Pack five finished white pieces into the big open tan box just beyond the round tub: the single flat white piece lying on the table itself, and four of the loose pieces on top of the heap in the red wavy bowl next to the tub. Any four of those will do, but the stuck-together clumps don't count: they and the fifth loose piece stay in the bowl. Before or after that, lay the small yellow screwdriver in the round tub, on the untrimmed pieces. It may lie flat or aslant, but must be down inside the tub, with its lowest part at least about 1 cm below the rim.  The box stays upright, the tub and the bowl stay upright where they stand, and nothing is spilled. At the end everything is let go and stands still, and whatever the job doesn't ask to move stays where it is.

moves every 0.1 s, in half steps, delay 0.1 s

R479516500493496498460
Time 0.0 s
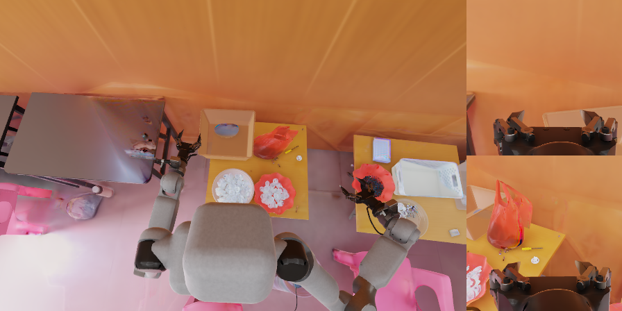C572 R635781308462556574589500545088e602737185 L445781370518526595598500481088e413774210

R456532498486494494460
R439542498481490493464
R435542499479490493483e516466491
R441542498479490493493e519464495
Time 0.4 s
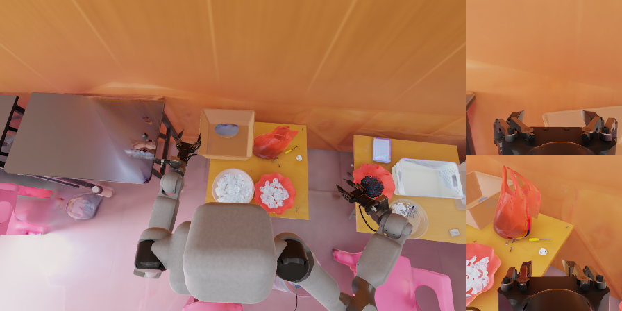C572 R625789308462566565587502549043e603735184 L445781370518526595598500481088e413774210

R437542497481488493500
R437544497481490491500
R435544497479490491500
R458524497488492495500
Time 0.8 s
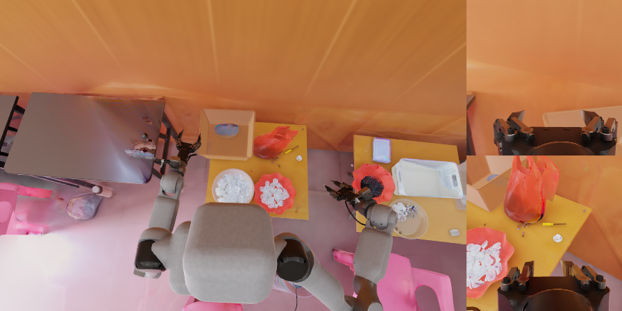C572 R613797307462576553584504554042e606730184 L445781370518526595598500481088e413774210

R460526497488492495500
R451540495481492493500
R433544498479490493500
R461526501489494497500
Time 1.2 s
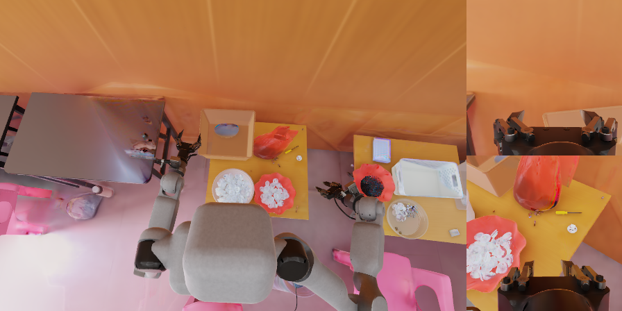C572 R604804307464583542582507557042e611727188 L445781370518526595598500481088e413774210

R461526501488492495500e527474524
R452536499483492492500e538468539
R434544493479488493500
R459528495489494497500
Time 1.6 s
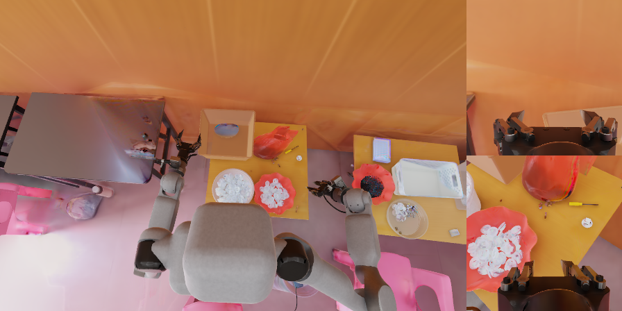C572 R595811306465589530579510561042e616723195 L445781370518526595598500481088e413774210

R461526501488494495500
R451538497483492492500e537472565
R435542499481488493500e554438597
R463526496486492496500
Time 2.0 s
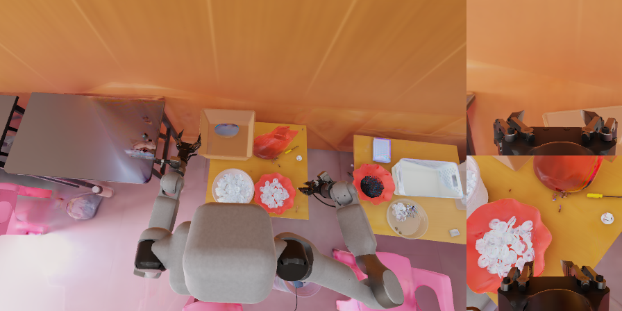C572 R587817307467592522577513563042e621719204 L445781370518526595598500481088e413774210

R467528493486492494500
R455540496483492492500
R457542493481490491500
R471532493486494494500e510462595
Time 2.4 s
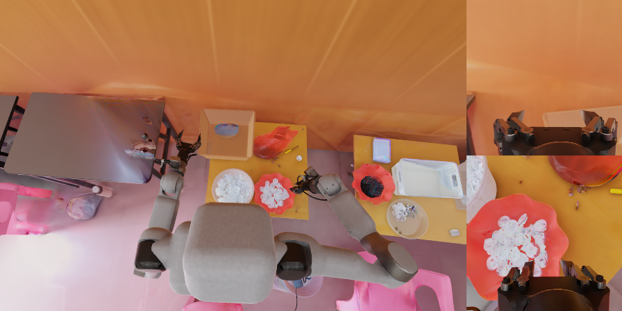C572 R576824306469595509573518566042e629708225 L445781370518526595598500481088e413774210

R478532496487496491500e505470586
R482532497487496491500e501472587
R485532498487496491500e497474588
R489528499489496491500e494476585
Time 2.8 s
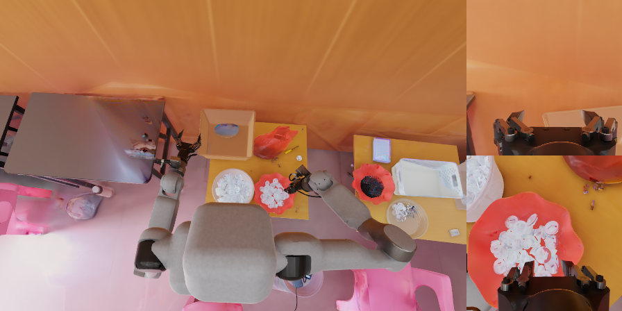C572 R571828305470595504572520566042e629705236 L445781370518526595598500481088e413774210

R492524500492496492500e494480574
R496520501493496491500e494484560
R497514505496498495500
R492510502497498497500
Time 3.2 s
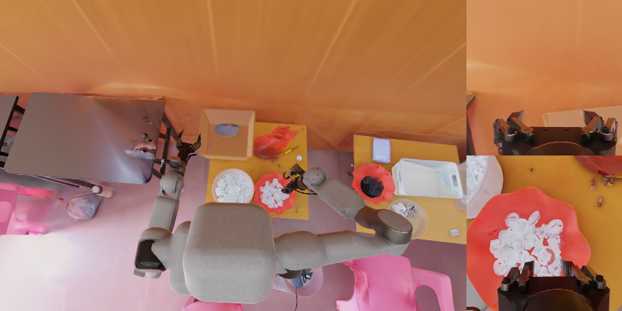C572 R569832305474597498571521567042e628702248 L445781370518526595598500481088e413774210

R494512500
R490510501496498499500
R496506499
hold
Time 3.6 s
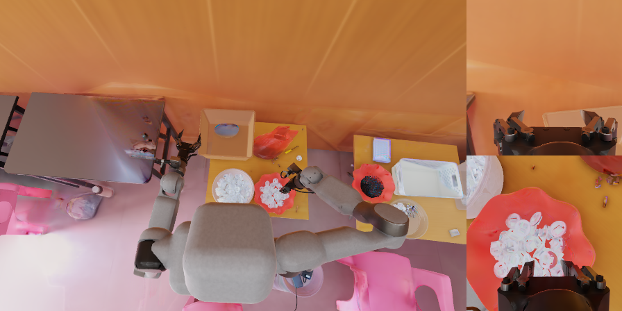C572 R567834305475597496571521567042e627702252 L445781370518526595598500481088e413774210

hold
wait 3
R499512498
R497522497
R496526495
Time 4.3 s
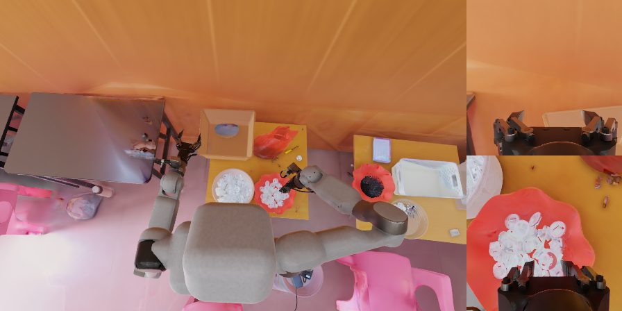C572 R567836305475597496571521567042e627703254 L445781370518526595598500481088e413774210

R498520494
R499518498
R499516498e495496518
R499516496500502500500e495494520
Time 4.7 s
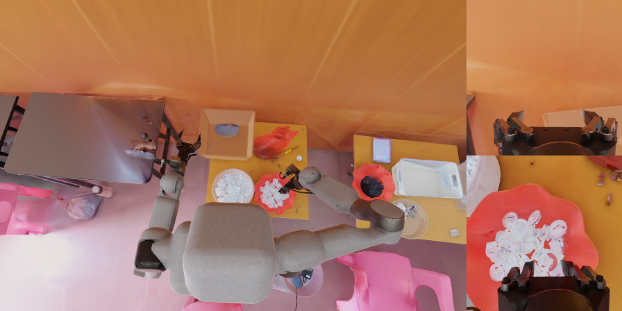C572 R566840304475597495571522567042e626704256 L445781370518526595598500481088e413774210

R502514499
R501510502
R498504501
R499502498
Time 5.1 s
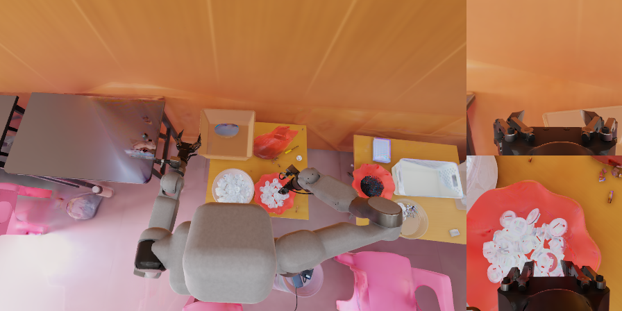C572 R567841304475597496572522566042e626703258 L445781370518526595598500481088e413774210

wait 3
R499502498500500500495
R500502500500500500495
R498500501500500500492
R498500501500500500492
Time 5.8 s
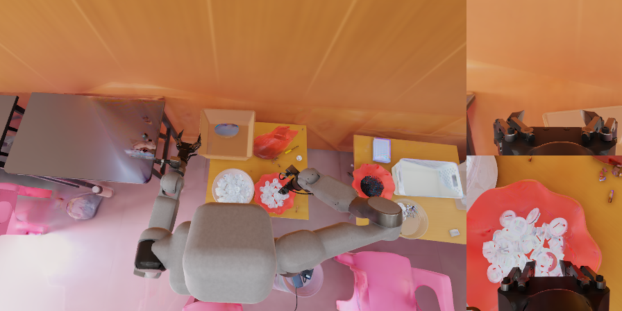C572 R567842304475597496572522566037e626704258 L445781370518526595598500481088e413774210

R500500500500500500492
R500500500500500500492
R500500500500500500495
R500500500500500500506
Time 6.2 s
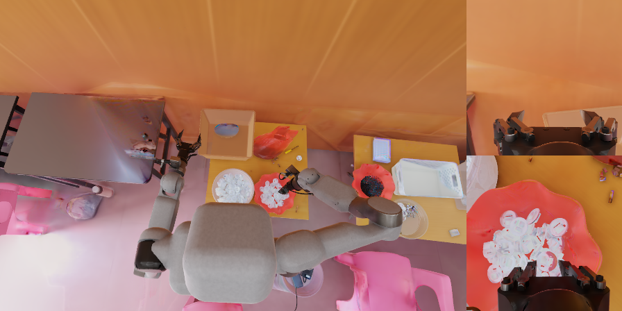C572 R566841304475597496572522566034e626704258 L445781370518526595598500481088e413774210

hold
hold
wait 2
R499476502
R497452503
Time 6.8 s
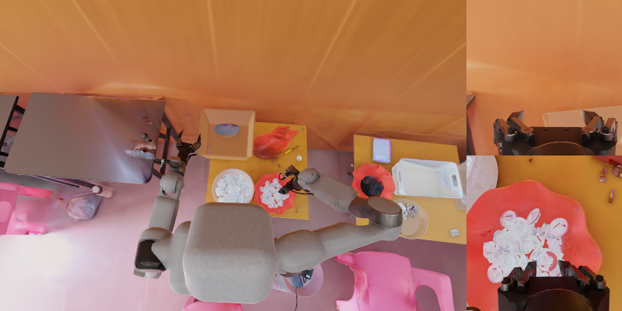C572 R566841303475597495572522566033e626702258 L445781370518526595598500481088e413774210

R467434524
R437428540502500501506
R419428552506486498500
R424430554509476495500
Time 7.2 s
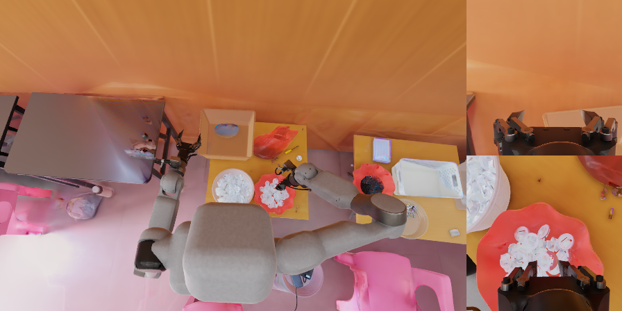C572 R558829308475597495572522566032e624696262 L445781370518526595598500481088e413774210

R425432560511474495500
R426436562509476495500e442430591
R437448557507478496500e443440578
R452460553507482496500
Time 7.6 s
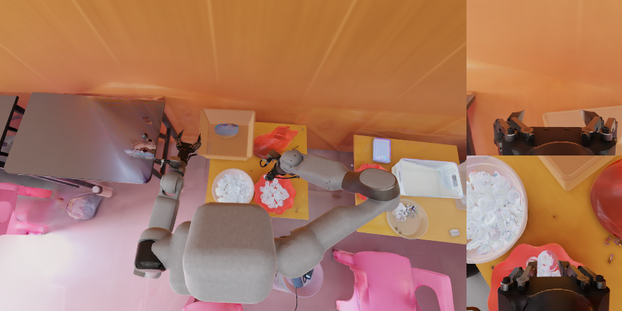C572 R543816320479598497559515579032e615684280 L445781370518526595598500481088e413774210

R459466547505484496500
R470476533506490498500
R468476540506490498500e454460538
R462478544503488497500e437452551
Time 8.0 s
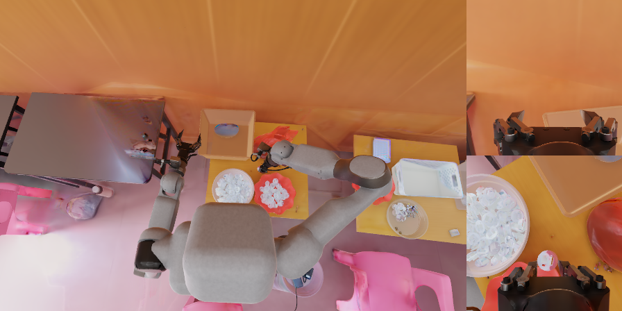C572 R534811328481598498551512585032e605677291 L445781370518526595598500481088e413774210

R455470560507484496500
R476482540506490498500
R472486541506490498500
R463488552506488498500e428464541
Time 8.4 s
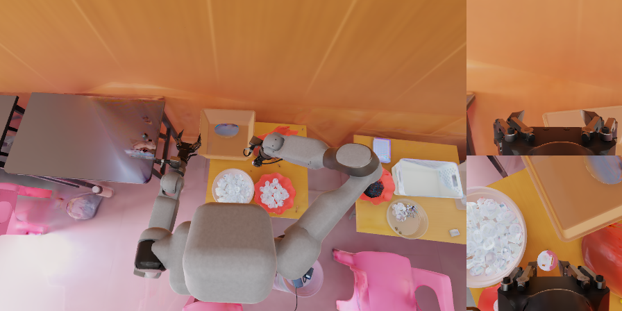C572 R528807336483599500544508590032e596672298 L445781370518526595598500481088e413774210

R451484563506484498500e411458547
R479488545505490496500
R480500547505490496500
R469510552505486496500e428492532
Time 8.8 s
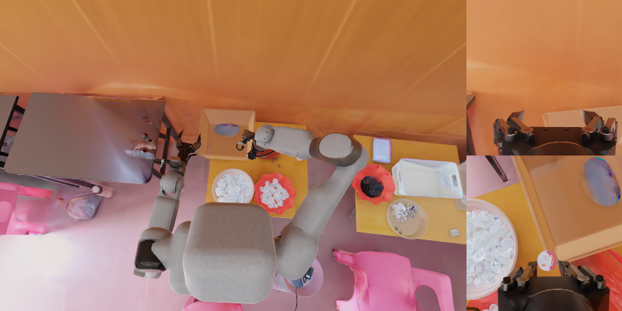C572 R520806346485599501534504594032e581667306 L445781370518526595598500481088e413774210

R458512566506484498500e413494537
R481506545503492497500
R488520545505492496500
R481538543505488496500
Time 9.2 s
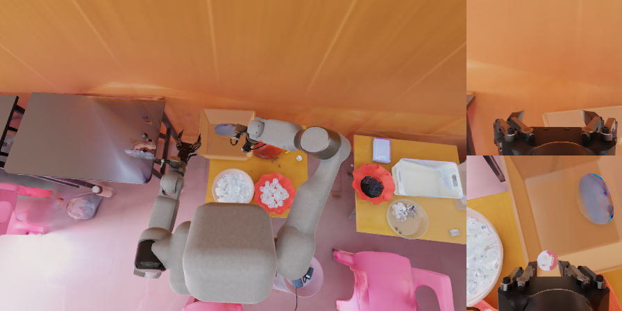C572 R514808356486599504526500597032e569668311 L445781370518526595598500481088e413774210

R472546549505484496500
R485528535504490499500
R490536530504492499500
R490552532505488496500
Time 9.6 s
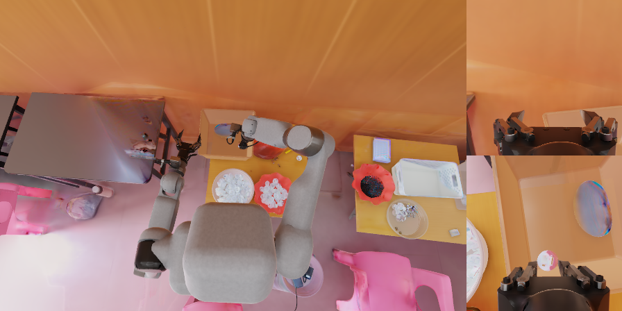C572 R509816364487599506517496598032e561675315 L445781370518526595598500481088e413774210

R484564531505484496500
R491540521502490499500
R499542517503492497500e502552506
R498558521505488496500e502568506
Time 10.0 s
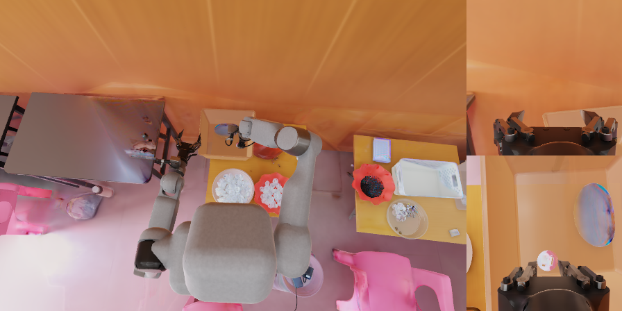C572 R507826369489599508507492599032e556684318 L445781370518526595598500481088e413774210

R489568511502488499500
R495544512504492499500
R497534511504492499500
R502536508502494499500e510546497
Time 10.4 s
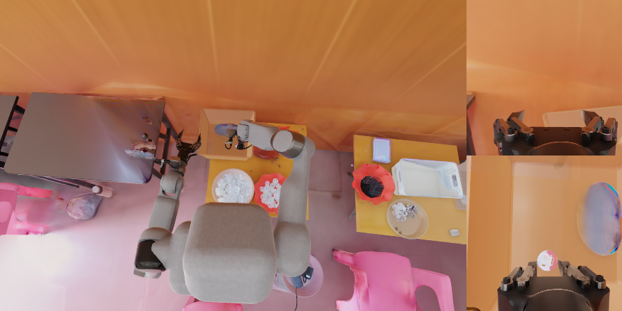C572 R506837371489599510499490600032e555695318 L445781370518526595598500481088e413774210

R501536502501494498500e513550496
R497528503
R497520505501498502500
R499516504
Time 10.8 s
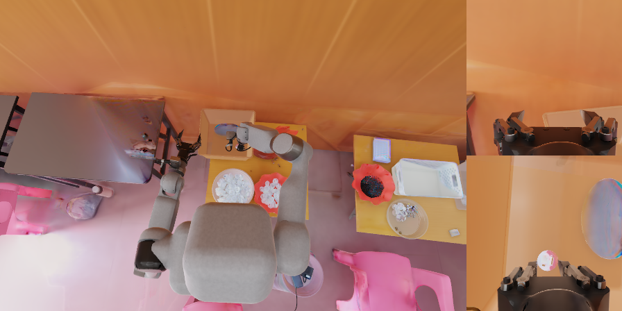C572 R506843371489599510496490599032e555702318 L445781370518526595598500481088e413774210

R499514502502498499500
R501514502e511526495
R501514502501496498500e513530494
R500514500
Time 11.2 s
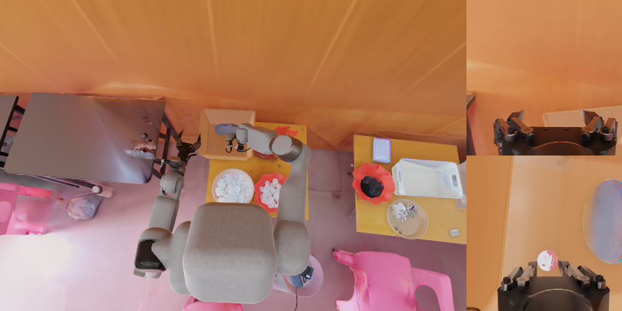C572 R505847371490599511493489599032e556705317 L445781370518526595598500481088e413774210

R501508504
hold
hold
R496498499
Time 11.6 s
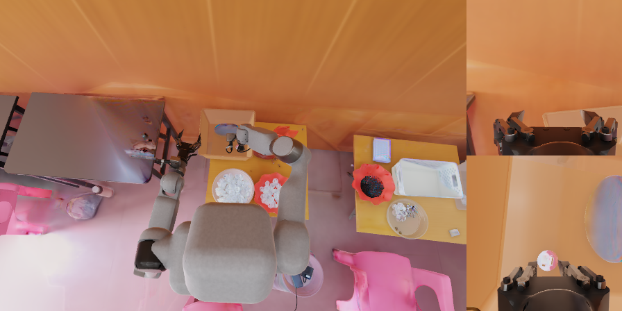C572 R506848372490599511494489599032e556708317 L445781370518526595598500481088e413774210

R496498499
hold
hold
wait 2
R500498500500500500514
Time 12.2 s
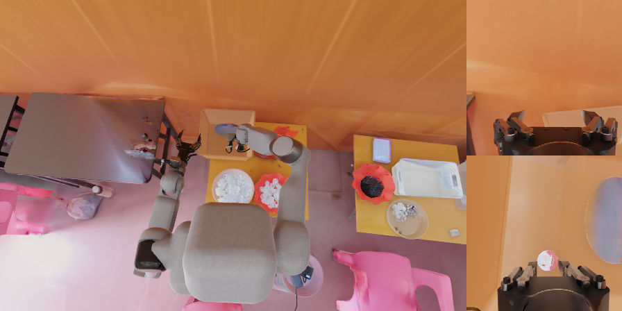C572 R506848371490599511494489599032e556708317 L445781370518526595598500481088e413774210

R500500500500500500511
R500500500500500500507
hold
hold
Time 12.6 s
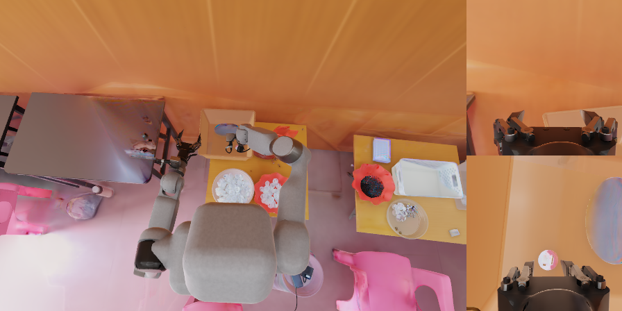C572 R506848371490599511493489599042e557706317 L445781370518526595598500481088e413774210

hold
R504474499500498500500
R507450496500496500500
R514424492501488498500
R516412483503482495500e548432495
R519402470502476493500e557424488
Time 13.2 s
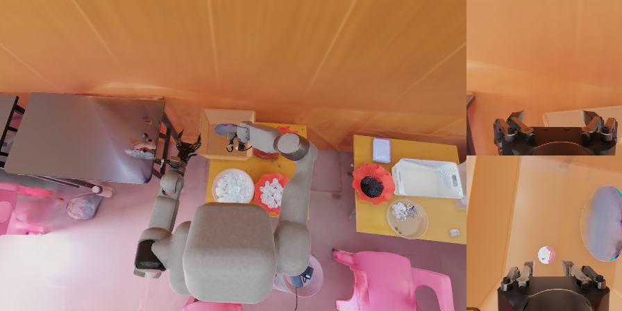C572 R508834370492599511485488598042e562696317 L445781370518526595598500481088e413774210

R520398461501476496500
R525398454501476496500
R535404447502476493500
R544416436502476493500
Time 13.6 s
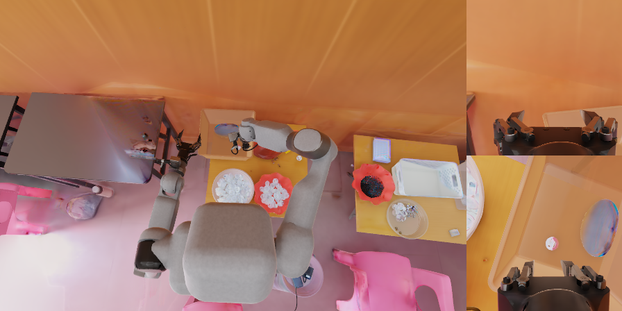C572 R513814362494599512468487594042e573679312 L445781370518526595598500481088e413774210

R547420431500474494500e560426456
R558434424500474494500e567436448
R562440423500476494500
R563460428498480494500
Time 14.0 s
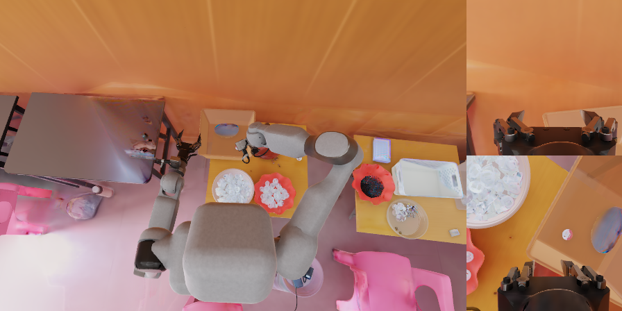C572 R524799348496599512450488586042e584665303 L445781370518526595598500481088e413774210

R557474445501482496500
R559484450501484496500
R536490467499492498500e537492469
R540498472499492498500e539502470
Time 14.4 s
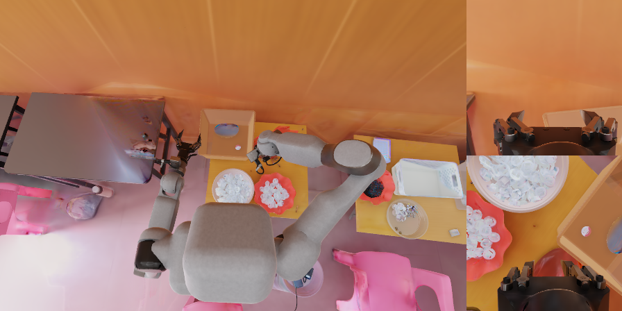C572 R534795340498599513441489580042e592658295 L445781370518526595598500481088e413774210

R554502470501486498500
R568504462501486496500
R541502476499492498500
R541510482499492498500
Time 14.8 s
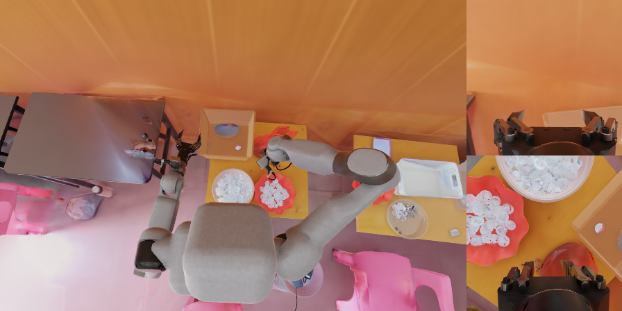C572 R545795334499599513434490574042e600658288 L445781370518526595598500481088e413774210

R557518488501486498500
R572524482499486496500e545518460
R545514490499494498500e532518474
R543520496499494498500
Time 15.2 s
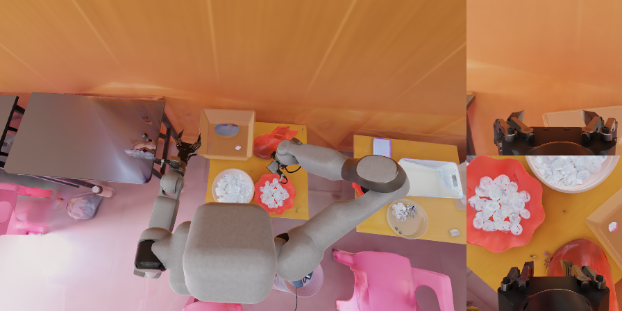C572 R554798333500599514427490568042e605659283 L445781370518526595598500481088e413774210

R555530503501486496500
R571538503501488496500
R544524500499494498500e521518486
R543528505499494498500e518522491
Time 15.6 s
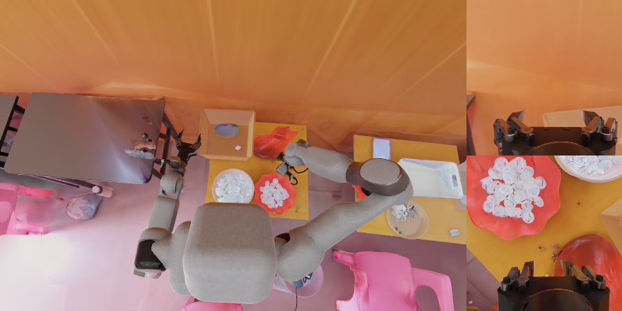C572 R566803334502599515421492561042e608661281 L445781370518526595598500481088e413774210

R548536516501486498500
R563544518501486496500
R542528509499494498500
R539530512499494498500
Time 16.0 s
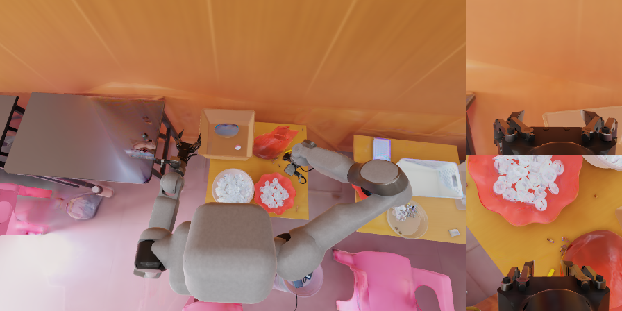C572 R574809337502599516416493553042e609665281 L445781370518526595598500481088e413774210

R545540521501488498500
R558550523500486494500e504536513
R539532514501492496500e504526507
R531532521501492498500
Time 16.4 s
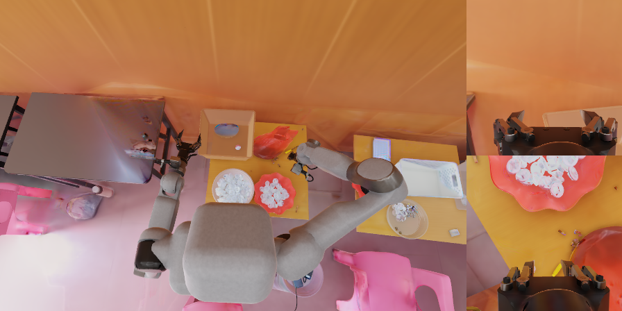C572 R582817341503598517411495546042e609670284 L445781370518526595598500481088e413774210

R537542529501488498500
R548552530501486496500
R534532519501492496500
R529534521499492496500
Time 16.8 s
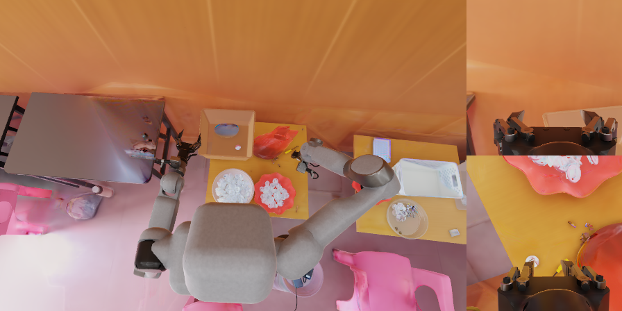C572 R589824347504598518407497538042e607675288 L445781370518526595598500481088e413774210

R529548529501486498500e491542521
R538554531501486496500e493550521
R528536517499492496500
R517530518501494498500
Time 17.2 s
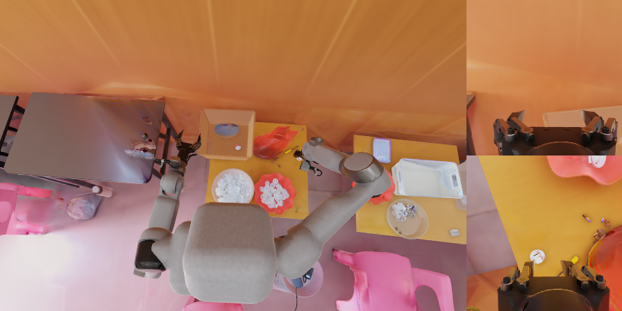C572 R595833352505598519404499529042e605682292 L445781370518526595598500481088e413774210

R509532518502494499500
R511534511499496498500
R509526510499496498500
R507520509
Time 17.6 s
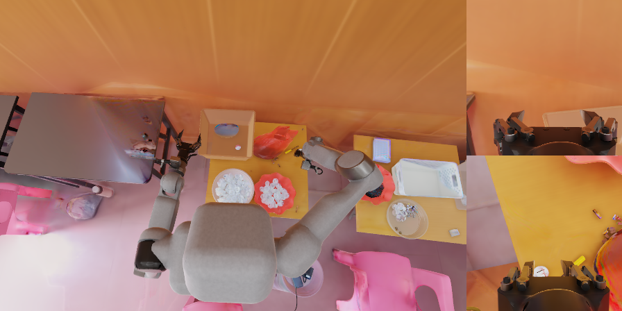C572 R596838355505598520403499525042e603687295 L445781370518526595598500481088e413774210

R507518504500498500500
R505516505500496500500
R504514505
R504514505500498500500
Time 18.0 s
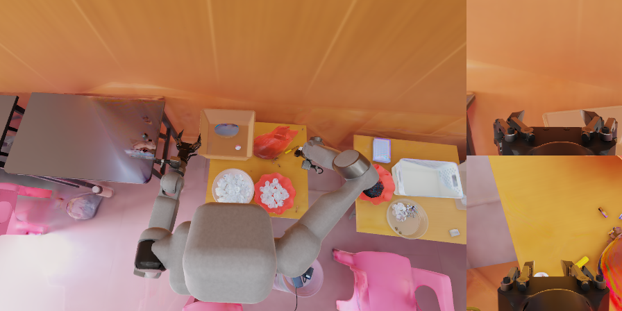C572 R597841356504598520403500524042e602689296 L445781370518526595598500481088e413774210

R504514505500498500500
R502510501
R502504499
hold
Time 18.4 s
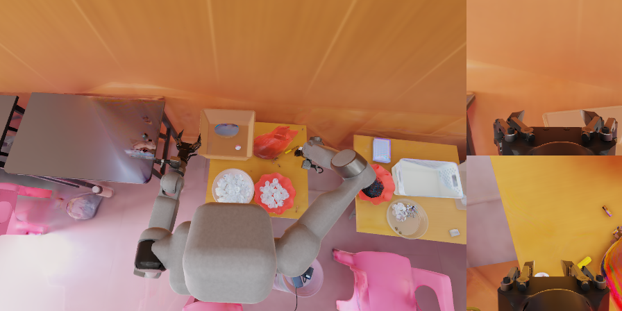C572 R598843357504598520403500523042e601691297 L445781370518526595598500481088e413774210

hold
R509496518506488498495
R518490534510480497495
R524490535510482497492
R519496530508488498492
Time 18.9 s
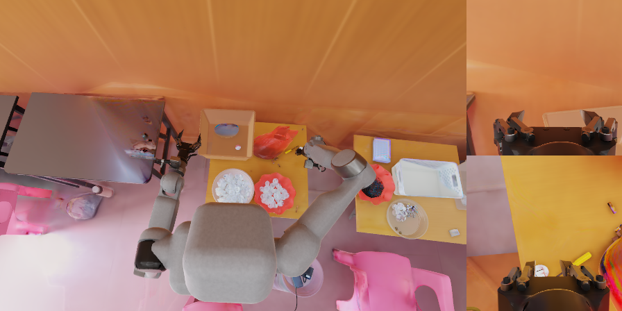C572 R600842362502597525401499512037e601691297 L445781370518526595598500481088e413774210

R515502525506492498492
R512506520504492499492
R513506515504494499494
R512506513504494499500
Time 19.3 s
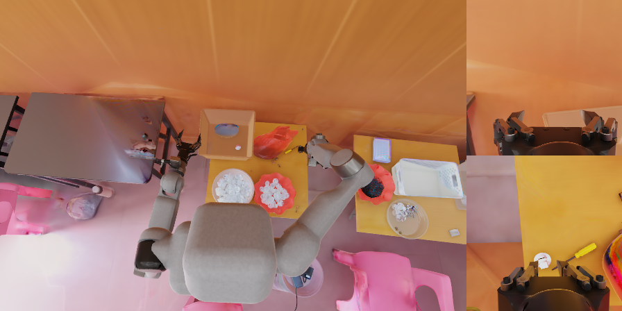C572 R602842366501596529400499506027e600693298 L445781370518526595598500481088e413774210

R510506512
R510504512502496499500
R508504514502494499500
R508502508
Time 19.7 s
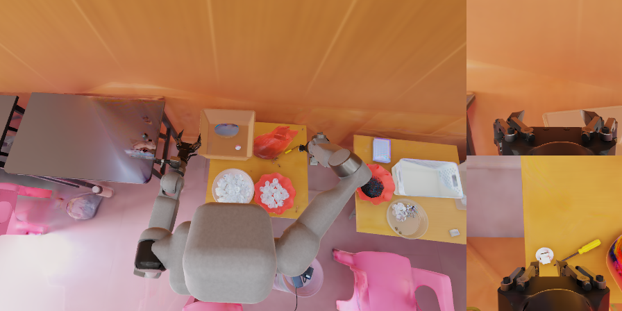C572 R603843369500595530400499502026e599694298 L445781370518526595598500481088e413774210

R505502503e507504494
Re509504493
R504500499
R508500498
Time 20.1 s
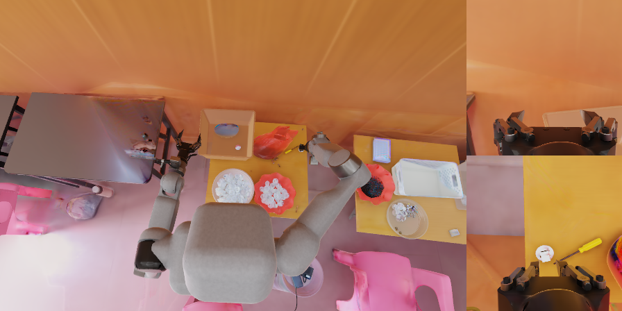C572 R603843370500595530400499501026e600695298 L445781370518526595598500481088e413774210

R506500498
R506500498
hold
hold
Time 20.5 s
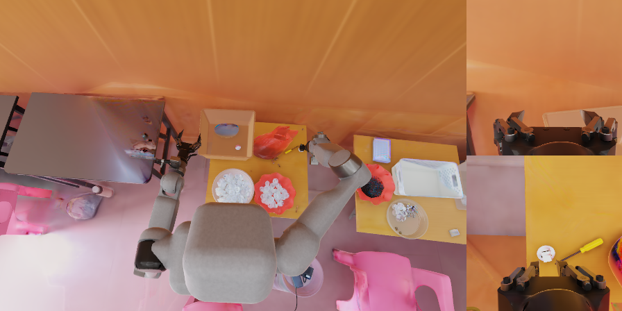C572 R603843370500595531400500502026e600696298 L445781370518526595598500481088e413774210

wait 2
R501510502502496499500
R500520506502492499500
R495524505500492500500
R494518510500494500500
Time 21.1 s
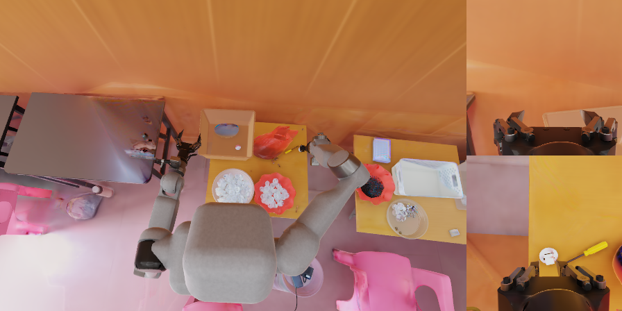C572 R604847370500595531400500498026e599698298 L445781370518526595598500481088e413774210

R496514509500494500500
R496512507500494500500
R494514508500494500500
R493514506500494500500
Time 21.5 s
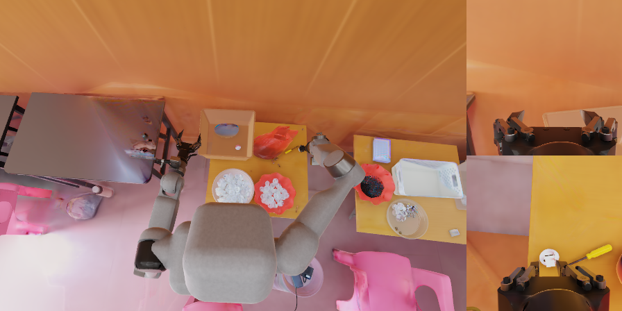C572 R604849371499595531400500495026e597701300 L445781370518526595598500481088e413774210

R493508504
R495502504
R495500504
R493500504
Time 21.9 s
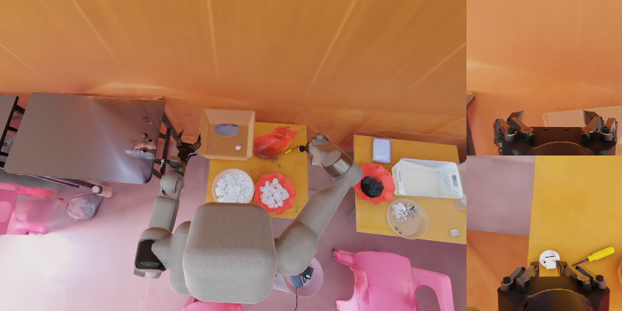C572 R605850371499595531400501493026e597702300 L445781370518526595598500481088e413774210

R492500502
R492502502
R494502502
hold
hold
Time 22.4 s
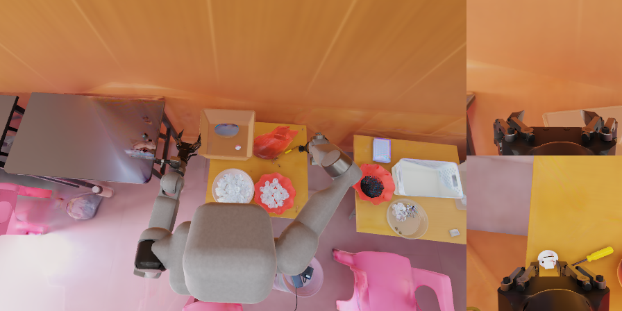C572 R604851371498595531400501493026e596702300 L445781370518526595598500481088e413774210

R498498501501500502495
R498498501501500502495
R502500501500500500492
R502500499500500500492
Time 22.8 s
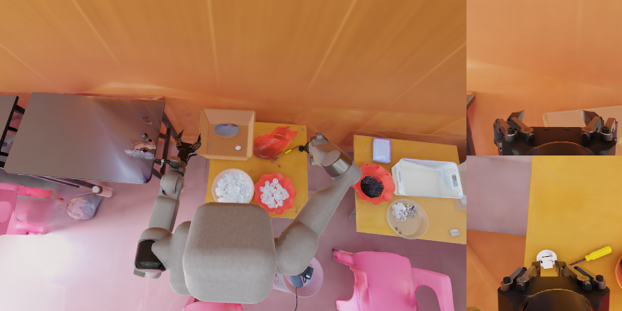C572 R603850372498595531400500493020e596702300 L445781370518526595598500481088e413774210

R502500499500500500492
R499500498500500500493
R499500498500500500494
R499500498500500500495
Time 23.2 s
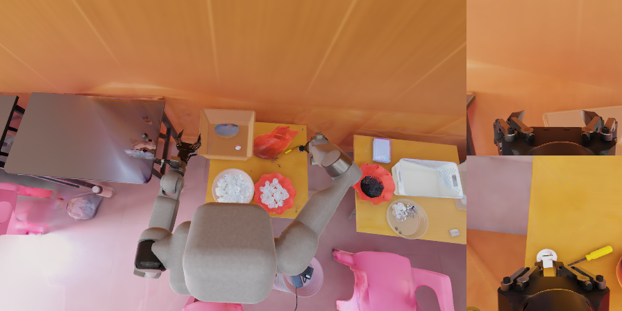C572 R603850372498595531400500493014e596703300 L445781370518526595598500481088e413774210

R501500498500500500495
R502500499500500500506
hold
hold
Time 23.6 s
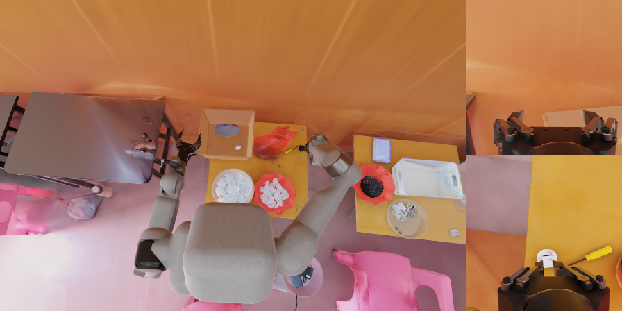C572 R603850372498595531400500492014e597701300 L445781370518526595598500481088e413774210

hold
R501476498
R500450494500502500500
R488428478499514504500
R472420458496522509500
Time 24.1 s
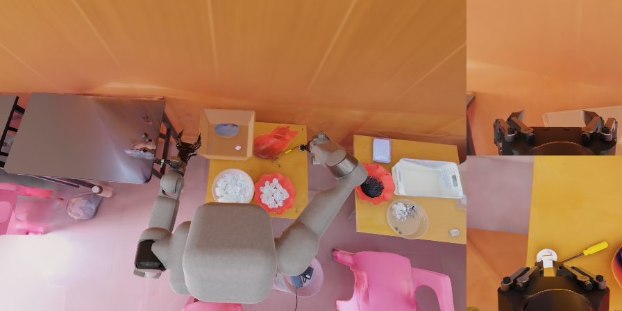C572 R604842370499595531400499497014e601694296 L445781370518526595598500481088e413774210

R451422437495524512500
R441426429497526511500e561440427
R427434425496526514500e559456421
R419436427496526516500
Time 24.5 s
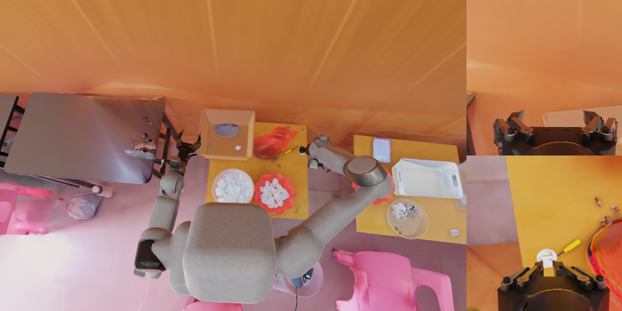C572 R595827356498596529402493518014e611681285 L445781370518526595598500481088e413774210

R411436435498524515500
R412440437497524513500
R421450447497520511500
R429458462498516509500e520502461
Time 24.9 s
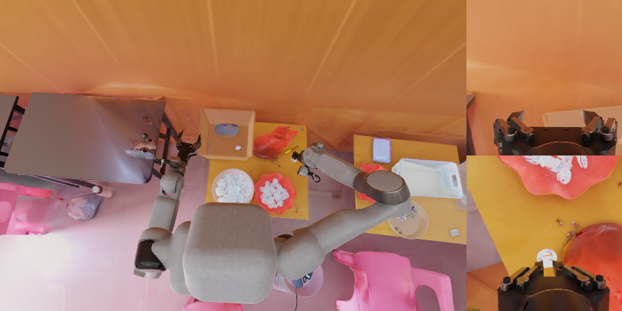C572 R580815344495596527407485535014e618677273 L445781370518526595598500481088e413774210

R437462468498516509500e518508468
R455476481500510506500
R456478483499510504500
R445472482500516506500
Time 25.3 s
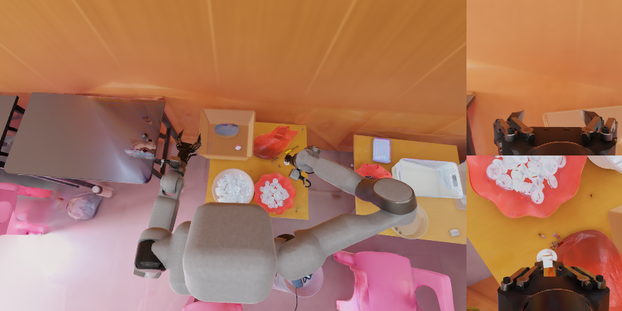C572 R571810339494596527412482545014e620677269 L445781370518526595598500481088e413774210

R430466480498516509500
R455480488499508504500
R453482496499508504500e496510509
R441480498497514505500e493512519
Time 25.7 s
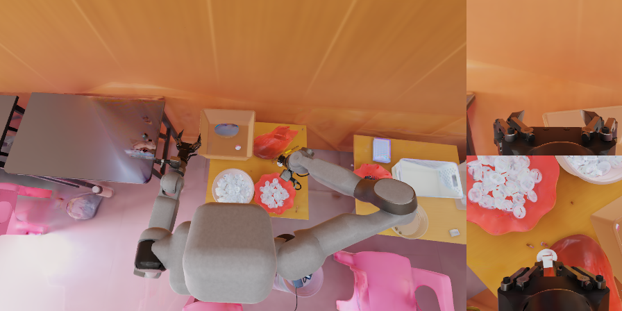C572 R561806336493596527417479552014e620676269 L445781370518526595598500481088e413774210

R424476496498516507500
R451486495499508504500
R451492503499508504500
R442494514497516505500
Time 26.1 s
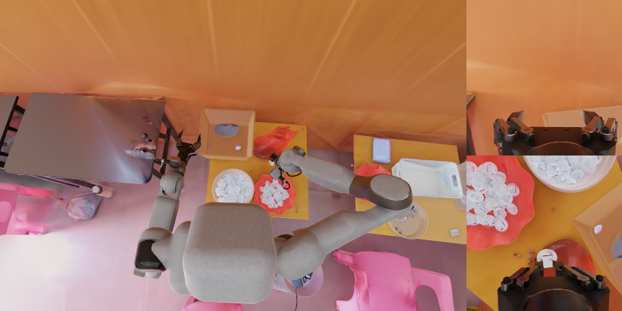C572 R549802336491596526425476561014e617678275 L445781370518526595598500481088e413774210

R427488520498516507500
R456494514499510504500e485516527
R460502521499510504500e481522530
R451508532497516505500
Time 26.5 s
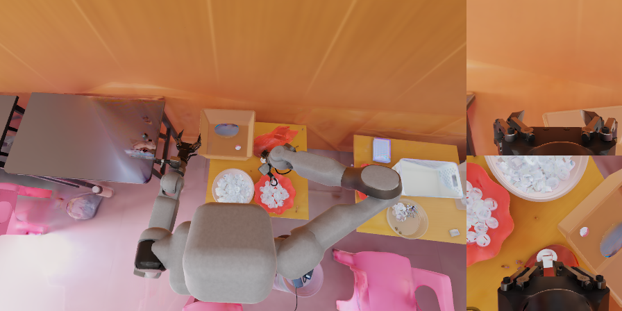C572 R538801340490596526432474569014e612679283 L445781370518526595598500481088e413774210

R437506542498516507500
R460504528499510504500
R467510532499510504500
R458518543499516504500
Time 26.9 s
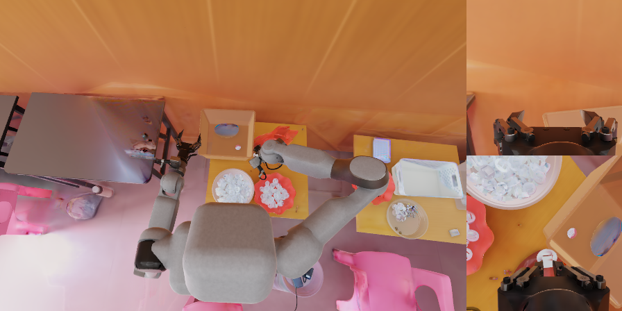C572 R529802346489596526440473575014e606683291 L445781370518526595598500481088e413774210

R449520554500518506500e460542544
R468514534499510504500e478532525
R474522534497512505500
R465530545497516505500
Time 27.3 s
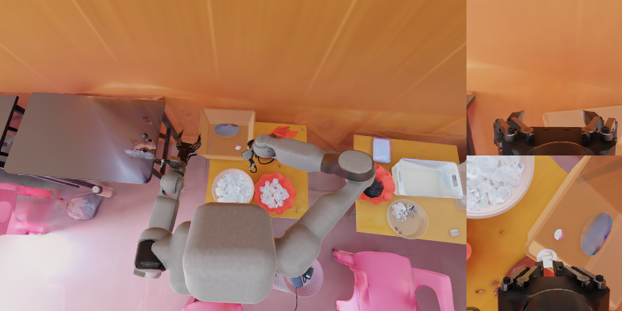C572 R521805354488596526449471581014e600689298 L445781370518526595598500481088e413774210

R459534555498518507500
R475522536499512504500
R481528536499512502500
R473538543497516505500
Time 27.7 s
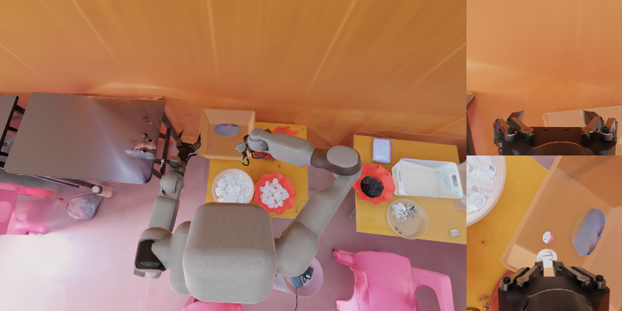C572 R515811362487596526458471586014e593695303 L445781370518526595598500481088e413774210

R468546550498518507500
R484530533499512504500
R486536531499512504500
R480548539500516506500
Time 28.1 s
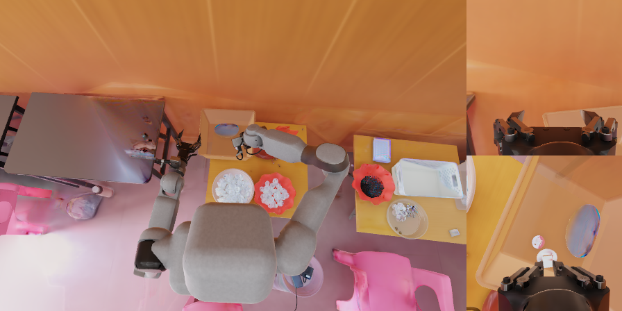C572 R510818370485595526468470590014e587702306 L445781370518526595598500481088e413774210

R476560542498518507500
R489538526499512502500
R490540525499512504500
R485554527498516507500
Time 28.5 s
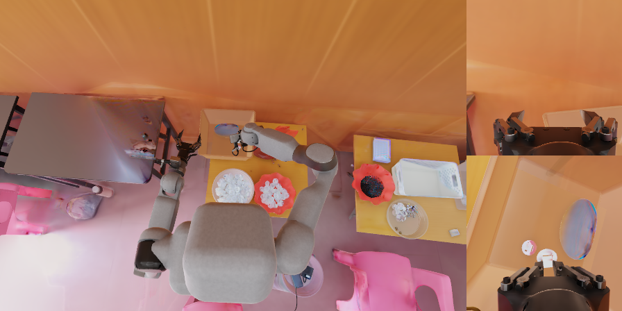C572 R507827377484595527478470593014e581711308 L445781370518526595598500481088e413774210

R486566525497518505500
R493544519499512504500
R496536514499508504500
R497536511499508502500
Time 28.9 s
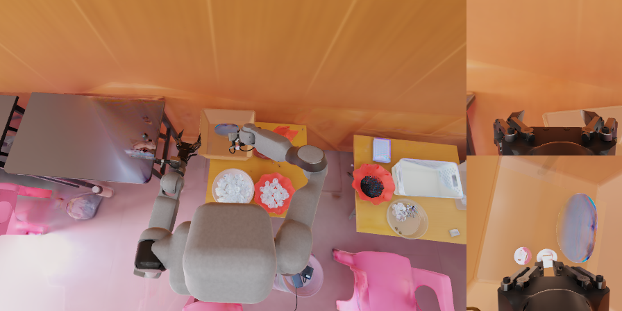C572 R506837381484595528488470595014e576718309 L445781370518526595598500481088e413774210

R493538504499508502500
R491530505499506502500
R495524504
R493516504499504502500
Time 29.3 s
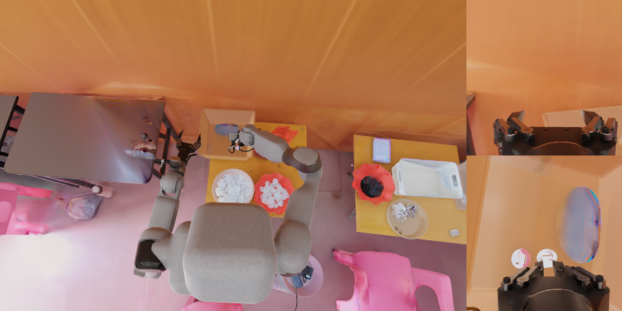C572 R505843382484595527491471595014e573722308 L445781370518526595598500481088e413774210

R495516504
R495516504
R494516502501504502500
R494516502
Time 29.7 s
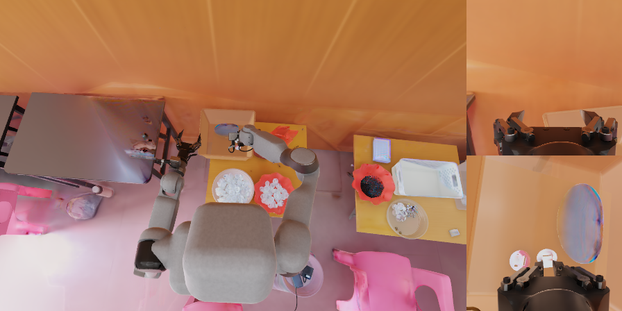C572 R505846383483595528494471595014e571725308 L445781370518526595598500481088e413774210

R496510499
R494504500
R494500500
R494500500
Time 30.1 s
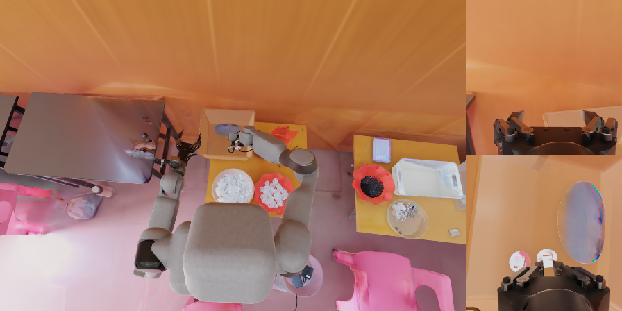C572 R505847383484595528495471596014e570726308 L445781370518526595598500481088e413774210

R494500500
R494500500
R496500499
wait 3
R498500501500500500514
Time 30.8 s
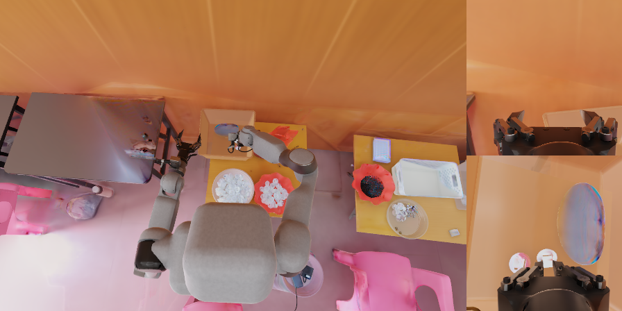C572 R504847383483595528495471596014e570726308 L445781370518526595598500481088e413774210

R498500501500500500514
R500500500500500500510
hold
hold
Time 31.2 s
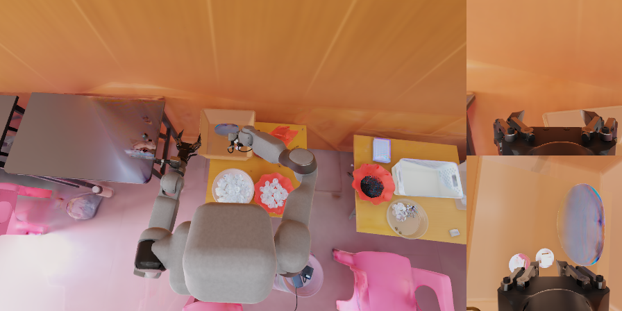C572 R504847383483595528495471596026e571725308 L445781370518526595598500481088e413774210

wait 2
R506476492
R510450485
R514420475499498504500
R513404463500496506500
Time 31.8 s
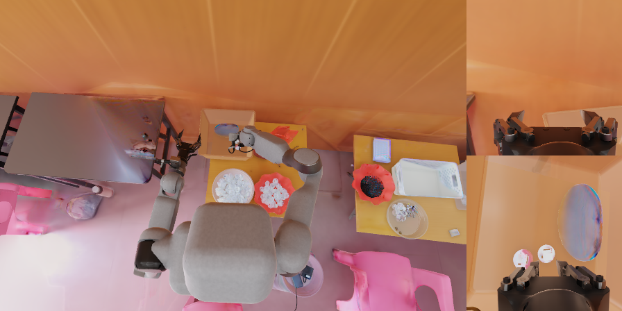C572 R506839380482595527495472596027e578720306 L445781370518526595598500481088e413774210

R520400447500496506500
R517400433498496507500
R522408421498496507500
R524414416500494506500
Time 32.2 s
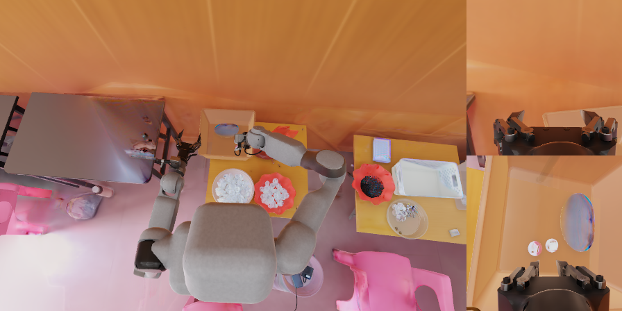C572 R512820368478594526495472596026e594710300 L445781370518526595598500481088e413774210

R524438423499494504500
R521454434499496504500
R524464435
R521474455499498502500
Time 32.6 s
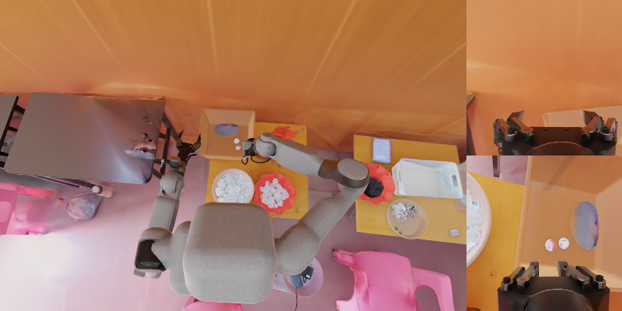C572 R517810354475593525494472596026e606704291 L445781370518526595598500481088e413774210

R519480455
R531480448499498502500
R539480437499498502500
R525484456
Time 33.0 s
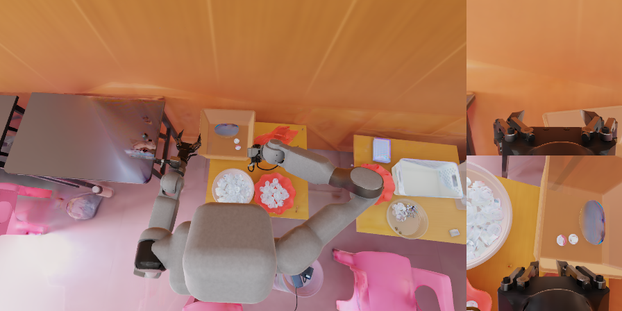C572 R523805344472593525494473596027e614700281 L445781370518526595598500481088e413774210

R529492455499496502500
R540496449
R555500443499500502500
R530498458
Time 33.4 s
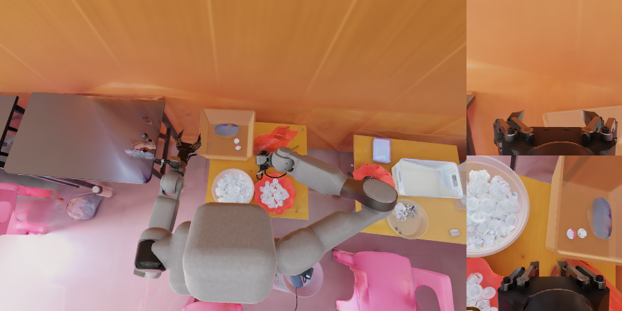C572 R530804335470592524493473596026e621698270 L445781370518526595598500481088e413774210

R539508468499498502500
R552516469
R571524466499500502500
R543518476
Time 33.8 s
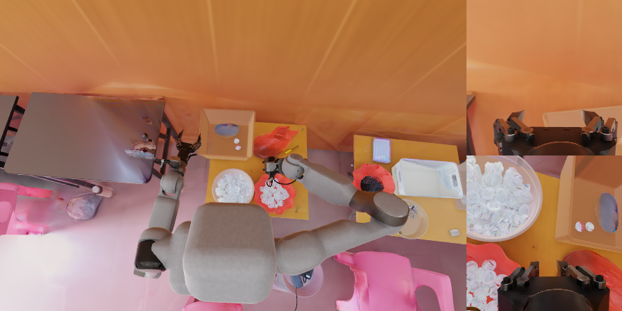C572 R540806329467591524492472596026e625697260 L445781370518526595598500481088e413774210

R547526489498500501500
R556532499499498502500
R575542502497500503500
R554530501
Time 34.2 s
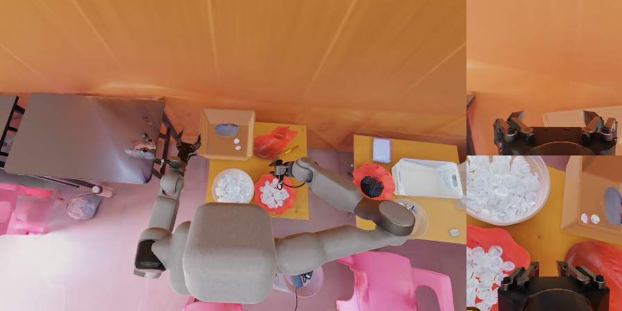C572 R547811328465591523491472596027e627696254 L445781370518526595598500481088e413774210

R551532511
R552536521499500502500
R564544528
R547532520
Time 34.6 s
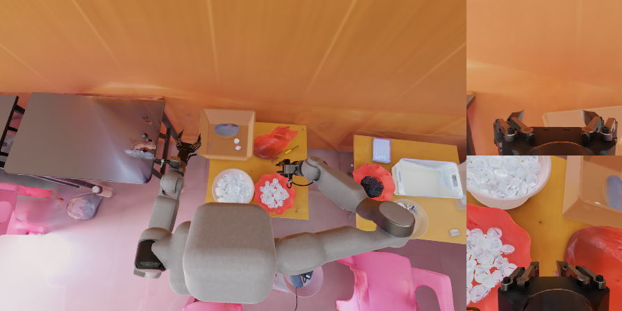C572 R559818332463590522491473596027e627697254 L445781370518526595598500481088e413774210

R542532524498498501500
R542536532e491524521
R557542542498500501500e490528525
R541530528
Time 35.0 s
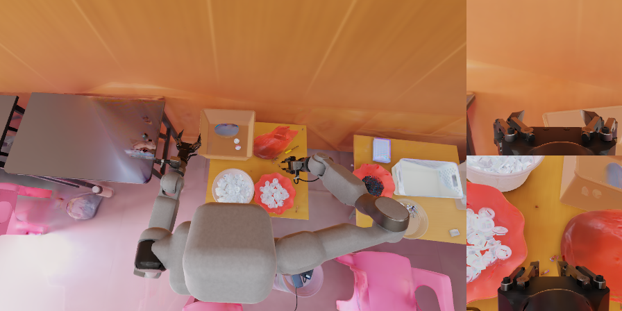C572 R567825338461590521490474596027e626700258 L445781370518526595598500481088e413774210

R539528535499500502500
R539532543
R550538553500500500500
R539526535
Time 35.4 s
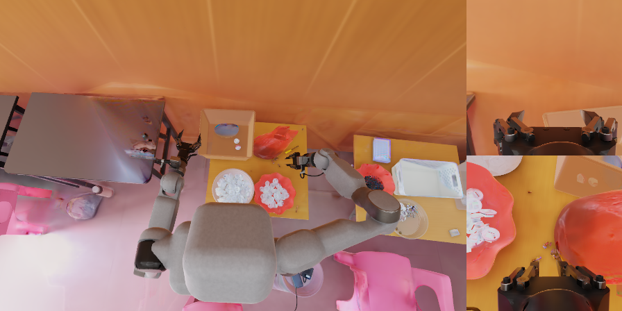C572 R574830346458589520490474596027e623704264 L445781370518526595598500481088e413774210

R537526535498500501500
R536530546
R542534555500500500500
R536526540e478534527
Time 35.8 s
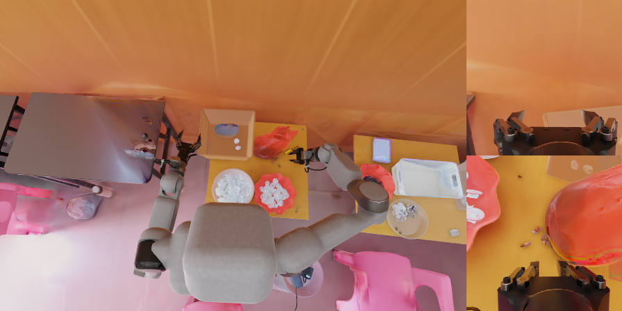C572 R580836355457588519489474596027e619709272 L445781370518526595598500481088e413774210

R532524533e479534522
R521520531
R517518531
R517514524
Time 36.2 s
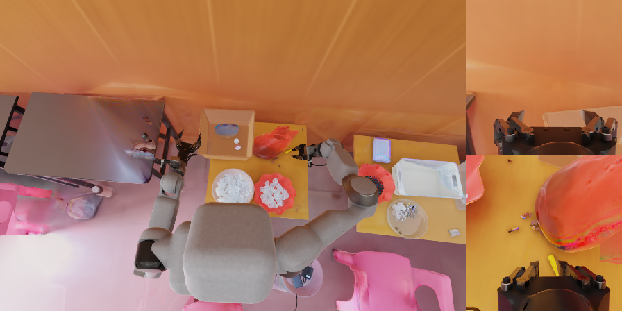C572 R584840361457588519489474596027e614715277 L445781370518526595598500481088e413774210

R516514519
R513510515
R508508512
R508508512
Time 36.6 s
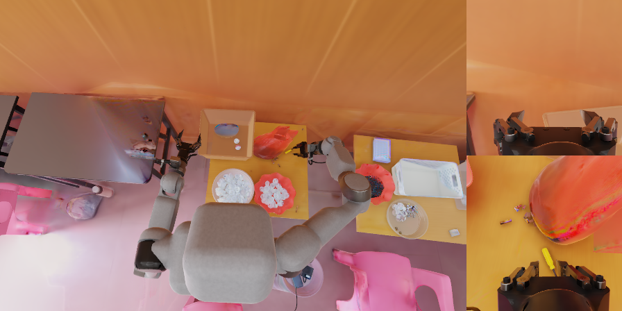C572 R586842364457588519490474596027e611718280 L445781370518526595598500481088e413774210

R507508510
R507508510
R507506509
R503504503
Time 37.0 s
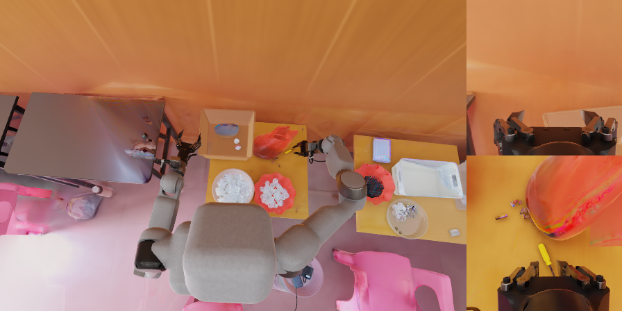C572 R587843366457588519490474596027e609719282 L445781370518526595598500481088e413774210

hold
hold
hold
R492510502
R488518503500498500500
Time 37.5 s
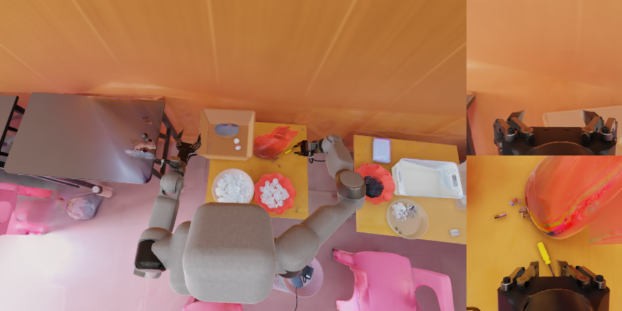C572 R588844366458588519490474596027e608720283 L445781370518526595598500481088e413774210

R486520502
R492516502
R495514504
R493514504500498500500
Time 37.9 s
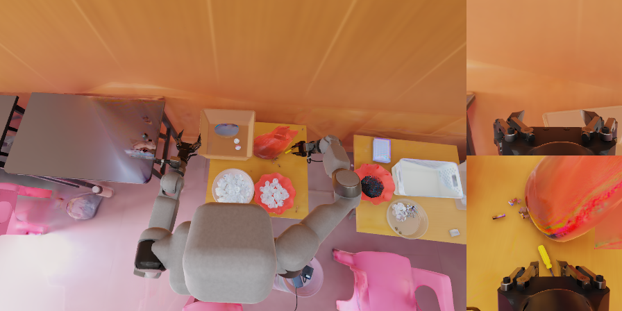C572 R585848367457588519489474596027e606723284 L445781370518526595598500481088e413774210

R492514502
R495514504
R497510503
R499504502
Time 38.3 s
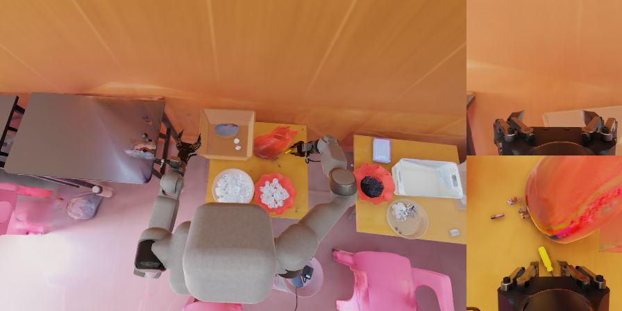C572 R584850367457588518488474596027e604725286 L445781370518526595598500481088e413774210

hold
hold
hold
R500500500500500500494
R500500500500500500494
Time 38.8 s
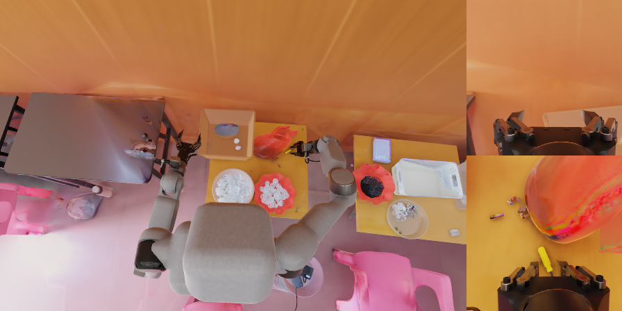C572 R584850367457588519488474596026e604725286 L445781370518526595598500481088e413774210

R500500500500500500488
R500500500500500500488
R500500500500500500490
R500500500500500500492
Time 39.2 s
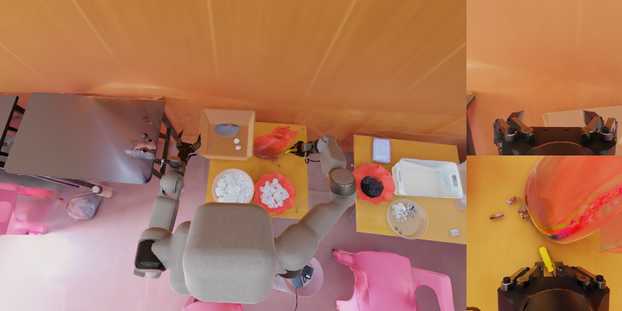C572 R584850367457588519488474596012e604725286 L445781370518526595598500481088e413774210

R500500500500500500493
R500500500500500500494
R500500500500500500495
R500500500500500500495
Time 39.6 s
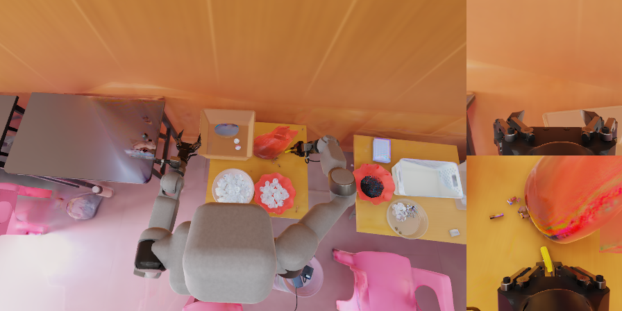C572 R584850367457588519488474596011e604725286 L445781370518526595598500481088e413774210

R500500500500500500504
hold
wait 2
R515468494
R532436487
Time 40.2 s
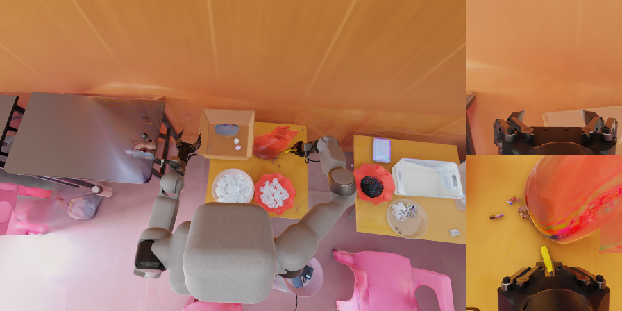C572 R583849366456588518488474596011e607722283 L445781370518526595598500481088e413774210

R521418463
R489422437
R451444429499494502500
R443460437499492502500e538474442
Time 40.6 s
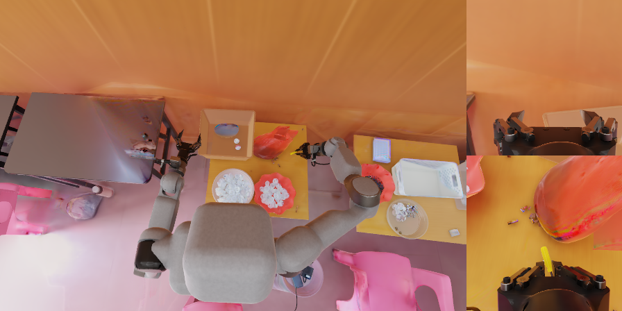C572 R586834357458589519489474596011e617712273 L445781370518526595598500481088e413774210

R445468443498494501500e529484448
R466476462
R462480461496494499500
R458478454495492497500
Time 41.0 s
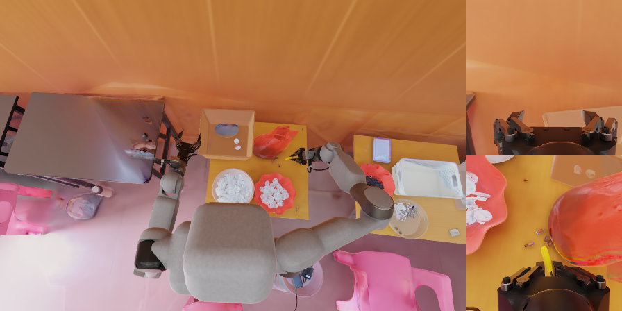C572 R578830348458589516485476596011e623707265 L445781370518526595598500481088e413774210

R451472449497492497500
R466482462498494499500
R463484463498494499500
R459484455497494497500
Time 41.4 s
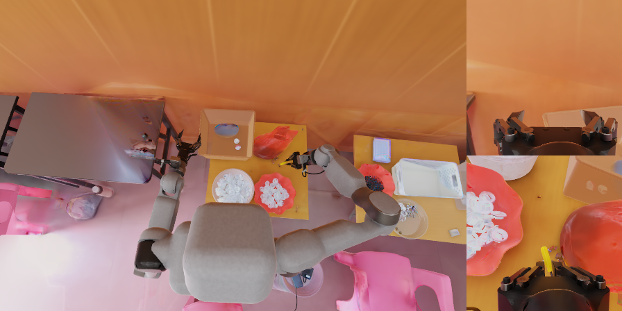C572 R570826340459590513481478596011e624705261 L445781370518526595598500481088e413774210

R446478447495492497500
R463486463496494499500
R462486467498494499500e504504486
R457488458496494495500e504504484
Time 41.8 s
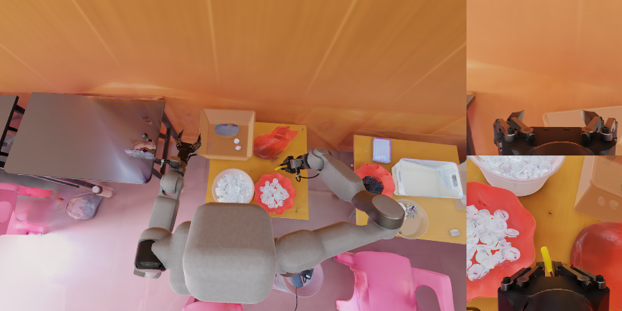C572 R562823332460591509477481595011e625703258 L445781370518526595598500481088e413774210

R440482450495492497500
R459488466498494499500
R462490469498494499500
R454490463497494497500
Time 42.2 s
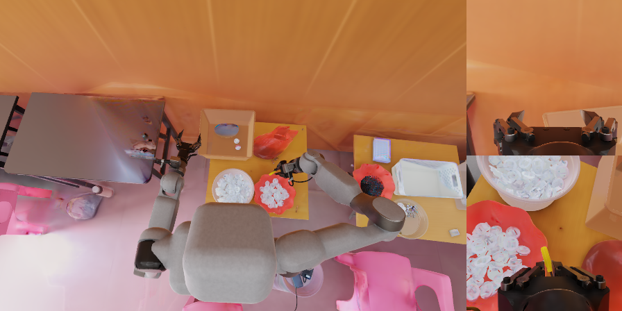C572 R553821325461592505473484595011e626704257 L445781370518526595598500481088e413774210

R440486455495492497500
R455490467498494499500
R456492469498494499500
R449494464497494497500
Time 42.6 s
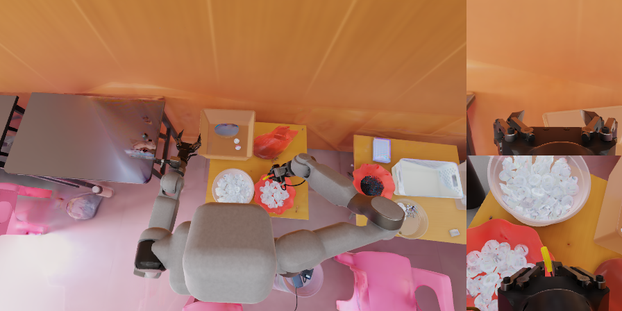C572 R544819318463593502470486594011e625705259 L445781370518526595598500481088e413774210

R432492457495490497500
R454494469498492499500e493520510
R457498473498494499500e491524511
R449502466495494497500
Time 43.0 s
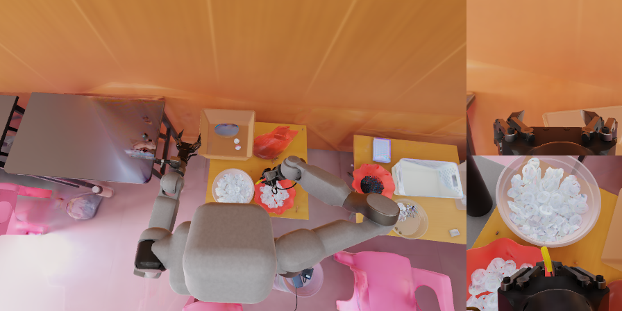C572 R534818311465594498466489593011e623708263 L445781370518526595598500481088e413774210

R431500459495490497500
R455498471498494499500
R457504471497494497500
R450510468496494495500
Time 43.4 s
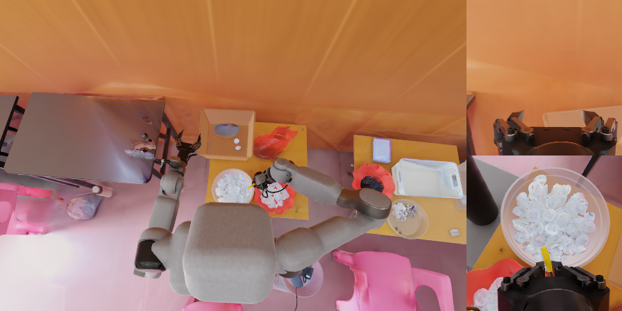C572 R524818306467594495461492592011e620711268 L445781370518526595598500481088e413774210

R431510459495490497500
R458508470496494499500e479530522
R460514474496494499500e475536522
R449524475497496497500
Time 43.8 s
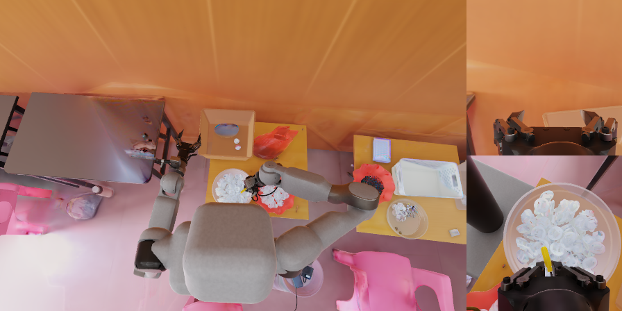C572 R513821300469595490457495590011e614718276 L445781370518526595598500481088e413774210

R438526472497494497500
R461518480497494497500
R475524486
R483530490497498497500
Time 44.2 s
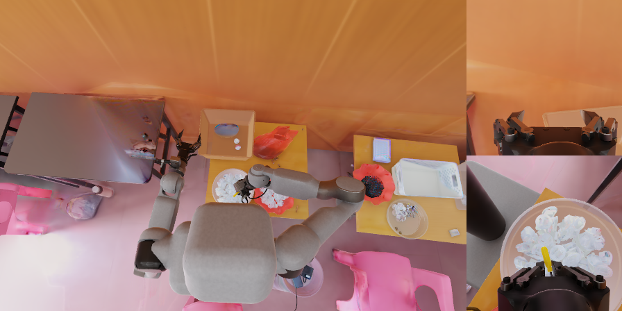C572 R503825296471595488454497589011e608724281 L445781370518526595598500481088e413774210

R484530488
R488524493499498498500
R492522492
R492518494498498499500
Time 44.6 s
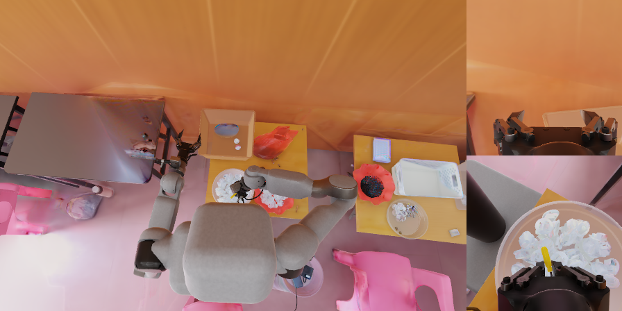C572 R500830294472595487452498588011e604727284 L445781370518526595598500481088e413774210

R495514495
R493512496
R493514491
R494514493499498498500
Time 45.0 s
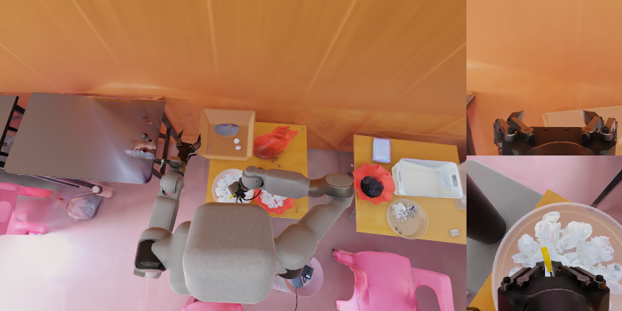C572 R498832294472595485452499588011e602729285 L445781370518526595598500481088e413774210

R499510496
R499504498
R503502497
R503502497
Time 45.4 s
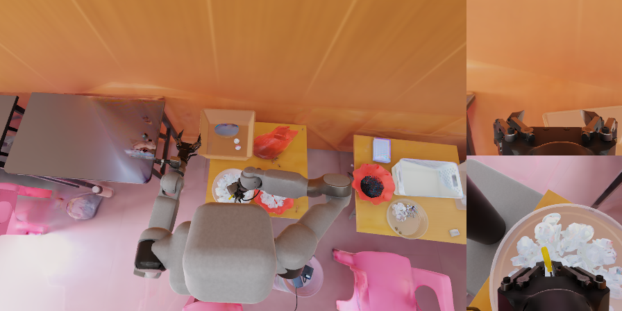C572 R497833293473595485451500587011e601730285 L445781370518526595598500481088e413774210

R503502497
R503502497
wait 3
R500500500500500500531
R500500500500500500531
R500500500500500500523
R500500500500500500507
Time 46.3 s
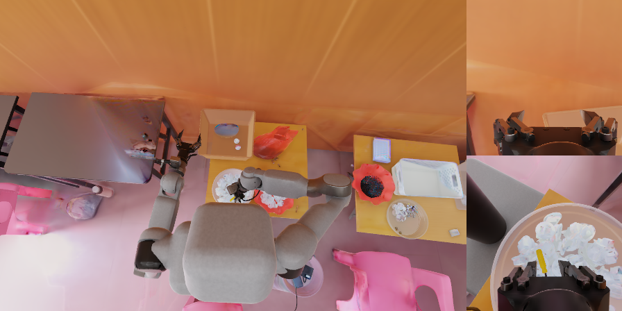C572 R498833293473595485451500587039e601730285 L445781370518526595598500481088e413774210

hold
hold
hold
R509474504
R517450510499500498500
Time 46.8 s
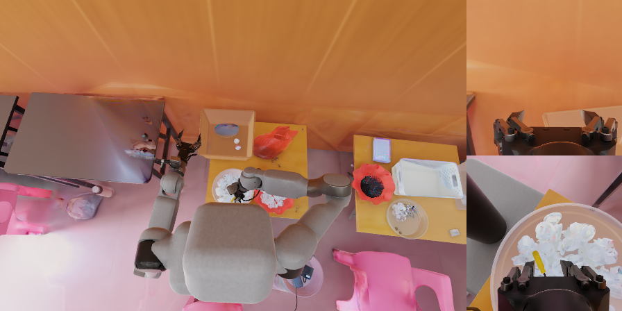C572 R498832292473595484451501587040e603728285 L445781370518526595598500481088e413774210

R547434526503498495500
R572434536507496494500
R580456534507498494500
R570474526505498495500
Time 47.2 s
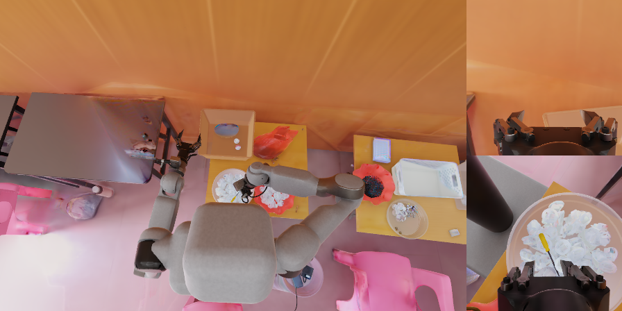C572 R511821298478596486450501586040e609720282 L445781370518526595598500481088e413774210

R567484523502498493500e532482464
R547490518e521492471
R544498517501500498500
R561504518501498496500
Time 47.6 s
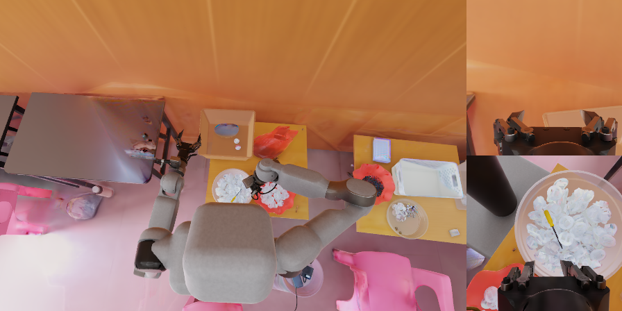C572 R522819300481597486448502585040e615715276 L445781370518526595598500481088e413774210

R576506527503500495500
R551504519
R548514516503500495500
R557524517503498495500
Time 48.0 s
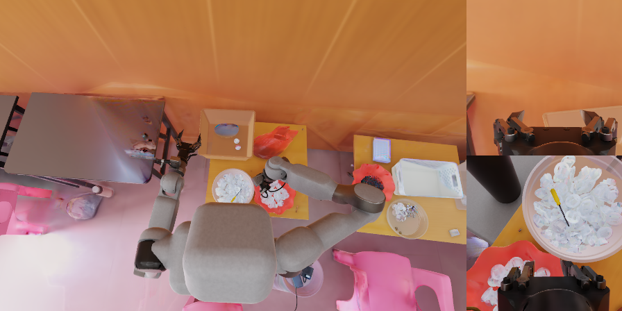C572 R533821303484598488447502585040e619712271 L445781370518526595598500481088e413774210

R568528521502500493500e513502472
R550520517e509506479
R527526507501500498500
R519532507
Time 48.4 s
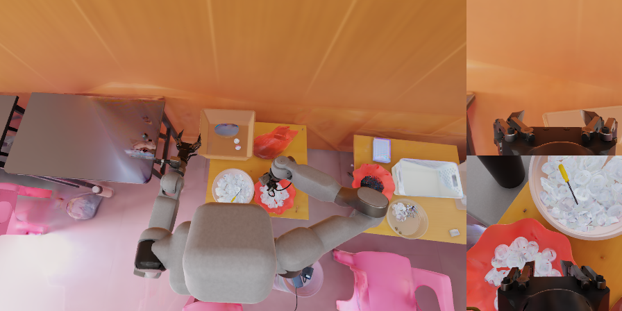C572 R543826306488599489447503585040e620713268 L445781370518526595598500481088e413774210

R515532502
R511526503501500498500
R509522504
R504518501
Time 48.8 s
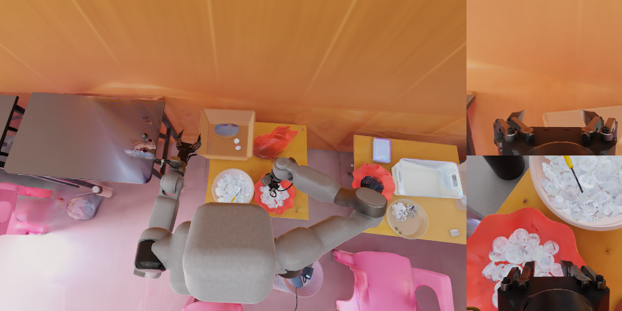C572 R546831307489599490447503585040e620714268 L445781370518526595598500481088e413774210

R507514502
R505514503500498500500
R505514503
R505514503
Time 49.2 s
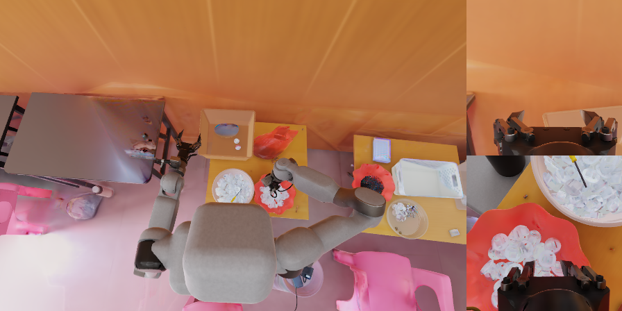C572 R547834307489599490446503584040e619715268 L445781370518526595598500481088e413774210

R502510501
R499504502
hold
hold
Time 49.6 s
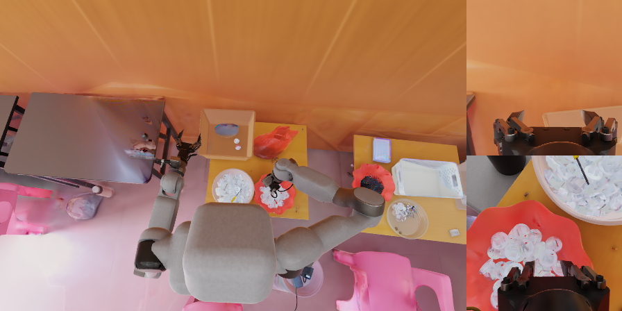C572 R548835307489599489446503584040e619715268 L445781370518526595598500481088e413774210

hold
R498512501
R498522501
R499524496
R499520498
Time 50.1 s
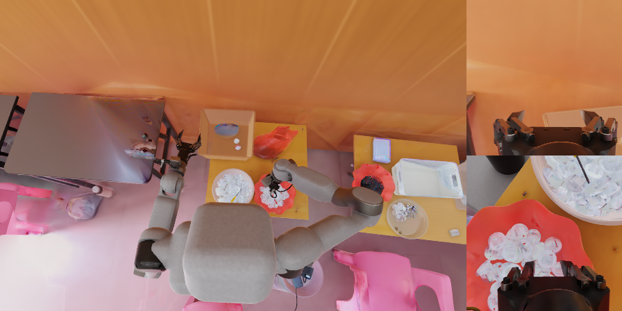C572 R548838307489599490446503584040e618717269 L445781370518526595598500481088e413774210

R499516498
R499516498
R498516499
R498516499
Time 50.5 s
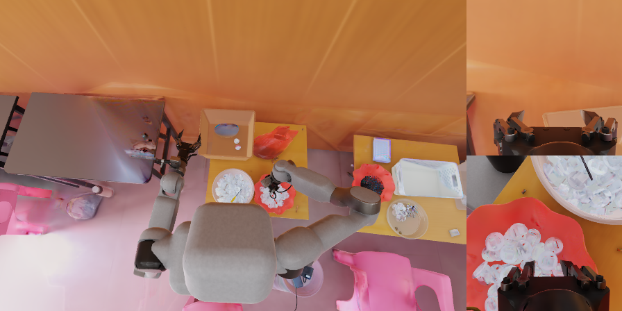C572 R547841307489599490446503584040e618718269 L445781370518526595598500481088e413774210

R499510498
R502504499
hold
hold
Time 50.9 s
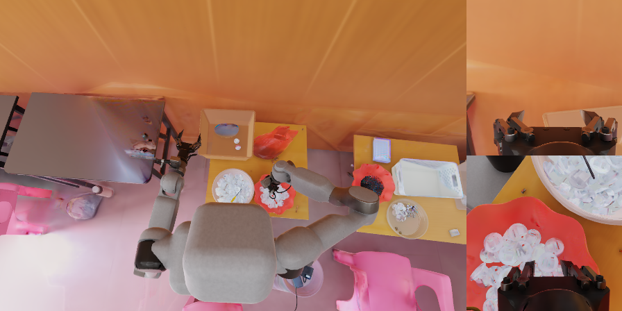C572 R547842306489599490446503584040e617719270 L445781370518526595598500481088e413774210

hold
R500500500501500498495
R500500500501500498495
R496500499500500500492
R498500501500500500492
R500500500500500500492
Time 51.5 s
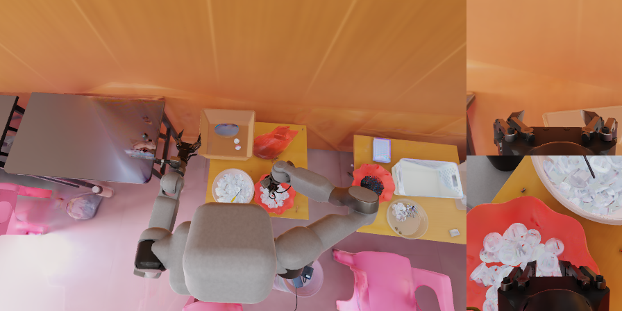C572 R547843307490599490446503584032e617719270 L445781370518526595598500481088e413774210

R500500500500500500492
R500500500500500500495
R500500500500500500495
R500500500500500500506
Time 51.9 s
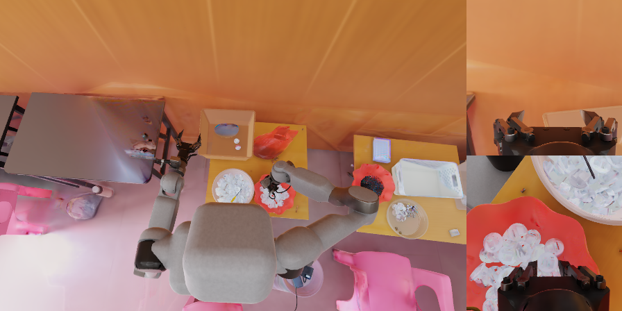C572 R547843307490599490446503584032e617719270 L445781370518526595598500481088e413774210

hold
hold
hold
R503474503
R504450507
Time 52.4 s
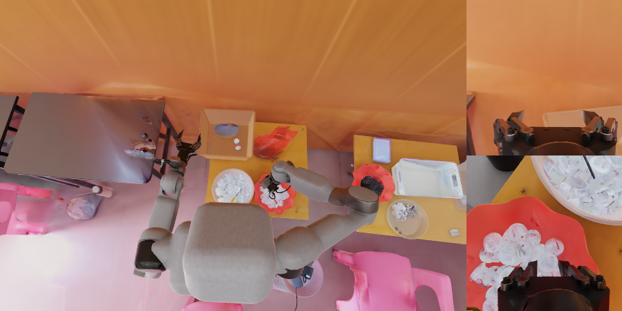C572 R547841306490599489446504584032e617718270 L445781370518526595598500481088e413774210

R494422531
R483408544
R466406565505508503500
R460412571505516505500e492498515
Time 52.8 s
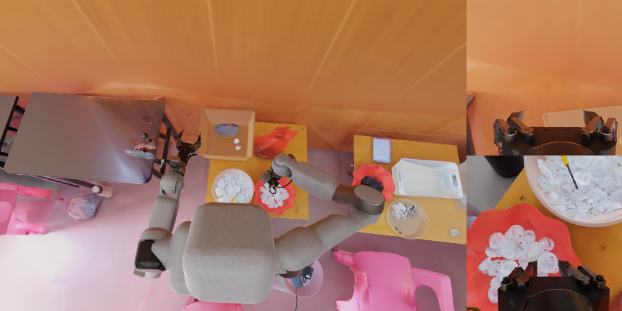C572 R545825313490599490448503585032e618714271 L445781370518526595598500481088e413774210

R449422578506516507500e484506525
R444430582506518507500
R450448574505516503500
R457462568505512503500
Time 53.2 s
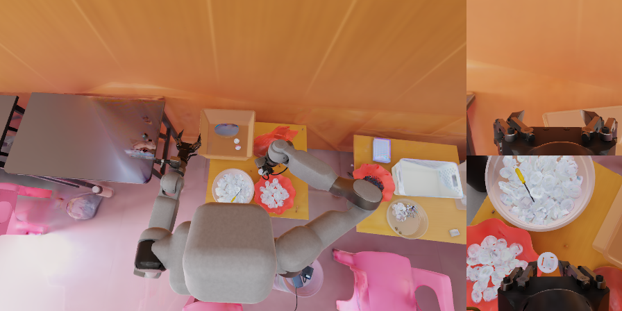C572 R534811328485599495459499591032e614714277 L445781370518526595598500481088e413774210

R460470559503512503500
R476480540503508503500
R473486543503508503500
R464490551502510501500
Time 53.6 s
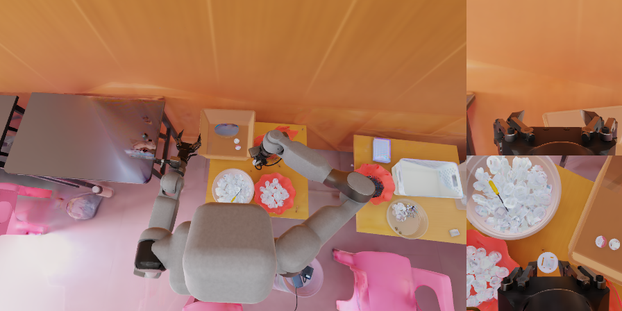C572 R528808337483598497465497594032e609715284 L445781370518526595598500481088e413774210

R453488563505512503500
R471490543503508503500
R472504541503508503500
R462512550503510503500e464504535
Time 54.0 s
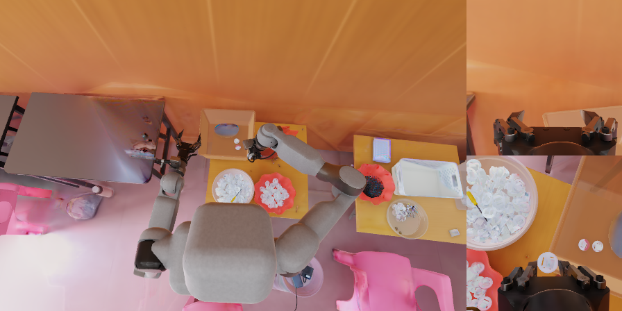C572 R520807346481598500471494595032e603717290 L445781370518526595598500481088e413774210

R451516555503512503500e455510540
R476512540502508499500
R476522534502508501500
R468536540503512503500
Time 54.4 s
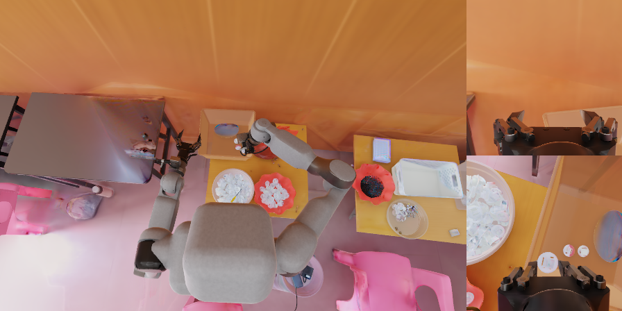C572 R512810355479598503477492597032e596720296 L445781370518526595598500481088e413774210

R459546540501512504500
R476530527501508502500
R482536524502510501500
R475548530503512503500
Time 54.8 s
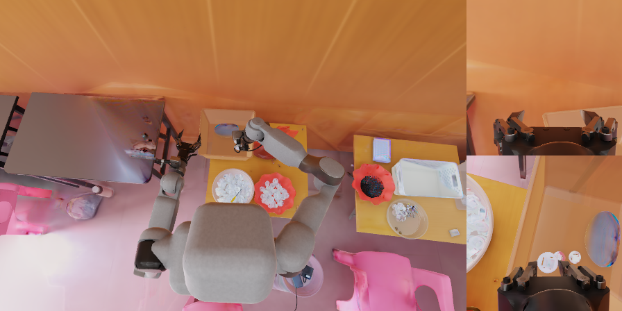C572 R506817362478597507484490598032e589725299 L445781370518526595598500481088e413774210

R468562526501512504500
R480540518501508502500
R485542514501508502500
R481554520502508501500
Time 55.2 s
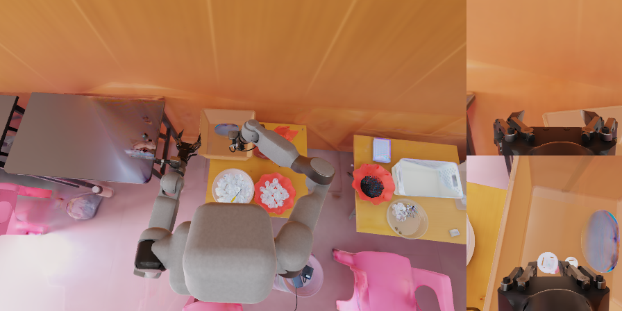C572 R501827366476597509490488599032e583731299 L445781370518526595598500481088e413774210

R477566515501508502500
R484548511501506502500
R494538510
R493534510
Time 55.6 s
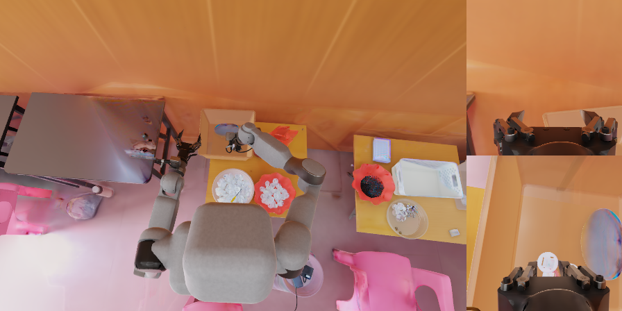C572 R497837368476596510494488599032e577736299 L445781370518526595598500481088e413774210

R490534507e474526495
R495530504e478522496
R496524501
R497518505
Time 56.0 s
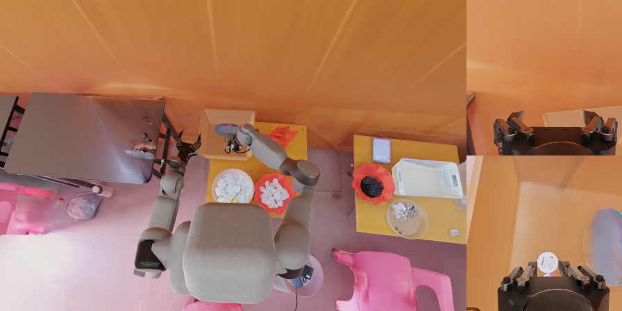C572 R495843369476596511494487599032e573740299 L445781370518526595598500481088e413774210

R497516503
R496516501
R496516501
R496518501
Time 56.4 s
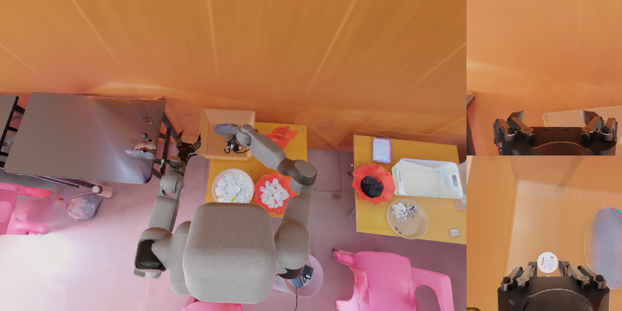C572 R494846370475596511494488599032e571741299 L445781370518526595598500481088e413774210

R500512500
R502506499
hold
hold
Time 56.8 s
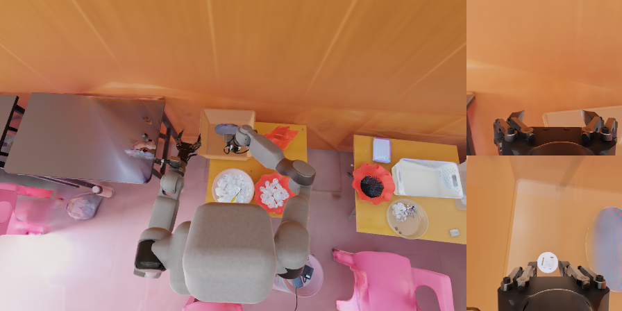C572 R494847370475596511494488599032e570742299 L445781370518526595598500481088e413774210

hold
R502502501499500498514
R502502501499500498509
R500500500500500500505
hold
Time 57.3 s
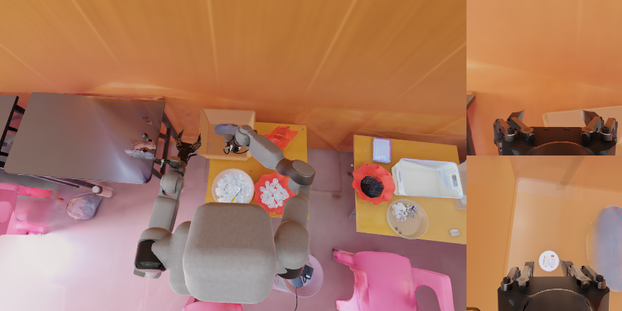C572 R494848370476597510494488599041e570742299 L445781370518526595598500481088e413774210

hold
hold
R508476498
R513452496
R517424495
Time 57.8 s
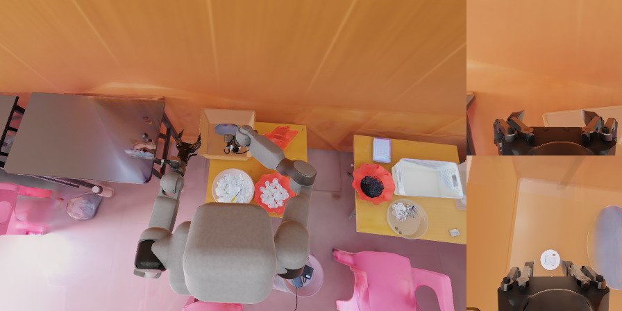C572 R495845369476597510494488599041e572741299 L445781370518526595598500481088e413774210

R518410489
R523400479500506500500
R525394472499514496500
R530400465497510503500
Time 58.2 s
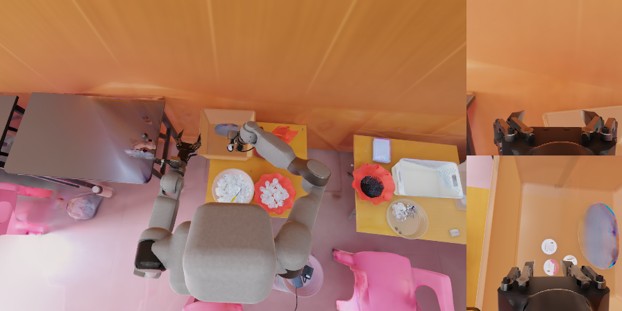C572 R503825365479597510501489599041e583730299 L445781370518526595598500481088e413774210

R511438474502510499500e523296562
R527444472502518491500e493218581
R558436448501524481500e480202564
R605422436500534479500e491218521
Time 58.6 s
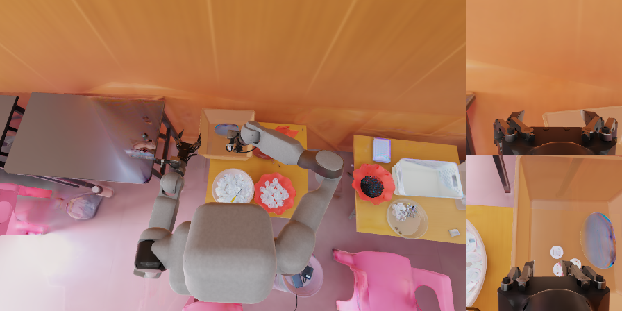C572 R499814358475596510505491599041e588705303 L445781370518526595598500481088e413774210

R620436425500536479500e502276491
R606454417499530482500e508340475
R575474419499520488500e511406472
R530490452499508496500
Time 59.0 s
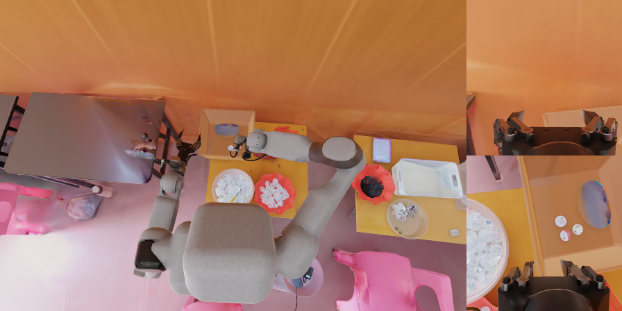C572 R517804345488598514524489596041e589674304 L445781370518526595598500481088e413774210

R521500455497506497500
R529504446499512496500e511482487
R535508430497514497500e514478484
R521504455498506499500
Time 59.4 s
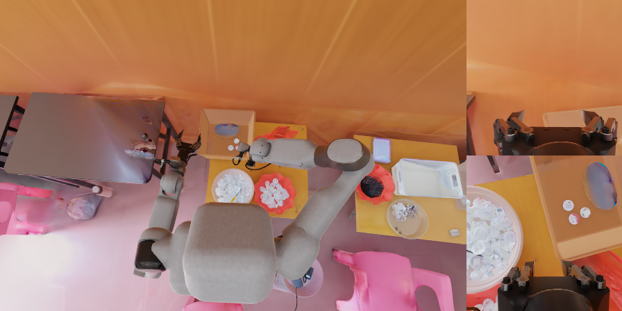C572 R522805335491599514531490594041e591669301 L445781370518526595598500481088e413774210

R519510457499508498500
R525516449499512496500e499490496
R529526425495514495500e494488500
R520514459499506496500
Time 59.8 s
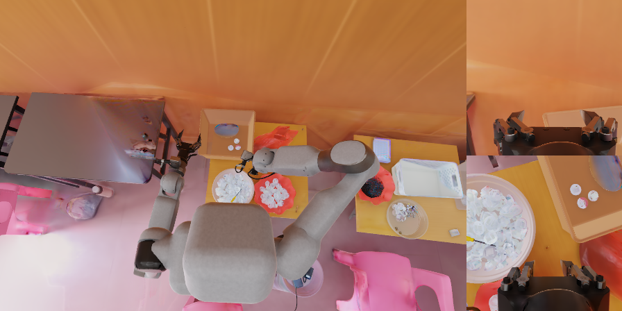C572 R526807327494599514538490592041e592668299 L445781370518526595598500481088e413774210

R517518458499508496500
R522526450499512496500e486498508
R526536428495514497500e479498514
R519520457497508497500
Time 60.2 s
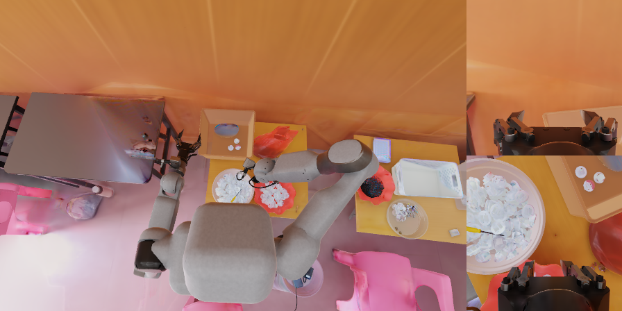C572 R531812316498599513546489588041e591668300 L445781370518526595598500481088e413774210

R516522460497508497500
R520534451499512496500e474512520
R524544431497514497500e473518524
R517526458497506497500
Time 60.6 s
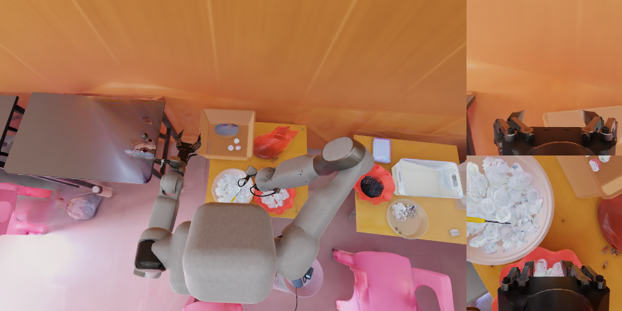C572 R535818308501599513553488584041e588670303 L445781370518526595598500481088e413774210

R515528458497506497500
R516538454499508496500
R520546438495508497500
R513530459
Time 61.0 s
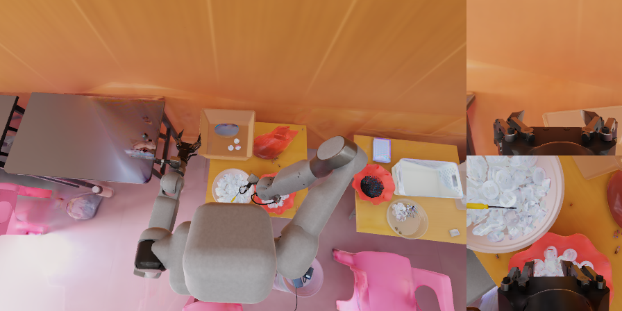C572 R538825299503599512557488581041e587676305 L445781370518526595598500481088e413774210

R511526472
R510526476
R513528473
R510522483
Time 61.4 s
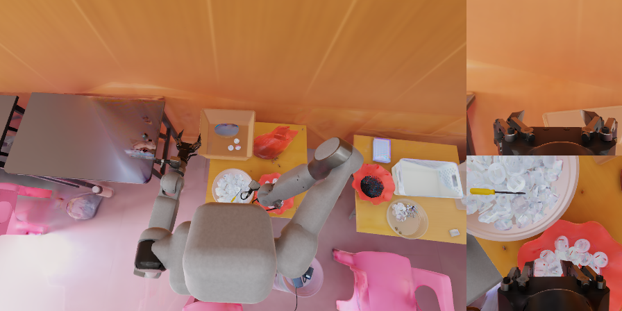C572 R540830294503599511557489581041e587682306 L445781370518526595598500481088e413774210

R508518485
R507516488
R507514490
R506512490
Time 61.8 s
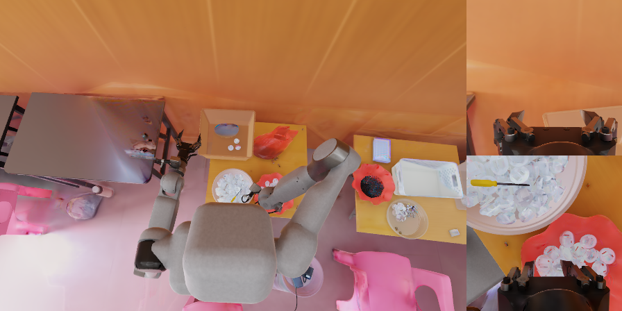C572 R541832292503599511557489581041e587685307 L445781370518526595598500481088e413774210

R506512490
R506512490
R505508495
R503504497
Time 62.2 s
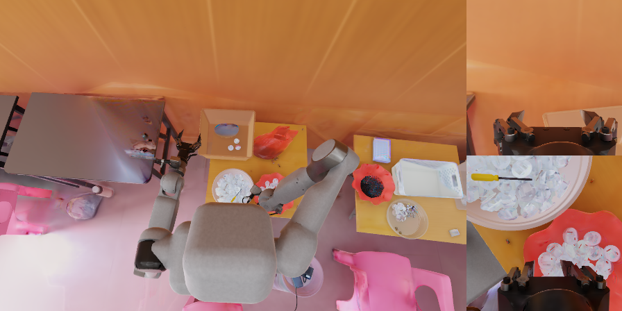C572 R541835290503599511557489581041e587687307 L445781370518526595598500481088e413774210

hold
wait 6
R502512501500500500495
R503522503500502500495
R502524501500502500492
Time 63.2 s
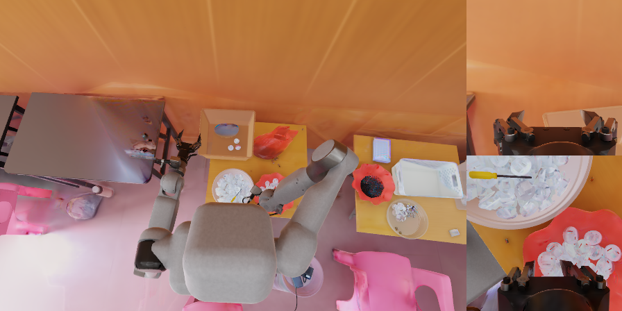C572 R542836290504599511558489581038e587689307 L445781370518526595598500481088e413774210

R498518501500500500492
R496514501500498500492
R495514504500498500492
R495514504501500502494
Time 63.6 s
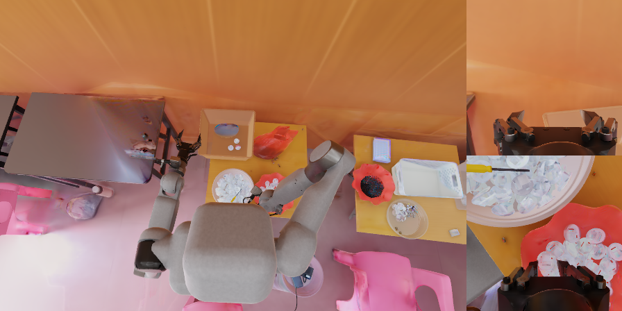C572 R543840290504599511558488581029e586692308 L445781370518526595598500481088e413774210

R495514504
R496510501
R496504501
R496500499
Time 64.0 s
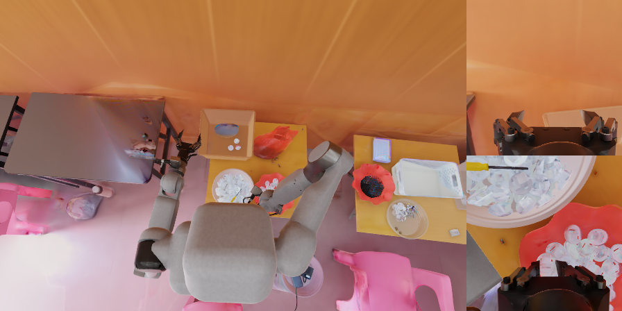C572 R543842290504599512558488580024e586694308 L445781370518526595598500481088e413774210

R494498500
R494498500
R496500499
hold
R498500501500500500495
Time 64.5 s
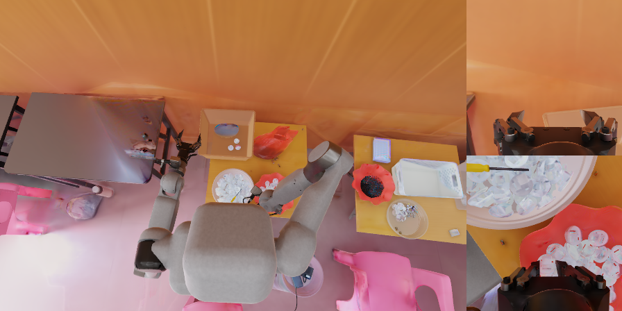C572 R543842291504599512558488581024e586694308 L445781370518526595598500481088e413774210

R500500500500500500495
R500500500500500500492
R500500500499500498492
R500500500499500498492
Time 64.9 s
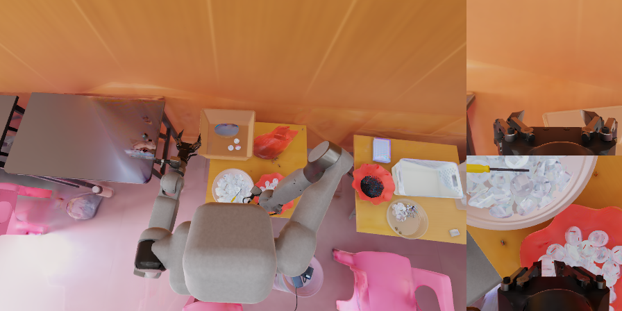C572 R542842290504599511558489580016e586694308 L445781370518526595598500481088e413774210

R500500500500498500493
R502500499500500500494
R504500499500500500495
R502500499500500500495
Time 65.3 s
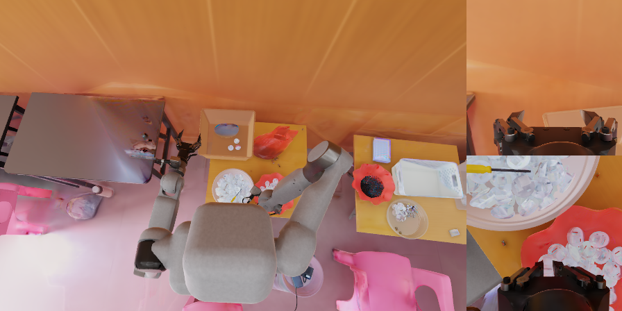C572 R542842291504599512558489581014e585694308 L445781370518526595598500481088e413774210

R502500499500500500506
hold
hold
hold
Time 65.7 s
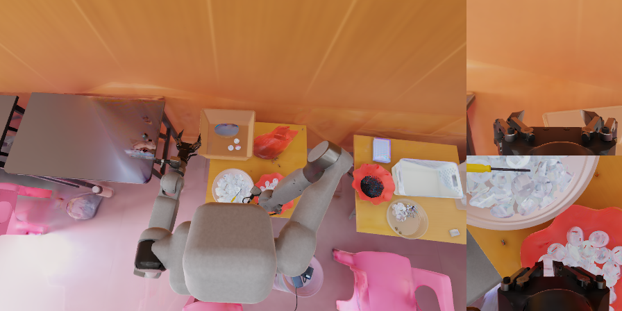C572 R542842290504599512558488581014e586693308 L445781370518526595598500481088e413774210

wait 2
R499476498
R497452497
R487426514
R478412531
R462410558503492503500e513420480
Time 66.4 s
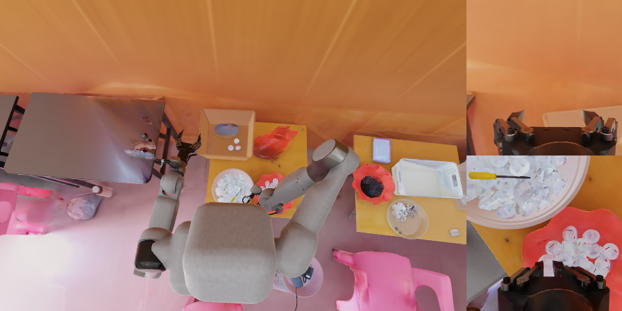C572 R541829292504599511558489581014e587683306 L445781370518526595598500481088e413774210

R457416570505486505500e503420481
R454424581505484505500
R451430586505482505500
R457446585507484502500
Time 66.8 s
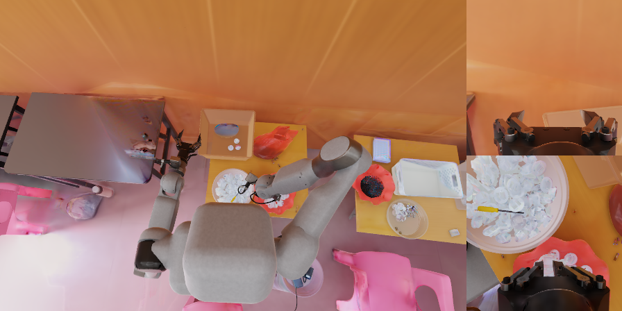C572 R532814306499599512549490587014e586667303 L445781370518526595598500481088e413774210

R465460574507486502500e450442506
R466466565505488503500e441444506
R484478546504492501500
R482482547504492501500
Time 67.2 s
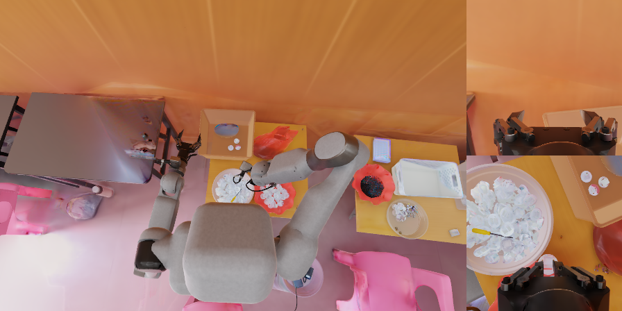C572 R526807318496599515542488590014e578657303 L445781370518526595598500481088e413774210

R471482554502490501500e454470507
R462476573504488501500e444466507
R479484552504494501500
R478490550504494501500
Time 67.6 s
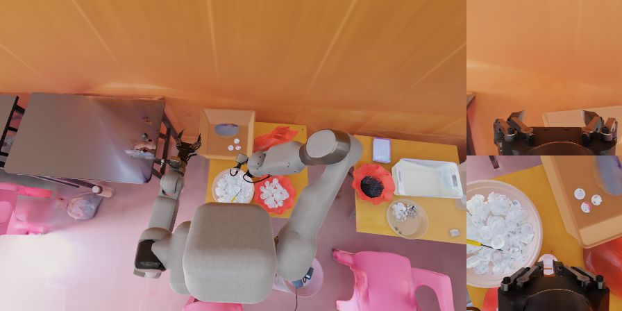C572 R520804327494599516537487592014e571653304 L445781370518526595598500481088e413774210

R466492555502490501500e465496510
R458492572505488503500e460498513
R474494547505492503500
R475502544504492501500
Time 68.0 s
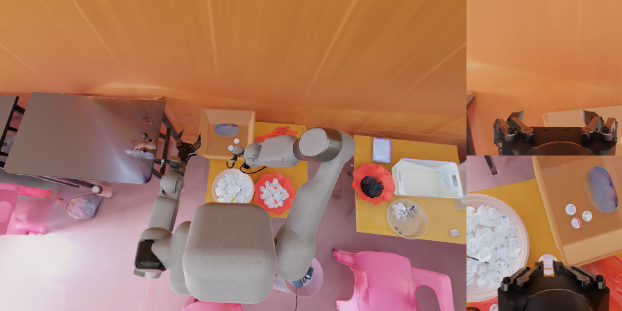C572 R515803338492598518531486594014e566653306 L445781370518526595598500481088e413774210

R464510551502490501500
R455510569503488503500
R471506545502494501500
R473514543504494501500e494532516
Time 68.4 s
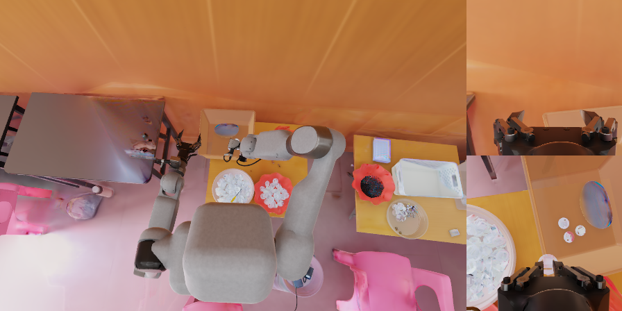C572 R508805347489598518525485596014e562657309 L445781370518526595598500481088e413774210

R465526547503490503500e494546522
R458532557504490505500
R474518540502494501500
R472526533502492501500
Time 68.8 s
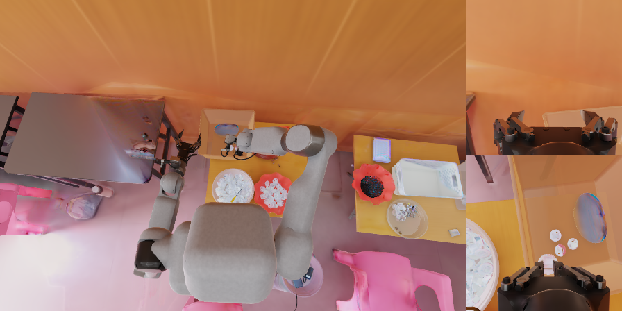C572 R503810355487597518519484597014e559665313 L445781370518526595598500481088e413774210

R468538540503490503500e493558519
R463550546503488503500e494572522
R476530532
R477532529502494501500
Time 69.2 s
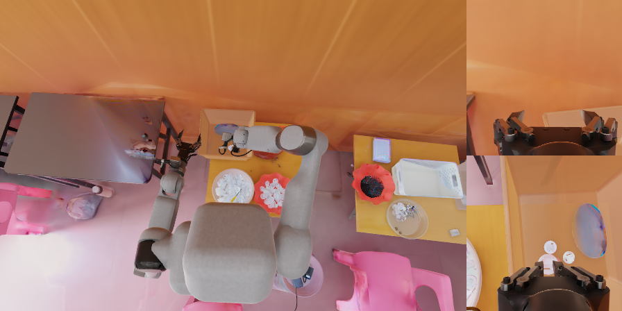C572 R498818362484597519513483598014e557675316 L445781370518526595598500481088e413774210

R469546531503490503500
R468560534503488503500e493580512
R486538523502494499500e512562507
R481538522501496502500
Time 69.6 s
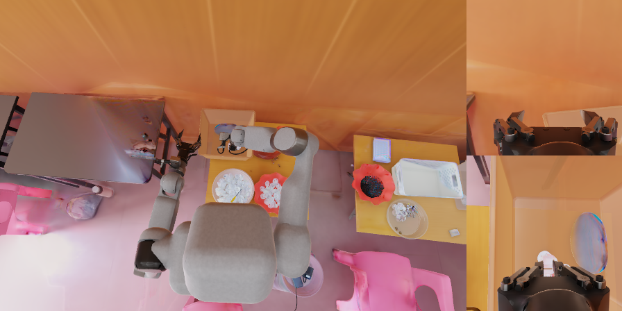C572 R493827367482596519506482598014e554686318 L445781370518526595598500481088e413774210

R475550528503492503500
R476562525503490503500e490578503
R485544514501494502500e506564498
R488532516501498502500
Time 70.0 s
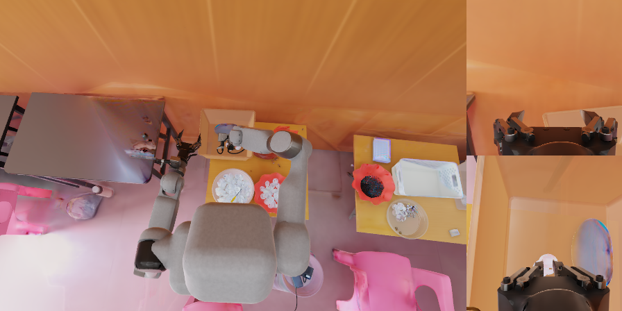C572 R489837371479596519500481598014e553697318 L445781370518526595598500481088e413774210

R488530516
R486532510501496502500e500548494
R489528505e509548493
R492520508501500502500
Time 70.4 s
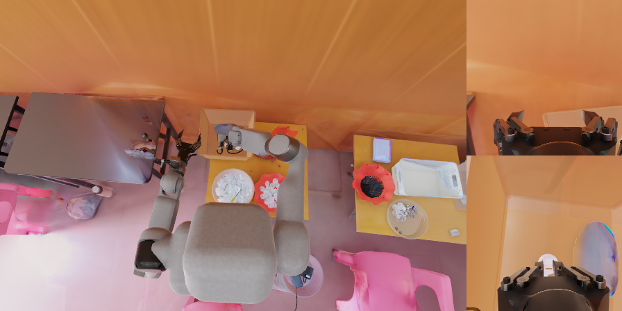C572 R487842373478596519497480598014e552704318 L445781370518526595598500481088e413774210

R492514508
R491514505502498501500
R490514503e507530494
R493516504e508534492
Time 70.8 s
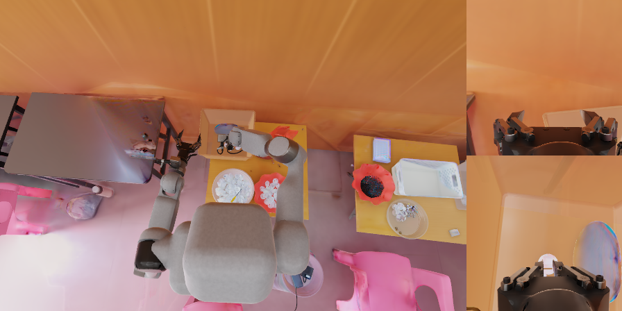C572 R486846374477595520495479598014e553710317 L445781370518526595598500481088e413774210

R493514504499500502500
R497508505
R495500505
R492500500
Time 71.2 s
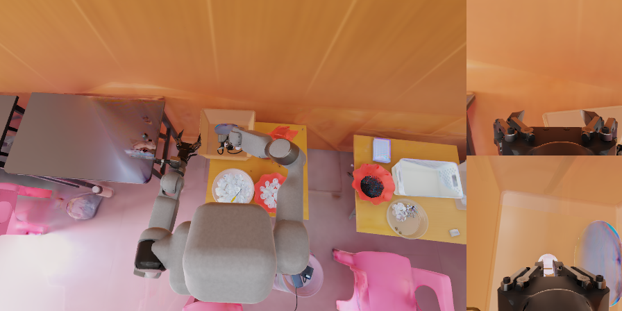C572 R487848375477595519496479598014e553713316 L445781370518526595598500481088e413774210

R494500500e503508497
R494500500e503508497
R496500499
hold
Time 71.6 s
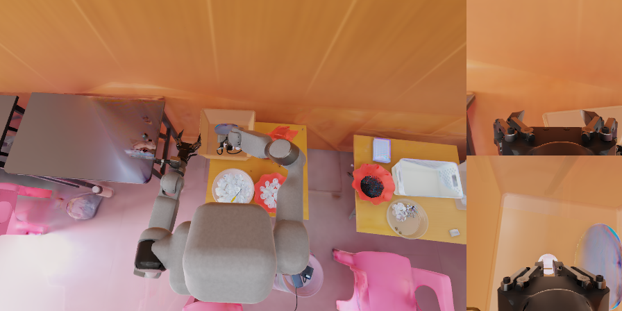C572 R485848375476595519495479598014e553714316 L445781370518526595598500481088e413774210

hold
R501500502500500500527
R500500500500500500527
R500500500500500500520
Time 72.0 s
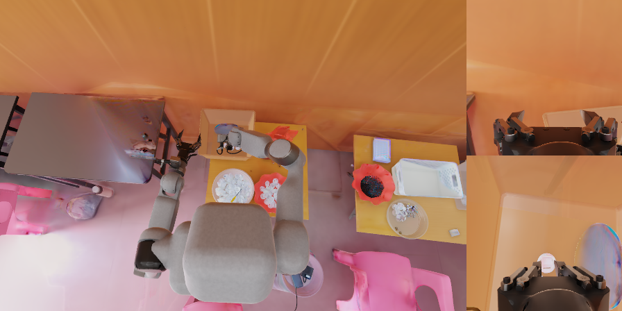C572 R485848375476595519495479598027e553714316 L445781370518526595598500481088e413774210

R500500500500500500506
hold
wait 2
R507476494500502500500
R511452489498506501500
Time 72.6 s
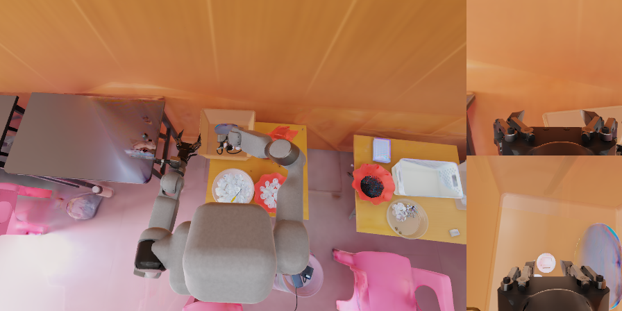C572 R486847374476595519496480598040e555713316 L445781370518526595598500481088e413774210

R517420485497514503500
R519404480495522504500e576450491
R526398468495526505500e587450484
R526396458493528506500
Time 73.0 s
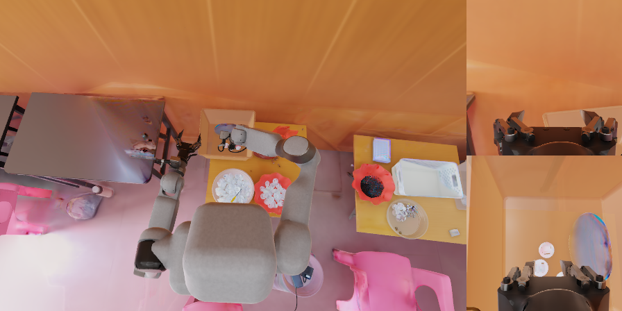C572 R493830370478596519512483598040e569703314 L445781370518526595598500481088e413774210

R534402445491528505500
R536408442493526506500
R549424430493526506500e558408469
R558434424495526504500e552404465
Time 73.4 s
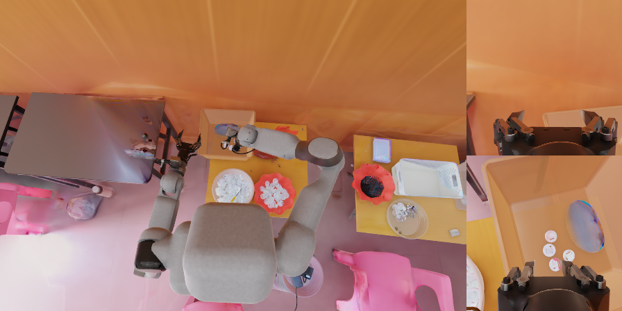C572 R501811359478596518534490593040e585692308 L445781370518526595598500481088e413774210

R557458428494522502500
R546476433494518502500
R545486438494518502500
R528490459496510501500e516464481
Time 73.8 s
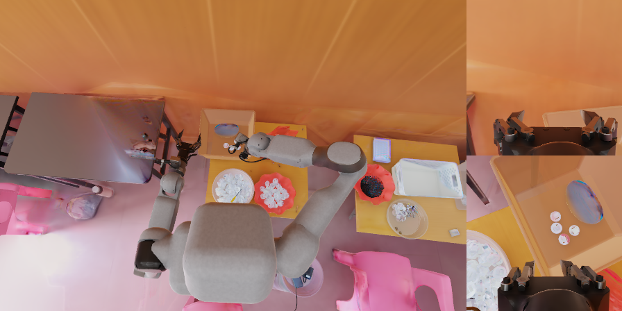C572 R511805348480596518548493588040e594682302 L445781370518526595598500481088e413774210

R528498459496512501500e508462485
R537500454498516501500
R547506439494518502500
R529504457496512501500
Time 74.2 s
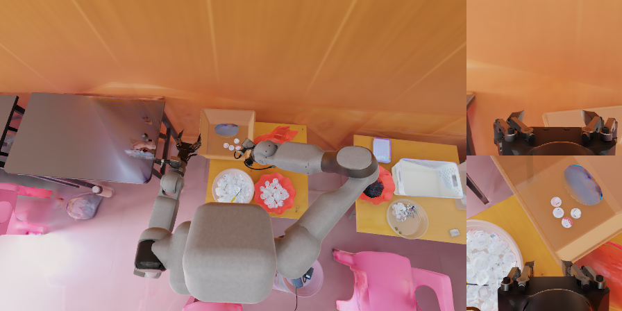C572 R520805337481597517558497581040e600677296 L445781370518526595598500481088e413774210

R526508460496512501500e505474488
R532512452497516503500e506470486
R546518442496518499500
R530512458496512501500
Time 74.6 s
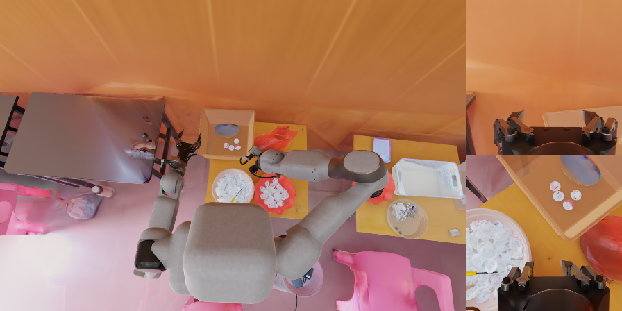C572 R527808328482597517567499574040e604675291 L445781370518526595598500481088e413774210

R527518461496512501500
R535526455496516501500e509492487
R541534437492518502500e512494484
R529518461496512501500
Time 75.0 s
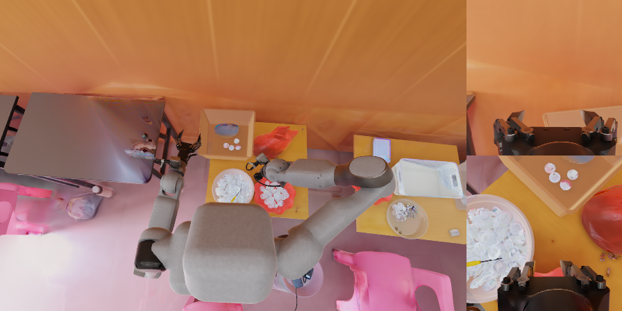C572 R533812319482597516574503567040e608676287 L445781370518526595598500481088e413774210

R527522463496514501500
R531532456496516501500
R540542441492520502500
R526526460494512502500
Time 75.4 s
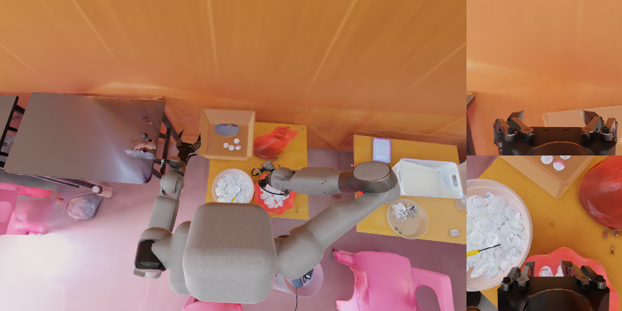C572 R539818311482597516582506558040e612679283 L445781370518526595598500481088e413774210

R525528464496512501500
R528536459496516501500
R537546446494520502500
R525532462496514501500
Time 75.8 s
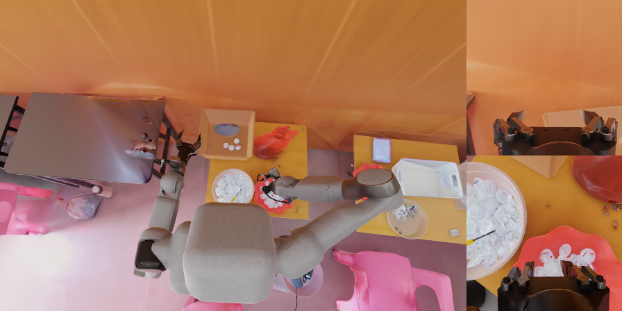C572 R544824303482597515587508548040e616683279 L445781370518526595598500481088e413774210

R519528470496510499500
R515528479498508501500
R517528481498508501500
R516524481498506501500
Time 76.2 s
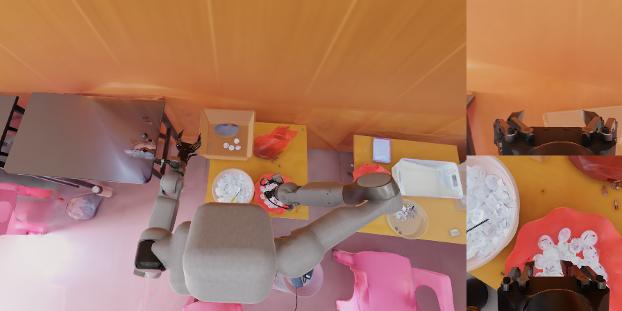C572 R547830298483597514590510543040e617686277 L445781370518526595598500481088e413774210

R513518486498504501500
R511516487498504499500
R510514491
R508512492498504501500e506512490
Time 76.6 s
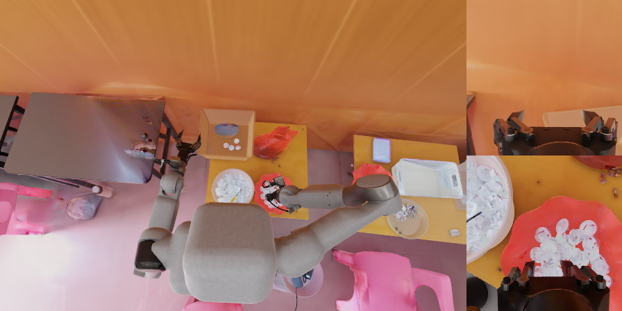C572 R549833296483598514591510540040e618689276 L445781370518526595598500481088e413774210

R509512493e507512490
R509512493500504500500
R503508497
R502504499
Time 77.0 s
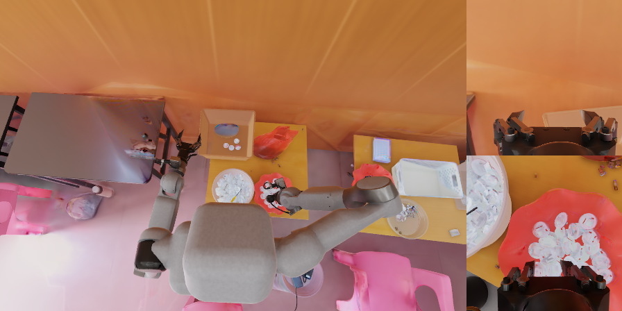C572 R550835294483598513592511538040e619690275 L445781370518526595598500481088e413774210

hold
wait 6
R499512502
R497520505
R497522505
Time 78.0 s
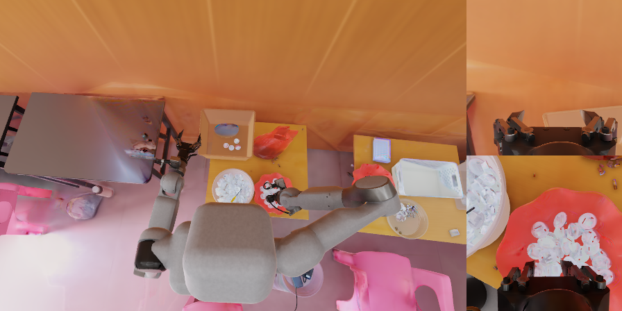C572 R550837295483598514592510538040e618692277 L445781370518526595598500481088e413774210

R497518503
R498516501
R498514501
R497514503
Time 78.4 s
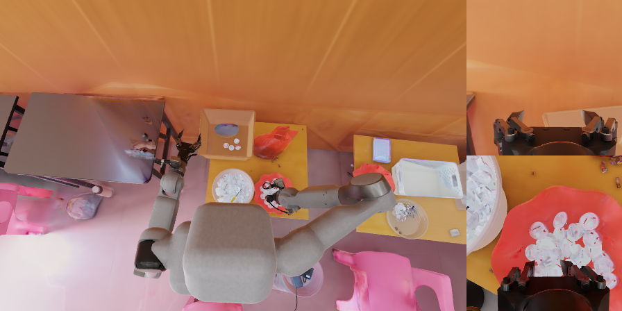C572 R550840296483598514592510538040e616694279 L445781370518526595598500481088e413774210

R497514503
R498510501
R498504499
hold
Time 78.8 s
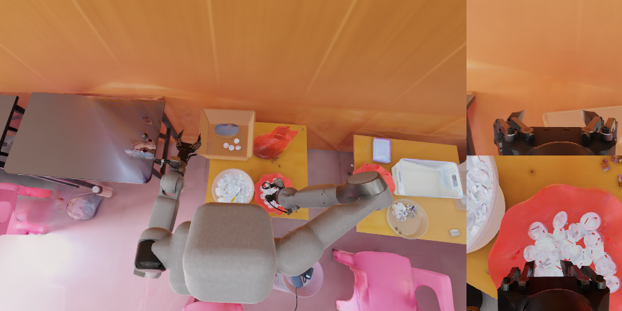C572 R550842296483598514592510538040e615695281 L445781370518526595598500481088e413774210

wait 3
R498500499500500500495
R498500501500500500495
R500500500500500500492
R499500498500500500492
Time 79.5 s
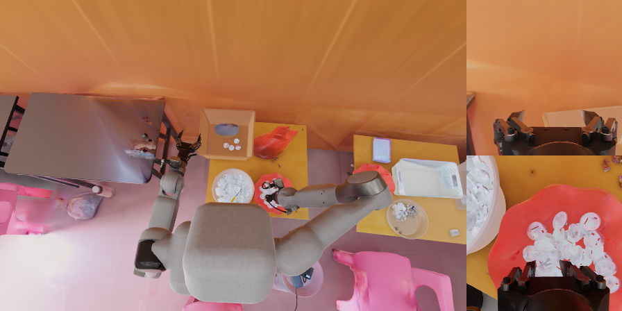C572 R549842296483598514592510538036e615695281 L445781370518526595598500481088e413774210

R499500498500500500492
R502500499500500500492
R500500500500500500495
R500500500500500500495
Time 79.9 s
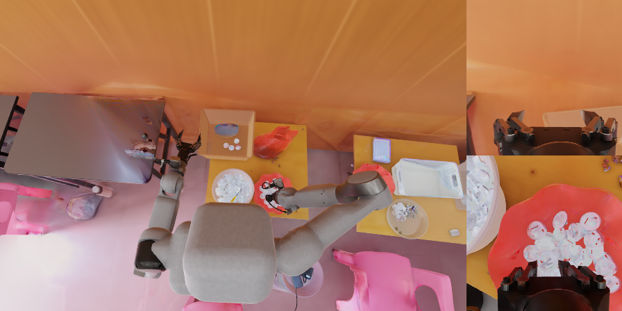C572 R549842296483598514592510538032e615695281 L445781370518526595598500481088e413774210

R502500499500500500506
hold
hold
hold
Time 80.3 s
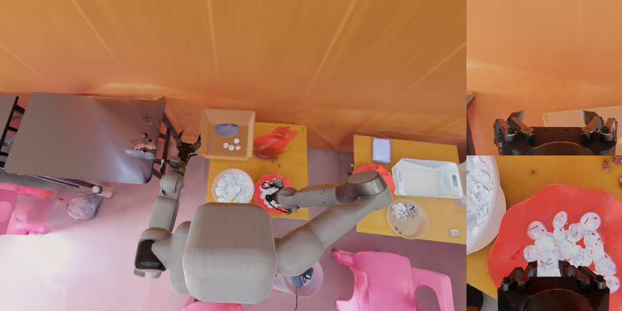C572 R549842296483598514592510538032e616694280 L445781370518526595598500481088e413774210

R502474499
R502448499500498500500
R481424522506486498500
R462414542510478497500
R443416564510474499500e497468503
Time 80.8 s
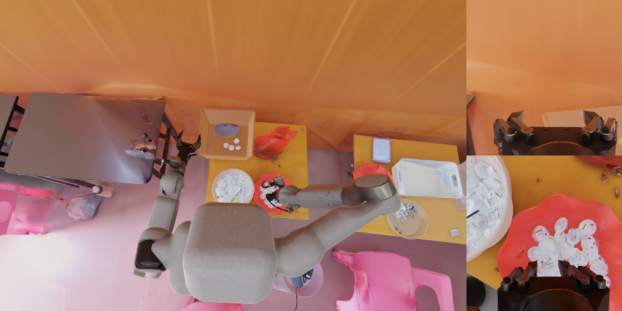C572 R547829299483597515589508546032e617688278 L445781370518526595598500481088e413774210

R435424572510472497500e483474521
R439442571512476497500
R448456560510480499500
R456464552508482498500
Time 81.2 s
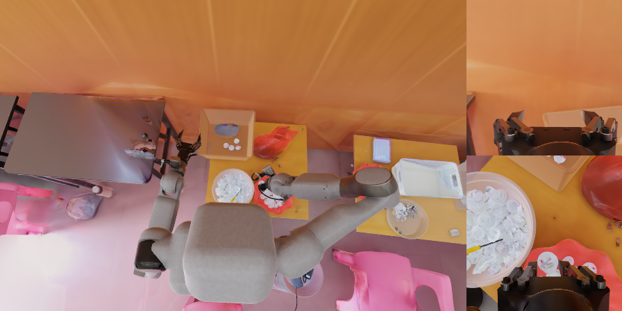C572 R535818311482597517579504561032e613683282 L445781370518526595598500481088e413774210

R472474541506488498500
R468478540506488498500
R461478548506486498500e456470543
R450470560508482498500e447462548
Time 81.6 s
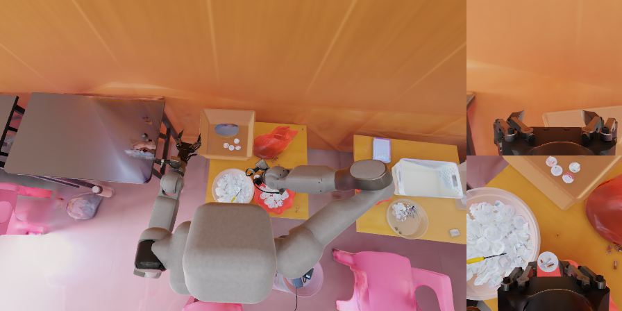C572 R527813319481596519573501568032e608679288 L445781370518526595598500481088e413774210

R473478543506488498500
R470482542506488498500
R460482551506486498500e450474537
R449476562508482498500e437466542
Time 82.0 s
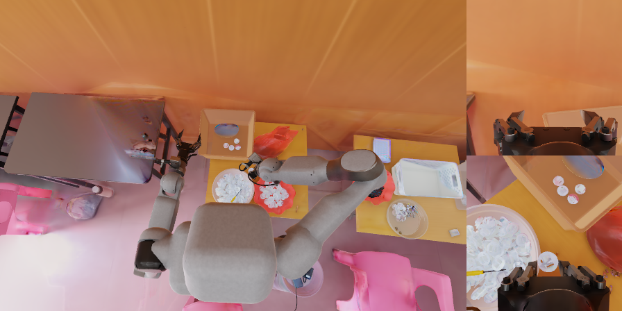C572 R520809327480596520565498576032e600675295 L445781370518526595598500481088e413774210

R469484546508488498500
R469490544506488498500
R458490549506486498500e445480532
R449488564508484498500e431476536
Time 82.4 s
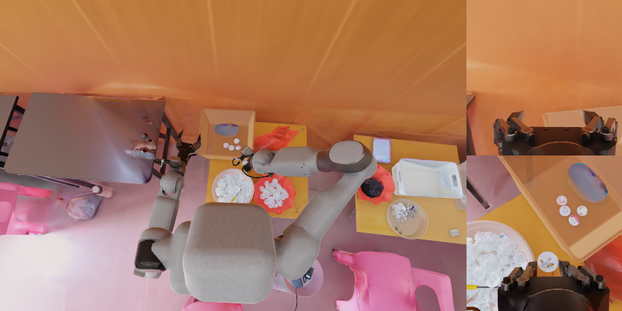C572 R512806336478595522557494582032e590670301 L445781370518526595598500481088e413774210

R469492546505488496500
R472496547508490498500
R458500551508486498500
R448500558506482498500e431492529
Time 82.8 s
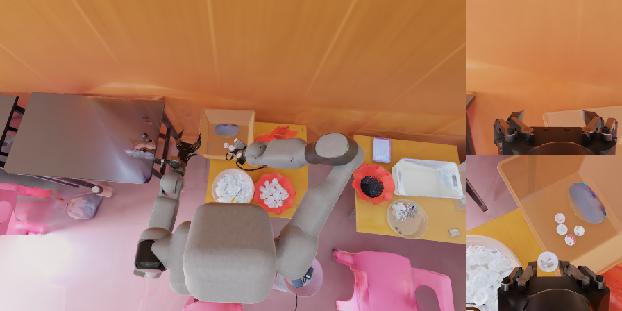C572 R504806346478595524549490587032e580668307 L445781370518526595598500481088e413774210

R466500543504488499500e443486520
R472506547508490498500
R462516550507486496500
R451520555508482498500
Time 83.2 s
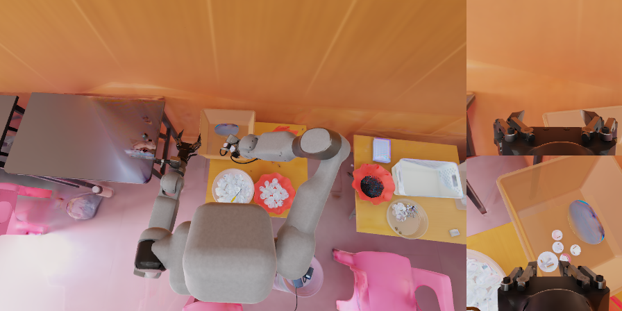C572 R497807353477594524541487590032e571668311 L445781370518526595598500481088e413774210

R466510541506490498500
R470520540504490499500
R460532542506484498500
R456538550508484498500e468556519
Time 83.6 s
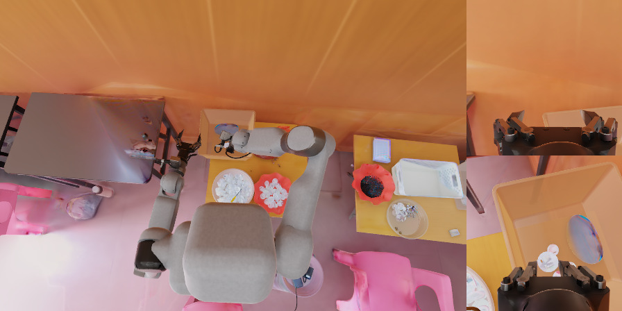C572 R488812363475593526529482594032e562673315 L445781370518526595598500481088e413774210

R474528534504490499500e489548511
R473534530504492501500
R468546536506486498500
R465558532506482498500
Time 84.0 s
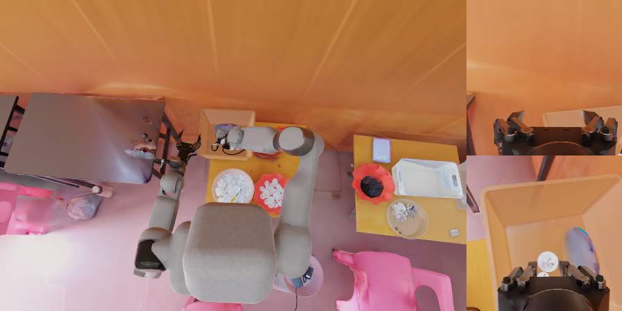C572 R483818369474593526522479595032e557682317 L445781370518526595598500481088e413774210

R483540528506490498500e495558505
R488544524506490498500e505568503
R479556522504488501500
R479564522504486499500
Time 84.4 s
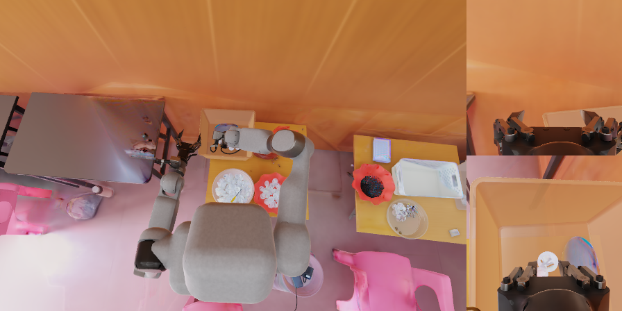C572 R478830374472592527510475596032e553695318 L445781370518526595598500481088e413774210

R484544517503488497500e491560496
R494538516503492497500e507558494
R493536510502496501500
R494536508502496501500
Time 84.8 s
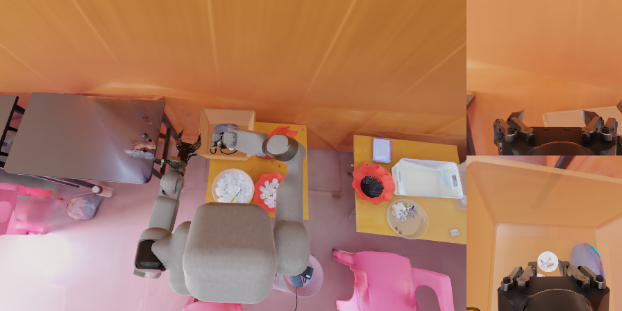C572 R476839376471592527503473596032e550706318 L445781370518526595598500481088e413774210

R491528505502496499500
R495524505502496499500e508540492
R495518504e514540490
R499516502501500502500
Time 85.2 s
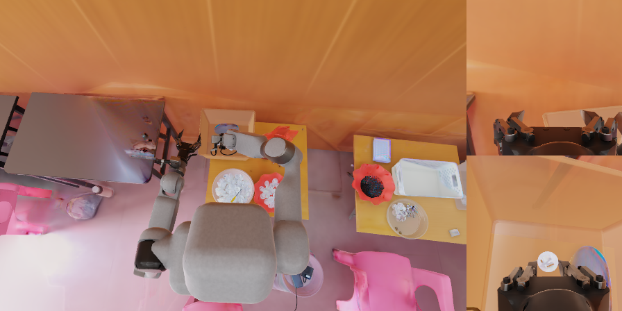C572 R475844377470592527499471596032e549711317 L445781370518526595598500481088e413774210

R497512505
R497512505502498499500
R494514502e504530491
R496512501e510530491
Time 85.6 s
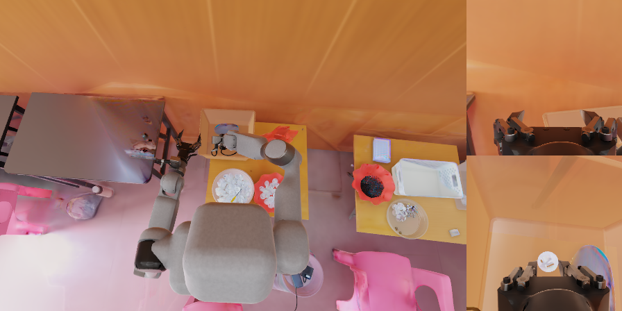C572 R474847378470591528497470595032e550716316 L445781370518526595598500481088e413774210

R498506501
R501500504
hold
hold
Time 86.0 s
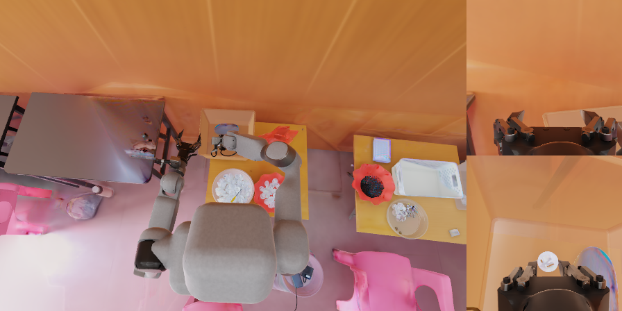C572 R474848377470591527498471596032e551718315 L445781370518526595598500481088e413774210

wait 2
R501500502500498500514
R501500502500498500509
R500500500500500500505
hold
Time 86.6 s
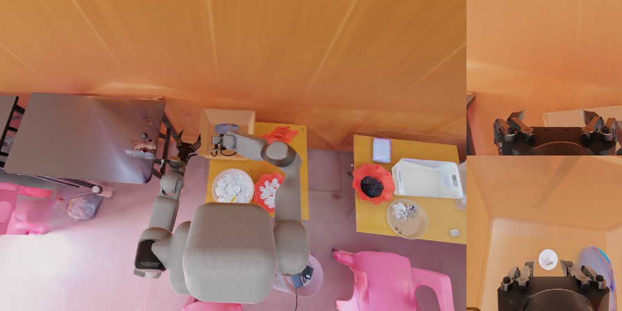C572 R474847378470591528498470595041e551718315 L445781370518526595598500481088e413774210

hold
hold
R507456494
R513414488
R512388492
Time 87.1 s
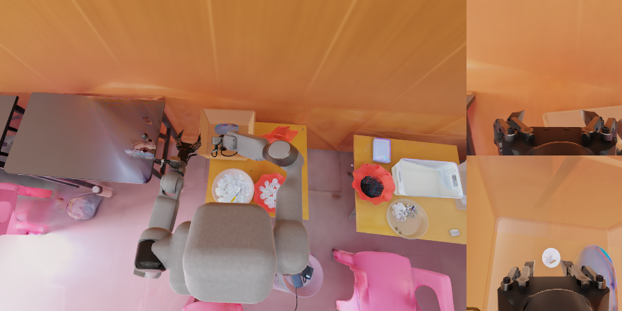C572 R476843376471592527498471596041e554715315 L445781370518526595598500481088e413774210

R506388486e568440498
R507392479e564446492
R507392479
R507390481
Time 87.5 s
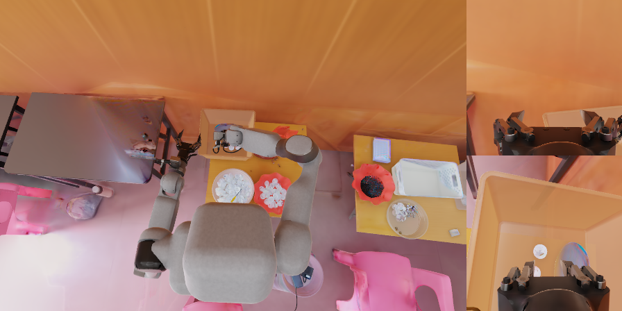C572 R480819374471592528498471596041e568700315 L445781370518526595598500481088e413774210

R510390483
R504434491
R496476495
R498502494
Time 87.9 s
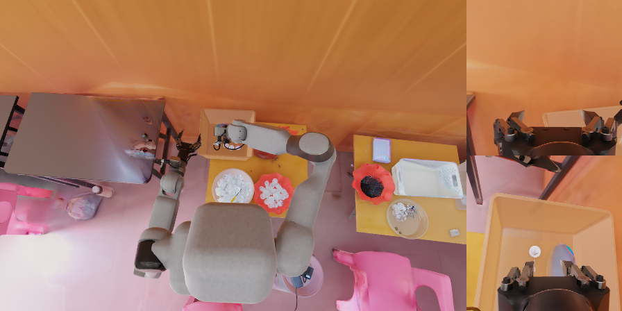C572 R481805372470591528498470595041e574691314 L445781370518526595598500481088e413774210

hold
hold
hold
hold
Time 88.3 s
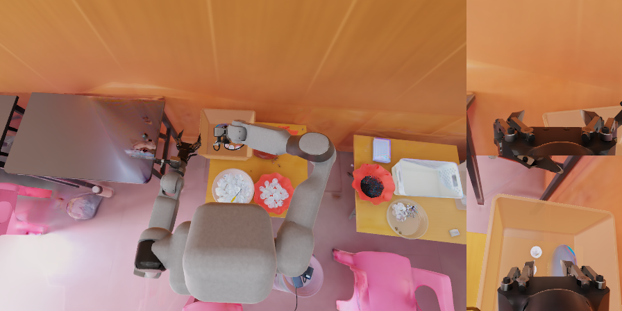C572 R481805372470591528498470595041e574691314 L445781370518526595598500481088e413774210

hold
hold
hold
hold
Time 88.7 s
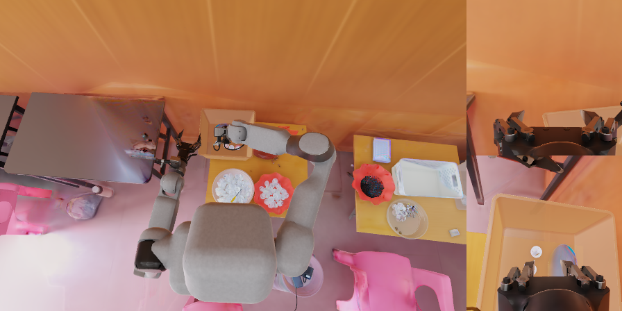C572 R481805372470591528498470595041e574691314 L445781370518526595598500481088e413774210

hold
hold
hold
hold
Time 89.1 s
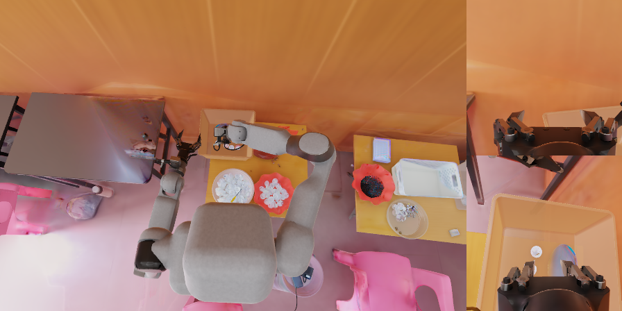C572 R481805372470591528498470595041e574691314 L445781370518526595598500481088e413774210

done
